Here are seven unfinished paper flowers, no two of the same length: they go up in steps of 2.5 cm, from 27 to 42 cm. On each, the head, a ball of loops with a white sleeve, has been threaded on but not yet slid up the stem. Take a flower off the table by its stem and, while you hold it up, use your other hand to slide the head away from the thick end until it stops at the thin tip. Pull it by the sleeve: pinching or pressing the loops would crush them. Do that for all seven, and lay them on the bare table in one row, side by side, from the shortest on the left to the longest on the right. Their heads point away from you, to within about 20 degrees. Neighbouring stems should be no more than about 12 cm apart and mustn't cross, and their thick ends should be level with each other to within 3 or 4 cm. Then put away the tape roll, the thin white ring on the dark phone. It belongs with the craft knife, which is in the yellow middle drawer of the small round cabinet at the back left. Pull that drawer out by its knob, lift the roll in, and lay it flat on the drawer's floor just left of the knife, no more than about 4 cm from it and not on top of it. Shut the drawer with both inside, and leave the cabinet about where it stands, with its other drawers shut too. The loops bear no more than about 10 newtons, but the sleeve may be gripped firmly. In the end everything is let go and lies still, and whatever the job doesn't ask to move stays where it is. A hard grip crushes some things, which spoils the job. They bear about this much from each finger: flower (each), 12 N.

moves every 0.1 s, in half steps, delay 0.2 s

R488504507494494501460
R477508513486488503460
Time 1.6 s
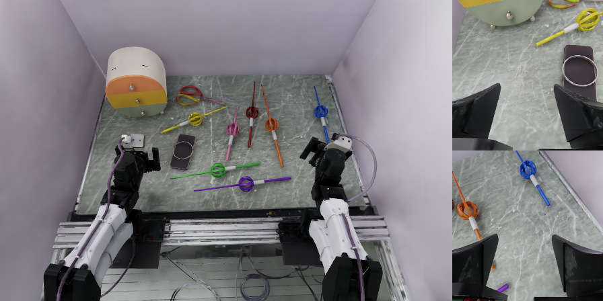C561 R592698366530530591593511465088 L427702362496532595599511500088

R460512523477480504460
R448506534471474505480
R436494545471468505484
R433490547470468503494
R432492546469466502500
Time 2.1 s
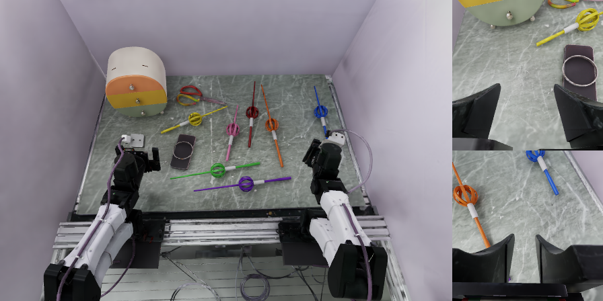C561 R588704368523544587595508471033 L427702362496532595599511500088

R432496543466466501500
R433502540462466498500
R432504539461466497500
R431506537463464496500
R435504532465466495500
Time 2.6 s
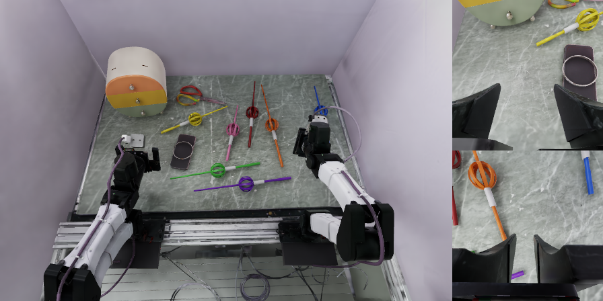C561 R576707376506564576599505488030 L427702362496532595599511500088

R453500522475474496500
R460498518476478495500
R467496514481482495500
R467494519482482496500
R469492518485484497500
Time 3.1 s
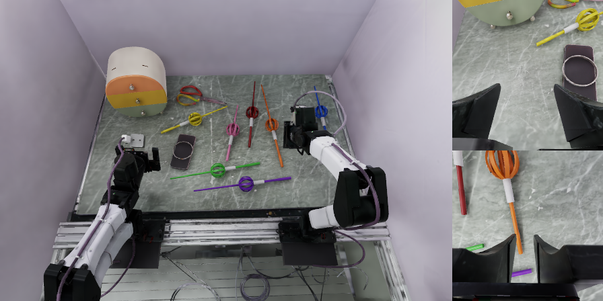C561 R566710381496579562600502503030 L427702362496532595599511500088

R476490511490488499500
R481488511492488498500
R479488512494488497500
R478488517492488498500
R476488518492488498500
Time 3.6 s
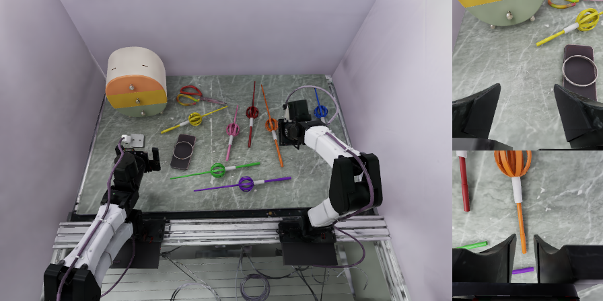C561 R563712383494584553600501509030 L427702362496532595599511500088

R478488515492488498500
R483486510496490498500
R488486507499492498500
R490486506
R493484508
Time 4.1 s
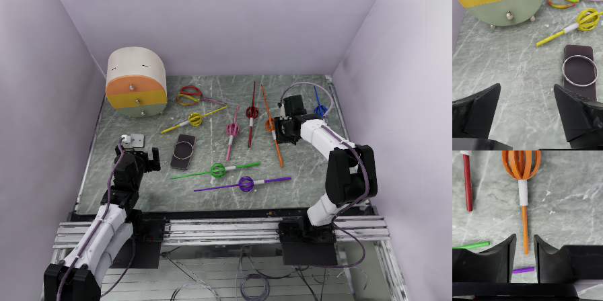C561 R560712385494587549599500514030 L427702362496532595599511500088

R492484509
R492484509
R493484511
R495490507
R499496503
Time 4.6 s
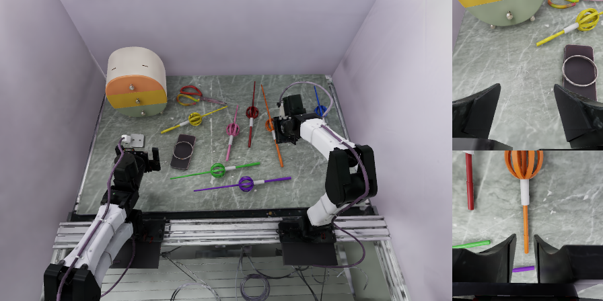C561 R559711385493587549599499515030 L427702362496532595599511500088

hold
hold
hold
hold
hold
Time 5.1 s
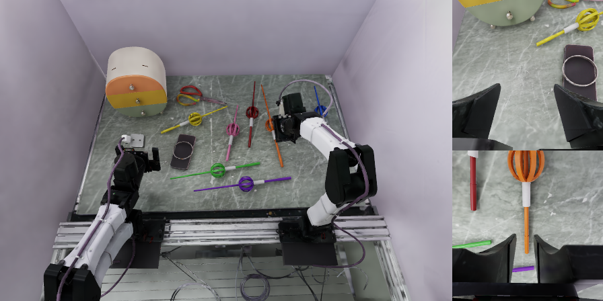C561 R559710385493587549599499516030 L427702362496532595599511500088

R501522502
R502544503
R500570504 L521498509495498491470
R502590499 L542496517491496484470
R502592496 L566490527485494474478
R503580501 L577474539487490466500
R501554506506502503500 L558460538496484468500
R501540506508502502500 L558456538498482464500
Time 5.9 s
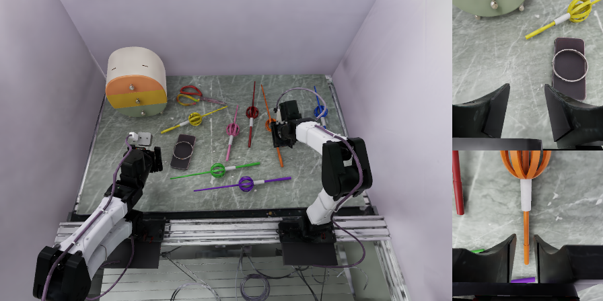C561 R559722385493588546599499516030 L434706363501542591600506496058

R502534503506502503500 L563462538494482462500
R502532499 L565470537491484464500
R504528495 L573472539488486463500
R504522491 L575474538487488461500
R506516490 L571474536488488463500
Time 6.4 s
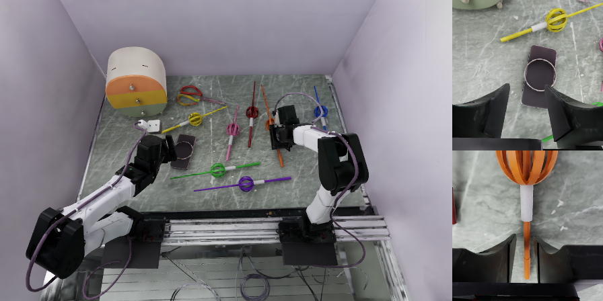C561 R558728387492587549599500517030 L448703369505549587599488501058

R505516488 L575474535488490463500
R506516487 L584476535489494460500
R505514488 L583476533488496463500
R503508494500502500478 L588478533489498460500
R504510491497502499478 L590474534488500459500
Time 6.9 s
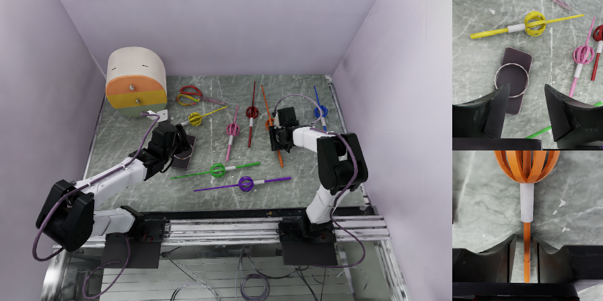C561 R558729387492586550599500517030 L461701376511555583595470507058

R503510489497500499484 L587474531489500460500
R502490487 L592474533490502458500
R504470486 L597472532490504458500
R502458487 L592472533491504459500
R502430487 L597466537494506457500
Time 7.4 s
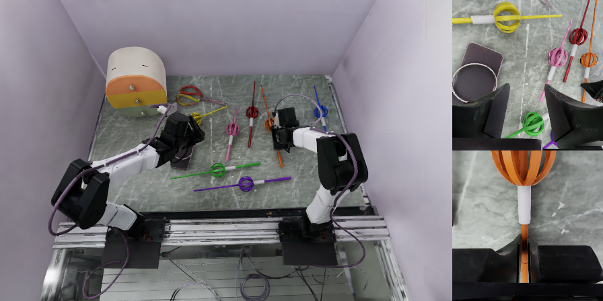C561 R558729388492586551599500517009 L474700381521558579588454511058

R501400497 L601460539496506456500
R498386508 L598458539499506457500
R489376518504500507500 L603456540500508456500
R485384513500500512500 L605454539501508453500
R482400505495498512500 L598454539502508455500
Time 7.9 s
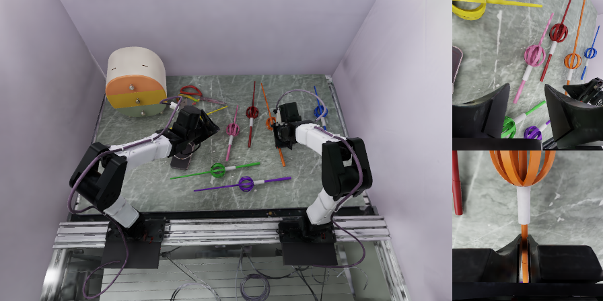C561 R559720386492587548599500517009 L490700387536560572576437514058

R472416504492498518500 L602452541502510455500
R464430505489496525500 L604450542504510454500
R461438508488496528500 L601448539505510456500
R449450515483494535500 L602448538507512455500
R446464515480494537500 L599448536508512457500
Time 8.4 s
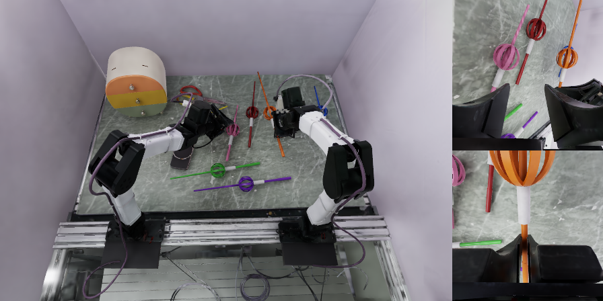C561 R554706389483587546598509520009 L505699393549553569562423515058

R447470512480494537500 L590446534509510458500
R448468509481494536500 L579446529509510463500
R452464509484494532500 L567448521509510467500
R454462512486494531500 L558448522509508472500
R460464511488496528500 L550452520508506474500
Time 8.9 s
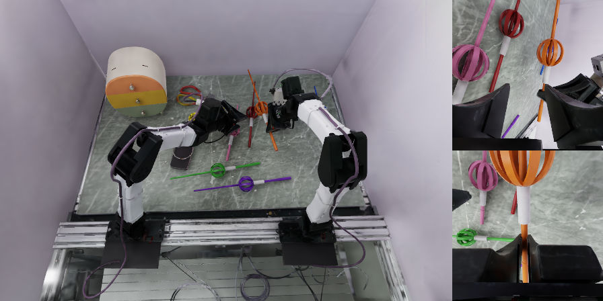C561 R545703392465587536593529523009 L518698399561544565548413514058

R473470506490498522500 L540456514509506479500
R479470503492498518500 L530460508509504483500
R481470506493498516500 L525462507509504488500
R480470509493498516500 L520464507508504491500
R478470510494498517500 L519466505508504491500
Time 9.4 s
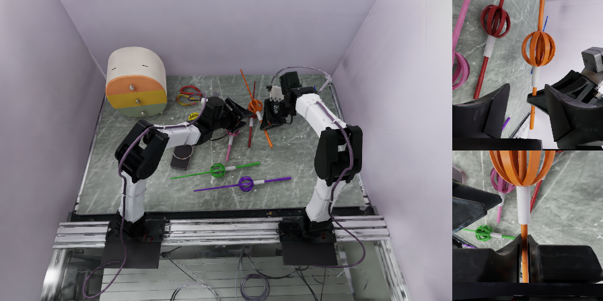C561 R539702393454584529588541523009 L523696401566539564541410512058

R479472507494498517500 L519468505508504491500
R482472505495498515500 L516470505507502492500
R488472507495500512500 L515472505507502492500
R494474506498500508500 L511480503506502494500
R496476505498502505500 L505490502
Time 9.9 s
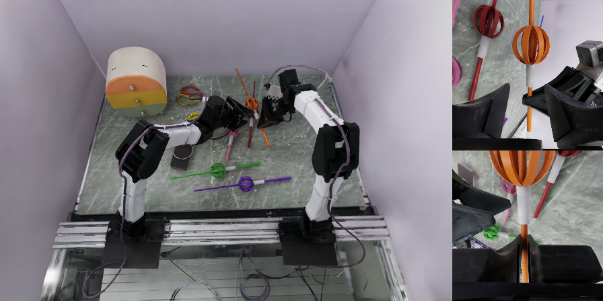C561 R536701394448581525585547524009 L525694401567536565539408510058

R498476504
R498476504
R498480505
R499488503
R502496499
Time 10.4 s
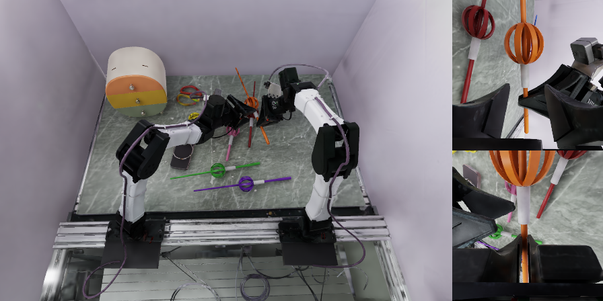C561 R535699395446581525584549523009 L526692402569533565536407508058

hold
hold
hold
hold
hold
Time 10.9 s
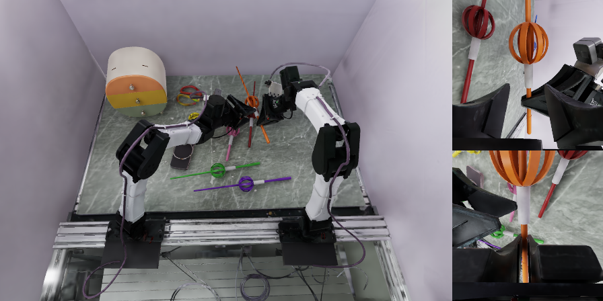C561 R535698395446580525584550522009 L526692402569533565536407508058

L520508507498500501500
L538512515496498500500
L551516524
L545522527495496503500
L524520521495494503500
L504514516495494503500
L497508506495494503500
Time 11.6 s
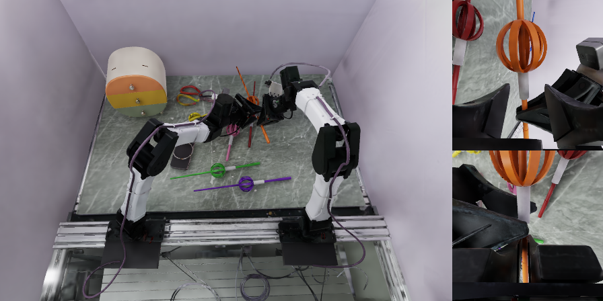C561 R536698395446580525584550522009 L534693405570531564535407507058

L494504506497494502500
L494504506497496502478
L494504506497496502478
L496504505497496502460
L496502505498496501473
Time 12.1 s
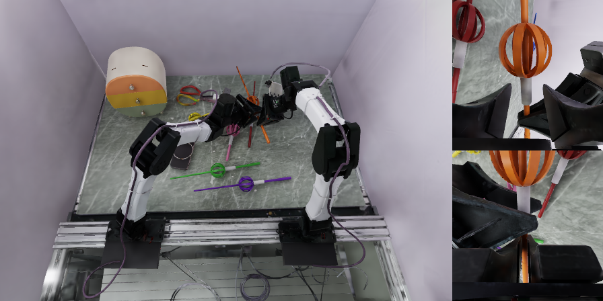C561 R536698395446580525584550522009 L535694405570532564536407508045

R502500487 L494500517499498503480
R506500474 L491500528
R511500455 L485500547
R514498432 L482498558
R520490417 L474490575502500496506
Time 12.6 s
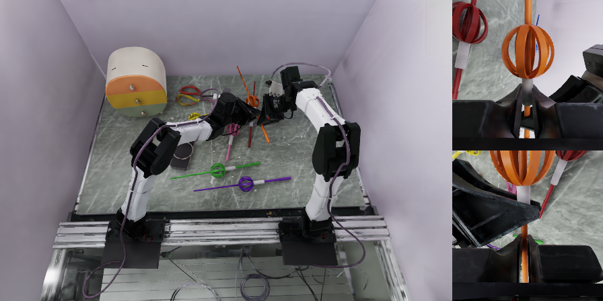C561 R536698395446580526584550522009 L535695406568535564538408510015

R520486413 L469484582505500497500
R520488413 L469484580505500497500
R518492418 L475490569
R515496437 L481496548
R514498444 L484498541
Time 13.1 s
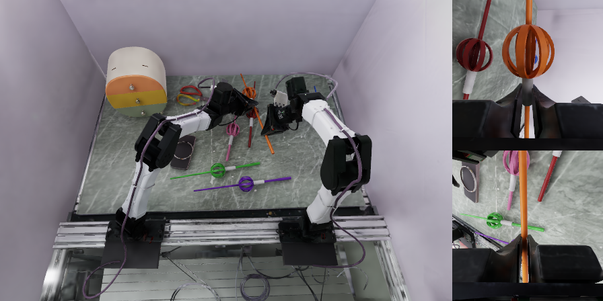C561 R539698382446580526584550521009 L532695420568535565537408511015

R512500447 L483500535
R512502447 L483502535
R510500448 L479500535
R508500454 L479500532
R507500459 L481502527
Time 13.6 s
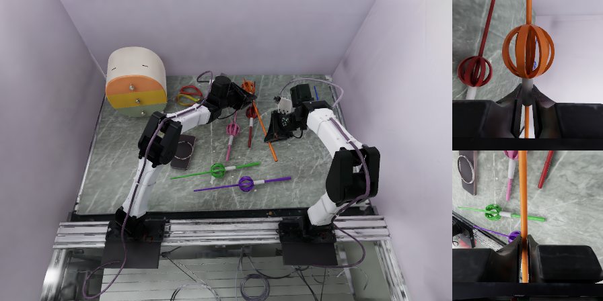C561 R542697375446580527584550521009 L531695426568535564537408510015

R506502467 L483502519
R505502472 L486504512
R503502477497494502500 L485504506502500499540
R500502484497494502500 L487502501502500499540
R500502491 L488504495502500499537
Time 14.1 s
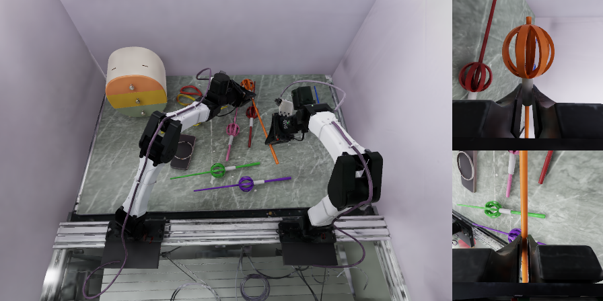C561 R542697373446580527584549521009 L530695429569534564537408510019

R501504493 L489504493502500499508
R501504493 L489502493
R502502492 L491492496
R503498494 L493482499
R502498492 L493480499505500497500
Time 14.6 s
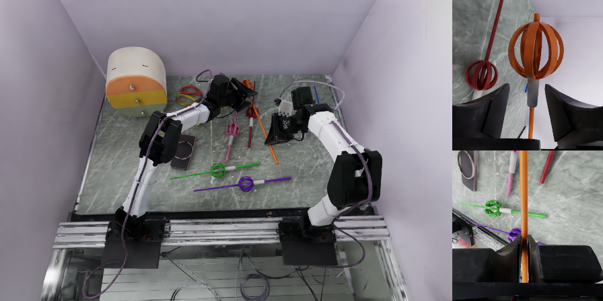C561 R542697373445580526584550522009 L530697428568536563538408512059

R502498492 L493482499505500497500
R502498495 L493480499
R502498496 L494478501
L495472503505500497500
L495470503505500497500
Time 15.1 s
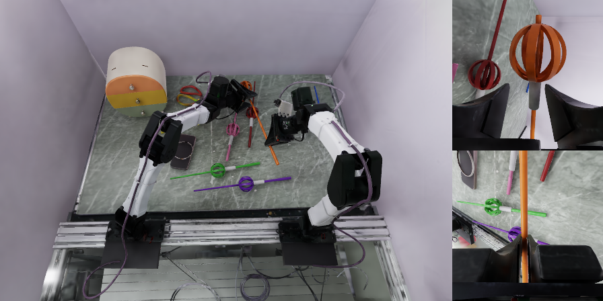C561 R542698372445580525583550523009 L529699427568537563538408512059

L495472503
L497478502
L498490501
hold
L502510499
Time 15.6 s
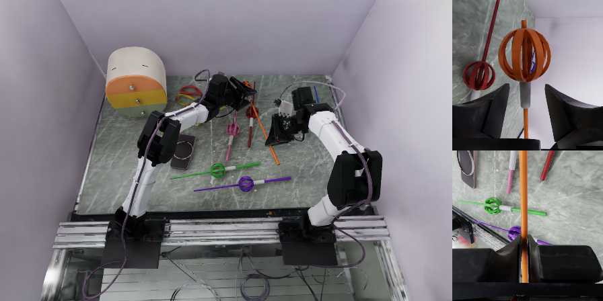C561 R542697372445580524583550523009 L529695428568534565536407510059

L502510499
L502510499
L502510499
L502510499
L502510499
L502510499
L502508499
R529500502504506491500 L480498486498500501512
R558502504507510484500 L460488474498500501512
R587504503509512476500 L443472461498498501509
R604506501510514469500 L439434461505494497500
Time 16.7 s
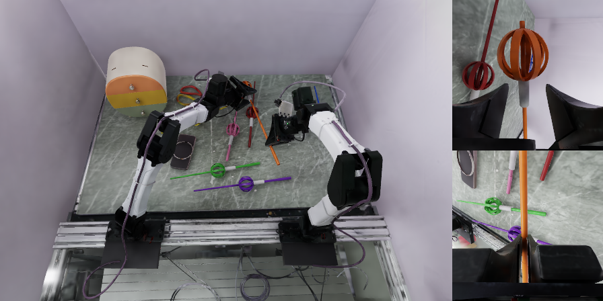C561 R543697372445580525584550522009 L528696427568535564537408511066

R610506495511512466500 L443406464510494494500
R610508491510512465500 L453396462512492493500
R610510488507512464500 L458408462510490494500
R611514485506512462500 L459424461507488496500
R587516483503508469500 L468450472503490498500
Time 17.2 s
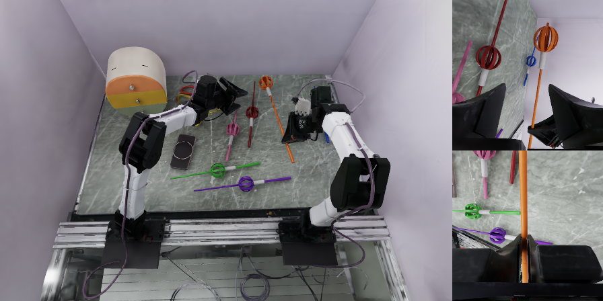C561 R560697375458584535591538517009 L517687419566536566537408513071

R587516483502508467500 L473458476502488499487
R591518483502508467500 L475466477499488498487
R605518482501512465500 L473474472496488500490
R589516482501510469500 L479478475496490500500
R587524483500510468500 L488486484496492500500
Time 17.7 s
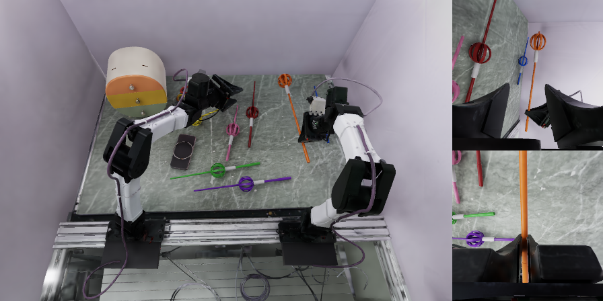C561 R576697376474587542596524512009 L512677413563532571536407511059

R586532486502508467500 L494498490496496500500
R589536486502508467500 L496512493494496501500
R584554489501510469500 L496516493491498500500
R572570493502508471500 L499514494493498499500
R554574494502504476500 L501512493493498499500
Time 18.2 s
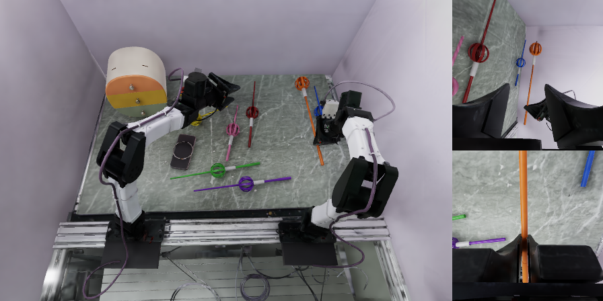C561 R591700375488589544599510506009 L510673412561531573535407511059

R539586496501504481500 L501510493
R530594499501502486500 L500506496
R521598500500502488500
R517600497499502489500 L501494497
R518594499501504490500 L502494499
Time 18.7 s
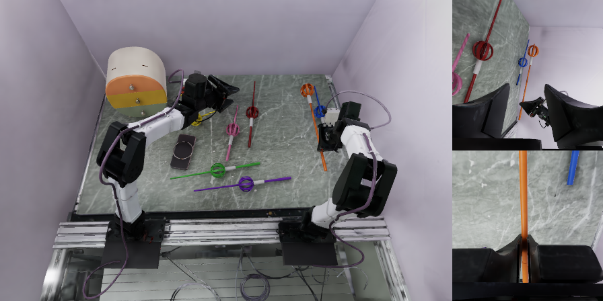C561 R597712374495589545600503505009 L509675411560534573535408514059

R517578502503504489500 L502494499
R516566500501504490500 L502496499
R515542498501504490500
R515526498501504490500
R513520490500504491500
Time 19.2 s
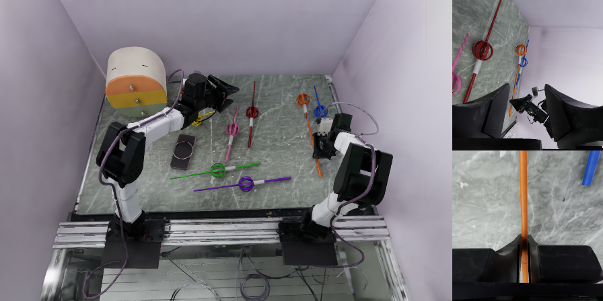C561 R598726375496589545600502505009 L509674411559534573535408515059

R510520485498504492500
R510522481496504493515
R509524479494504494515
R508492477494504494518
R506456483497502495507
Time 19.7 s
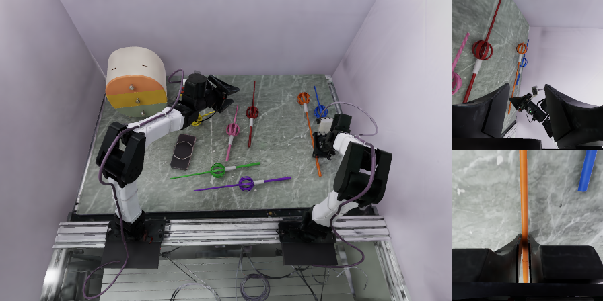C561 R598727376497588547600501504016 L509674411560534573535408515059

R499422482498498497505
R495396482501492497500
R496404493503492498500
R484420488503482498500
R470440476498474501500
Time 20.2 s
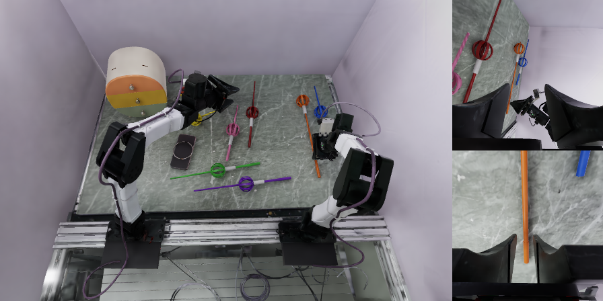C561 R599721372499589545600498505029 L509674411560534573535408515059

R454458468498460504500
R443462473500450504500
R433468479503442505500
R424476476504438507500
R421484471502436508500
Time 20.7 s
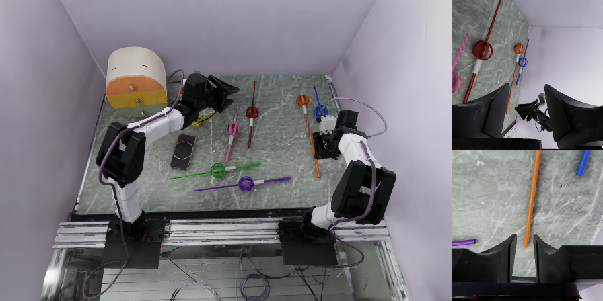C561 R596713368495590544598496520029 L509674411560534573535408515059

R422490464500436509500
R422494459499436507500
R421496458498436508500
R420496456498436508500
R421496455498436508500
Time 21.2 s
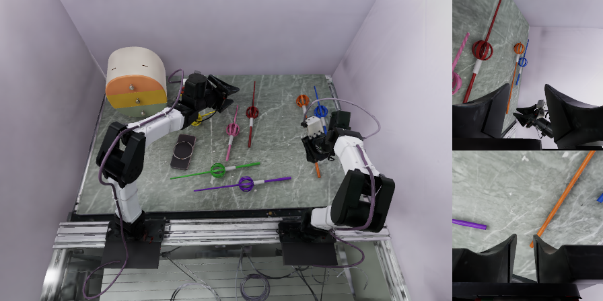C561 R586711366480589541586496552029 L509674411560534573535408515059

R420496453497436511500
R422496452497438511500
R422494452497438511500
R424496451496438509500
R423494449494438510500
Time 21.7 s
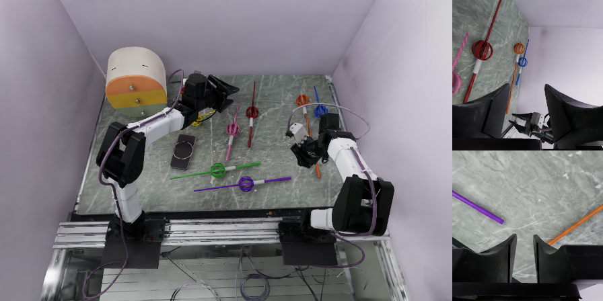C561 R575711362467589532562496578029 L509674411560534573535408515059

R425496448494438510500
R425494446493438511500
R426494447493438511500
R426492447493438511500
R431492452493442511500
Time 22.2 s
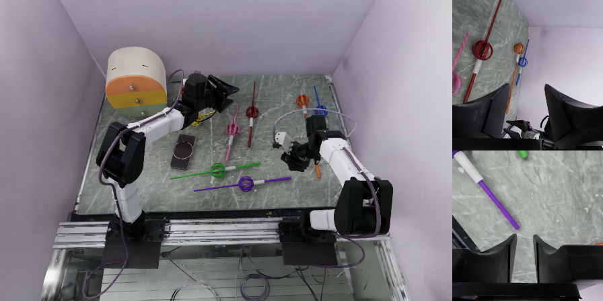C561 R564712357458589518531496595029 L509674411560534573535408515059

R445492460493456511500
R452490465492462509500
R457488469492468509500
R457488469492470509500
R459484473493472511500
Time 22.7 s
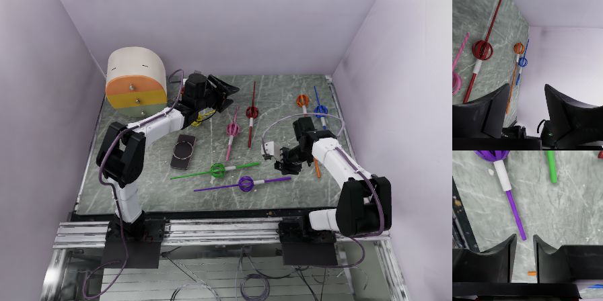C561 R556712352454589506505496600029 L509674411560534573535408514059

R468482479494480510500
R467482482494482510500
R467482482492482509500
R463482480492478509500
R466482480492480509500
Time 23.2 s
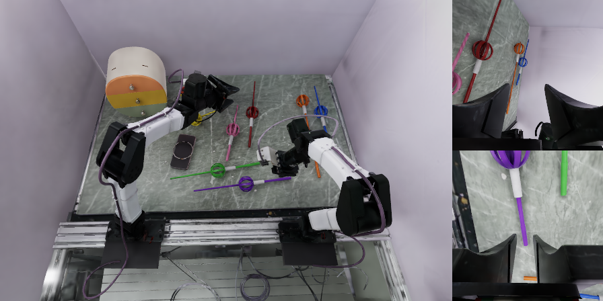C561 R552713349454589499491497599029 L509674411560534573535408514059

R470482480492486509500
R477482483492490509500
R478482485492494509500
R479482487493494508500
R480482486493496508500
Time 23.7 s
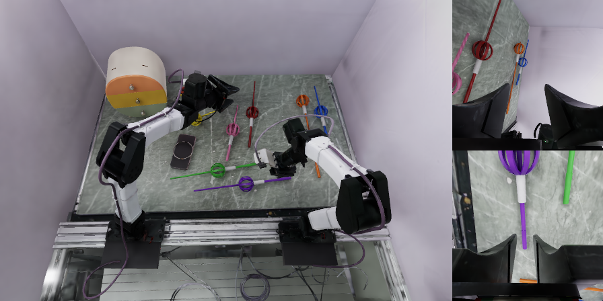C561 R550713349454589495483497599029 L509674411560534573535408514059

R481484488493496508500
R490490490494498506500
R495494491
R497498495
R499500498
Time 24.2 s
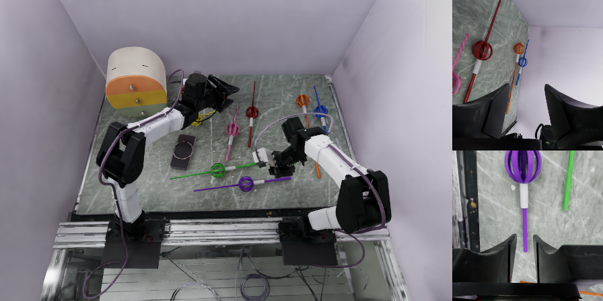C561 R547711347451587492481499598029 L509674411560534573535407514059

hold
R502502503
R502500503
R502500503
R502500503
R502500503
R502500503
R502502503
R502524503
R502546503
R504570502
R506590494
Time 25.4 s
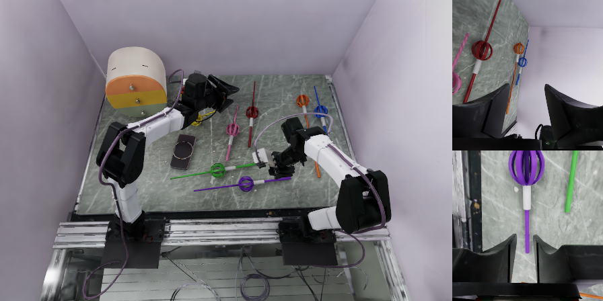C561 R547711347450586490481500598029 L509674411560534573535407514059

R506592494500500500500
R503586498
R501570502
R502558503
R503538501
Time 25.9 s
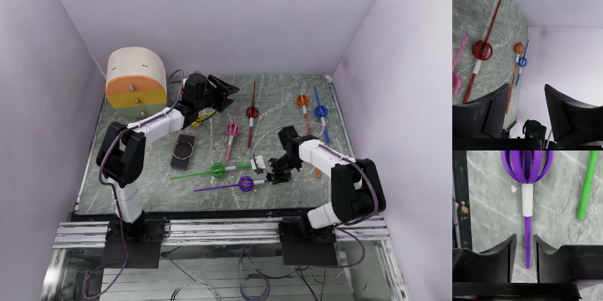C561 R547724346451586488480502598029 L509674411560534573535407514059

R502526496
R505516493
R506516487
R506516483496500500478
R508516482496500500478
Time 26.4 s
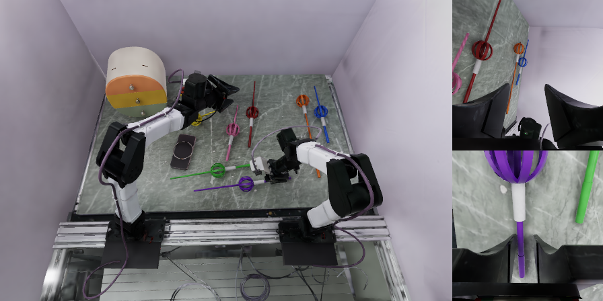C561 R546728349450586491480498598029 L509674411560534573535407514059

R506490483496500500485
R505462485
R505434488
R503404494
R501402506
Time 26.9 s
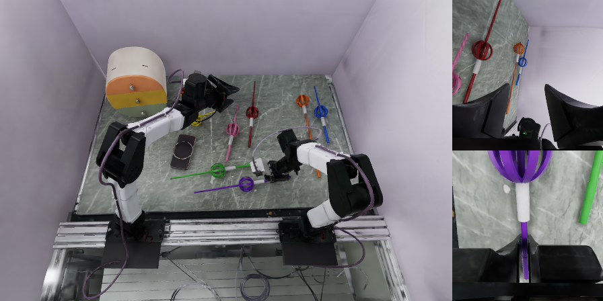C561 R547728347450586490480500598009 L509674411560534573535407514059

R500398512500506500500
R501402506494510497500
R499418503492512498500
R497426515489520497500
R496438521485530495500
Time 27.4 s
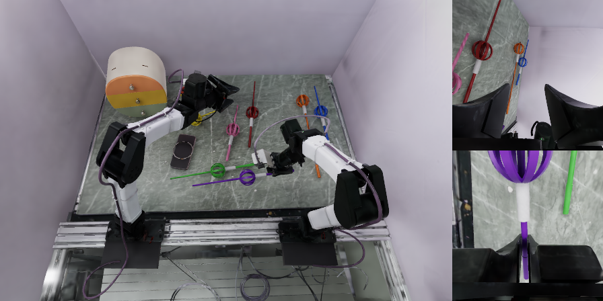C561 R546713349450586491481498598009 L509674411560534573535407514059

R490448540480540493500
R488462555477550492500
R487476558473554492500
R488478560473556492500
R487474562475558493500
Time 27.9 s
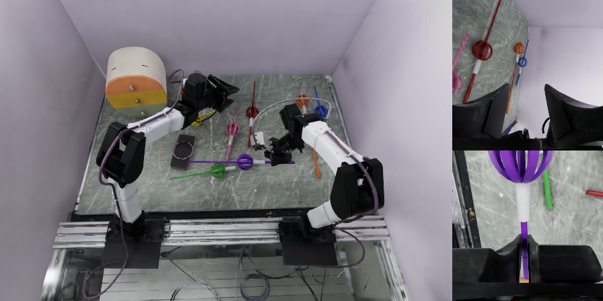C561 R544705356449586493498507600009 L509674411560534573535407514059

R489472566476558495500
R489472566476560498500
R490474568476560498500
R489474566475560500500
R485472566476558502500
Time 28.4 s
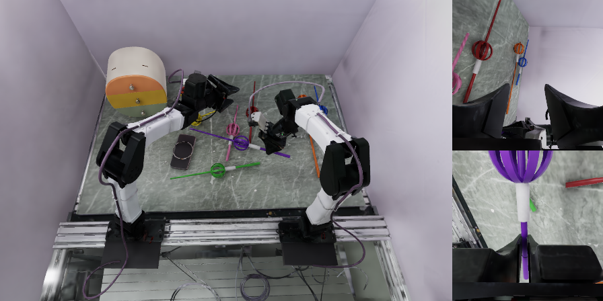C561 R541704368449586495528521594009 L509674411560534573535407514059

R484470564476558507500
R482470565475558509500
R479468565476558511500
R476468567477556513500
R475468565478554515500 L513514490500498500500
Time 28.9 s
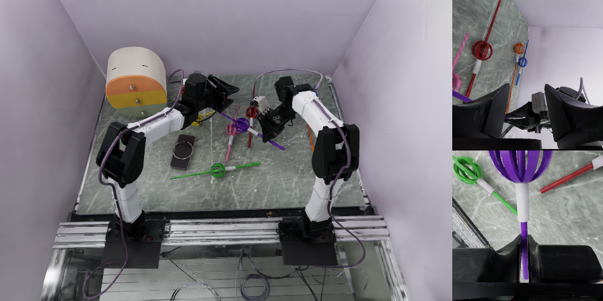C561 R540703380448585500552532579009 L509674411560534573535407514059

R476468562479552516500 L525530479500494500500
R479468556482548517500 L541550467500490500500
R482470549486542515500 L547572457498486501500
R485470538493530511500 L532568471496486500500
R486472528499520510500 L522564483497482499500
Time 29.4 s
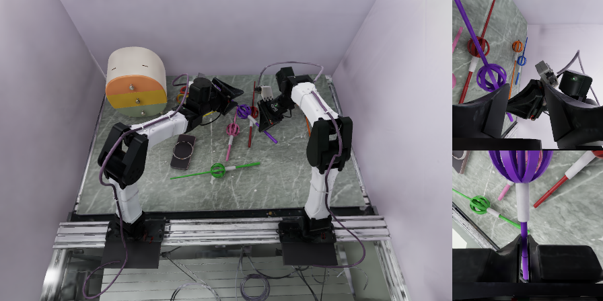C561 R537701391444582505572546553009 L514676407560532573535407512059

R490476522502512508500 L512560493497482499500
R493478520506508506500 L510570494496480500500
R495478519505506504500 L510578494492484502500
R495478519506506503500 L509576495490488503500
R496480518506504503500 L505580497490488506500
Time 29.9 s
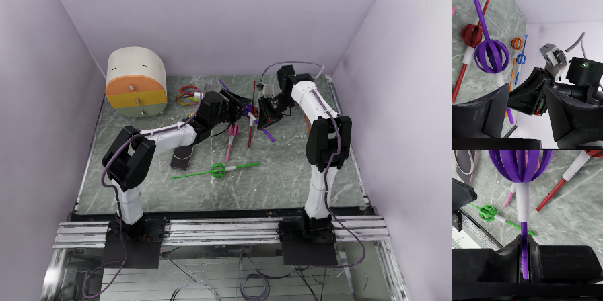C561 R536700393442581506575550544009 L521679401556529578533406511059

R497486511 L500586500488488507500
R498492505 L502588499486490508500
R499496503 L504590495486492508500
L503592494486492508500
L503590494486492508500
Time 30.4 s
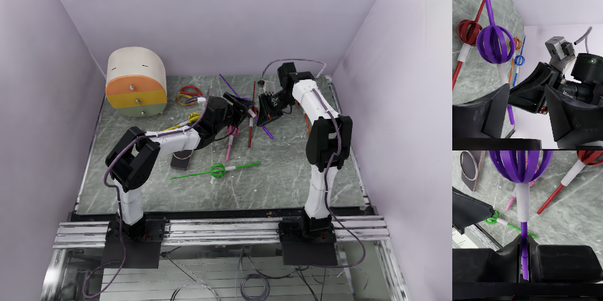C561 R535698395441580509575550543009 L524680400554527580531406510059

L502588495486492508500
L499584498486492508500
L496580500486492508500
L492578502489494509500
L492578502487494510500
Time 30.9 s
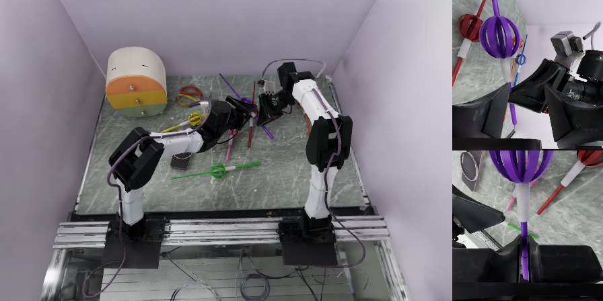C561 R535698395441580510575550543009 L526683398553527580531406511059

L493578499487496510500
L493580499487496510500
L493574499487496510500
L495548498491496505500
L498514501
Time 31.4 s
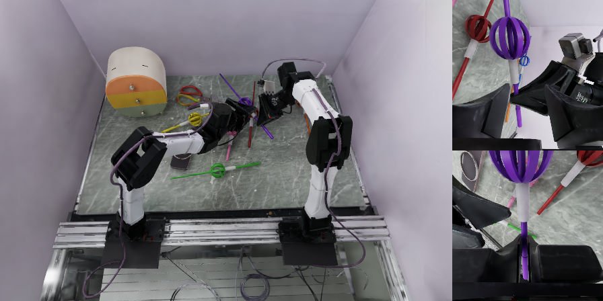C561 R535698395441580510575550543009 L525688399551530580533407515059

L500490500
L500488500
L500488500
L500488500
L500488500
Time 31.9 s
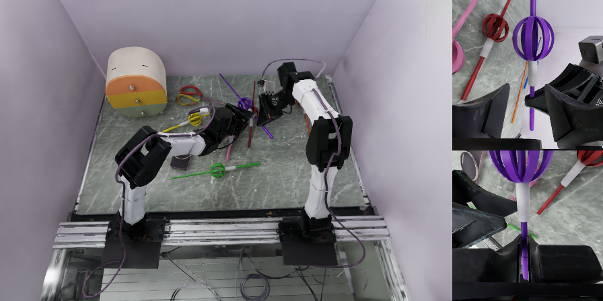C561 R535698395441580510575550543009 L524694398549534580534408518059

L500488500
L500490500
L500490500
L500490500
L500492500
L500492500
L513496515
L528500533499496498500
L536504546
L540520553
L524544535492498507500
L512552521489498509500
L501542511491498508500
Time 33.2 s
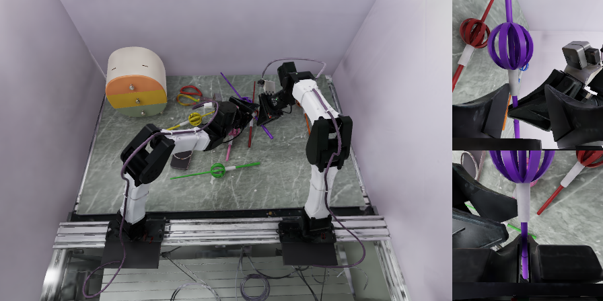C561 R535698395441580510575550543009 L529689404550528582530406515059

L501530511492498507500
L501530511494498506477
L501530511494498506477
L500528509494500506460
L498524505496500505473
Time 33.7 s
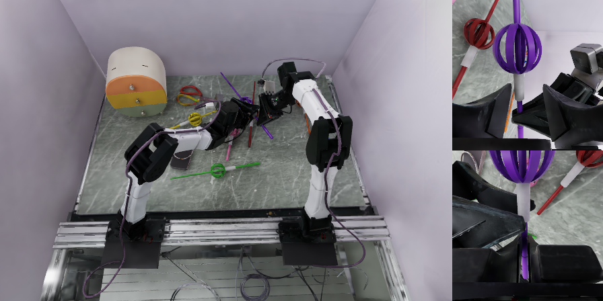C561 R535698395441580510575550543009 L530691405549531582531406517045

R506500487 L492512514497500502480
R514500476 L488500523
R525500458 L478500538
R533500440 L468500553
R540498424 L453496571502500499506
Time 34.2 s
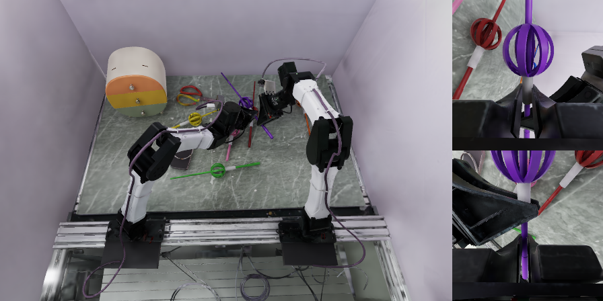C561 R536698395441580511575550543009 L531695406549534580533408519015

R542496421 L446494579
R541500422 L445498577
R540504424 L449500568
R529506442 L462504547
R526508448 L465506540
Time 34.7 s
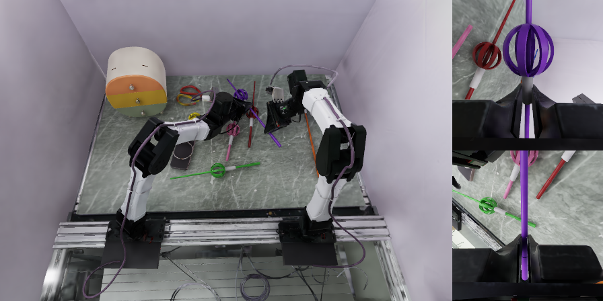C561 R542697385441580512576549543009 L525694417549534580532407519015

R523508452 L468504537
R522510453494498501500 L470506533
R521508451494498501500 L467506535
R518508455494498501500 L466504533
R514508460493498499500 L470504528
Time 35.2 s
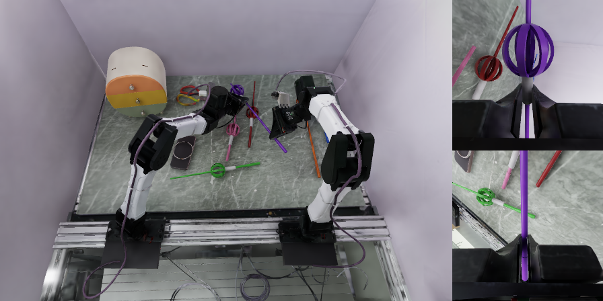C561 R546696379441580513575549544009 L522695423550534580531407520015

R511508466493498499500 L473504522
R508510470493498499500 L474504519503496505500
R504510475491496500500 L476506514503496505540
R501510481491498500500 L480506509503496505540
R497510486491498500500 L483504503502496503537
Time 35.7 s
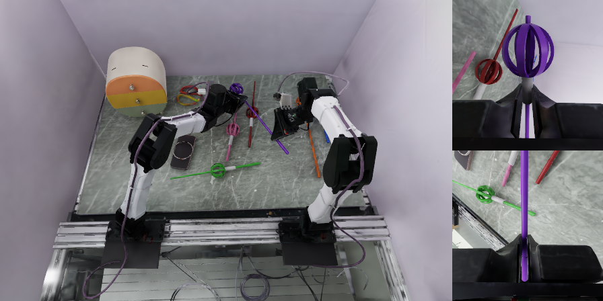C561 R547696378441579514575549544009 L521694424551534579531407519019

R494508494493498499500 L493504492502498503508
R492508498493498499500 L498504488
R495508498494500501500 L498504488
R496510498493500499500 L494504490
R496514493491500500500 L494504490
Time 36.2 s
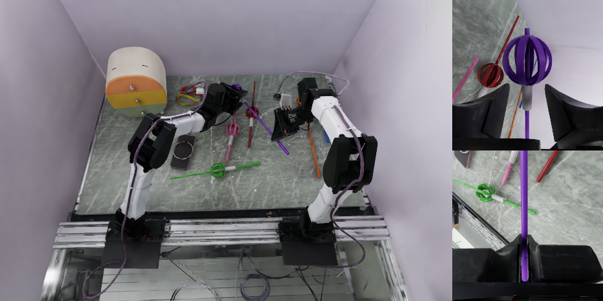C561 R547696377441580513575549545009 L519695426549534581531407520059

R496514493491500500500 L494504490
R496514493491500500500 L497498490
R496514493491500500500 L500484496
R496514493491500500500 L502474499506500499500
R497510495494500501500 L503472501508500498500
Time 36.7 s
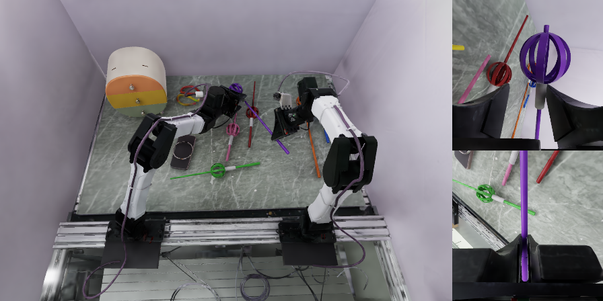C561 R547696377441580513575549545009 L518699424548537580534409523059

R497504495 L503472501507500496500
R498500497 L504474500505500497500
R498498497 L503478498
R498498497 L502484499
L502492499
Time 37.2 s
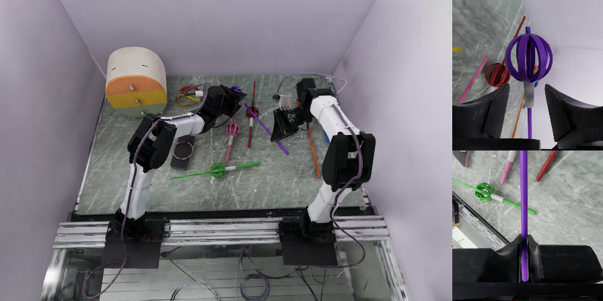C561 R547697377441580511575550544009 L518697424548535581533408520059

hold
L498504501
L498506501
L500506500
L500504500
L500504500
L500504500
L500504500
L500504500
L500504500
R514502497503508494500 L482496485500500500512
R528504496507514489500 L465486471500502500512
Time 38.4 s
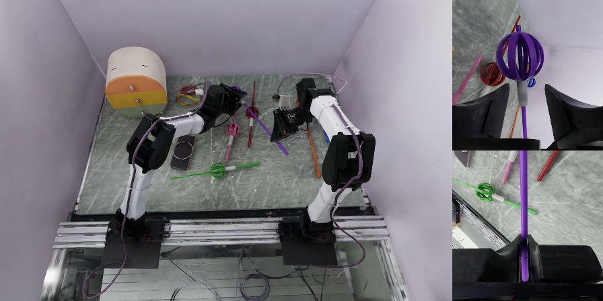C561 R547697377440580511575550543009 L519695424548534581533407519059

R544504493513522483500 L442472459500502500509
R560502500518528476500 L432446458
R563500510522528474500 L438438468507502496500
R569504516521532472500 L432440474505502497500
R572510517520532470500 L431450475
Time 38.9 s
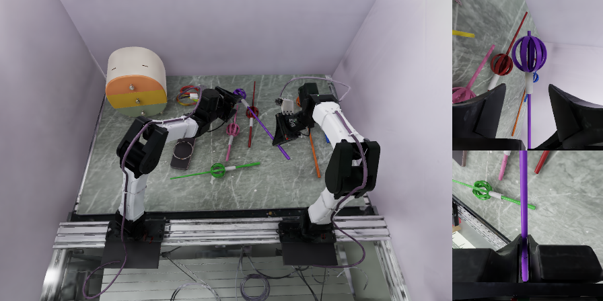C561 R550698373444582516579547539009 L512693417547536580534408521071

R574512513519534469500 L430464471
R580510515520536466500 L425466469498506501487
R584506514521538465500 L424466467498506504487
R579506517520534466500 L434476469496506505490
R587508515519538464500 L439482470495508503500
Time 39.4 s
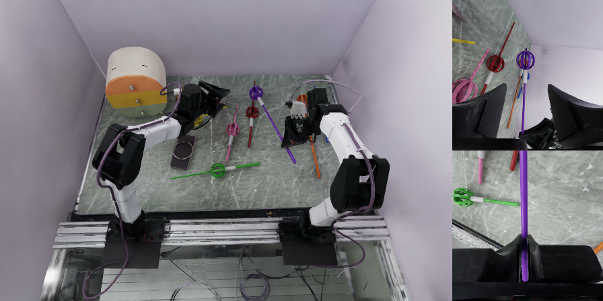C561 R558698371459586530590533529009 L499680413547531583531407517064

R596508515518540460500 L443486468493508504500
R598522511517542458500 L458506475491508505500
R596530512517542458500 L476518482491506505500
R582554515516536463500 L493526488491508505500
R569572521514530469500 L500534491489508504500
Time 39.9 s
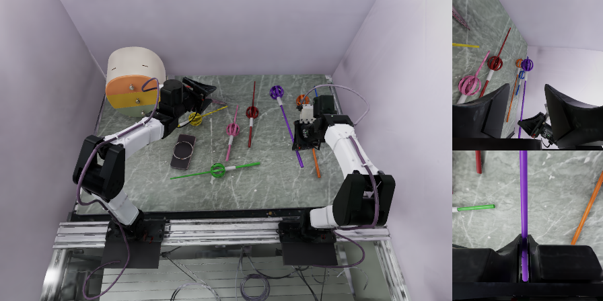C561 R570700369480589541598516514009 L488670409547529583531406515059

R556562526514522476500 L499532494490506503500
R547564531514518480500 L497528495492504502500
R539566536516514484500 L496524498495504503500
R535572533514512488500 L496522500495502503500
R532578528509512488500 L498516501
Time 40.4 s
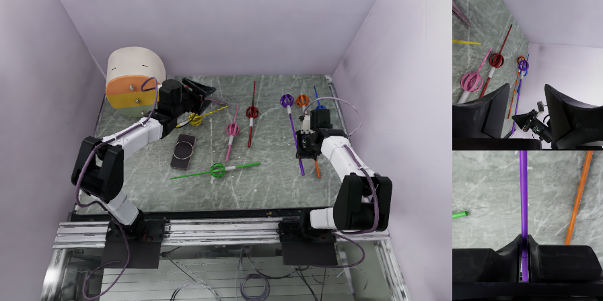C561 R575712367493589544600506505009 L488672407549531581532407517059

R529572532512510489500 L501510502
R529558534512510489500 L501508502
R528546530512510489500 L501508502
R528524530512510489500 L502508503
R528512525512510489500 L502508503
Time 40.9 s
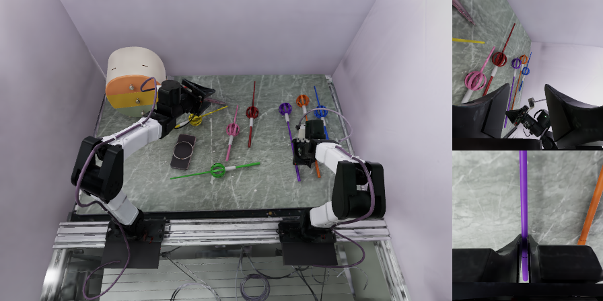C561 R576727367494590544600505504009 L487673407550533580533407517059

R530506520509510488500 L502508503
R528506516507510489500 L501504502
R528508512506510490515
R528508509503508489515 L500496500
R525480504502508492518
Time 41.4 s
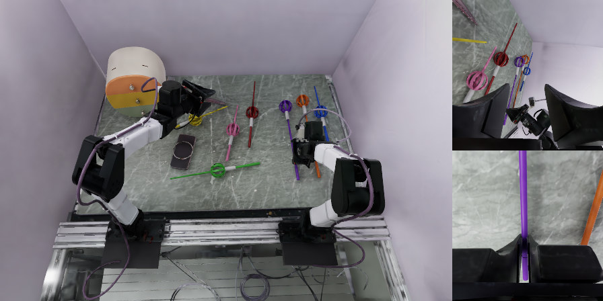C561 R576728369494588547600505504010 L487674407549534580533408518059

R520452498501506493507
R505422493502500495505
R497392495503494498500
R495406503506492499500
R484422495502482499500
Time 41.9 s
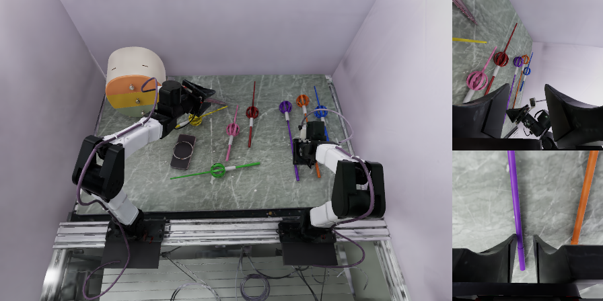C561 R579725368499588547600501500029 L487674407549534580533408518059

R470444483496472498500
R454458480495458498500
R439458491500448500500
R431464496504440502500
R427470498504438502500
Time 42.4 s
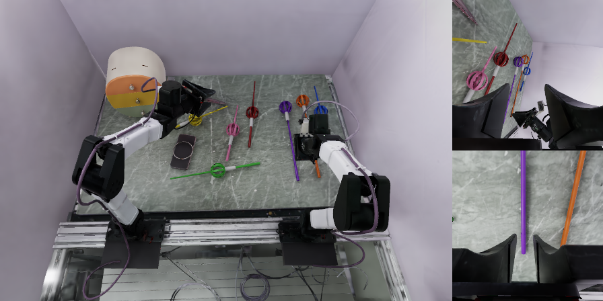C561 R577715367497588547600499509029 L487674407549534580533408518059

R426472499505436504500
R427470500506436503500
R425470501507434505500
R425472501505434504500
R424474500503434505500
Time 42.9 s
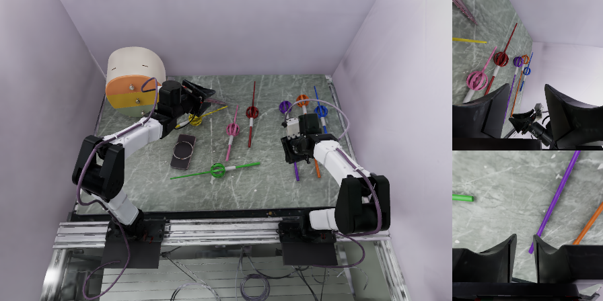C561 R567715366484589544593499537029 L487674407549534580533408518059

R424478500503434505500
R424482495501434506500
R424482492501434506500
R423480493501434506500
R423478493501434506500
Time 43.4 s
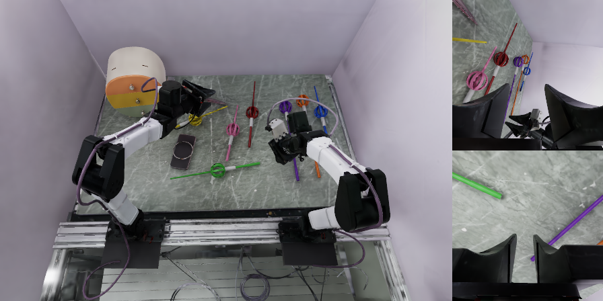C561 R555714366468588535573499568029 L487674407549534580533408518059

R422478492501434506500
R422480489501434506500
R423480486499434507500
R425480485499434507500
R425480485498434508500
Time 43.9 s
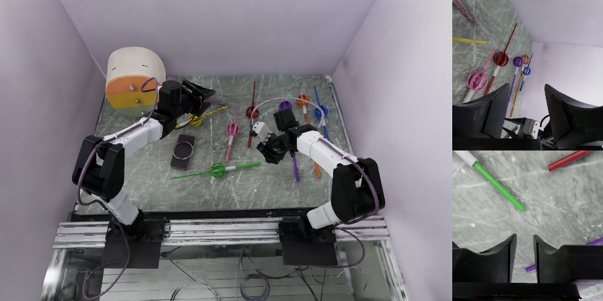C561 R543713366458588523546498589029 L487674407549534580533408518059

R424480483498434508500
R424480479498434508500
R428482479498438508500
R442482480496450509500
R450482480495456507500
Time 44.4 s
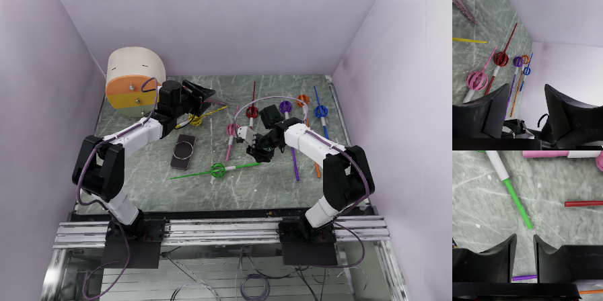C561 R532713366453588508513498599029 L487674407549534580533408518059

R455480482495462507500
R454480480495462507500
R456480479495466507500
R468482479493474508500
R469482481493476508500
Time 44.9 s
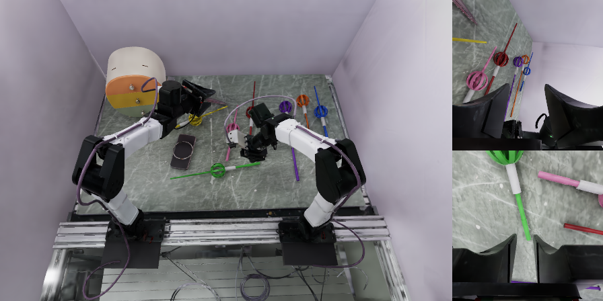C561 R525713365453588498493498600029 L487674407549534580533408518059

R469480481493476508500
R462480482493472508500
R464480481493474508500
R470482480493480508500
R476482479493484508500
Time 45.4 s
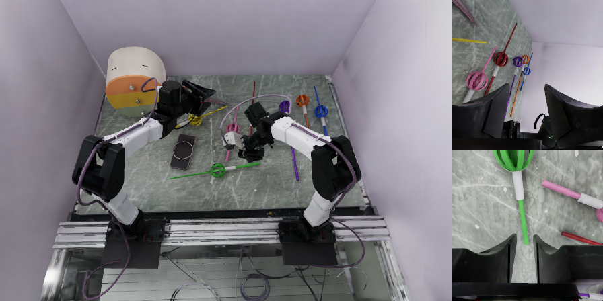C561 R522713365453588494483498598029 L487674407549534580533408518059

R479482480493488508500
R480482481493488508500
R480482481493490508500
R482482485493492508500
R487488489496494505500
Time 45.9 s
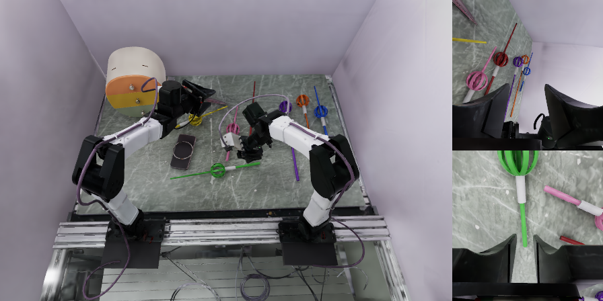C561 R521713364453588491478498598029 L487674407549534580533408518059

R494494494
hold
hold
hold
hold
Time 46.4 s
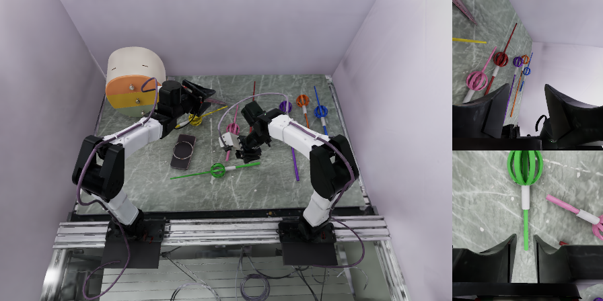C561 R519711362450586487474499597029 L487674407549534580533408518059

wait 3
R501522502
R501544502
R503570501498502501500
R505590497
R505592497
R501584502
R498564505
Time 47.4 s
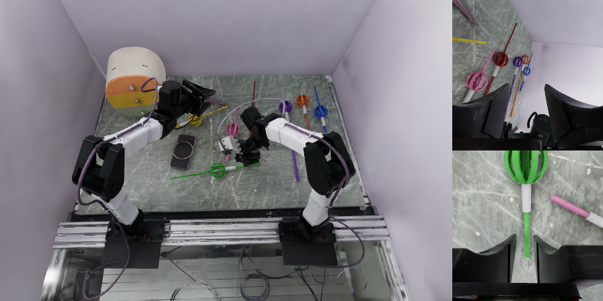C561 R519719362452586485474502597029 L487674407549534580533408518059

R498552504505500504500
R498534501
R500522500
R502516496
R506514494
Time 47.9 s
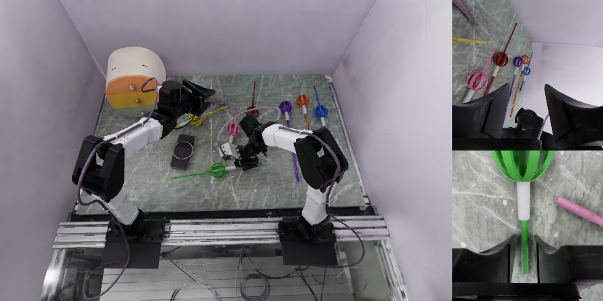C561 R518729363451586486474501597029 L487674407549534580533408518059

R507514492498502501478
R507516489497502499478
R507488489497500499485
R507462489
R508432491
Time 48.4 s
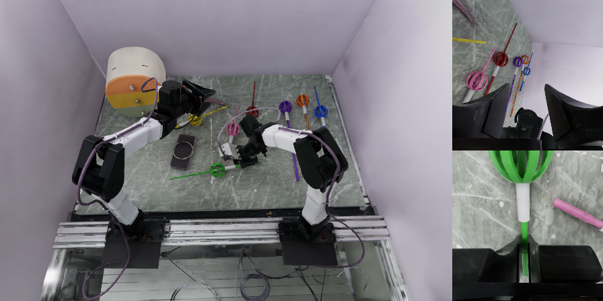C561 R518729363450586488474499597009 L487674407549534580533408518059

R505402493
R499390503
R496376514505506504500
R499376514501512502500
R503400510497512499500
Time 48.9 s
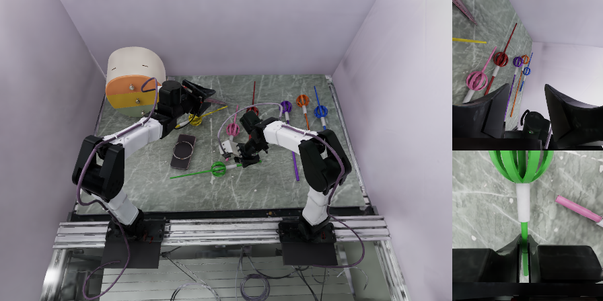C561 R519721362451586485474502597009 L487674407549534580533408518059

R506416515494524497500
R514428520488534495500
R513438532484546493500
R514448545483554494500
R513466548477558492500
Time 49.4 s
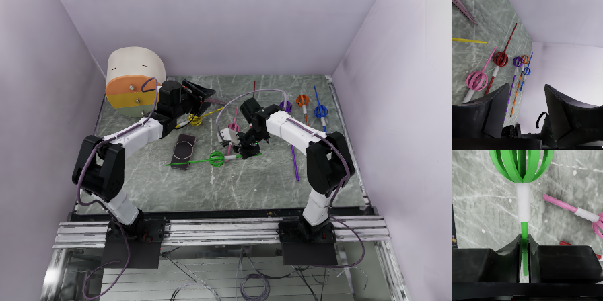C561 R518708365450586487482505598009 L487674407549534580533408518059

R516480544474560492500
R514478545474560492500
R512472546475560493500
R512468549477560497500
R513470550476560498500
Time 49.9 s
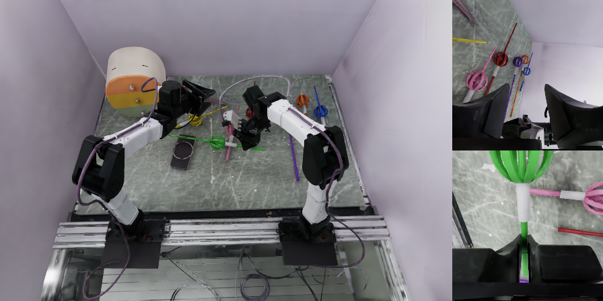C561 R519705373450586491513518598009 L487674407549534580533408518059

R513472548477560499500
R509472548476560502500
R506470547475560505500
R504468548477558508500
R504466548478558510500
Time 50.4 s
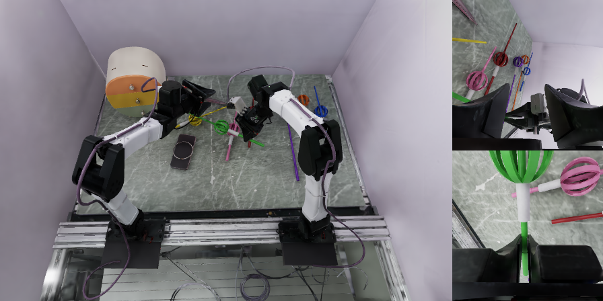C561 R521703381449586496541529587009 L487674407549534580533408518059

R504468548479558512500
R503466549480558514500 L521514493
R499466551481556515500 L540528486
R496468550487548514500 L558544481
R494468547494540513500 L576554475
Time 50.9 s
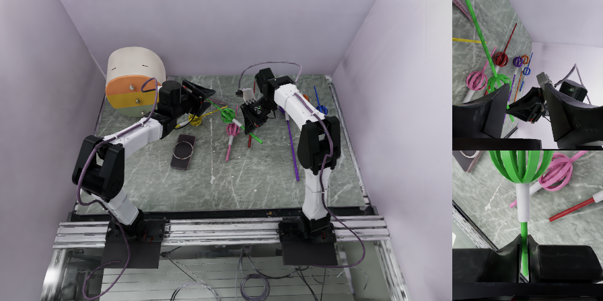C561 R523702388446584501564541564009 L487674407549534580533407518059

R495470540497530511500 L569558484
R494470533500522509500 L562568492
R496472530504514507500 L552574498495494503500
R497474527506510506500 L546570499497494502500
R498476524507506505500 L541562500497494502500
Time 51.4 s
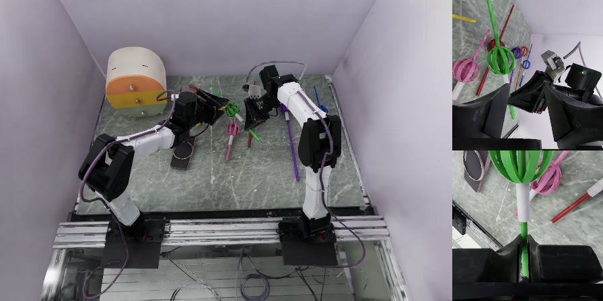C561 R523701392442582505574550545009 L501680401552531579533407515059

R499476526509506504500 L527550503497494502500
R500478525509506504500 L523546503498494504500
R499480523509504504500 L518546504498496504500
R501486513505502502500 L520550503496496505500
R499492507 L521554500494498506500
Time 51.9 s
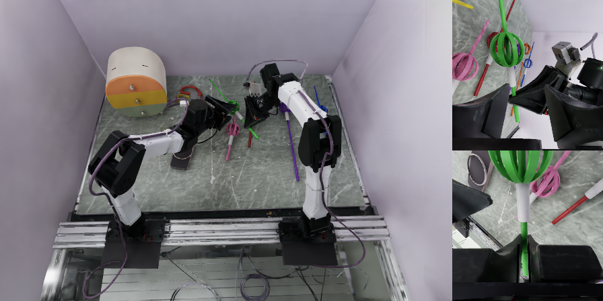C561 R523699394441581508575550543009 L507684399552530580532406515059

L521554500494498506500
L519552501494498506500
R502504495 L519550501494496506500
R502504495 L516548500494496506500
R502504495 L513544502494496506500
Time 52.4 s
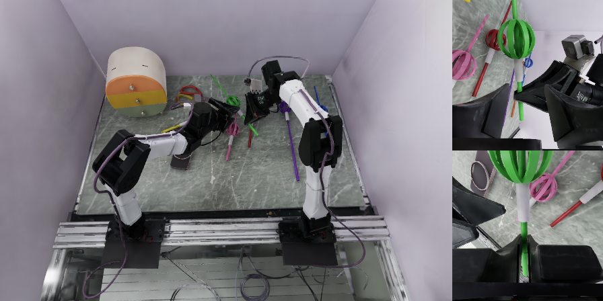C561 R523697396441580511575550544009 L510686398552530580532406514059

R502504495 L507540505495498503500
R502504495 L504540507495498503500
R502504495 L504540507494498506500
R500502496 L503542505494498506500
R500502496 L502538503494498506500
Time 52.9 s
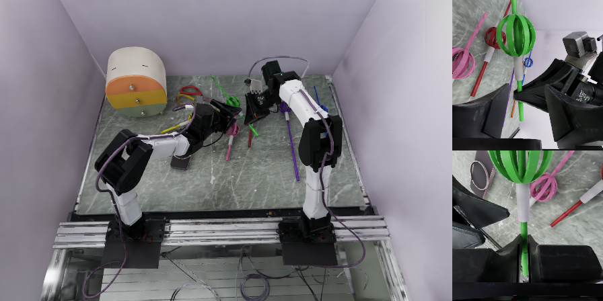C561 R523697395441580510575550544009 L512687398552530580532406514059

L502522503
L501506502
L502496499
L502496499
L502496499
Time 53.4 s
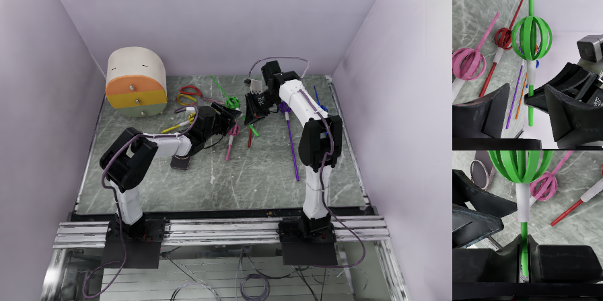C561 R523697395441580510575550543009 L512693398550533580534408518059

L502494499
L500496500
L500496500
L500496500
L500496500
L500496500
L515500519500498500500
L530506536500494500500
L539508549500494500500
L539516552
L522516534
L507512521
L499508510
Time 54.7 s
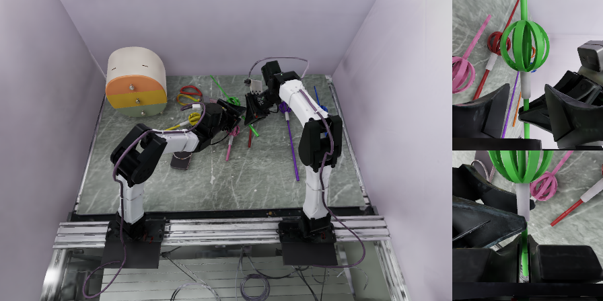C561 R523697395441580510575550543009 L518694404549532581533407517059

L498504508
L497506506497498502477
L498510504497498502477
L498512501497498502460
L498508501498498501473
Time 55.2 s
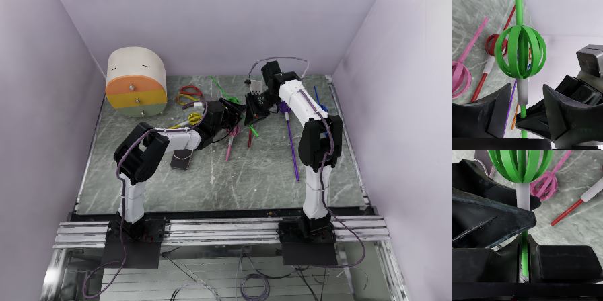C561 R523698395441580509575550543009 L519693406548532581533407517045

R509500488 L490502515500500500480
R516500475 L484496528
R528498456 L475494544
R538484442 L461478566505500497500
R543472434505500502500 L452464582510498494506
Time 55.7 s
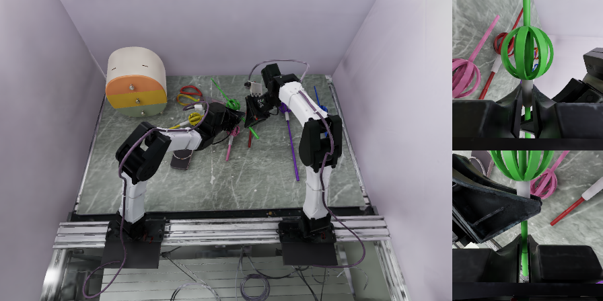C561 R523700394441580509575550543009 L518698406548536580535409521015

R545470433508498502500 L447460585510498494500
R542478440506498503500 L453466575510500494500
R537484444 L459474565507500496500
R531488457 L467480551507502496500
R526488465 L473482541506502499500
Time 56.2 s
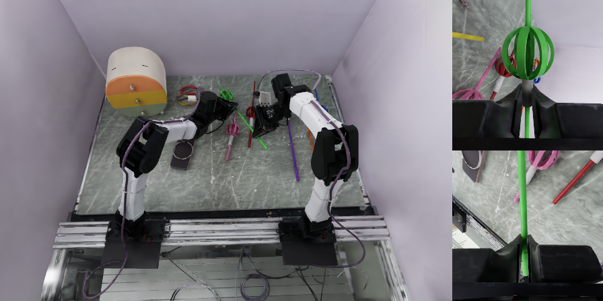C561 R531699381442581509576550542009 L511697419547536580534408521015

R518488478 L481480527506502499500
R512488484 L481482523506500499500
R502488496 L483484510506496499540
R495490507 L488486500506496499540
R505490504504504495500 L474478483504496500540
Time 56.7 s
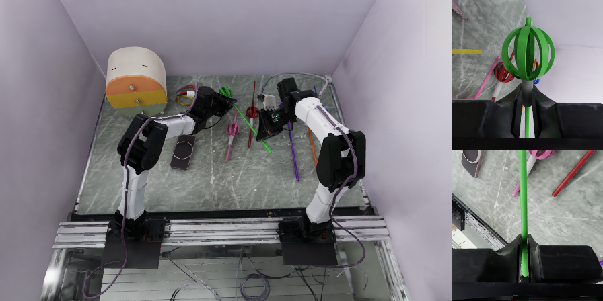C561 R534699378441580511575550543009 L510697422550536579534408520019

R513490506511512491500 L467472461504500500520
R531492501518522483500 L457470441501504506516
R545492495524532477500 L455446436503508510507
R554486494530538472500 L465438439501516518500
R559482503535540469500 L477454439497522527500
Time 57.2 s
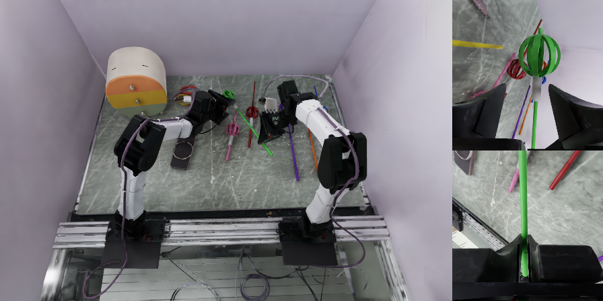C561 R536701375445583512580547538009 L505701417547542578537411525071

R561486507534542467500 L488490435491528537460
R563492506532544463500 L495516431484532544460
R563496506529544463500 L503516432485534547469
R565494505528544461500 L505504433487536546500
R561506507525542463500 L510500428492538546500
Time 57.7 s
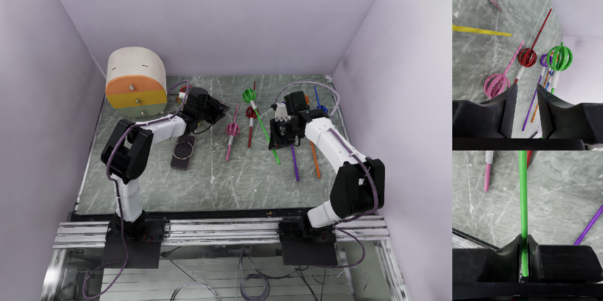C561 R547700369466588533593526525009 L501699410545554571554420527033

R560518508524538466500 L510502425493538548500
R548544512521532472500 L505506428493536548500
R538562518519526477500 L501508433495532549500
R524548526519520485500 L496504449497526539500
R513550532520514491500 L491514452498524538500
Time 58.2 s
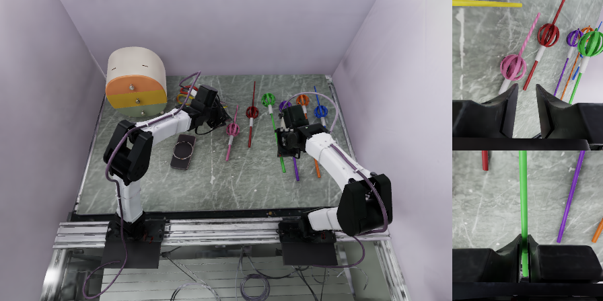C561 R556707364491590543599506509009 L504701400541570558577439519031

R506554538519510496500 L490518455498522540500
R504560535516506496500 L491520459498520538500
R502564531512506498500 L497522454500524541500
R499560535515506498500 L496532449499528547500
R498546538518504499500 L493538444500530553500
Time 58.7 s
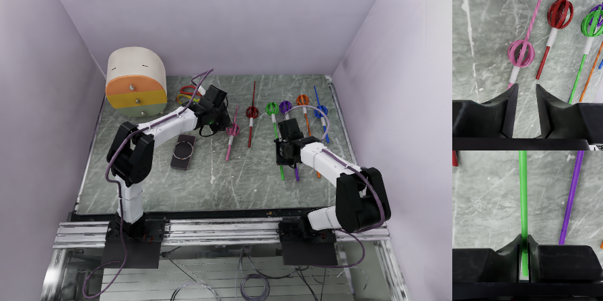C561 R558720363497590544600501504009 L505701393533578553589456509031

R499536535517504497500 L493538444502532556500
R500512537517504497500 L489536444504530555500
R501498534515504498500 L486532448507530553500
R501496527512504498500 L482526457509526548500
R505498520510504497500 L482522464509522543500
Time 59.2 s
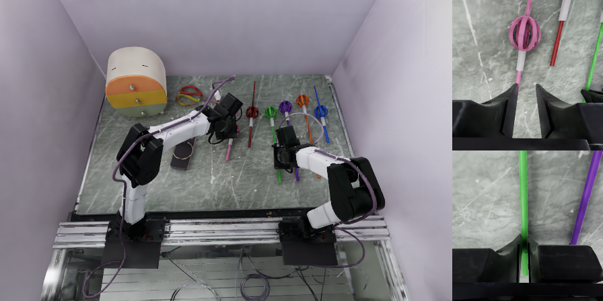C561 R558729365497589546600502504009 L507707384520585549598481492031

R505500518507504496515 L483514478507514533500
R504500516507504496515 L482510489504508523500
R504478511507504496540 L485504497502504515500
R505456504504504495535 L486502499501504511500
R503438498503502498527 L487502498500502509500
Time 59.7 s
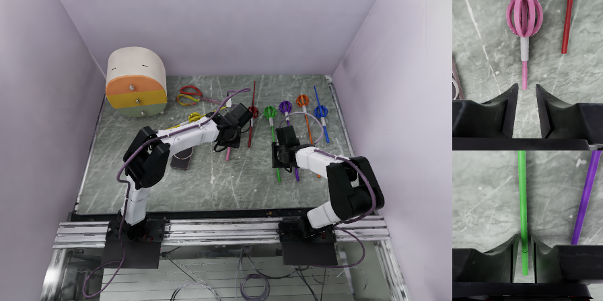C561 R558729367497587549600501503026 L507710378510586551598500481031

R499422498502502499506 L489504497501502506500
R496416505 L491504496
R498426504 L494504497
R500444496 L495504496
R501454493 L495504496
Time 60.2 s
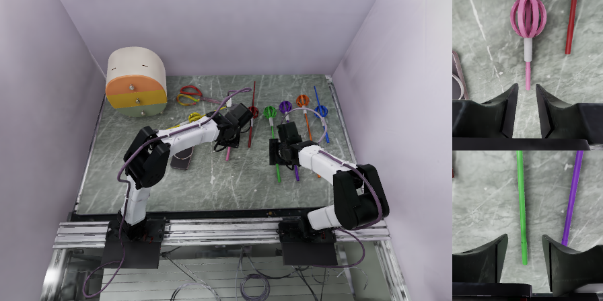C561 R558722366499587550600500502057 L506709379508585551598503480031

R500454496 L497504495
R498452501 L497504495
R496450505 L497502495
R496450505505500502500
R496454505505500502500 L502496499
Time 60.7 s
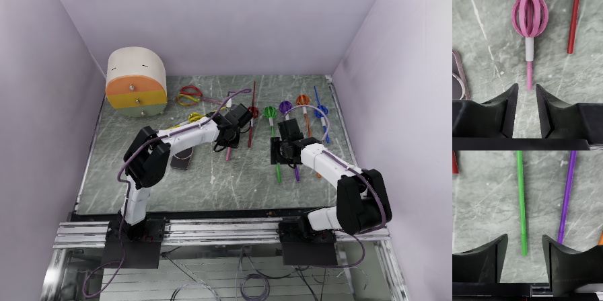C561 R559718365500588548600499502057 L505710379507586551598504480031

R496460505505500502500 L503494501
R497464506505500502500 L503492501
R496466509505500502500 L503494501
R496468509507500501500 L503492501
R495468512508500502500 L503494501
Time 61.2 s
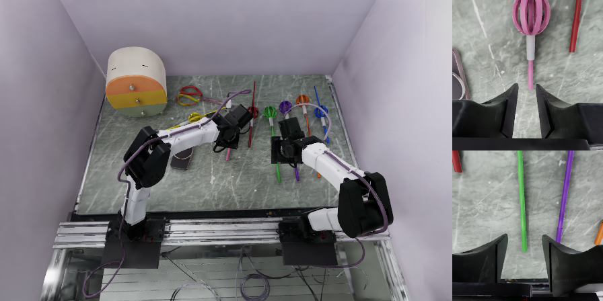C561 R559715364500588547600499502057 L505711378507586551598504480031

R495468512508500502500 L503494501
R496470509506500503500 L503494501
R497480506 L503494501
R500494500 L503494501
R501504497 L503494501
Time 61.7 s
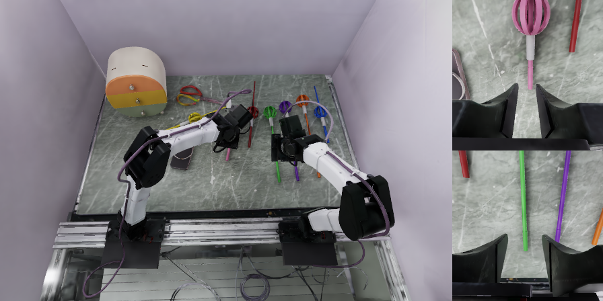C561 R558711365499586551600500502057 L505711378507586551598504480031

R501506497 L503494501
R499504498 L503494501
R500504500 L503494501
L501494502
L501494502
L501496502
hold
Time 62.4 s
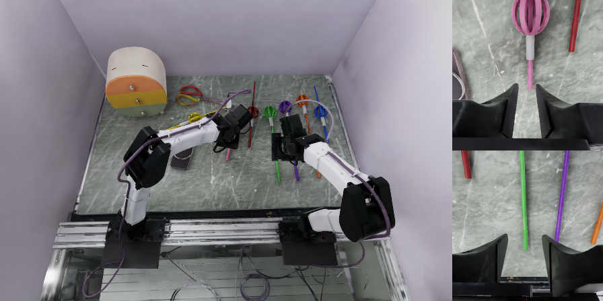C561 R558711365499586551600500502057 L505710378507586551598504480031

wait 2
R499504498
L503528501
L504554500
L506582499
L508600498500498500500
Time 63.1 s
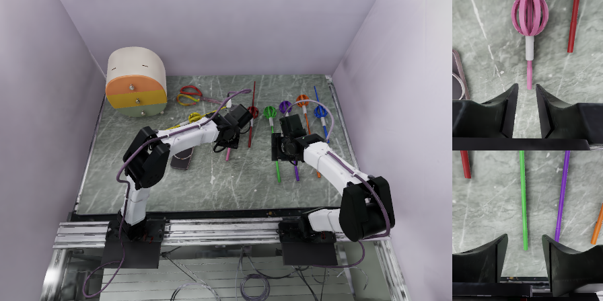C561 R558711365499586550600500502057 L505711378508585551598503480031

L511582503
L511580503
L506578503
L501568502
L497560499496498505500
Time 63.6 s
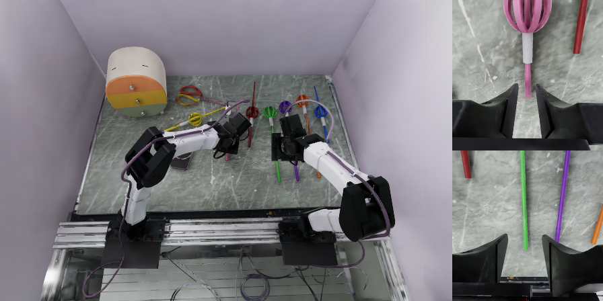C561 R558711365499586550600500502057 L506720378510584553598501480031

L496550498497498506500
L496544498497498506500
R486496503499500507500 L495544496495498507478
R473492506498500517500 L493546495495498507478
R454484512499500531500 L492520493495498507484
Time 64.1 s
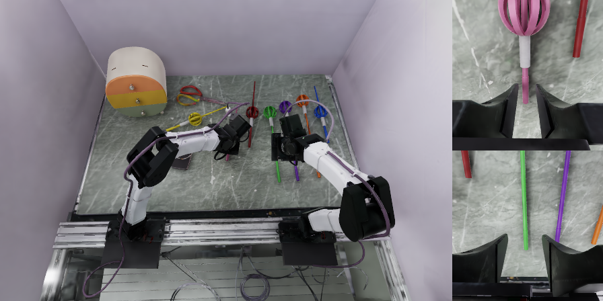C561 R558711365498586550600500502057 L507722378511583554598500480028

R439476518499500542500 L493490492494500506500
R428464527500500548500 L493458492494500506500
R422456533503502554500 L493430492494500506500
R437460531504502544500 L497426495495500503500
R436460529502502545500 L497408495496500498500
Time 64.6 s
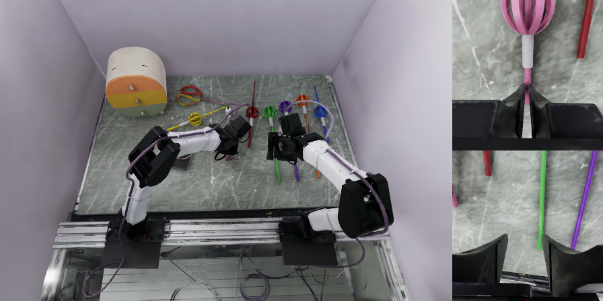C561 R551711365484587547598517502057 L506723378508584553598503481008

R434458530502502547500 L494394490494500494500
R442460531502502540500 L493398488496500493500
R435454532503500546500 L492386486494496481500
R428450532504500551500 L488386484491494473500
R419446535505500557500 L484398477485492462500
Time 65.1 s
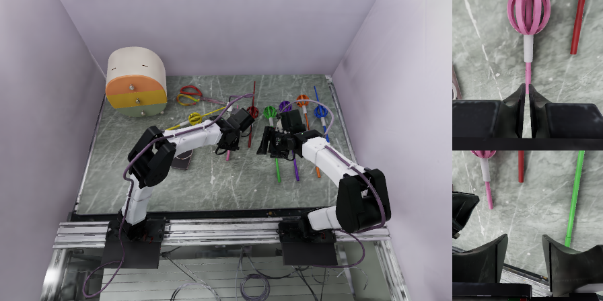C561 R541708368464582545592540500057 L506714378506586551598504481008

R415444537504500560500 L482408476483488454500
R412444536503500563500 L476420474480488449500
R410446533502498564500 L476434470479488447500
R409448526502496564500 L488440470481490446500
R417454520501496559500 L498440476485492446500
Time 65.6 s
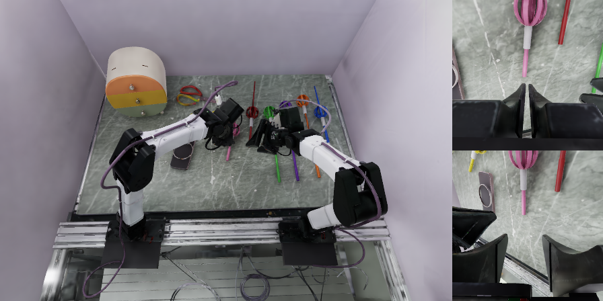C561 R528703373443568546576565498057 L503703374519588544598484488008

R433462508502494547500 L505442484491496457500
R441464506501494543500 L508444491496498461500
R448464506503494537500 L509446495499500466500
R453470506503494533500 L506452494499500470500
R459476500502494529500 L502450496501500474500
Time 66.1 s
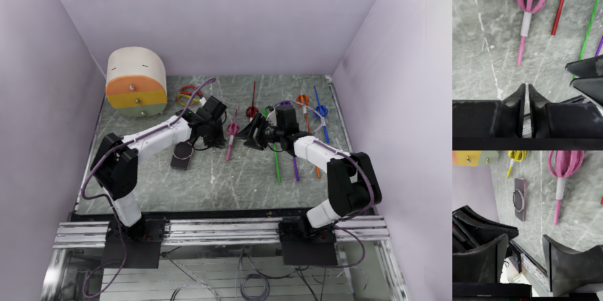C561 R516698377427550546555584497057 L500700370534586538593464497008

R469480499503496521500 L503452498503500477500
R475480496502496520500 L504454500504500482500
R476482498503496517500 L503456501505502484500
R475484496503494517500 L502458503504502486500
R474488494501494518500 L500460504505502488500
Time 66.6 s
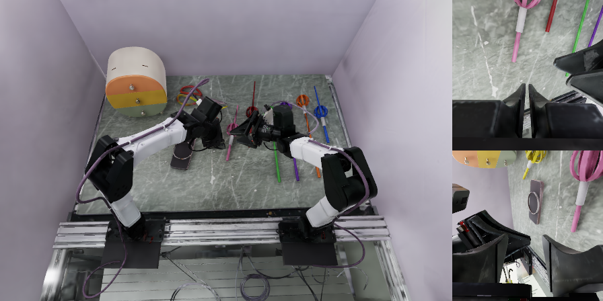C561 R511696379421540546544590497057 L500699369540584536591458499008

R475490493500494516500 L499460503505500488500
R482492492502494512500 L499462503506500490500
R488492491502496508500 L501472502505502493500
R492494491503496505500 L503488501
R494496490502496503500
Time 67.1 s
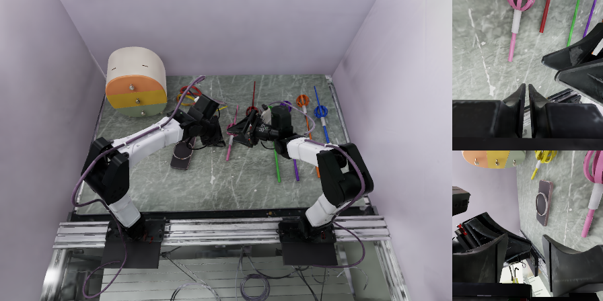C561 R508694380418534546536593497057 L500694369544582538588453498008

R494496490502494503500 L501508502
R494498490 L501508502
R496498493 L501508502
R498500497 L501508502
L501508502
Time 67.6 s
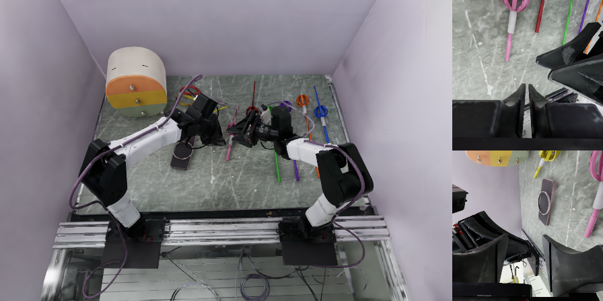C561 R507694379417532545535594498057 L500692369546580538587452497008

L501508502
L501506502
L501508502
L501506502
L501504502
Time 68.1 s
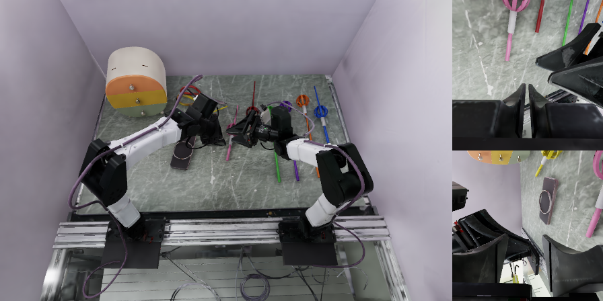C561 R507693379416531544534594499057 L500693369546580538588452497008

hold
hold
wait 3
R520500486
R540500473
R563500457 L503504505501500506522
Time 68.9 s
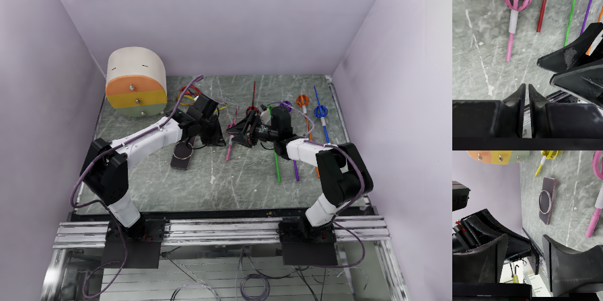C561 R507694379416531544534594499057 L500694369545581537588452497008

R578484451 L508512509503502514522
R569472456510500501500 L506514510504502516517
R566476451509496500500 L503526510506504527500
R565486445506494499500 L501536506508506535500
R560496448503494498500 L501534506508506535500
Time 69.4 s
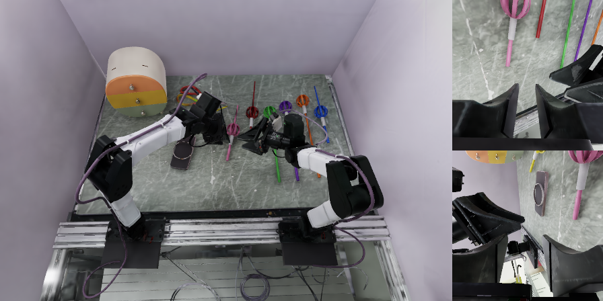C561 R518695372417532546534594496057 L502694372543581539589455496029

R558498449502494499500 L499540510509506541500
R547498453502492499500 L493540511510506542500
R542500456502492499500 L491536512512504541500
R526500465502494499500 L490536510511506540500
R512500472502494499500 L488532507510504538500
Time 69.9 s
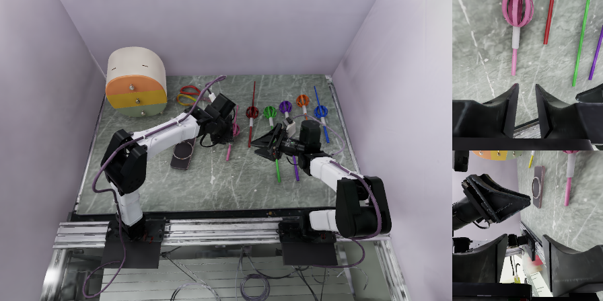C561 R529693365417531547533594497057 L506700375531585543595471489029

R503500480501494497500 L486526508511504535500
R502498487 L487524505511504531500
R501496490 L482518501508502526500
R502494495 L485516502507502524500
R502492499 L486514503507502524500
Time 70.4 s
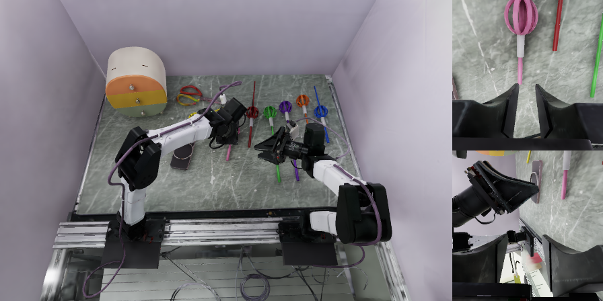C561 R531694362416531545534594497057 L507705378520586547598487483029

R503494501 L489516504507502524500
R502496503 L488518500507502524500
R500494504 L486514496505502520500
R500494504 L484508495502500515500
R500494504 L484502495500500512500
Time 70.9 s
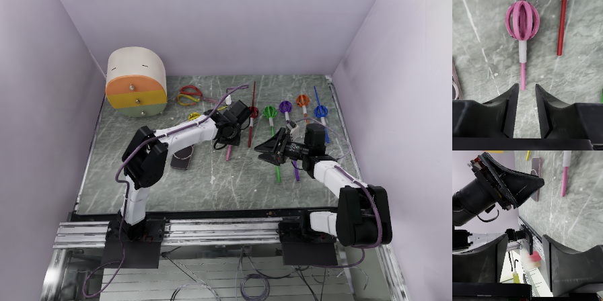C561 R532694361416532544534594498057 L508708379513585551598497480029

R500494504 L484500495501498511500
R500494504 L483502494499498510500
R500494504 L483504494499498510500
R500494504 L484504493499498510500
R500494504 L490502494499498507500
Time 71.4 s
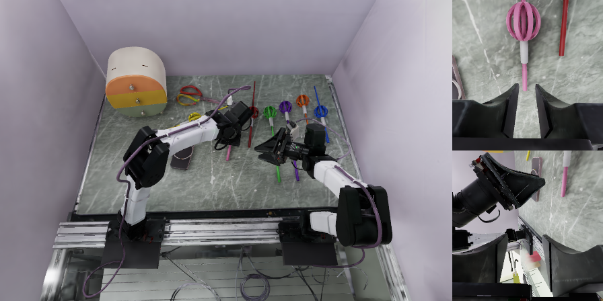C561 R532694361416532544534594498057 L507708379511585552598500479029

R500496504 L495502496
R499496503
hold
hold
hold
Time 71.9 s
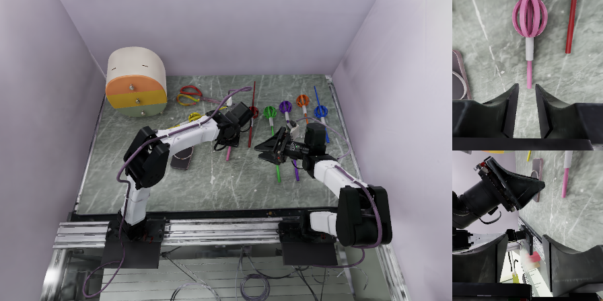C561 R532693361416532544534594498057 L506708379507586551598504480029

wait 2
L504520500
L504542500
L505568497502500496500
L504588495
L502592496
L508580502504500495500
L511560507506498494500
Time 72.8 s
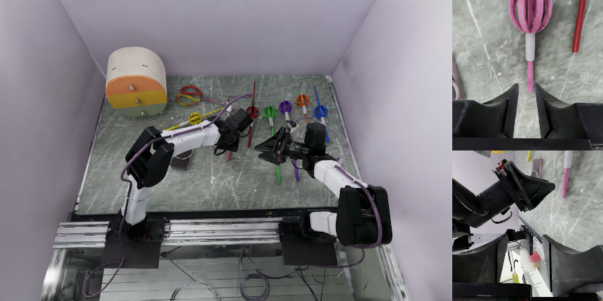C561 R532693361416531544534594498057 L505717377506586550598505480029

L510546506506498494500
L510528506506498494500
L504518502504498495500
L501512502
L498510501
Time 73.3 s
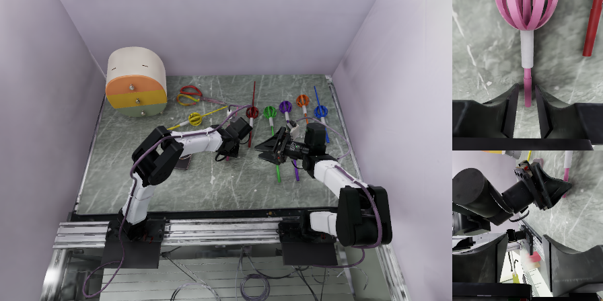C561 R532693361416531544534594498057 L506726378507585551598504479029

L496512498501498497479
L496512498501498497479
L495488496500500500485
L495462498
L494432497
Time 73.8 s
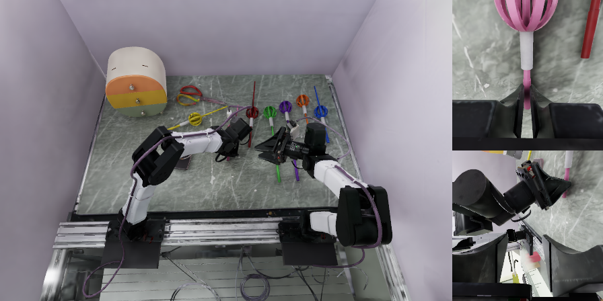C561 R532693361416531544534594498057 L507727378508585553598503480011

L495404496
L497400499
L500378500502498492500
L496366498500498488500
L495380496500498488500
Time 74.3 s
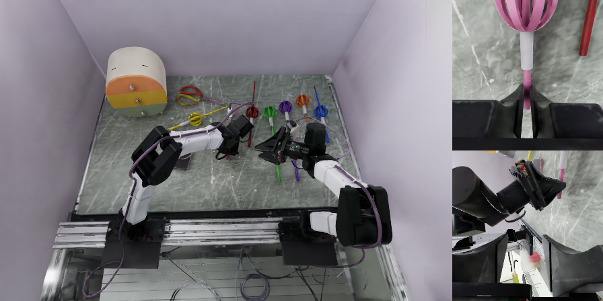C561 R532693361416531544534594498057 L506722378506586551598505480011

L492382491495496480500
L491394480490494474500
L484408472484492463500
L481412474481488454500
R481502515 L480420472479488447500
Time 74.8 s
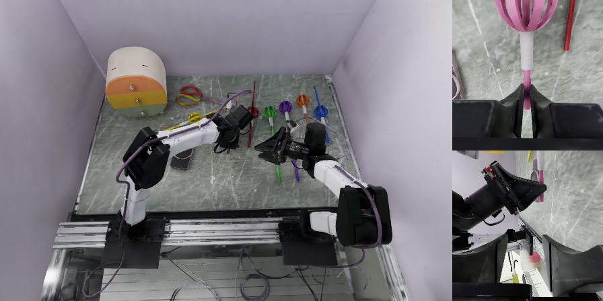C561 R532693361416531544534594498057 L506709376510586550598499482011

R460500527 L481432467478490446500
R438502545 L492442470481492446500
R426506556 L500444472485494449500
R438510553 L507446480490498455500
R446508554498508501500 L510444485495500459500
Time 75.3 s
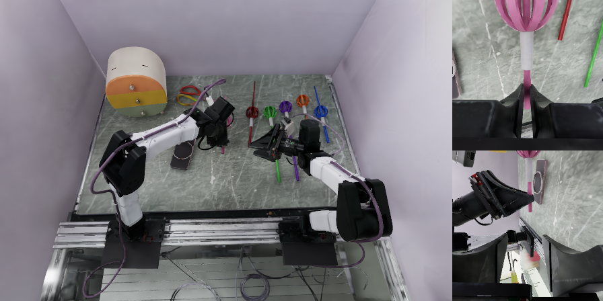C561 R525692364415531543534594500057 L500701372525588541597475493011

R452506550500508500500 L510446490497500463500
R453506547500508500500 L509448492499500466500
R458508540 L509450495499500470500
R473510529 L508454498502502476500
R479512524 L508456498503502480500
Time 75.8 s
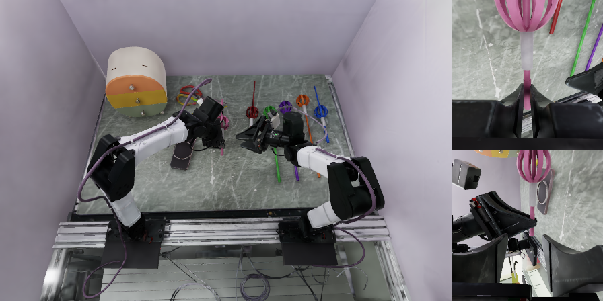C561 R514692373415531543534594500057 L499699370537585537592461499011

R482512522 L506458499505504484500
R479514519 L504460500504502486500
R479514516 L504460500504502486500
R481516515 L503464501505502488500
R481516515 L503474501504502491500
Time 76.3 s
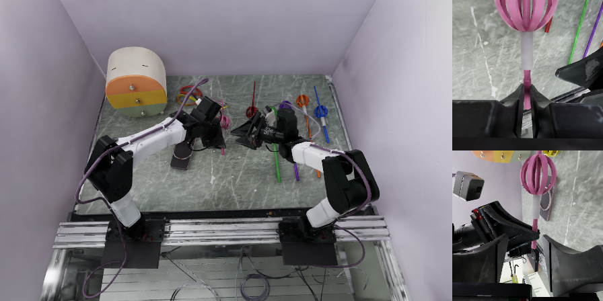C561 R510692376416530545534594500057 L500698369541584537590456499011

R482514517 L503490501
R485514513 L502504499
R491516508 L499510498
R494516506 L499510498
R496516505 L498510501
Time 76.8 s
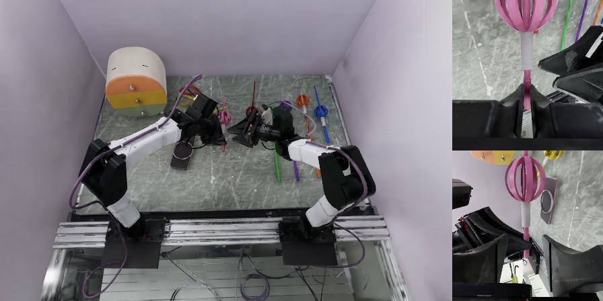C561 R507692378416530545534594500057 L500692369546580538587451497011

R497518502 L498508501
R497518502 L500506500
R497516502 L498506501
R498510501 L499506503
R500504500 L501504502
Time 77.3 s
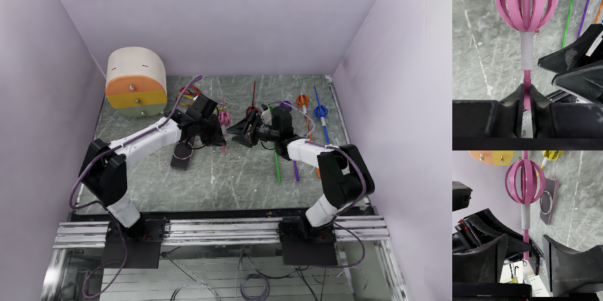C561 R507693379416531545534594499057 L500693369546580538587451498011

L501506502
L499506503
L500504500
L500504500
L500504500
L500504500
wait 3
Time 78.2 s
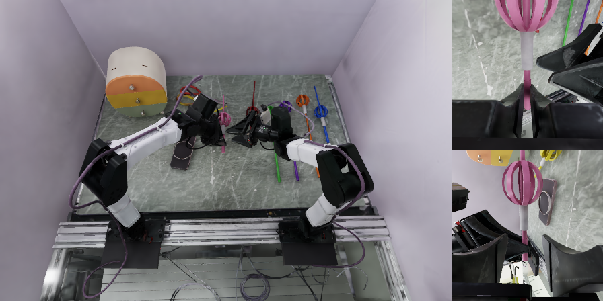C561 R507694379417531545535594499057 L500693369546581538587451498011

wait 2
R486504508
R472508516
R457512525500502500500
R448514534
R455508535505506502500
R464502534505506502500
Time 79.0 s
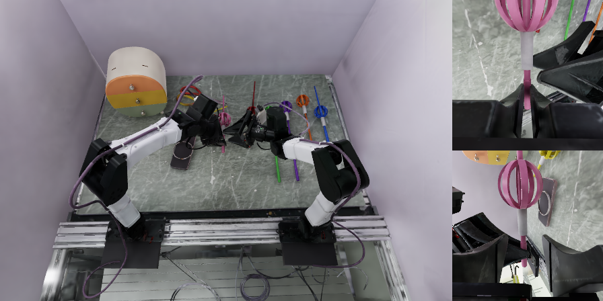C561 R503696380416533544535594498057 L500693369546581538587452498011

R478496526505506502500
R489490520505504502500
R495490515
R497492511
R497494511503502501478
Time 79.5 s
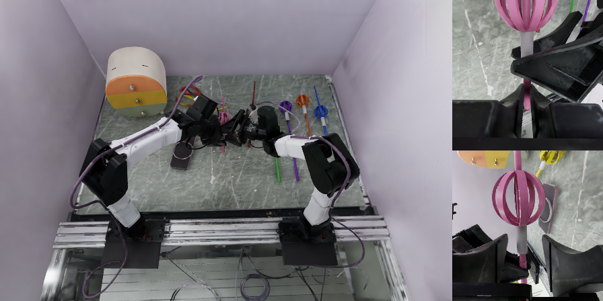C561 R497698383417532545535594498057 L500693369546581538587452498011

R496494509503502501478
R496494509503500501460
R498498505501500502473
R498500517500500500481 L501500486
R500500528 L500500472
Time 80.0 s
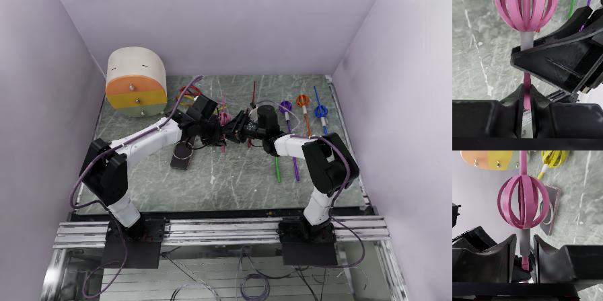C561 R497697384417531546535594499022 L500693369546581538587452498011

R502498547 L500502452
R503494558 L497496435
R506486563501500502506 L502490423
R510482561 L505486424
R510486545 L505488440
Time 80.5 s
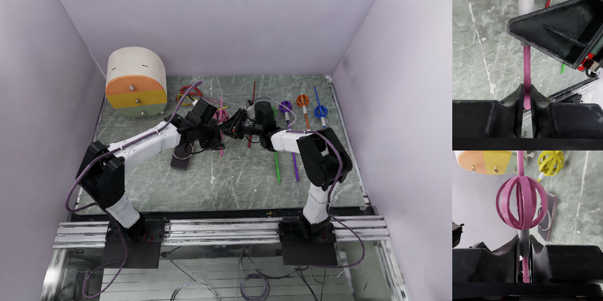C561 R495699391418532546536593498015 L499695365544581539588453498011

R506492531 L504492450
R507494517 L504492463
R511496515 L504496463495502498500
R514496501500502500540 L502496476493504499500
R516496488500504500540 L503496489493506499500
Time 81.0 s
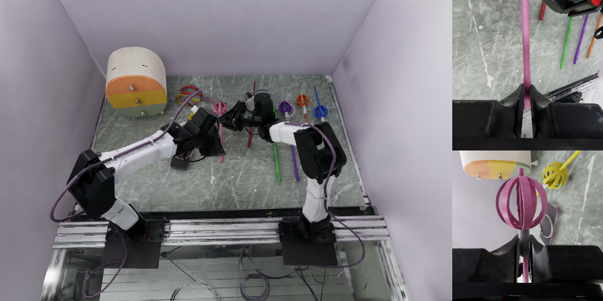C561 R495697397416531544534594500015 L499694360544580542588453498011

R537490484501504497540 L494498490495504507500
R559484478500504496519 L483498494498500517500
R578482476500504488515 L472500491502498529500
R588480477501504481507 L460500490507496537500
R577496474501502469500 L450504489511494547500
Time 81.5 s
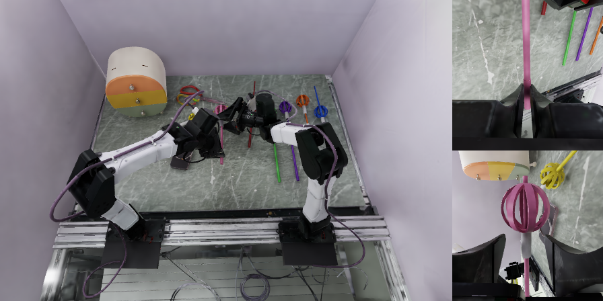C561 R498697397417532546535594499067 L498695358542582539589455498011

R564520471495500459500 L442506487512494553500
R553542472492500449460 L437508490514492557500
R552544482492504442460 L431510491515492558500
R551536489498506439469 L433526492515494554500
R552530491499506438500 L437538494514494549500
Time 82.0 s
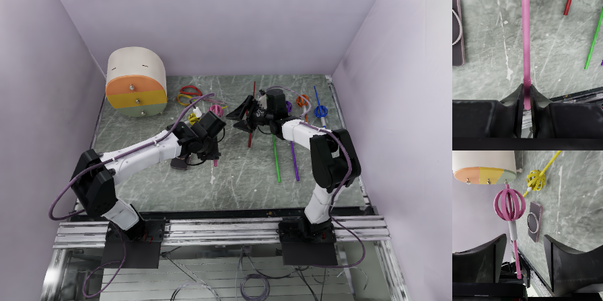C561 R509696397425545549550586498047 L492696356522587545597477497011

R550528487498504439500 L449560499512494537500
R548526484497504442500 L454584496509496532500
R543522482497502451500 L467578498507496524500
R545528482496502452500 L484576504506498515500
R546530483494504453500 L499572510510498506500
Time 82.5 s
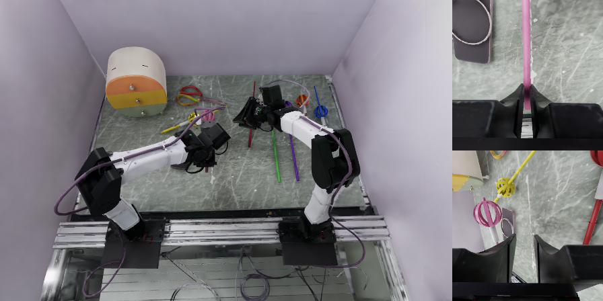C561 R515701399445565553574567496030 L484706354501588548600500498011

R540526486494502457500 L500564509509498504500
R541530488494504453500 L499564507508498502500
R546542488490504446500 L503558510508498502500
R552550486489506440500 L503548510509498500500
R557552486487506436500 L499542507508500502500
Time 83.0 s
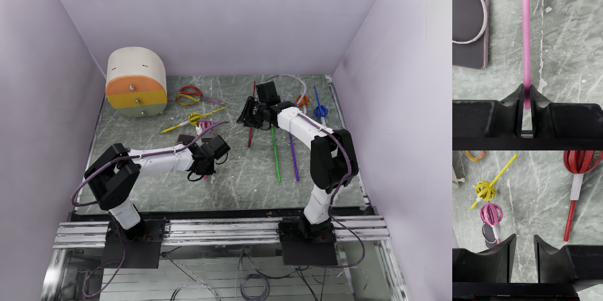C561 R520702399462574555587549495030 L483720353498588548600503499011

R560550484487506436500 L499524507508500502500
R563546485487508436500 L499508507506500503500
R560540484488506442500 L497502506506498503500
R559534483488506447500 L494502501506498506500
R551524480489504460500 L492502502504498507514
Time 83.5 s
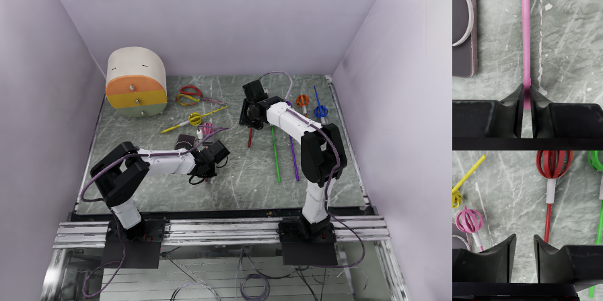C561 R524708401488583554597520491030 L484726354500587550600501498011

R542516481490502471500 L491504500504498507514
R535510480493500479500 L493476495501498506540
R528508480493500483500 L493450492500498504535
R524508482492500486500 L496434489499498503526
R521508481491500489500 L500432496502498499505
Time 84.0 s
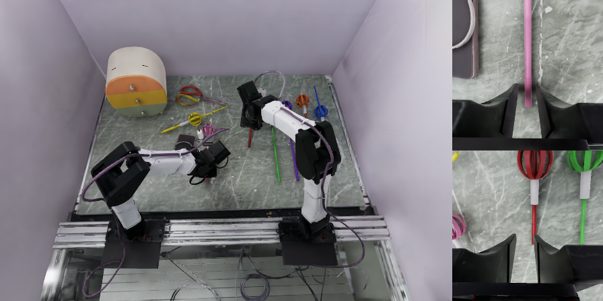C561 R528711401501585553599506488030 L484726354498586551600504498042

R518506483492500491500 L502428496504498495500
R512504489494500494500 L499434494
R508502493 L499438494
R502500496 L502440495
L501444497
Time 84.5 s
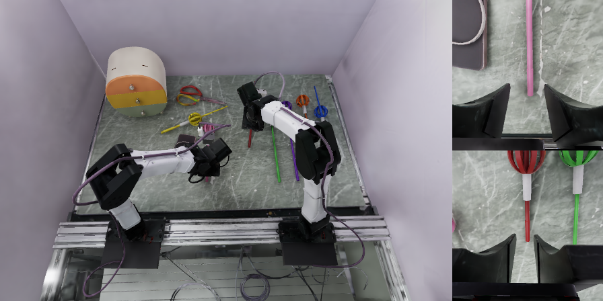C561 R531711399506586550599500488030 L483719353496586550600506497057

L501448497
L501448497502496496500
L502448496502496496500
R499498503 L502448496504496495500
L501454497503496494500
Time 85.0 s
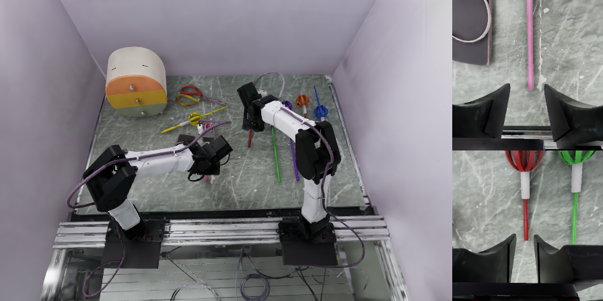C561 R531712398506587549599499488030 L483715352496586550600507497057

L499460498503496494500
L501464502503496494500
L502466503503496494500
L504466502503496494500
L504470502503498494500
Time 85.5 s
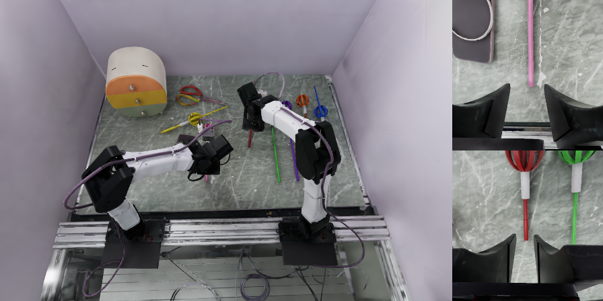C561 R531712398506587549599499488030 L483713352495586550600507497057

L501480502
L497494499
L497502499
L497504499
L500504500
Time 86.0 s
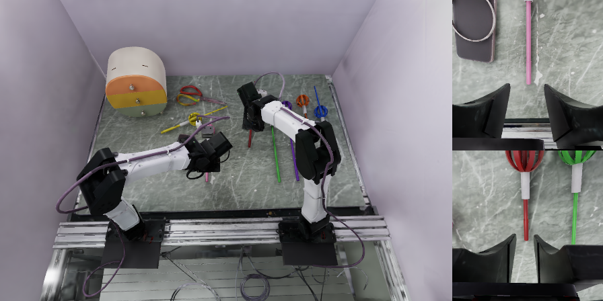C561 R531712398506587550599499488030 L484708352498586552600504498057

L501504502
L503504501
L501504502
L503504501
L503504501
L502504499
hold
R500520500
R501542502
R501568502
R503592498
R502600496 L508498518500502491500
R503600498 L514494536500504484500
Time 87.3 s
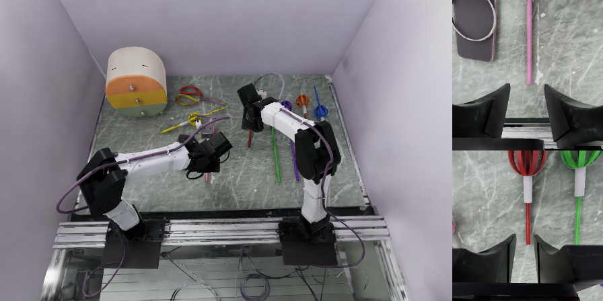C561 R530714400505585552599501488030 L483708352497586551600504499057

R503584498 L522488554499506473500
R503568498 L527484568497508467500
R503548498 L536480576495514459500
R504536495 L547474583497518454500
R505530493 L546478566496520461500
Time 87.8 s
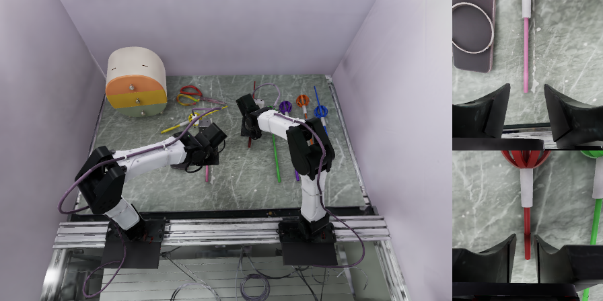C561 R530726400505586551599501488030 L484707360505586551600494500057

R507530489495500496500 L552476567498520460500
R508532486494500497500 L555472568499522457500
R510530485494500497500 L549474562498520460500
R507520489495500496478 L547470570498520455500
R503512494496500498478 L551464570497522451500
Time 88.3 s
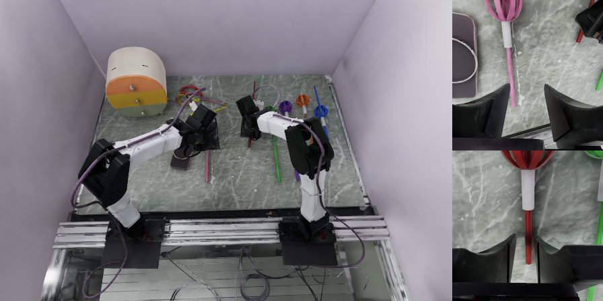C561 R530729400505585552599501488030 L488705373526584548596473496057

R503486494496500498484 L558458570498524444500
R502460492 L559456568498524439500
R502430492 L556456551497526442500
R501402493 L557454536498526444500
R498384497 L553454525499522450500
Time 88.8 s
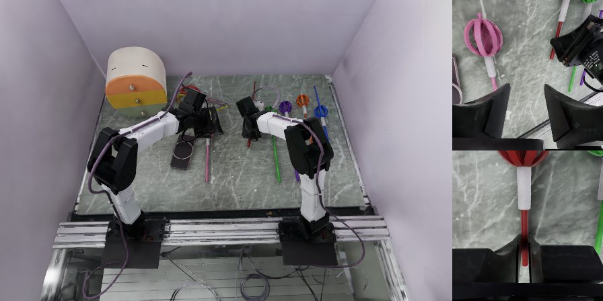C561 R531729399506586551599500489010 L493702387548577543586450493057

R487364498504502511500 L552452519498522448500
R479350496508502518500 L549448518495520447500
R478360494509502520500 L542452517497518454500
R465370483506506531500 L541450516497518451500
R453386469504510539500 L543446515495520447500
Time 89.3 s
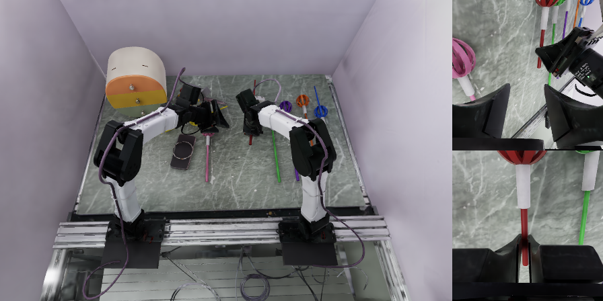C561 R531719397507588546599498489010 L499699392569564535570430490057

R438398452502512552500 L543446515496520445500
R430404450502514556500 L538448515496520449500
R443420456504510548500 L528452509498516460500
R442430462505508545500 L524452505501516465500
R445440472505506541500 L519452505503514469500
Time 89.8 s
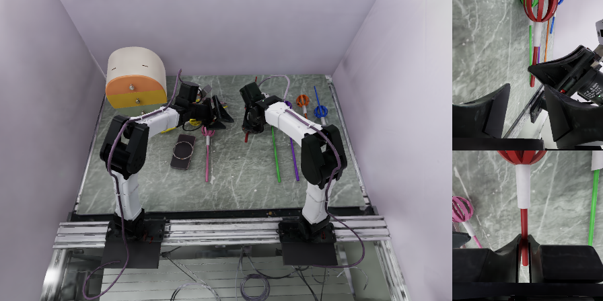C561 R525707391492589545597518482010 L505697395583548528552415491057

R448442474507506540500 L516458505502514471500
R451438479509506536500 L513464506502512476500
R460438486512504530500 L509470504503512480500
R463436491513502527500 L505472502505510484500
R464440493512502525500 L503474501505510488500
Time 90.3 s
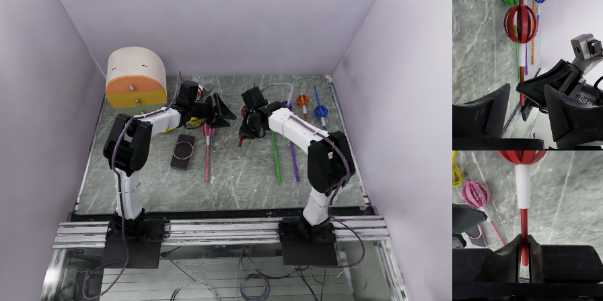C561 R519706385479588543592533477010 L508694396589538524541409492057

R467442491511502524500 L500476500506508490500
R466442489511502524500 L500480500504508491500
R466442489511500524500 L499482498504508491500
R470442492511500524500 L500484500504506491500
R475444496511500519500 L500490500503504494500
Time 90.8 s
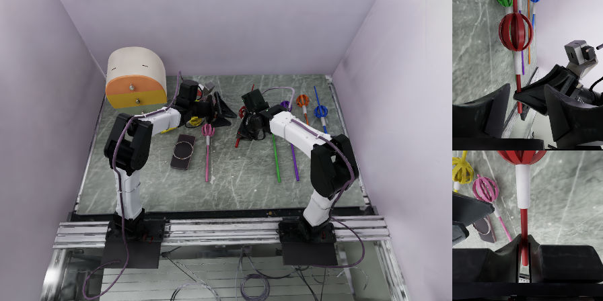C561 R516704383474586544588540475010 L508692396591535523538408491057

R478446498512500516500 L502494499
R482446501512500514500
R482448501511498512500
R484448500511498512500 L500504500
R484452500510498510500 L500504500
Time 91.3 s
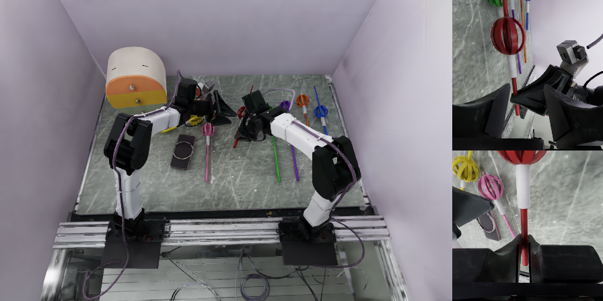C561 R515703382470584545586544475010 L508690396593531521534407488057

R488466502507500508500 L500504500
R493484504
R496498505
R498500505
R498500505
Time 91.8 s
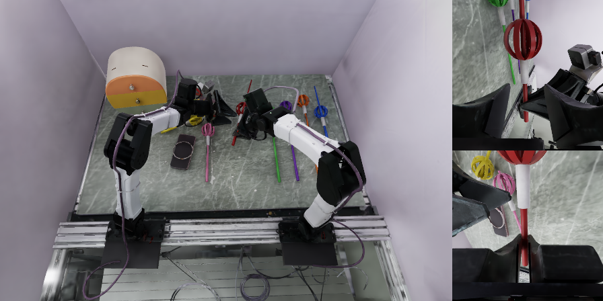C561 R513697382466581548584549477010 L508690396593531521534407488057

R498500505
R498500505
R500502504
R501506502
R502510499
R502510499
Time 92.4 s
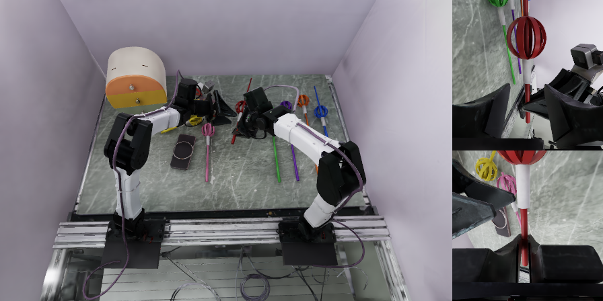C561 R512696382465580549584550478010 L508690396593531521534407488057

R502508499
R502504499
hold
hold
hold
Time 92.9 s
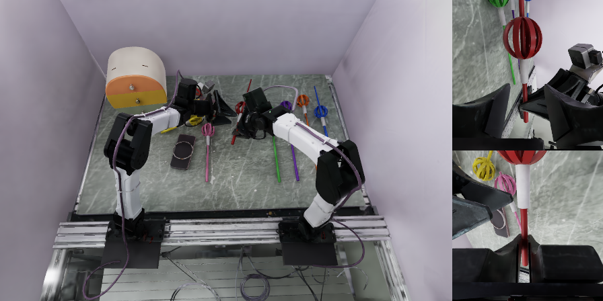C561 R512697383466581548584549477010 L508690396593531522534407488057

L515510498497502502500
L530518499
L546524504495502503500
L558524504
L558514504
L549506505
L530496508
L517490509
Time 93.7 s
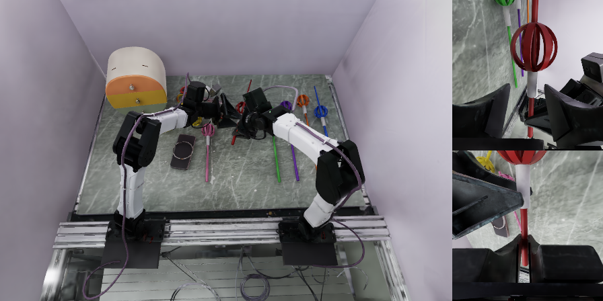C561 R512697382466581548584549477010 L515696397592534520536407492057

L510488506
L509486504
L509486504504500495479
L509486504504500495479
L509486504505500497460
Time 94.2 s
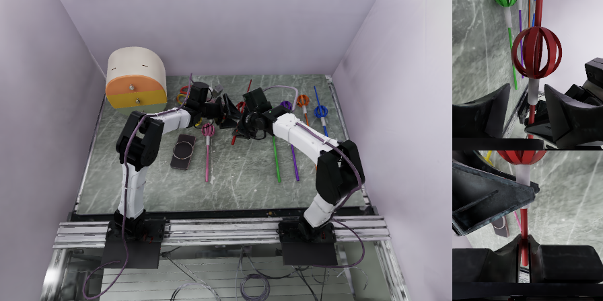C561 R512697382466581548584549477010 L517697398592535520537407493055

L508488502505502497473
R497500486 L509492516503502498480
R494498473 L509500527
R488498451 L512500546
R481498430 L513500555
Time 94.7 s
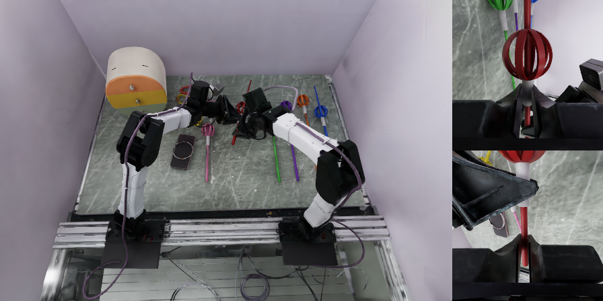C561 R513697382467581548584548476011 L518695399592533521535407491015

R476498413 L511502560497502502506
R474498409 L509504560
R477500419 L508508551495502503500
R482502428 L505512541493504504500
R487504441 L502514529493504504500
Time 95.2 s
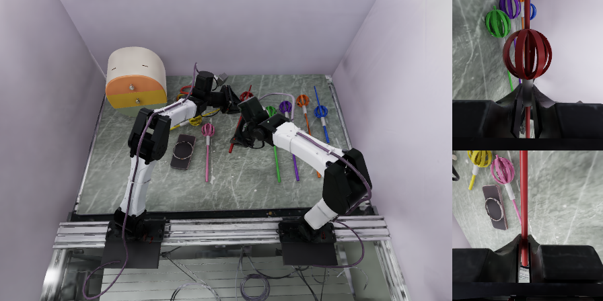C561 R510696372468581549585548477010 L522694413592531523534407489015

R491504452 L498512522493504504500
R492506454498494504500 L493516520494500506500
R490508455495490503500 L488516519496496505500
R493510467495488503500 L479516507498492505540
R495512480492486502500 L474516494498490505540
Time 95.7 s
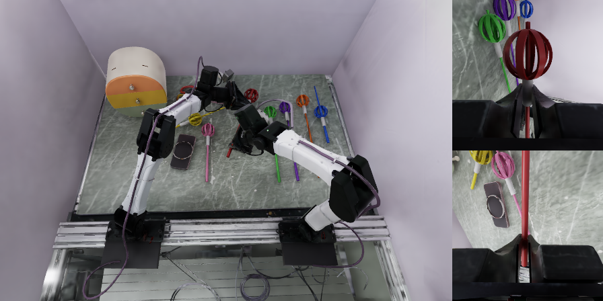C561 R509695368470579553583549474011 L526693415594530516532406489015

R517514481493484492500 L449512492499492507540
R541516488496486481500 L426490491499496507520
R565518488499484470500 L403454500509502508515
R578514488502482462500 L386434502517506509507
R570508490505484468500 L402438494514508508500
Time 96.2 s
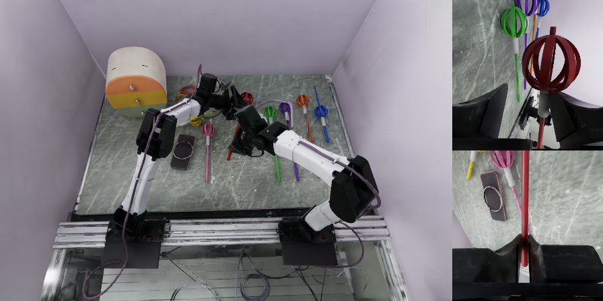C561 R509696365468582548586547478011 L522703414592536517538407495068

R573502491506484467500 L407458477511514512500
R574496492509484467500 L410478464507518517500
R581496493511484464500 L398486459505522520500
R567496496511490471500 L423476461503520514500
R570500494510488469500 L413468469509520516460
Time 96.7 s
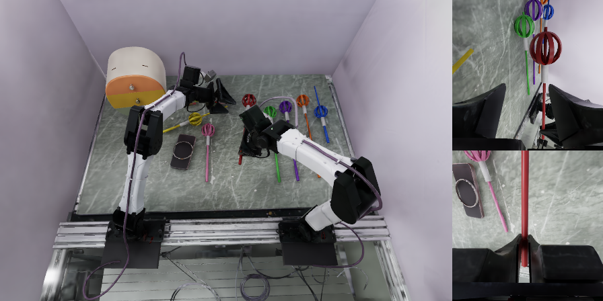C561 R519699363477587544594532487011 L506700417589542519545411488071

R577506493510488465500 L410470466512522516460
R585512491508486461500 L406476459512526521469
R590528488509486458500 L397486457512528525500
R592546484509486458500 L392496456512530530500
R582548486507488464500 L411504456509524527500
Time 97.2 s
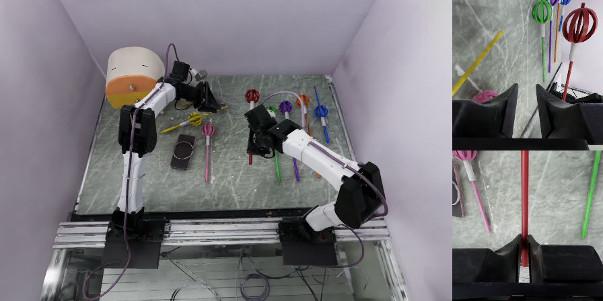C561 R526697363484587547598520495011 L493701416585551514553418479031

R565562493508490470500 L417520455506524531500
R550570504510492478500 L420534453504526532500
R540568505511496482500 L433526460503524530500
R532576507509498488500 L435524466507524528500
R521578513511500491500 L435526466506522531500
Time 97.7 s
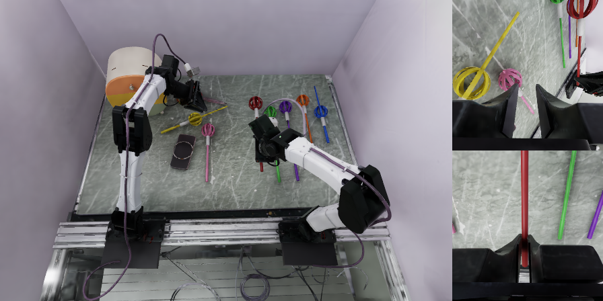C561 R537707360495588547600503505011 L479699413577563510561432460031

R517580513509502492500 L439528466504520528500
R519588510507502492500 L436526468511524531500
R516584512506502494500 L430522471516526532500
R515570510509502495500 L425518469520530535500
R515558510507502496500 L421512467525530536500
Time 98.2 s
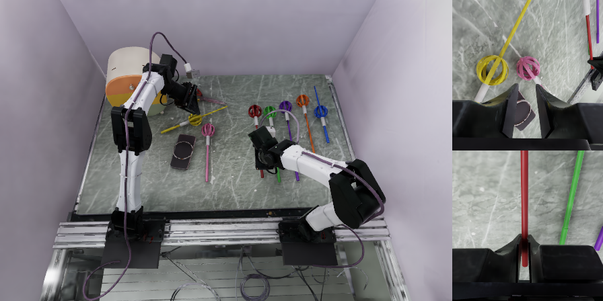C561 R539720360497587548600500506010 L471703412567574509565447445031

R517536509507502496500 L419502463527532535500
R516522507506502494500 L419486468535532533500
R520516503505502493500 L421472483545534530500
R523518496502502492500 L421474487548536528500
R525518495501502490513 L423480491549536525500
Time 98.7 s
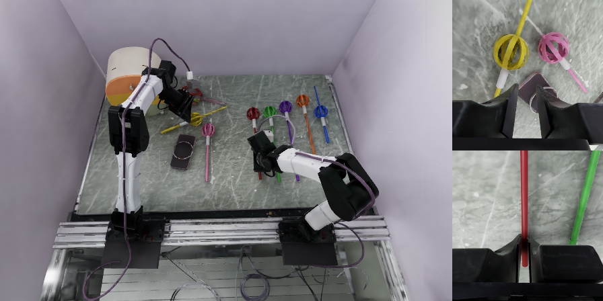C561 R538727361495586551600502506010 L461710408553584509562469428031

R526520492500502491513 L426486491548536523500
R524490489500502491540 L434488494541532520500
R518462487499502494535 L445484497537526516500
R509440488500502496527 L455480498532522512500
R503438494502502499505 L467480494523516508500
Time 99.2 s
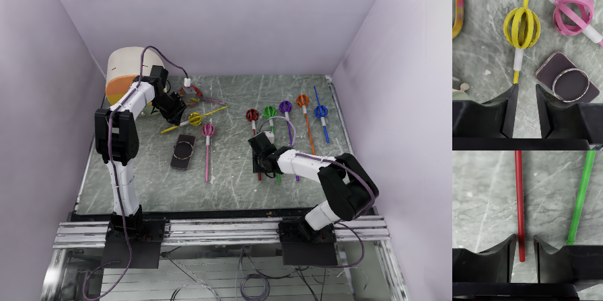C561 R539728361497586551600500506030 L452711406545587519549494413031

R497434499 L472480491517512506500
R496440498 L473480490512508505500
R496446493 L474482483509508504500
R495446496 L475482480506506503500
R494448497 L475480480506504503500
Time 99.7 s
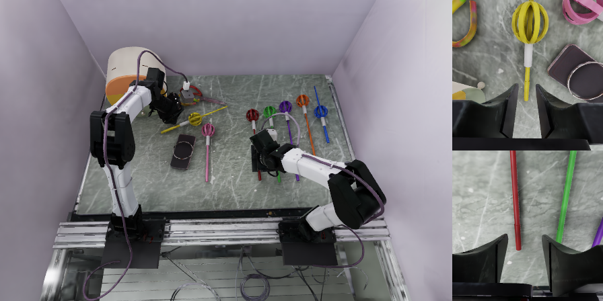C561 R542721360500586551600497505057 L448711408543586527540509409031

R493452495 L476480479506504503500
R491454496 L478480478505504502500
R489454497 L478482478505504502500
R489454497 L478482478
R490460499 L481482479
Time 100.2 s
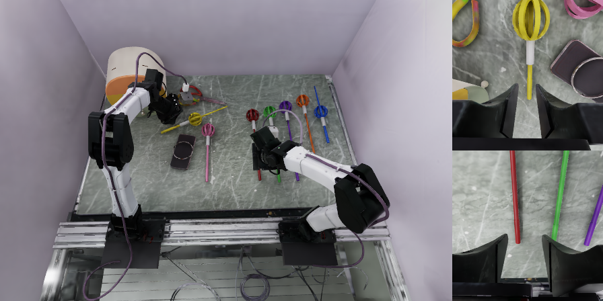C561 R542717359501587550600496505057 L447711408543586529537513408031

R490464499 L484482479
R491470500 L484482479
R489470501503502505500 L484482477
R488470502503502505500 L485482478
R488470502506502506500 L493488483
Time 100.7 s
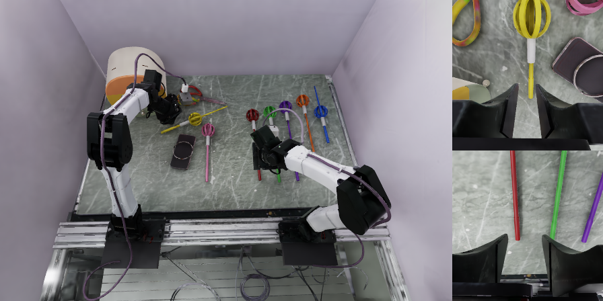C561 R542715358501587550600496505057 L445711408542585531536515408031

R489474504506500506500 L499498487
R493484499 L502510487493502499500
R499494498 L503514489493502499500
L504512491
L504510495
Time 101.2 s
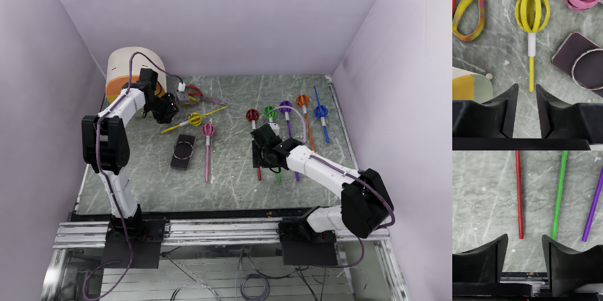C561 R541711359499585552600498505057 L444707406542585532536517408031

L503508498
L503506501
L504506502
L504504502
L504504502
L504504502
L504504502
L502504503
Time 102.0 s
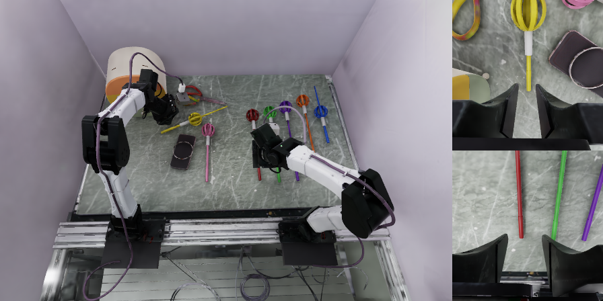C561 R541711359499586552600498505057 L444708405542585531536515408031

L501504502
L501504502
hold
hold
hold
hold
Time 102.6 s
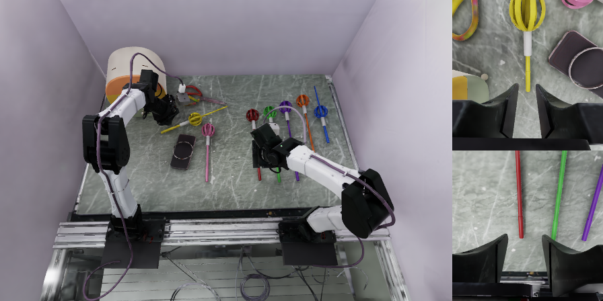C561 R541711359499586552600498505057 L444709405543585530536514408031

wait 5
L500520504
L499542507
L498566508
L498584505500498500500
L496586505
L496576509
L496558514505498502500
L495544515507498501500
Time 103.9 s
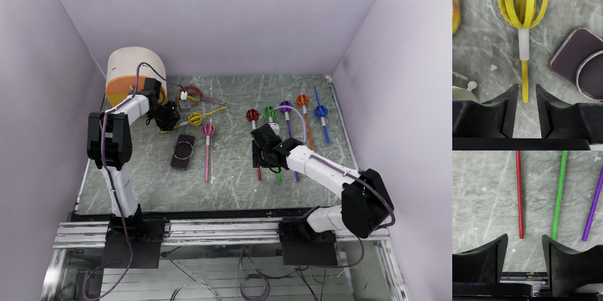C561 R541711359499585552600498505057 L444721405542586528536513408031

L494528510
L494516506
L492510502
L492510498
L493510495498498501478
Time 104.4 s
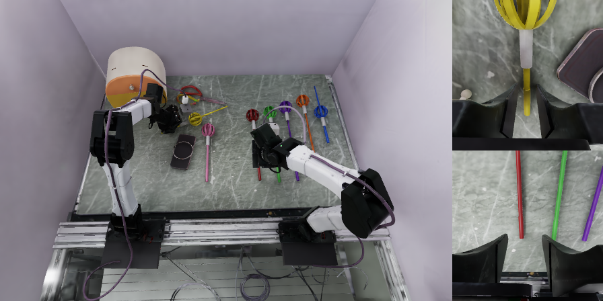C561 R541711359499585552600498505057 L444727407543585531536515408031

L492512493498498501478
R495496507498502508500 L492486493498498501484
R491492517496506518500 L493458495
R484486525496508530500 L494430494
R479478535497508539500 L494400494
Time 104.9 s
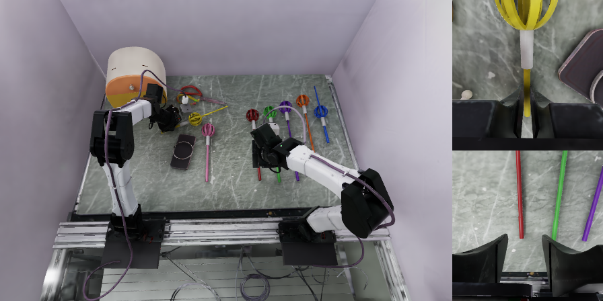C561 R541711359499586552600499505057 L444727408543585531536516408011

R474474535498508538500 L496386498
R467468539500508544500 L508368498502494499500
R460462543501508550500 L518362492500490500500
R462460542503508546500 L523380487497488499500
R459454549505508550500 L542400476492480498500
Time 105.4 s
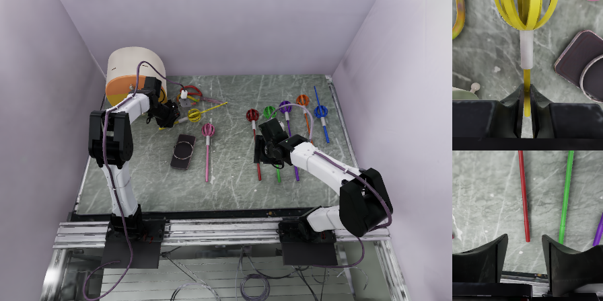C561 R540711362488587548599514499057 L444718408543586529537513408011

R455450551505506553500 L563416462485474497500
R460454548503506546500 L560430464485474497500
R463452549506506547500 L568432466484468495500
R459446549507506549500 L568438466484464495500
R460444548509506548500 L565442468484462495500
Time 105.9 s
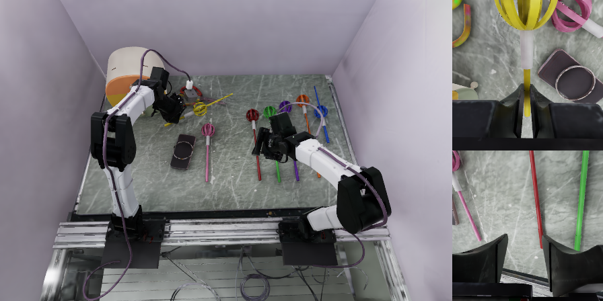C561 R537710368472583549593536492057 L453708404542587525545504411011

R464446550510506550500 L574446467484460493500
R464448550508506551500 L580448466483460491500
R466450545509504548500 L571450471483460491500
R467454544509504548500 L574450472485460490500
R465454540508504551500 L578452472484458488500
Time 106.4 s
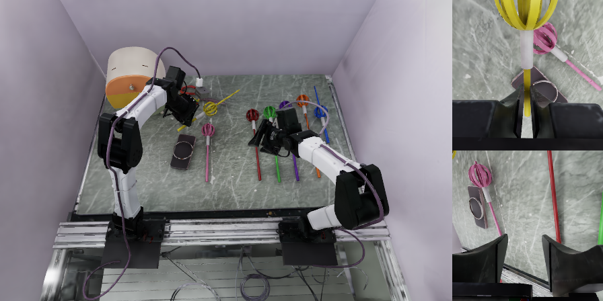C561 R532705374457573553582556488057 L467704398542588522560491420011

R470460536508504546500 L572460473482460489500
R471462535507504549500 L579460473484460488500
R472460536509504548500 L583460476483460487500
R474458535511504547500 L575468478484462488500
R475456537511504547500 L581470477485462486500
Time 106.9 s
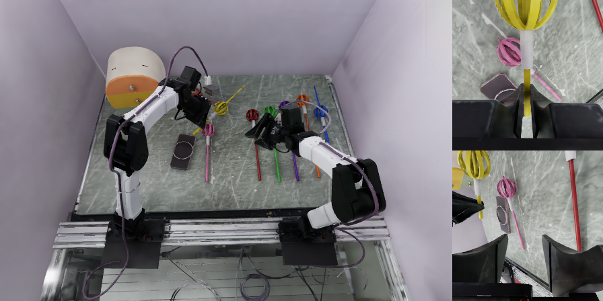C561 R528702381445561557566574486057 L482700393544588520573478435011

R475452537512502546500 L586470477486460483500
R478452533513502543500 L581472484488462484500
R482454529513500539500 L581472489492464482500
R487456521513500534500 L573472491493466483500
R490458519511500528500 L566474495496468484500
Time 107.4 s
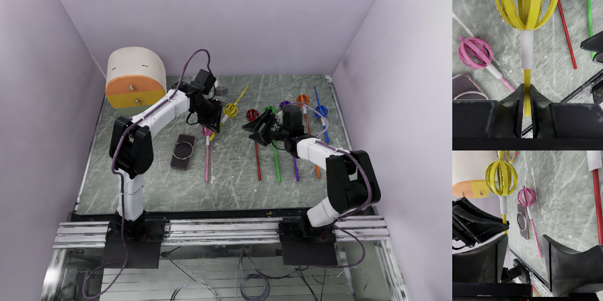C561 R524699387436546562548587485057 L496698386548586518581465453011

R493464516509500525500 L556478493498472488500
R495468512508498518500 L540482498500478491500
R498474505508496514500 L532484500501482493500
R501480502506496510500 L527480503503484494500
R502482499505496509500 L527482503503484494500
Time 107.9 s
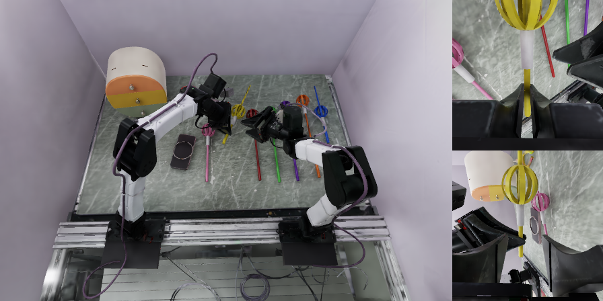C561 R522696390433536565537592487057 L506696383551584520584456466011

R502486499504496507500 L527482499504486495500
R502488499503496505500 L529482498504488495500
R502490499503496505500 L527480499504488495500
R502494499 L525480500504488495500
L518482504505490497500
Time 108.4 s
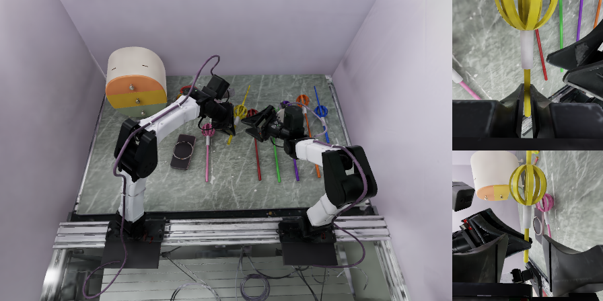C561 R522694391431532565534593489057 L510696382552583521584453473011

L512482505507492496500
L507484505508494498500
L507484505508496498500
L507480505509496500500
L508478507509496500500
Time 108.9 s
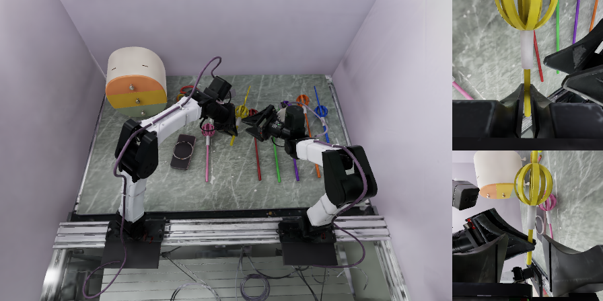C561 R522693390430531564532594491057 L511696382553582521584452476011

L507478505508496498500
L505478504508498498500
L503478505507498496500
L500478504
L501480502
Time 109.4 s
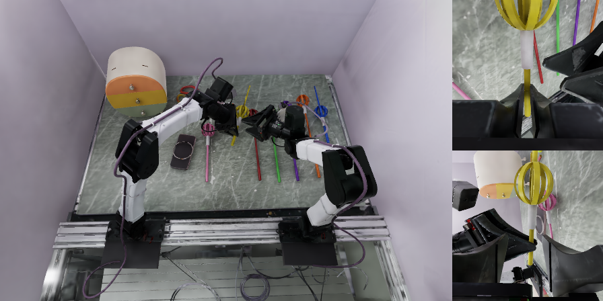C561 R522693390430531564532594490057 L512697382552582523585453476011

L500482500
L499490498
hold
hold
L499506498
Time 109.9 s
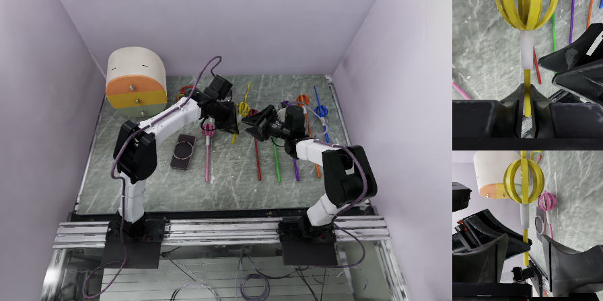C561 R522693390430531564532594490057 L512694383553581526584452476011

L499506498
L499504498
L499506498
L499504498
L500504500
L500504500
L499504498
R488506511 L499504498
R475510525501502497500 L499504498
R462512538 L499504498
R450500549509502500500 L500504500
R449476552515502503500
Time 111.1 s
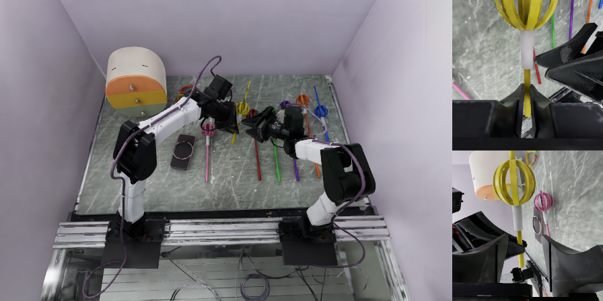C561 R521698391431534564534593486057 L512693383553581526584452476011

R454468549518502504500 L505500497
R463464537515500503500 L513498490498506497500
R470464524514498504500 L516496488498506497500
R475466517511496503500 L516496488498506497500
R480468514511498503500 L508498498
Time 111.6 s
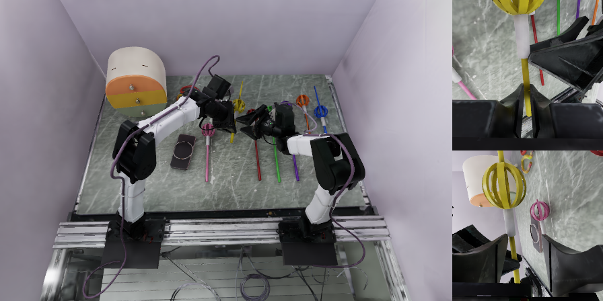C561 R516701397433535565534593486057 L511694383551582527586453477011

R486468515511498503479 L497500511
R486468515511498503479 L489500518504496502500
R487468514511498503460 L491502517
R490476510508500502473 L491502517
R498488517505500502480 L488502502
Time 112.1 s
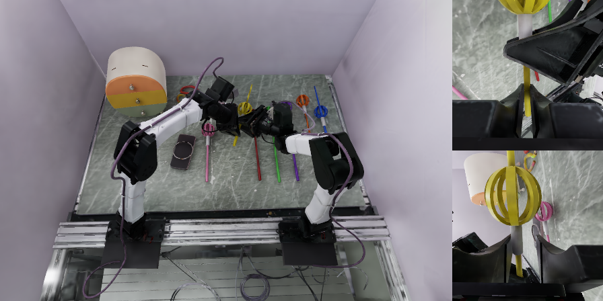C561 R514699398432533565534593488033 L514694380555581523583451474011

R506496527 L484506488
R510498542 L480508465
R517498555 L476508442
R521492562500498500506 L474502425
R528488562 L477498419
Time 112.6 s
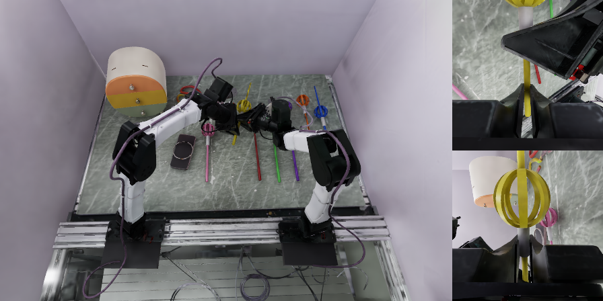C561 R513698402432531566533594490014 L512694381554580526584452474011

R529494555 L481502421
R526500545 L481506426495498503500
R520506530 L483508438495498503500
R517506522 L485508446495498503500
R521506516 L488510451493500504500
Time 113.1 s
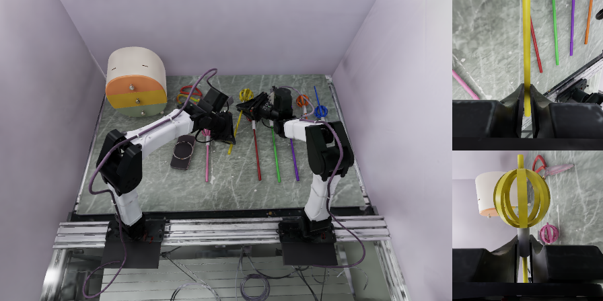C561 R515696414431530566532594492014 L509693371554579527584452474011

R525506516 L490510450490502506500
R524508502500506496540 L494512465487504505500
R523508487500508496540 L498512476487504505500
R544502477499506494540 L504512475493498511500
R563496464499504494520 L511510475498492517500
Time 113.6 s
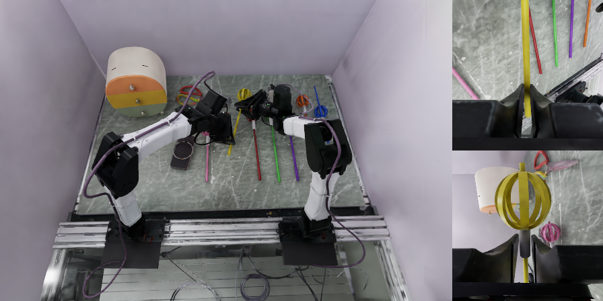C561 R515696415429530564532594492037 L508693370554579530584452475011

R587486460498500488516 L518516471503484526500
R604480460499498482507 L518526467503478533500
R587484460499492482500 L509530476503476533500
R582506454492488474500 L499534482502472536500
R581526452488484470500 L494534485504468539500
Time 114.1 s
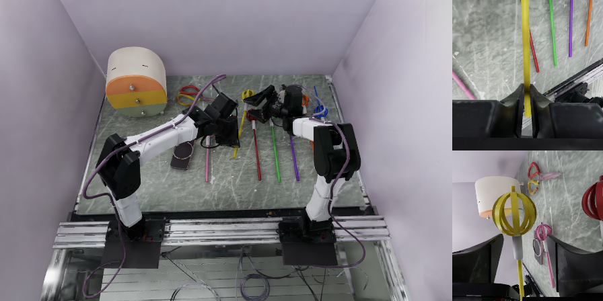C561 R527694414434532568536593491071 L514691366548581533588458475011

R577528454487484468500 L494532485504470539500
R587516462490484466460 L497530479505470541500
R589508466493482463460 L494532478506468543500
R579504464494480465469 L487532482506468543500
R582508462493480463500 L483540482506470543500
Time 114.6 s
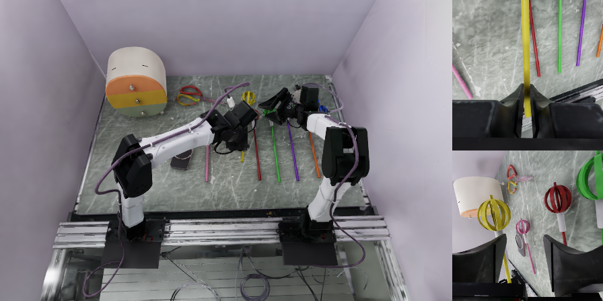C561 R543699412439547564552585487047 L519692363530585542595474485011

R586520458490480462500 L477550481503472542500
R582526458489482465500 L474550483504474539500
R588532461488484463500 L472568484504478535500
R594542463486486460500 L472580486504480532500
R588546464485486462500 L471582489504484528500
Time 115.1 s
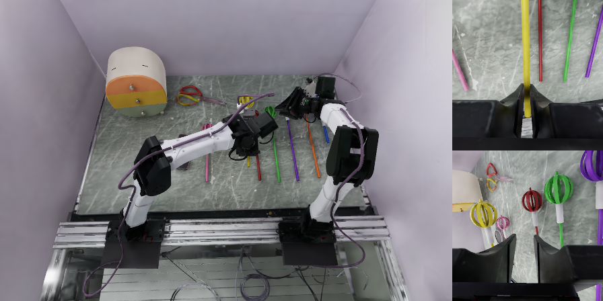C561 R558697411446558561569572493030 L523697360511587547599489496011

R592546464484488461500 L470598492502488524500
R594544463484488461500 L470612492502490520500
R589538466486488464500 L475608493503492517500
R593538465487488461500 L482600496504494511500
R597538464487486461500 L487588498505496509500
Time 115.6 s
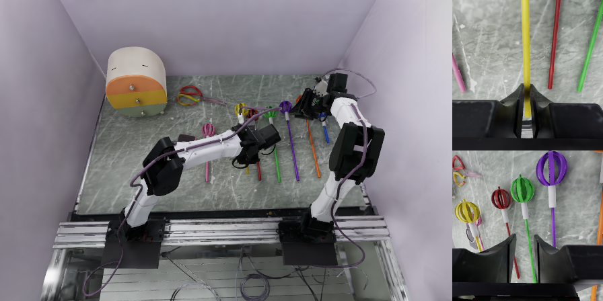C561 R574701410458571557584554495030 L522709359501588548600498501011

R590536465488488463500 L486576499505496509500
R593536465490488462500 L486564499505496509500
R596534466490488462500 L483558498504496511500
R588532468491488464500 L478552494504496511500
R594530472491488464500 L475542493502496512500
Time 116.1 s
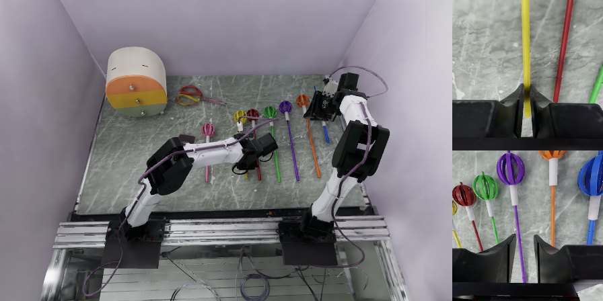C561 R591705409473579555594533499030 L523720359502588548600497502011

R596532471492486461500 L473536492503496514500
R584526473493488467500 L473532492502496515500
R581526472494488469500 L472530491502496515500
R577524477495490471500 L472530491502496515500
R558520481496492477500 L472530491502496515514
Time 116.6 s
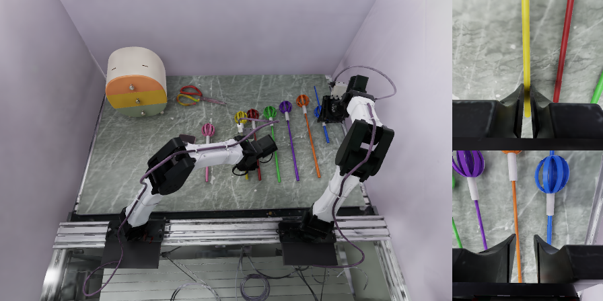C561 R605709408487583554599513504030 L523723360502587549600496502011

R538520481494494485500 L473528490501496513514
R519518480492496493500 L479494487500498512540
R507518480492496498500 L486460487499500507535
R504518479491498500500 L491434489500500504527
R504516479492498502500 L499432494500500500506
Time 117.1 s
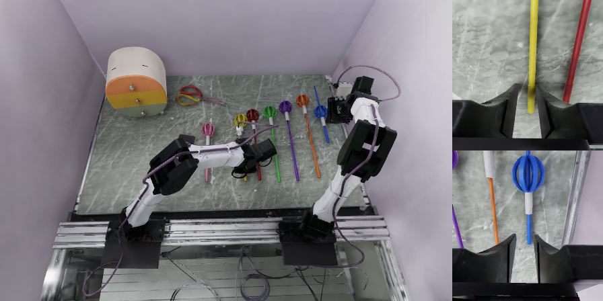C561 R614709408496584555600500508030 L520726358497587549600502504042

R503516480492498502500 L505422497
R501516481493500504500 L502424496502500495500
R497514483493500504500 L502420496503500494500
R494510485495500503500 L505420497502500492500
R491510489 L506418499504500491500
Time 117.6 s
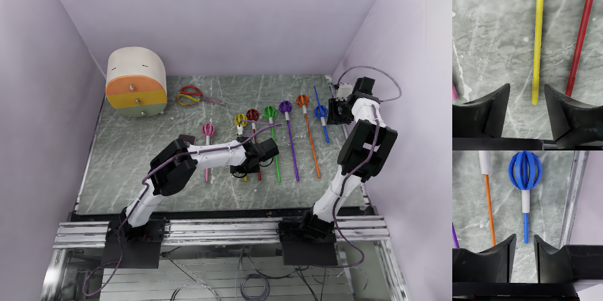C561 R616710407496584554600499509030 L519722357493588548600507504057

R493508492 L509416500505500488500
R495504496 L506418499505500488500
L506418499505500488500
L507418501505500488500
L510424501505500488500
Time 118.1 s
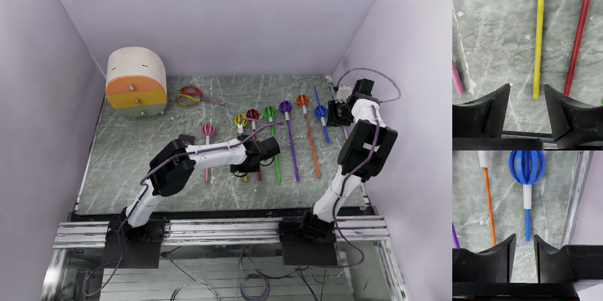C561 R615711405496586552600500509030 L519719356492588547600508504057

L507430501506500490500
R497498502 L507436501504500491500
R498498501 L505438502504500491500
R498496501 L506440503505500488500
R498494504 L506444503505500488500
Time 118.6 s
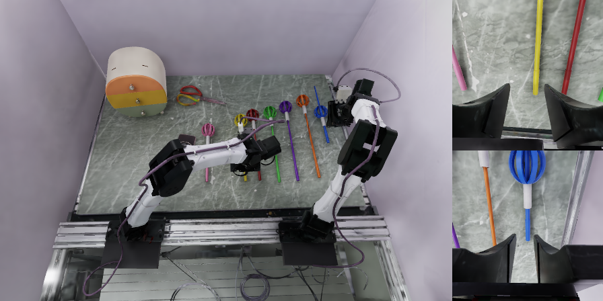C561 R615712405495586551600500509030 L519716356491588547600508504057

R498494505 L505448502503500489500
R498494505 L505460502502500492500
R500494504 L503482501
R500494504
R500494504 L496514498
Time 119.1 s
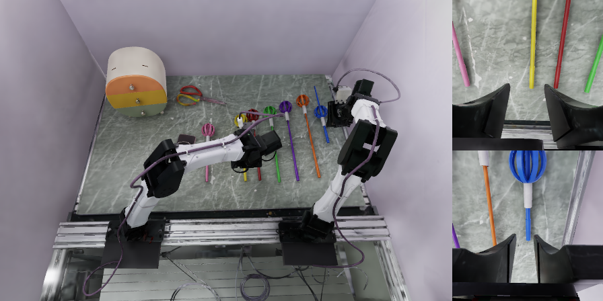C561 R615712405495586551600500509030 L520708356496587550600502504057

R500494504 L496514498
R502494503 L497514499
R502494503 L499514498
R502494503 L499514498
R500494504 L498514497
R500494504 L499512498
R500494504 L499512498
R502494503 L499512498
R502516503 L499512498
R505538504 L498512497
R505562504 L501512497
R502586496 L501510497
R502598495 L502506499
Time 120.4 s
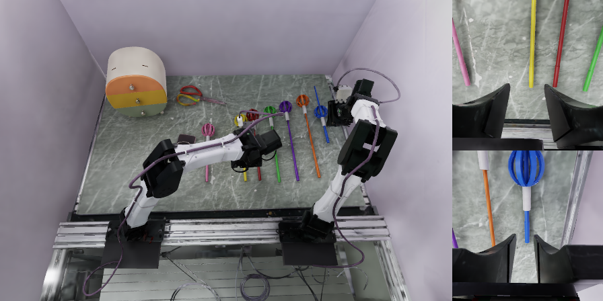C561 R616712406496585553600499509030 L520708356496587550600502504057

R503602494
R504588495
R504574495
R504552495
R503538494
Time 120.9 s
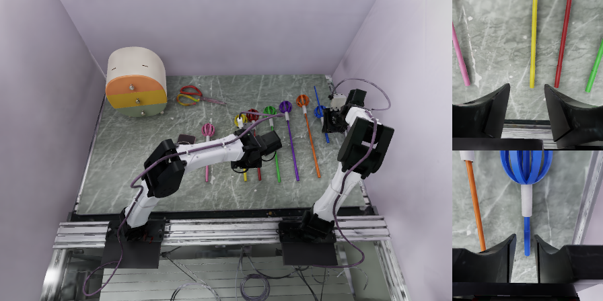C561 R615725406496585553600500509030 L520709356496587549600503504057

R501532490
R501532486495500503500
R500534484493500504478 L503494514501502490500
R499534482493500504478 L506488527501502481500
R499508482492500502485 L511480544501502469500
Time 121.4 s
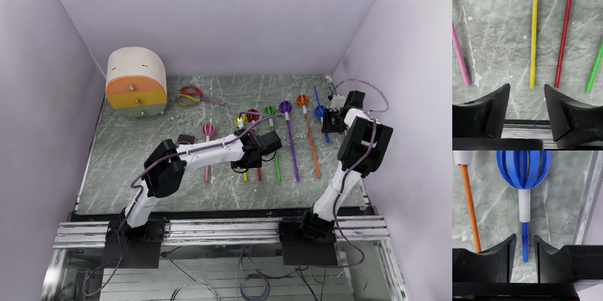C561 R616726407496583555600499509027 L520709356496587549600503504057

R498478485494500501500 L517460562504504454500
R498448485494500501500 L525436573508504445500
R497420486492500502500 L532420572509506439500
R498406488494500501500 L542418561512508445500
R487384494498500501500 L542426557511510446500
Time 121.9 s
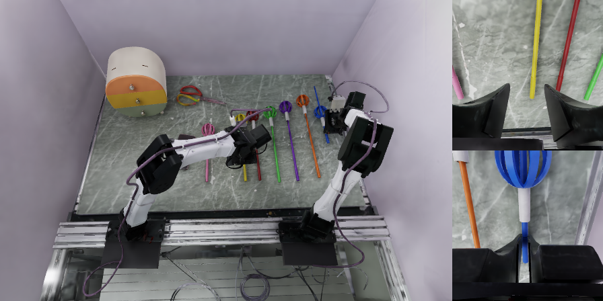C561 R616727406495584553600501509010 L518713362506589545599490506057

R475370496501500502500 L539432556511510446500
R469376497 L532436553509510451500
R447388496503502505500 L530428557511508450500
R420408493501504511500 L535418558513510449500
R408422488499504514500 L535418554514510448500
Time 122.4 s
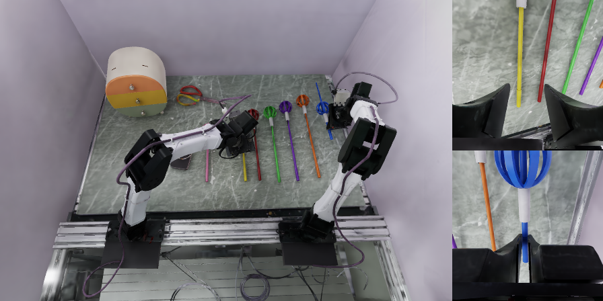C561 R614715405493587550600503509010 L521710372527585545594467506057

R402432489498504517500 L532416553515510450500
R401438487496506518500 L530416552515510450500
R397442485497506520500 L531412554515510450500
R417448487500506516500 L527416544516508456500
R415448484500506516500 L527418544515508457500
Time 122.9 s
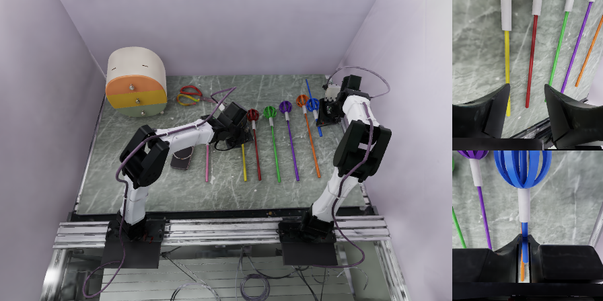C561 R599709403486588546599511508010 L523708380545578544585448506057

R413452480498506517500 L526422542515508457500
R401458476496506521500 L527422547513508454500
R412462479496504518500 L520432544512506461500
R411462477495506519500 L520438544511506459500
R411460477495506519500 L522446543510506460500
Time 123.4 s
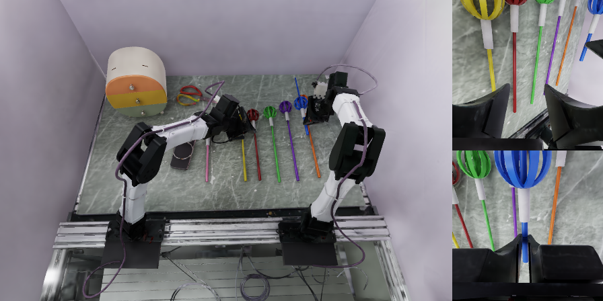C561 R584706403479587545598520507010 L525702387559567545574432503057

R400458474496506521500 L524452546508508457500
R413460476496504518500 L520462539507506464500
R413458476496504518500 L518464540507506464500
R413458480496506518500 L518456540509506463500
R402458477497506520500 L519448542510508460500
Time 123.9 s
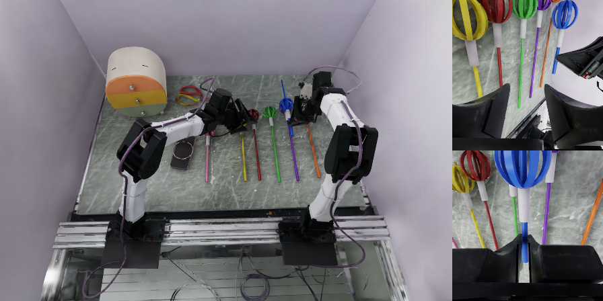C561 R570705401471586541595529505010 L526698394569556545562421503057

R415458479498504517500 L516454537511506466500
R415456479499504519500 L514452536512506468500
R423454486501506518500 L516444532513506470500
R424456488503506517500 L517442530513508470500
R427456489504504516500 L513444532512506472500
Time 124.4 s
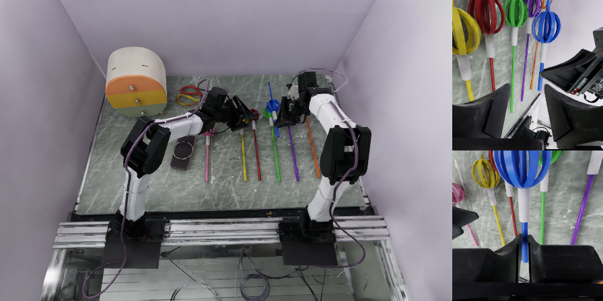C561 R554703398464585537592538502010 L527698399577546544549413504057

R442458491505502513500 L511444528514506476500
R455460493505502513500 L511442524516504479500
R463460496506504510500 L511442519516504484500
R463462496506502510500 L510446517517504486500
R462462494505502509500 L509450516516504488500
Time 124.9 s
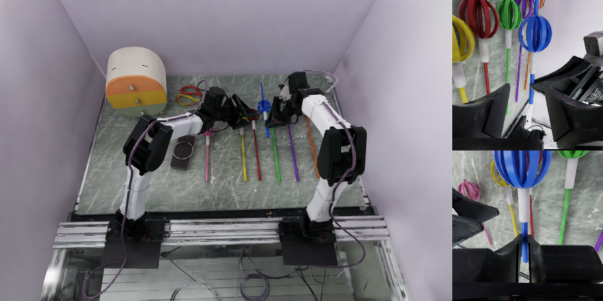C561 R545702396459584536590544500010 L528697401581540543542409505057

R464462493507500508500 L509450516516504488500
R467464494507500508500 L508456514515502489500
R469464494507500508500 L504468511509502492500
R471464493507500508500 L498486505
R475464493506500506500
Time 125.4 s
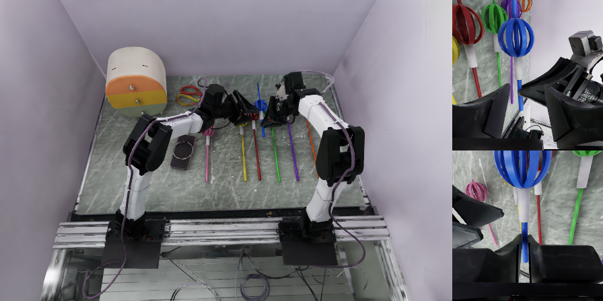C561 R540701396456583536588547499010 L530692403583534544538407499057

R480466493506500506500
R485466495506500503500 L499504498
R485466495506500503500 L501506497
R486466496506500503500 L501504497
R488468495506500503500 L501504497
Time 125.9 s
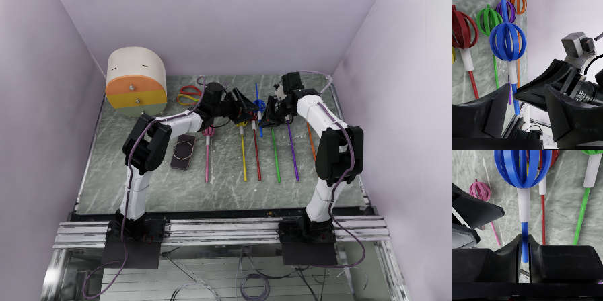C561 R539701396455582536587548498010 L529690404584531544536407498057

R489468497506500503500 L501504497
R494474497505500502500 L501504497
R497486499 L501504497
L501504497
R500506500 L501504497
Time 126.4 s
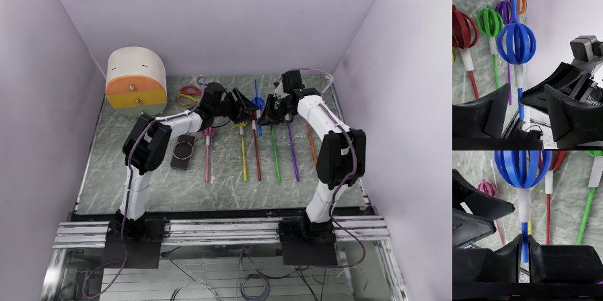C561 R537697395454580538587550500010 L529690404584531544536407498057

R501506502 L501504497
R501506502 L501504497
R501506502 L499504498
R501506502
R501506502
R501504502
R501504502
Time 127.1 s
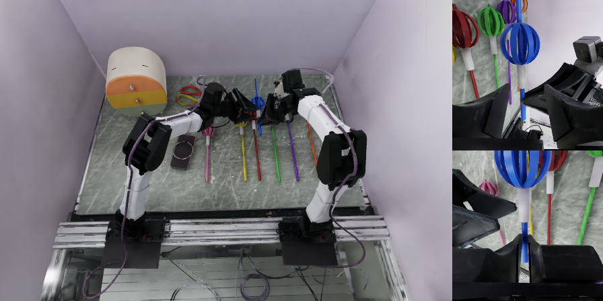C561 R537696395454580539587550500010 L529690404584532544536407498057

R501504502
R501504502
R501504502
hold
hold
hold
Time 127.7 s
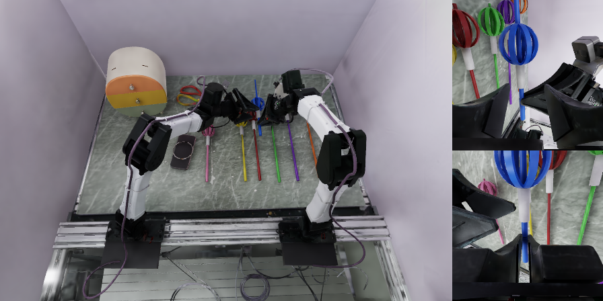C561 R537697395454581538587550499010 L529690404584532544537407498057

hold
L512514500
L521526500498496501500
L532534505
L543540510497494499500
L546528513
L545508518502496495500
L531486519505496493500
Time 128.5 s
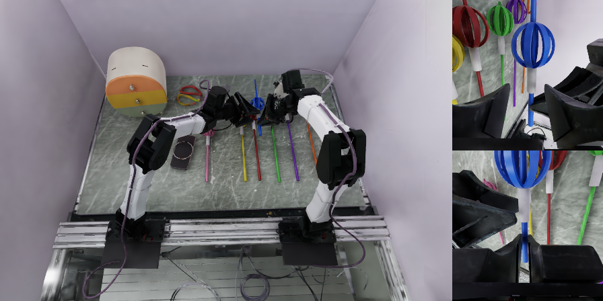C561 R537697395454580538587550499010 L531696404582536545539408501057

L520476519507496492500
L512478514505496493500
L510482510503498494500
L510484510503498494478
L511484507503498494478
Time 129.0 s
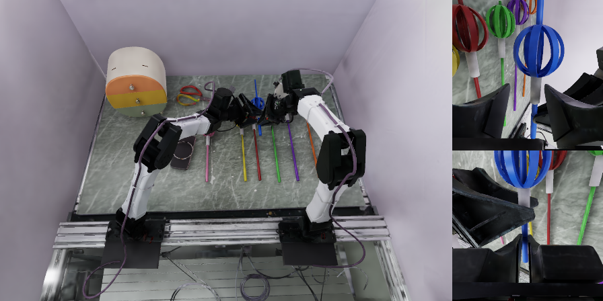C561 R537697395454580538587550499010 L535699405582536545540408502057

L508486507503500494460
L507492505502500496473
R501500486 L505496518501500497480
R501498469 L502502531
R501498444 L499502551
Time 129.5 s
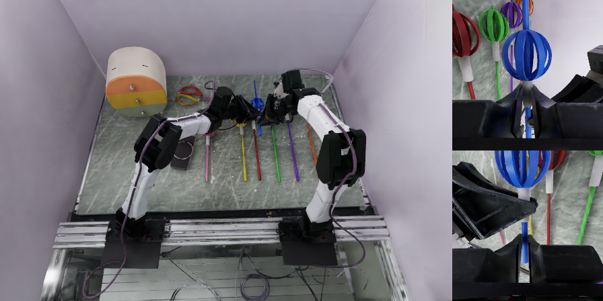C561 R537697395455581538587549499011 L536697406582533546537407501015

R497498419 L493502564
R493492407498496505500 L490498568498500501506
R488490410499496507500 L484496569
R486494423498496505500 L480500558
R486500434498496504500 L479508544496500505500
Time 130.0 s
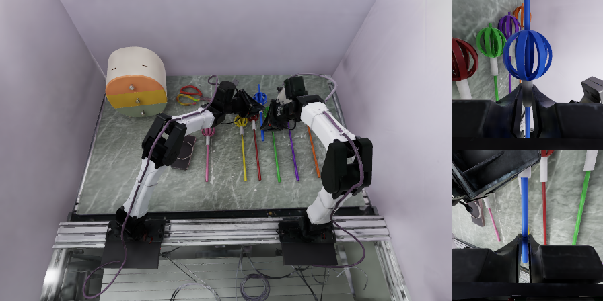C561 R539697388457581540588548498010 L540697415583531546535406500015

R488506451496496505500 L480514525495500507500
R490508462495496503500 L483514514497500506500
R491510475493494504500 L478516501497498506540
R490510490492494502500 L477514488497496506540
R490510490494494501500 L453508483497496506540
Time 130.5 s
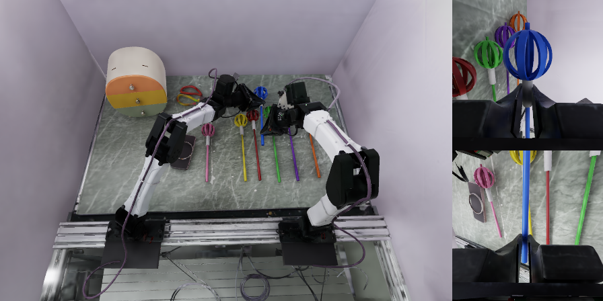C561 R539695383456579542587549499010 L540696420584530544534406499019

R493508495495496503500 L431496479498496508520
R494504494 L408458483505494509515
R493498495 L393416494514490508507
R494496497 L400404497518492508500
R494496497 L399420496520488514500
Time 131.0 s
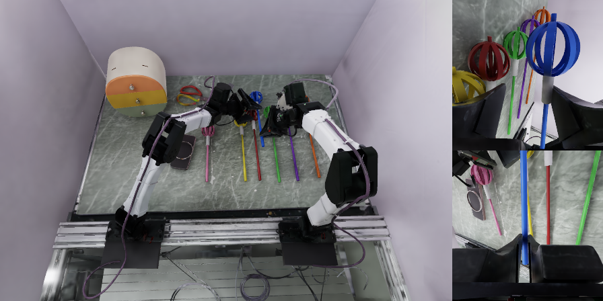C561 R538697382455581539587549498011 L534707416581540543540409508071

R494498497 L399450488516488523500
R496498498 L398480482509486527500
R481500488503498494500 L389490483507484533465
R468502479505500485500 L383490484508482535465
R458504475507502480500 L384490486509482536473
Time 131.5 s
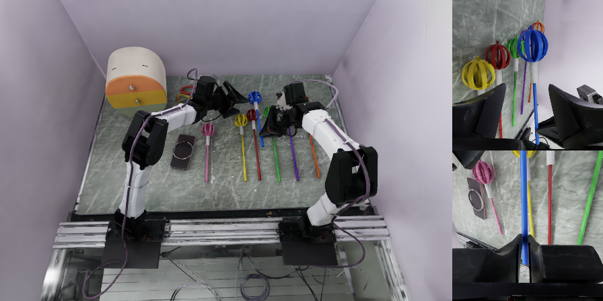C561 R537697382454580538586550498011 L517696416574541553547412503067

R453504467510508473500 L383488484510482538500
R455504466513514467500 L382490482510482538500
R457504465517518465500 L384496478508482539500
R456510463518520462500 L384498478508482539500
R461512464517522461500 L384498478508484539500
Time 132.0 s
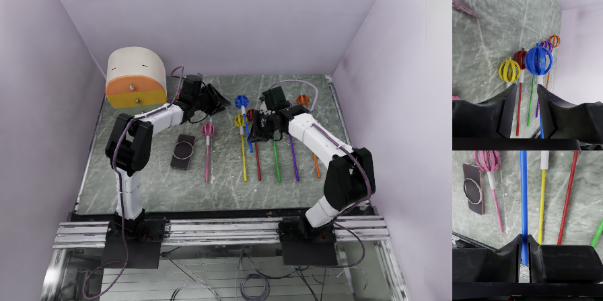C561 R524697375460584538591541506010 L500695415560550563561421504036

R463512468517524458500 L383500477508484539500
R465516471517524458500 L378500475509484541500
R463520480519524457500 L373500475509482541500
R473528485517524458500 L380500474508484539500
R488546491516524463500 L380500474509486541500
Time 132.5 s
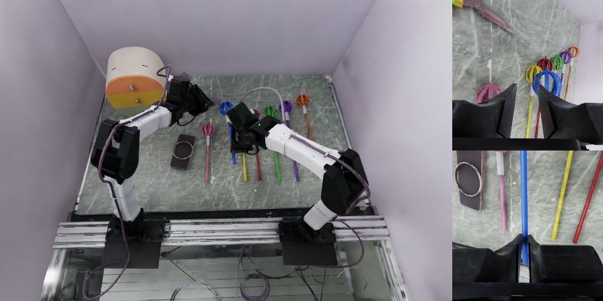C561 R509698364475586545597522510010 L484695414543555571575434506036

R501558497516522468500 L380502474510486542500
R509560504516522472500 L383504472509488541500
R517574509515518478500 L383502472509488541500
R519588512513516483500 L381498473511488540500
R523594517512514489500 L387496475513488539500
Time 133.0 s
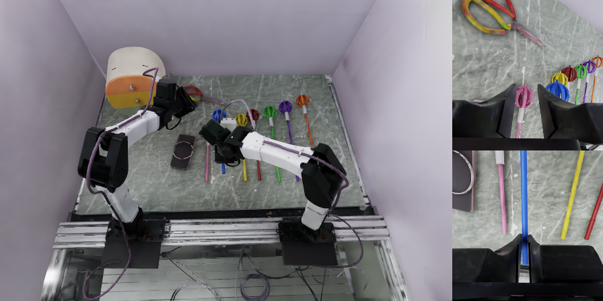C561 R501706359491587549600506507010 L466695412525557578586449509036

R526592517512512489500 L385492476516488539500
R522584518511512491500 L384490478518490540500
R520570519512510493500 L391488482518490540500
R520556519513510495500 L386486482518492540500
R522546515512510493500 L387484484519492542500
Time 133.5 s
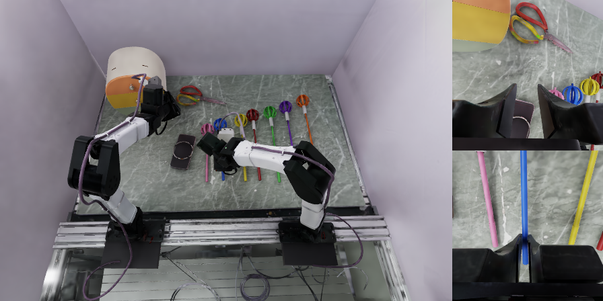C561 R501721358495587549600503505010 L449697410509556583594467512036

R524538514511510491500 L392484481518494540500
R527532510510510490500 L391484482518494540500
R530528508507510489500 L391482482520496539500
R533524506507508489500 L405482483518496536500
R532522505506508487500 L411482481517496534500
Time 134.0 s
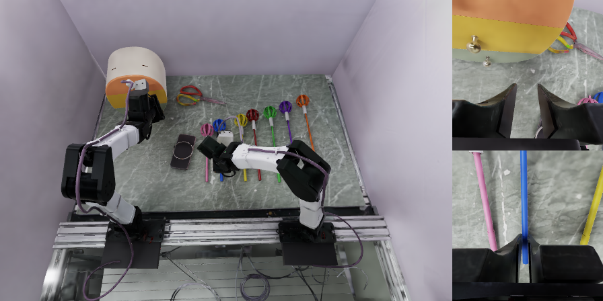C561 R499726360493585552600505505010 L431698408495549587598485514036

R534522504506508487500 L419478484517498534500
R534522504506508487513 L440478483515500526500
R531520503505508488513 L459480484511500519500
R525486500504506491523 L481480488507502512500
R512450498504504495513 L490482487505502509500
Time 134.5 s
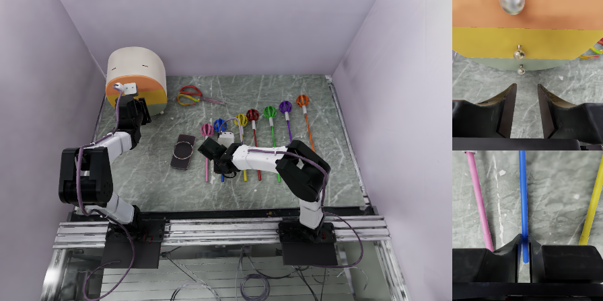C561 R501728360495585553600503504017 L417698407485541590599500516036

R518418492503502498509 L491488484503502505500
R521390488 L493488483
R513386495506500506500 L494490485
R528390496507502508500 L492496491
R549408493 L495504496
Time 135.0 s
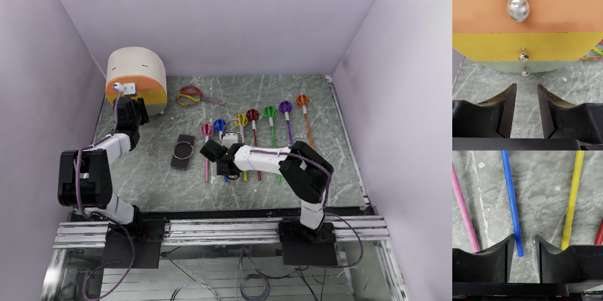C561 R507724358502585552600497502035 L416696407484538591599504516036

R562428488 L499508498
R582442486497500499500 L502508499
R597460484 L502508499
R605470482495496496500 L502506499
R579478481495494498500 L502506499
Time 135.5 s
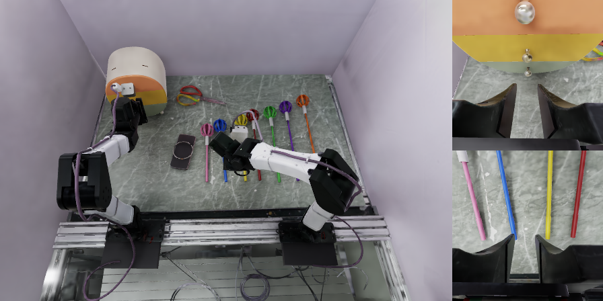C561 R514711357499583555600501499035 L414695406483537592599504516036

R571474480496492500500 L502506499
R570476481494492501500 L500506500
R586478477493492499500 L500506500
R569480479492492502500 L500504500
R567478476492490502500 L500506500
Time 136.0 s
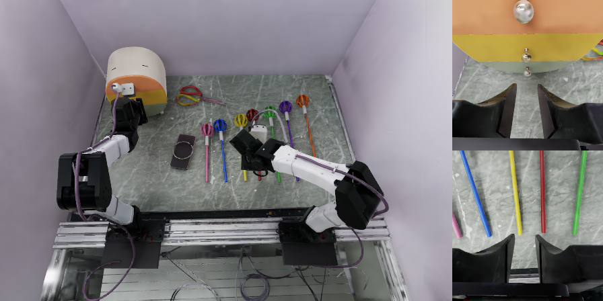C561 R530707355503583555600499497035 L415695406484537592599504516036

R569482475492488502500 L500504500
R584484470491490500500 L500504500
R566486474494490501500 L500506500
R563482473494488501500 L500504500
R563486473492486502500 L500504500
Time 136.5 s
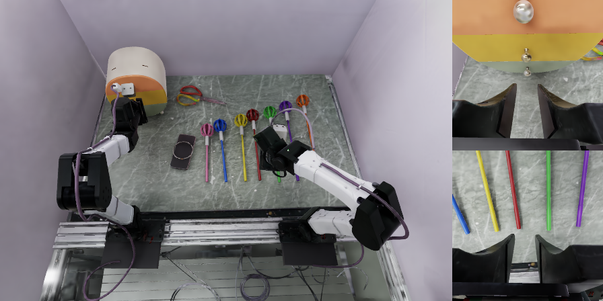C561 R546704354504584555600499495035 L415695406484537592599504516036

R580488471489486501500 L500504500
R563488473492488502500 L500504500
R556486473492484502500 L500504500
R549490472492482502500 L500504500
R551492473492484502500
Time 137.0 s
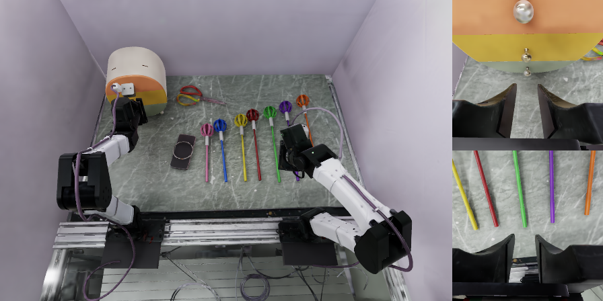C561 R560701352505584555600499493035 L415695406484537592599504516036

R548492475495486503500
R522494478496482505500
R514496480494482506500
R511496482494484506500
R512494484497486506500
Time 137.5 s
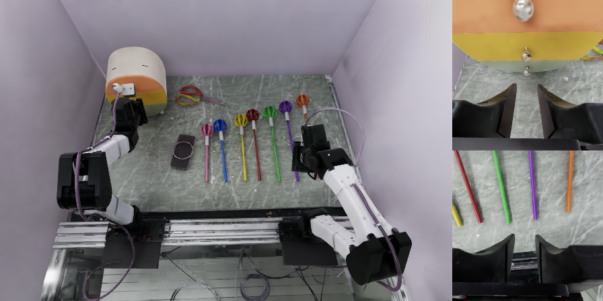C561 R571699350505585553600497494035 L415695406484537591599504516036

R509492488498488505500
R506490490501488506500
R506490490499488507500
R506490490499488507500
R504490491499488507500
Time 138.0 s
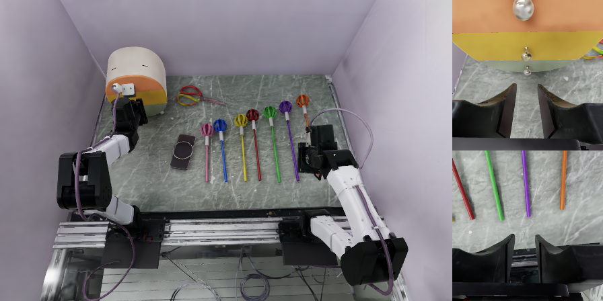C561 R575699348505586551600497496035 L415696406484538591599504516036

R496488493502488508500
R491488496504488507500
R487486498504490507500
R487488498504490507500
R487488498502490508500
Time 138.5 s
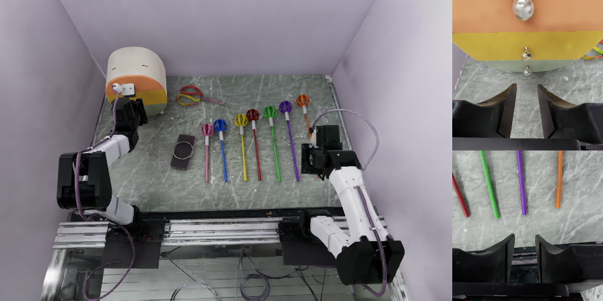C561 R578699347505586550600497497035 L415696406484538591599504516036

R487488498502490508500
R488488500504492507500
R491488500503496505500
R495490503
R498492504
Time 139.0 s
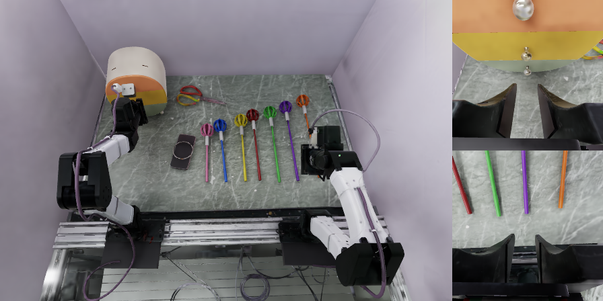C561 R577699347501587550600499500035 L415696406484538591599504516036

R498492505
R501492506
R501494506
hold
hold
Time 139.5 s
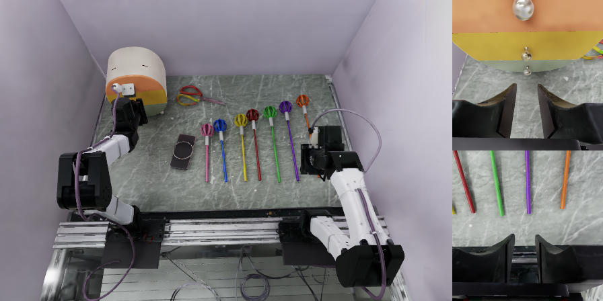C561 R576698347499586551600500501035 L415696406484538591599504516036

hold
hold
hold
hold
hold
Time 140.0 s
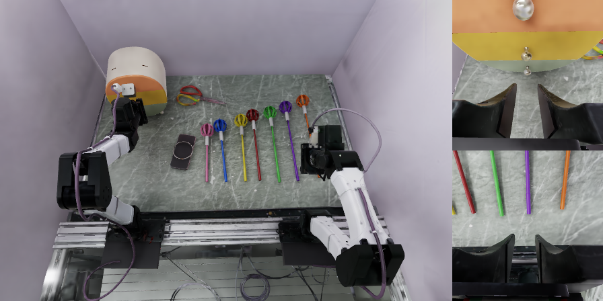C561 R576698347499586551600500501035 L415696406484538591599504516036

L496500521
L493500541500498500500
L489498561
L487494567503496501500
L489490550
L490490540
L492490534
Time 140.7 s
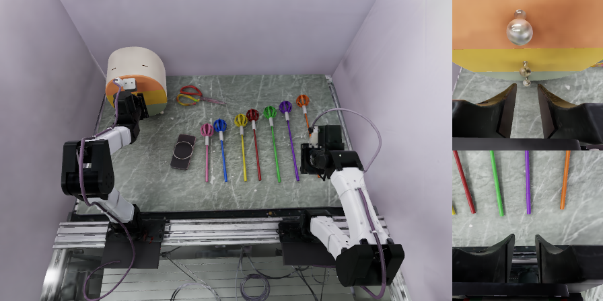C561 R576698347499586551600500501035 L414697414484539591599504516036

L492488527
L493490516
L496494505
L495492503
L495492503
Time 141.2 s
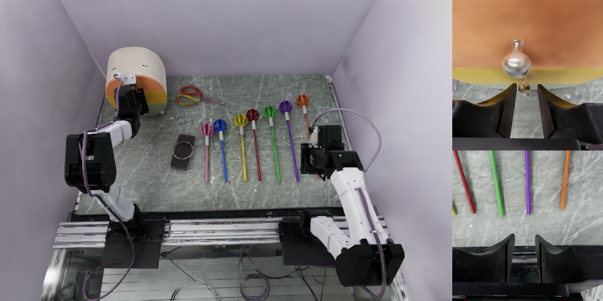C561 R576698347499586551600500501035 L413697419483538591599504516036

L495492503
L497494502502498499464
L498494501502498499464
L500500500500500500476
L502504499502500499486
L504504491502500499486
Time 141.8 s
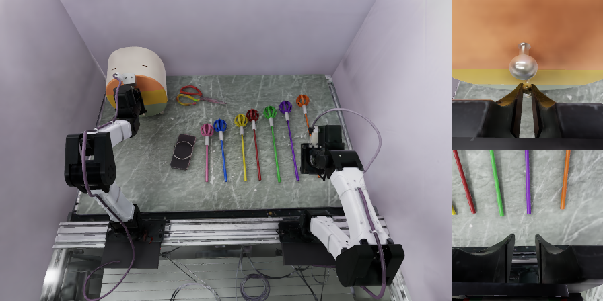C561 R576698347499586551600500501035 L412696419482538591598505517015

L505504485502500499486
L507504480
L507504475
L507504468
L509506463
L509506463
L508506470
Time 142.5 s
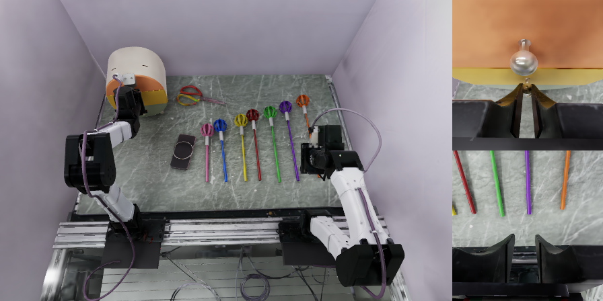C561 R576698347499586551600500501035 L413696418482537591598504517015

L507504475
L507504480
L507506480
L507506480
L507506480
L505504484
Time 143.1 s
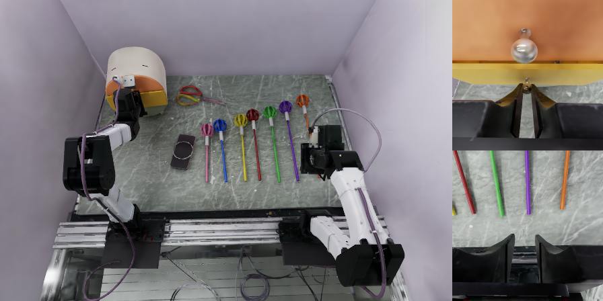C561 R576698347499586551600500501035 L413696416482537591598504517015

L501504490
L500504496
L499504498
L499504498
L499504498
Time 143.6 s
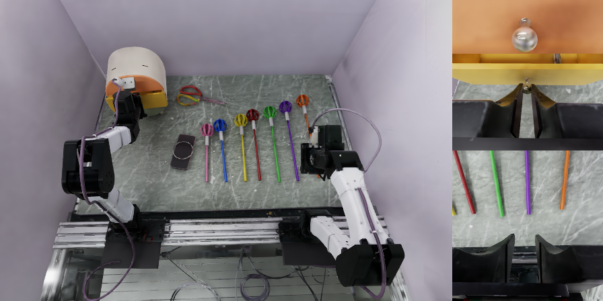C561 R576698347499586551600500501035 L413696414482536591598504517015

L499504498
L499504498
L499504498
L499504498
L499504498
L499504498
L502502483
L504502466
L509500442
L511500430
L513498421
L515498420
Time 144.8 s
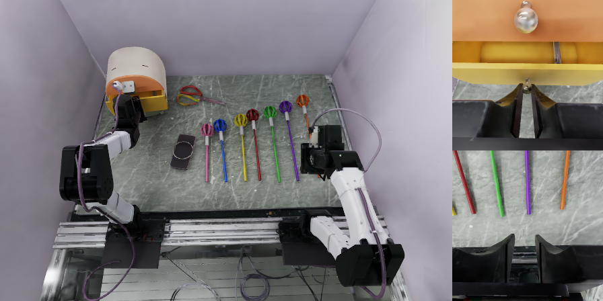C561 R576698347499586551600500501035 L414696408482536591598504518015

L513498426
L513498433
L511498450
L509498463
L505496481
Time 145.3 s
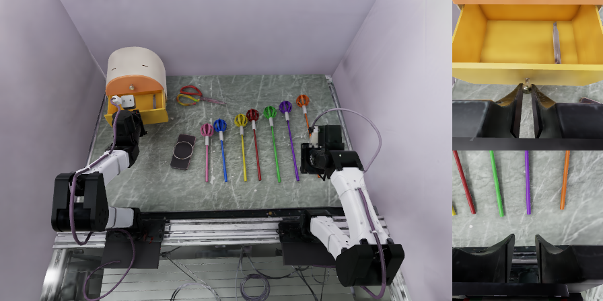C561 R576698347499586551600500501035 L417696393482537591598504518015

L503496494
L502496499
L501496502
L501496502498502501521
L502496503498502501521
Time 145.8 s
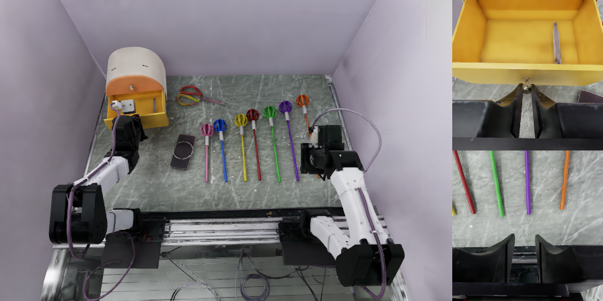C561 R576698347499586551600500501035 L417696389481537591598504519015

L508498482498504501520
L517492465500508500500
L531490450497516499500
L543496446490522499500
L553508460478532498500
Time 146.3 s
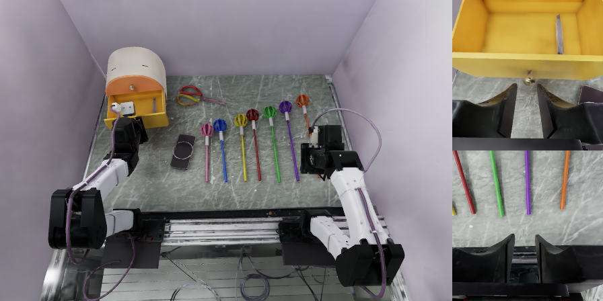C561 R576698347499586551600500501035 L417697385480539590598504519035

L562524472467542498500
L570532481461550499500
L576518491463554500500
L579512497464558502485
L579514494463558503485
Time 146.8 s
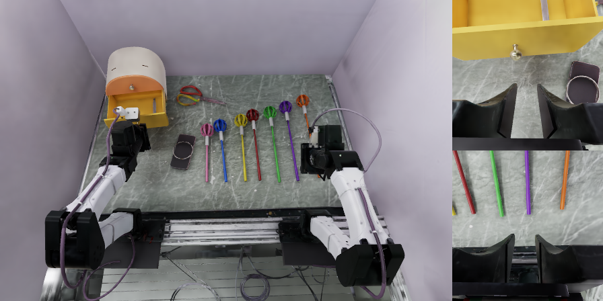C561 R576698347499586551600500501035 L424699377493551585600504506035

L578516492462560506488
L577514491463558507500
L576516489464558509500
L574516488464558509500
L571516487465558511500
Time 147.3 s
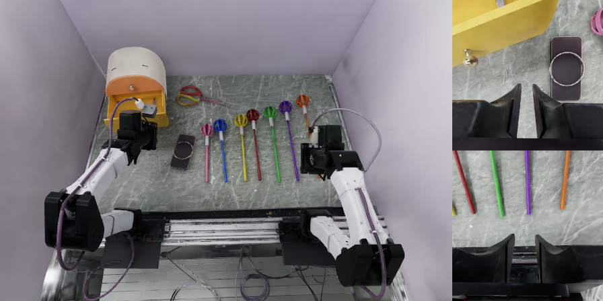C561 R576698347499586551600500501035 L434701376512570570597505478021

L571514487465558511500
L570514486466558513500
L569514484467556514500
L568516482468556516500
L565518481467554519500
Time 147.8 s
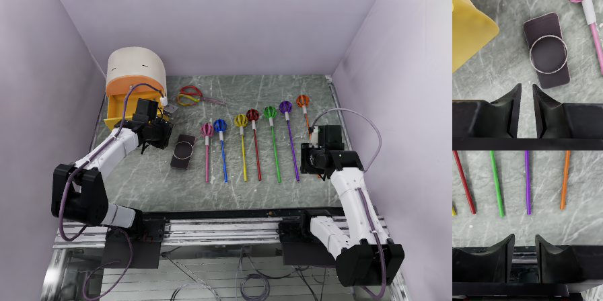C561 R576698347499586551600500501035 L445704375522585549587506451021

L563518481468554521500
L556516482470550520500
L539512484477540516500
L531512485481534515500
L525510488483530514500
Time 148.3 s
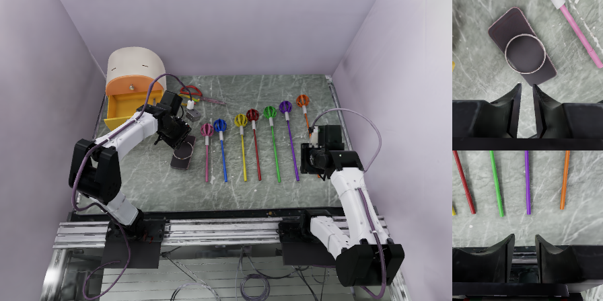C561 R576698347499586551600500501035 L456706373521594527569505428021

L527508491485528513500
L529510495485526511500
L519508494488520507500
L518508495490520506500
L520506495490520506500
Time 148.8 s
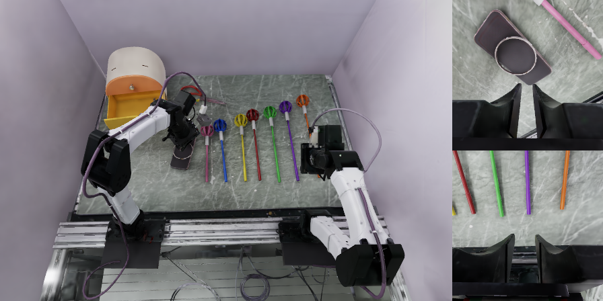C561 R576698347499586551600500501035 L460707372515597517558505419021

L526508497488522507500
L526508497490520506500
L519508496490516503500
L511506496491512500500
L509504500493510499500
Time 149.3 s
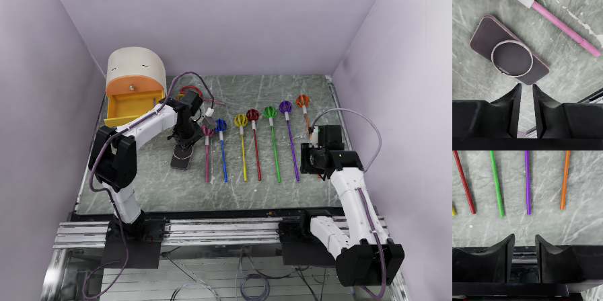C561 R576698347499586551600500501035 L463708371511599513552505415021

L512504500495510498500
L512506500495510498500
L511506499494508497500
L510502497495506496500
L509500495495504496500
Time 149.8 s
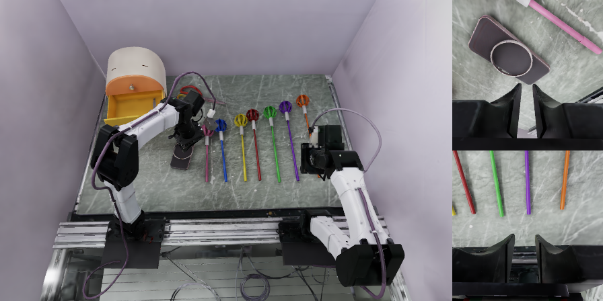C561 R576698347499586551600500501035 L463708372509599511550505413021

L507498496
L505498497
hold
hold
hold
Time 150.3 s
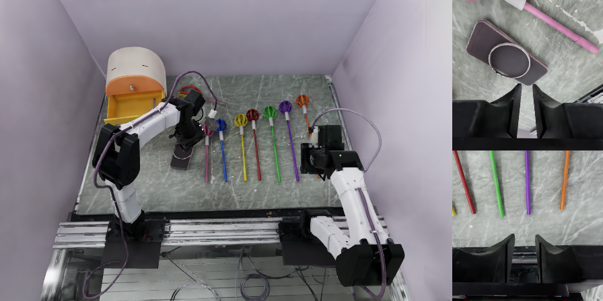C561 R576698347499586551600500501035 L464708371511599509548502412021

hold
L500522500
L502544499
L503564498
L503580498
L505576502
L507568508506498499500
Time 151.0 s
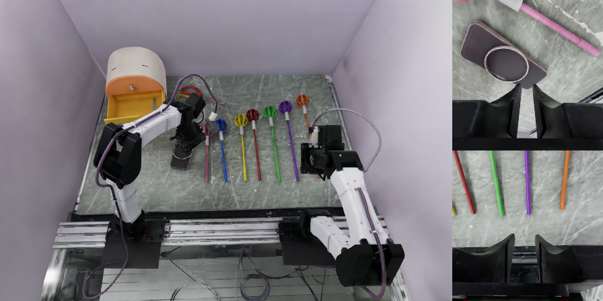C561 R576698347499586551600500501035 L464713370511599507547501412021

L506552510508496498500
L506542510508496498500
L503528510506496499500
L499520507504496500500
L498514504
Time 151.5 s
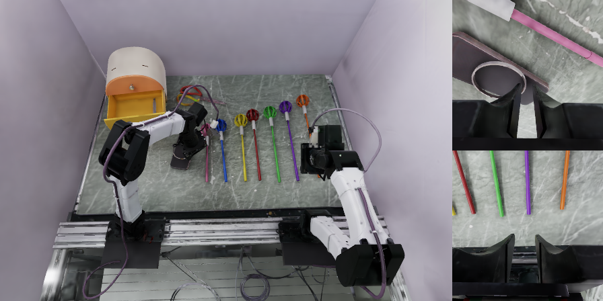C561 R576698347499586551600500501035 L465723370511599507547501412021

L496512500
L495512498503496501494
L495512498503496501494
L495510498501496502490
L497502502503498501491
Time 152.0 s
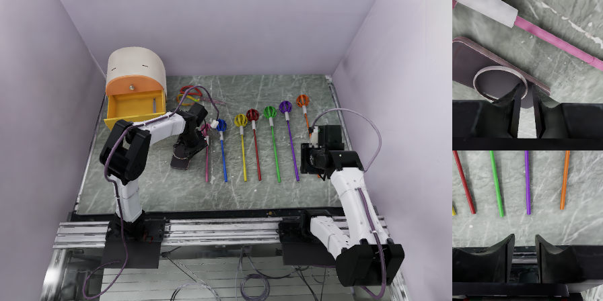C561 R576698347499586551600500501035 L465724371512599508547502412017

L497502502503498501492
L497502502503500501495
L497502502
L496502500
hold
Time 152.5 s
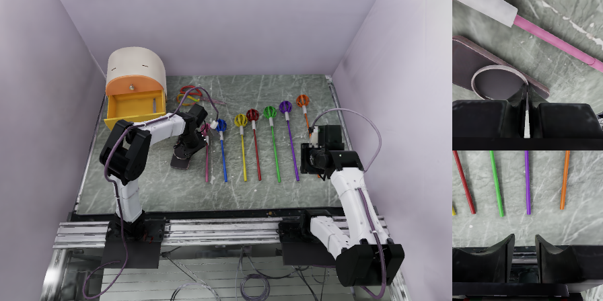C561 R576698347499586551600500501035 L465725371512599508548502412003

L496492500501500502504
L496484500
L496458500
L496434500
L486400499501504502500
L476370502504506500500
L453350499509512500500
L433342495510516501500
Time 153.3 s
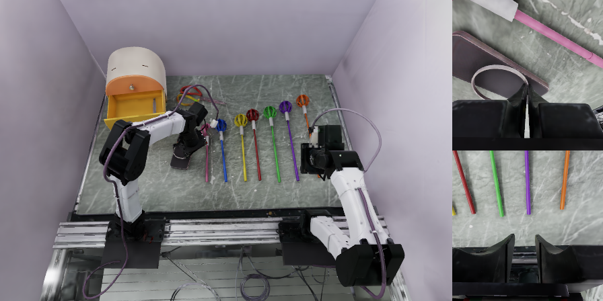C561 R576698347499586551600500501035 L465721370510599507548501412003

L405350490510522506500
L388360485509526508500
L380370483508530509500
L380374483508532509500
L391388498508532509500
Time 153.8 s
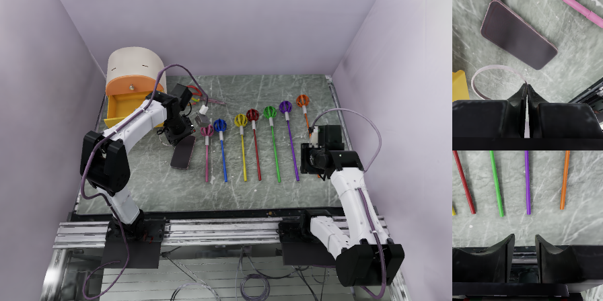C561 R576698347499586551600500501035 L453698371511598513541508409003

L403406507507532508500
L423426507506528506500
L431446521503526505500
L437458536502524503500
L442466547502522503500
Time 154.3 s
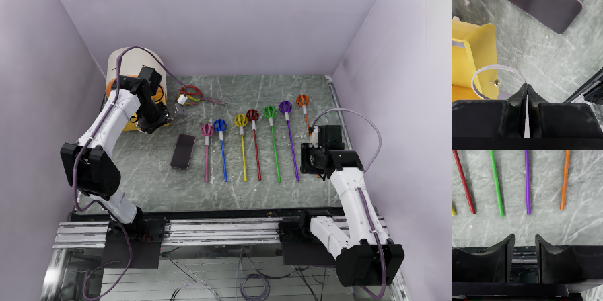C561 R576698347499586551600500501035 L435683375509598518530514406003

L446480554501520502500
L454488549498520501500
L462486542499518498500
L471484537501516497500
L481484520500512496500
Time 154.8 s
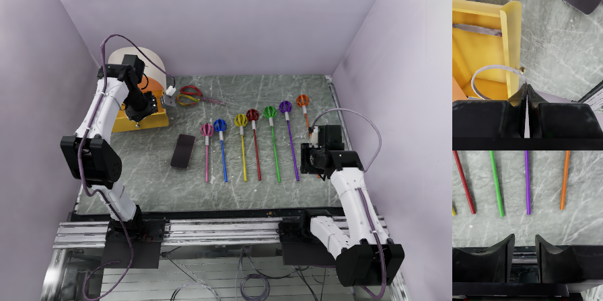C561 R576698347499586551600500501035 L423680386507598520522518404003

L485484513498510497500
L488486511497510495500
L486486512498508497500
L487488510497508495500
L488488507497506495500
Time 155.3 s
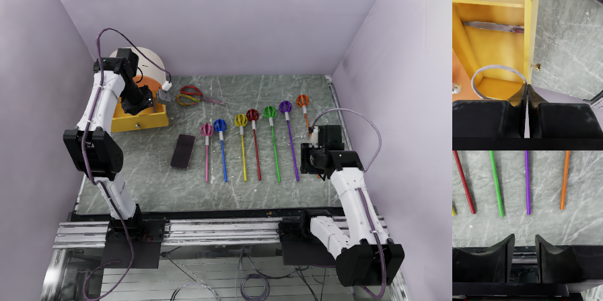C561 R576698347499586551600500501035 L419680392508598521517519403003

L490486506500506496500
L490488506500506496500
L490488503500506496500
L495488503499506494500
L497488499497504495500
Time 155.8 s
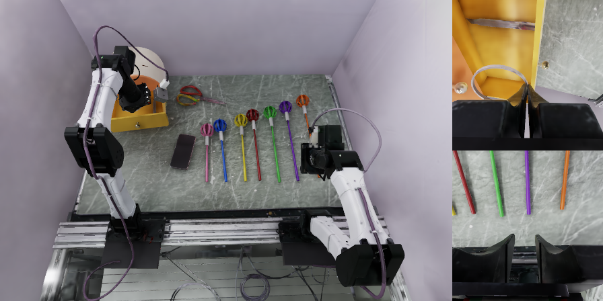C561 R576698347499586551600500501035 L417680395508598521516519403003

L500488496497504495500
L501488493497504495500
L500488491497504495500
L500488491497504495500
L501488493
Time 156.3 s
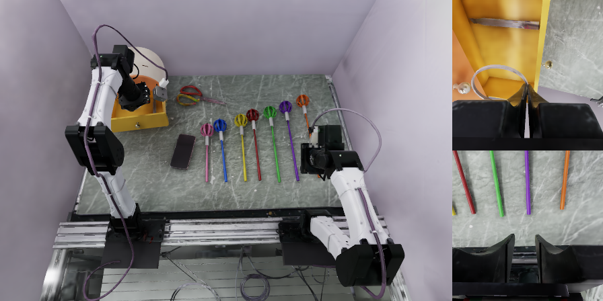C561 R576698347499586551600500501035 L417680396508598520515519403003

L501494493
L502500495
hold
hold
hold
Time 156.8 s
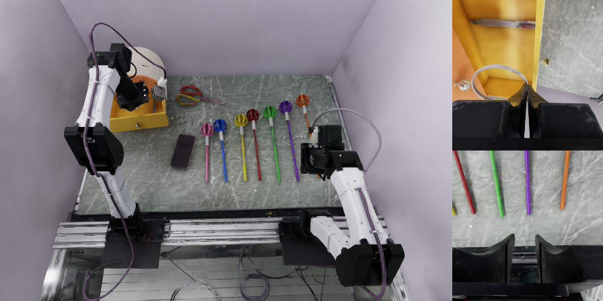C561 R576698347499586551600500501035 L417678395511598519514518403003

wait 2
L498514508
L499528514497498499500
L499550523493498499500
L499570531490496499500
L497580536487498498500
L496582537489498497500
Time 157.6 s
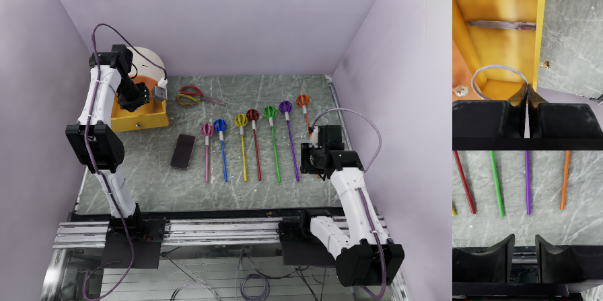C561 R576698347499586551600500501035 L416682396511598516514515402003

L495574532492498498500
L495564532496498498500
L497546527
L500538521
L501526513
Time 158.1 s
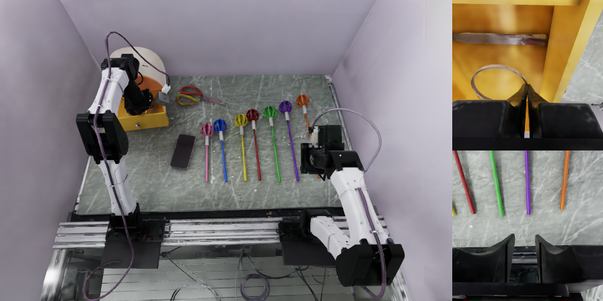C561 R576698347499586551600500501035 L415697401512599507515505401003

L502520508
L501512506
L502512503
L502512499497500499514
L502512499497500499508
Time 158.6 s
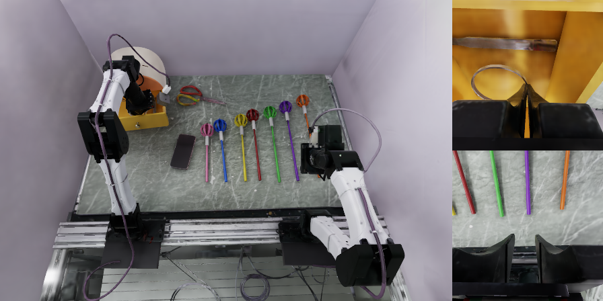C561 R576698347499586551600500501035 L415699403512599509515507401003

L502490496500500500506
L503466494504500500500
L503434489513500502500
L504404482520500503500
L506380474533500506500
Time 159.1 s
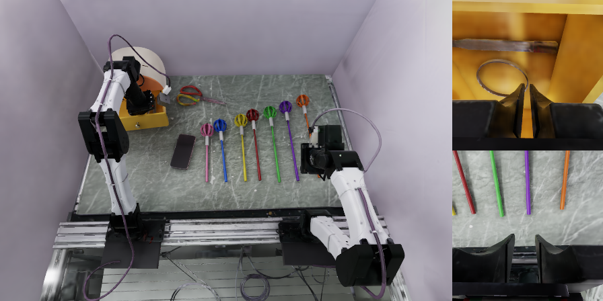C561 R576698347499586551600500501035 L415700403512599508515506401011

L509360467544500509500
L516370459553500512500
L520390466558498513500
L522426478548498512500
L518448492538496511500
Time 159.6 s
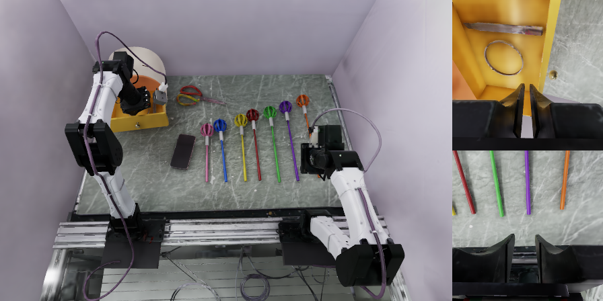C561 R576698347499586551600500501035 L416686397511597524515522404011

L512462505532494507500
L507470505527494508500
L509466500527494508500
L508456502526494506500
L504452507525494504500
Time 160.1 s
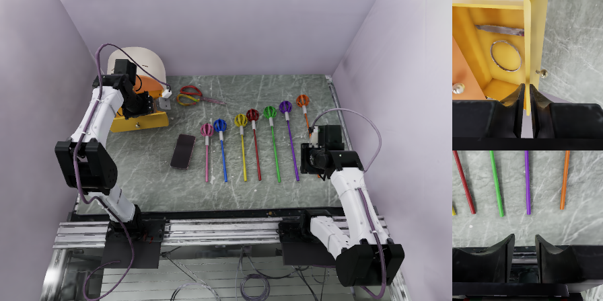C561 R576698347499586551600500501035 L420683392508593536512535407011

L500456509521494504500
L499464507516494505500
L498466504514496504500
L499466503514496504500
L501468502513496502500
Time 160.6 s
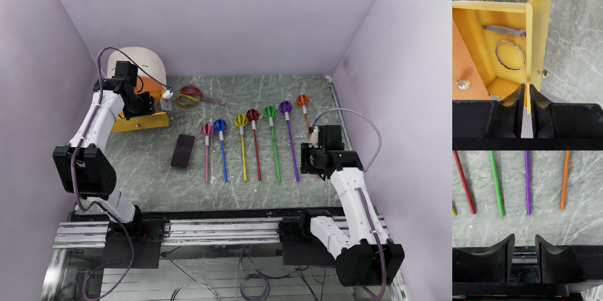C561 R576698347499586551600500501035 L420682392507591541513540409011

L501476502510498501500
L501490502
hold
L499508503
L500508500
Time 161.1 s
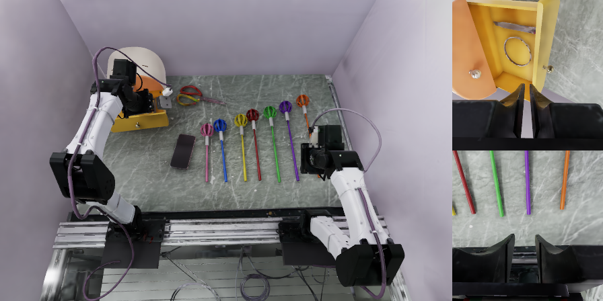C561 R576698347499586551600500501035 L421677392505588548513547413011

L501506502
L500506500
L501506502
L501506502
L501504502
L500504500
L501504502
L507506489508500502489
L515508478516500505489
L522514467529500507495
L526494465545500507500
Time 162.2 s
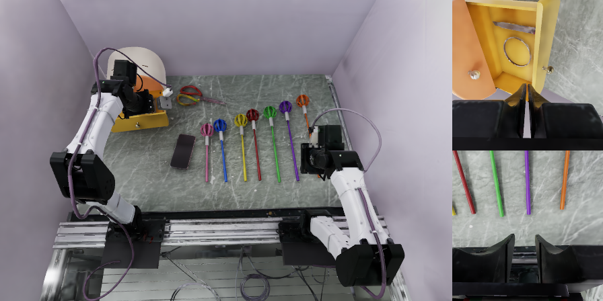C561 R576698347499586551600500501035 L421679392505588547513546412003

L520490482561498507500
L512498498568496507500
L502510524566494506500
L495512544564494507500
L490494572556494505500
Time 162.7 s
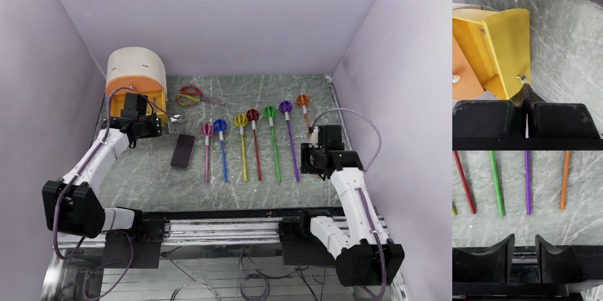C561 R576698347499586551600500501035 L426689381503579562508561421000

L488476585553496504500
L488456604543498503500
L482460607534498504500
L477466605525498504500
L475454611524498502500
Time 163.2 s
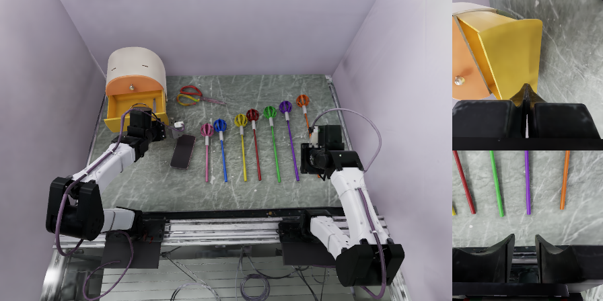C561 R576698347499586551600500501035 L426695388501564577507577436000

L478442616526500501500
L482440614526500501500
L486442589526502501500
L487446579523502501500
L489450570522504502500
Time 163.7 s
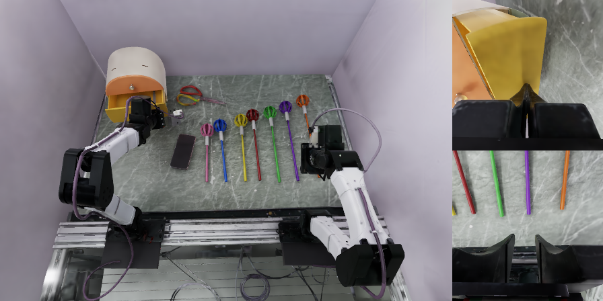C561 R576698347499586551600500501035 L422698404497562579507579439000

L488454571519502501500
L490456559519502501500
L490458552519502501500
L490462547519502501500
L491462549516502500500
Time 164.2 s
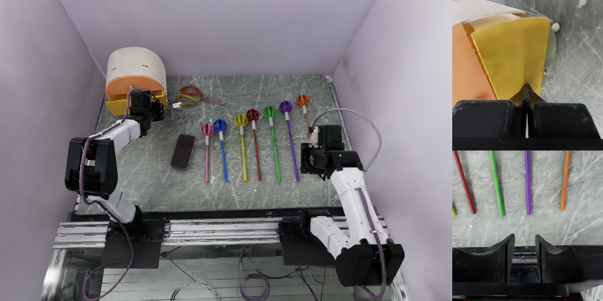C561 R576698347499586551600500501035 L421697412497559581507581441000

L491464549516502500500
L491464542516502500500
L492468539514502501500
L492470539513502499500
L492470539513502499500
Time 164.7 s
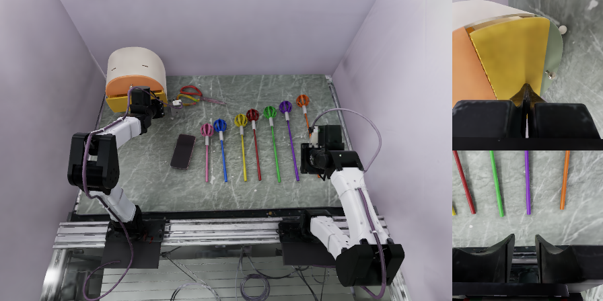C561 R576698347499586551600500501035 L420697416497558582507582443000

L492468534513502499500
L492466530514502501500
L492464527514502501500
L492464527514502501500
L492464526513502499500
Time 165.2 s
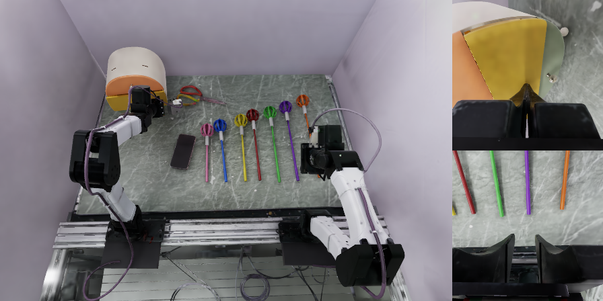C561 R576698347499586551600500501035 L420698418497558582506582443000

L493464525513502499500
L495466524512502500500
L496472518510500501500
L500482512507500501500
L499490507
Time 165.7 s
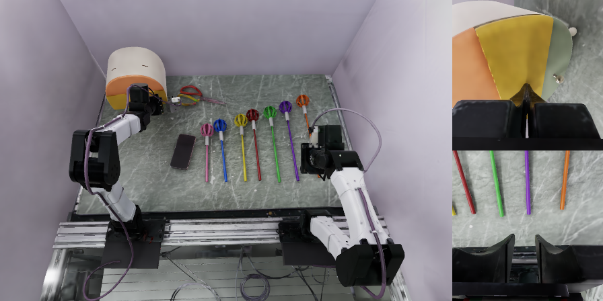C561 R576698347499586551600500501035 L419696420498555583506583445000

L499496503
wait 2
L504486475
L510476448
L515466425500500500540
L518462407500500500540
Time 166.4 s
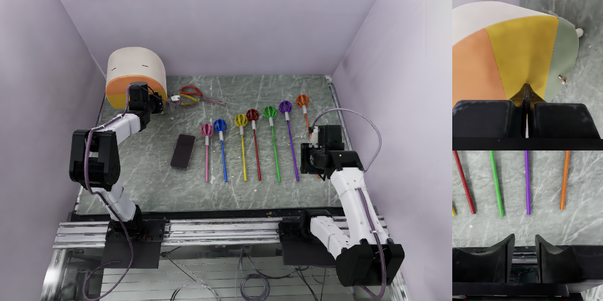C561 R576698347499586551600500501035 L419694421498553585506585447000

L515468409497498499533
L518492414491498500500
L513518421482498501500
L509534426479496500500
L506536430478496501500
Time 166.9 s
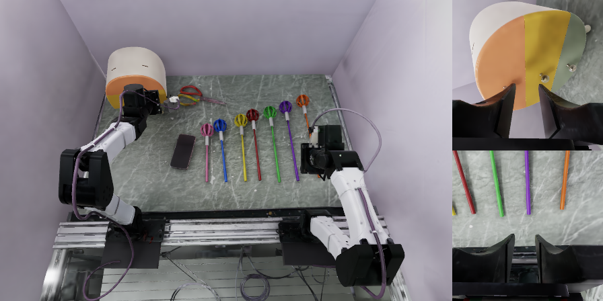C561 R576698347499586551600500501035 L421682412500544590505589456040

L505534435479496500500
L505532440481496499500
L505532440481496499500
L505536440481494499500
L506536441481496499500
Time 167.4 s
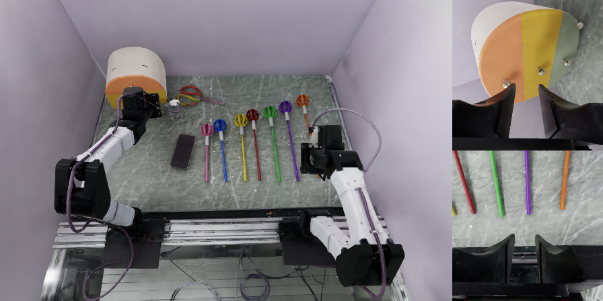C561 R576698347499586551600500501035 L422680408500546589505589454040

L503538448482496501500
L501538453482496501500
L501540458482496501500
L502542460482496501500
L502540460482496501500
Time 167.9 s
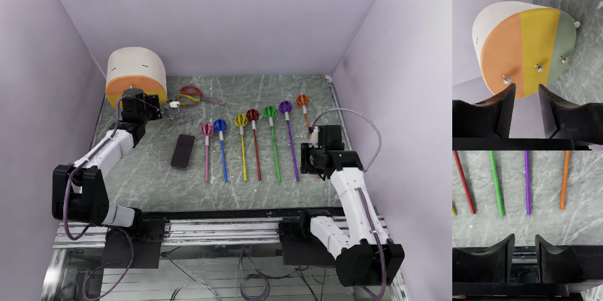C561 R576698347499586551600500501035 L423679405499546589505589454040

L501540461484496500500
L501536465484496500500
L498526476488496500500
L498516488491498500500
L499510494
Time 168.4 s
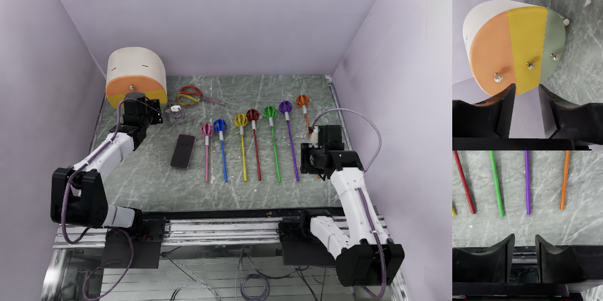C561 R576698347499586551600500501035 L423683401498550586506586450040

L499504498
hold
hold
L499496503
L501496502
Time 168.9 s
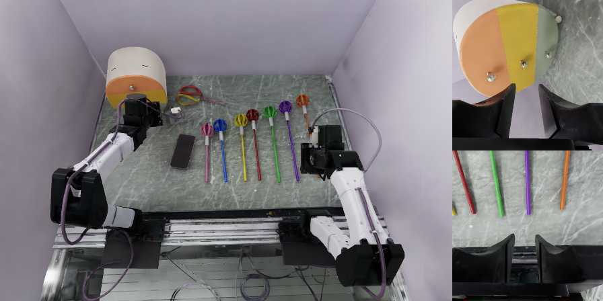C561 R576698347499586551600500501035 L423685399497553584506584447040

L501496502
L501496502
L501496502
L501496502
L499496503
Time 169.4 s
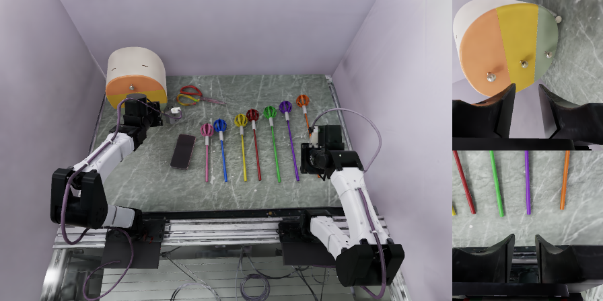C561 R576698347499586551600500501035 L423685399497553584506584447040

L499496503
L499496503
L499496503
L499496503
L499496503
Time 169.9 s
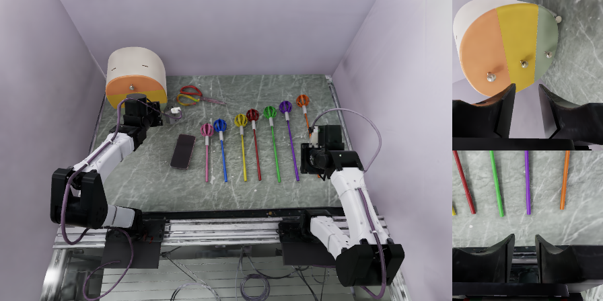C561 R576698347499586551600500501035 L423685399497553585506584447040

done
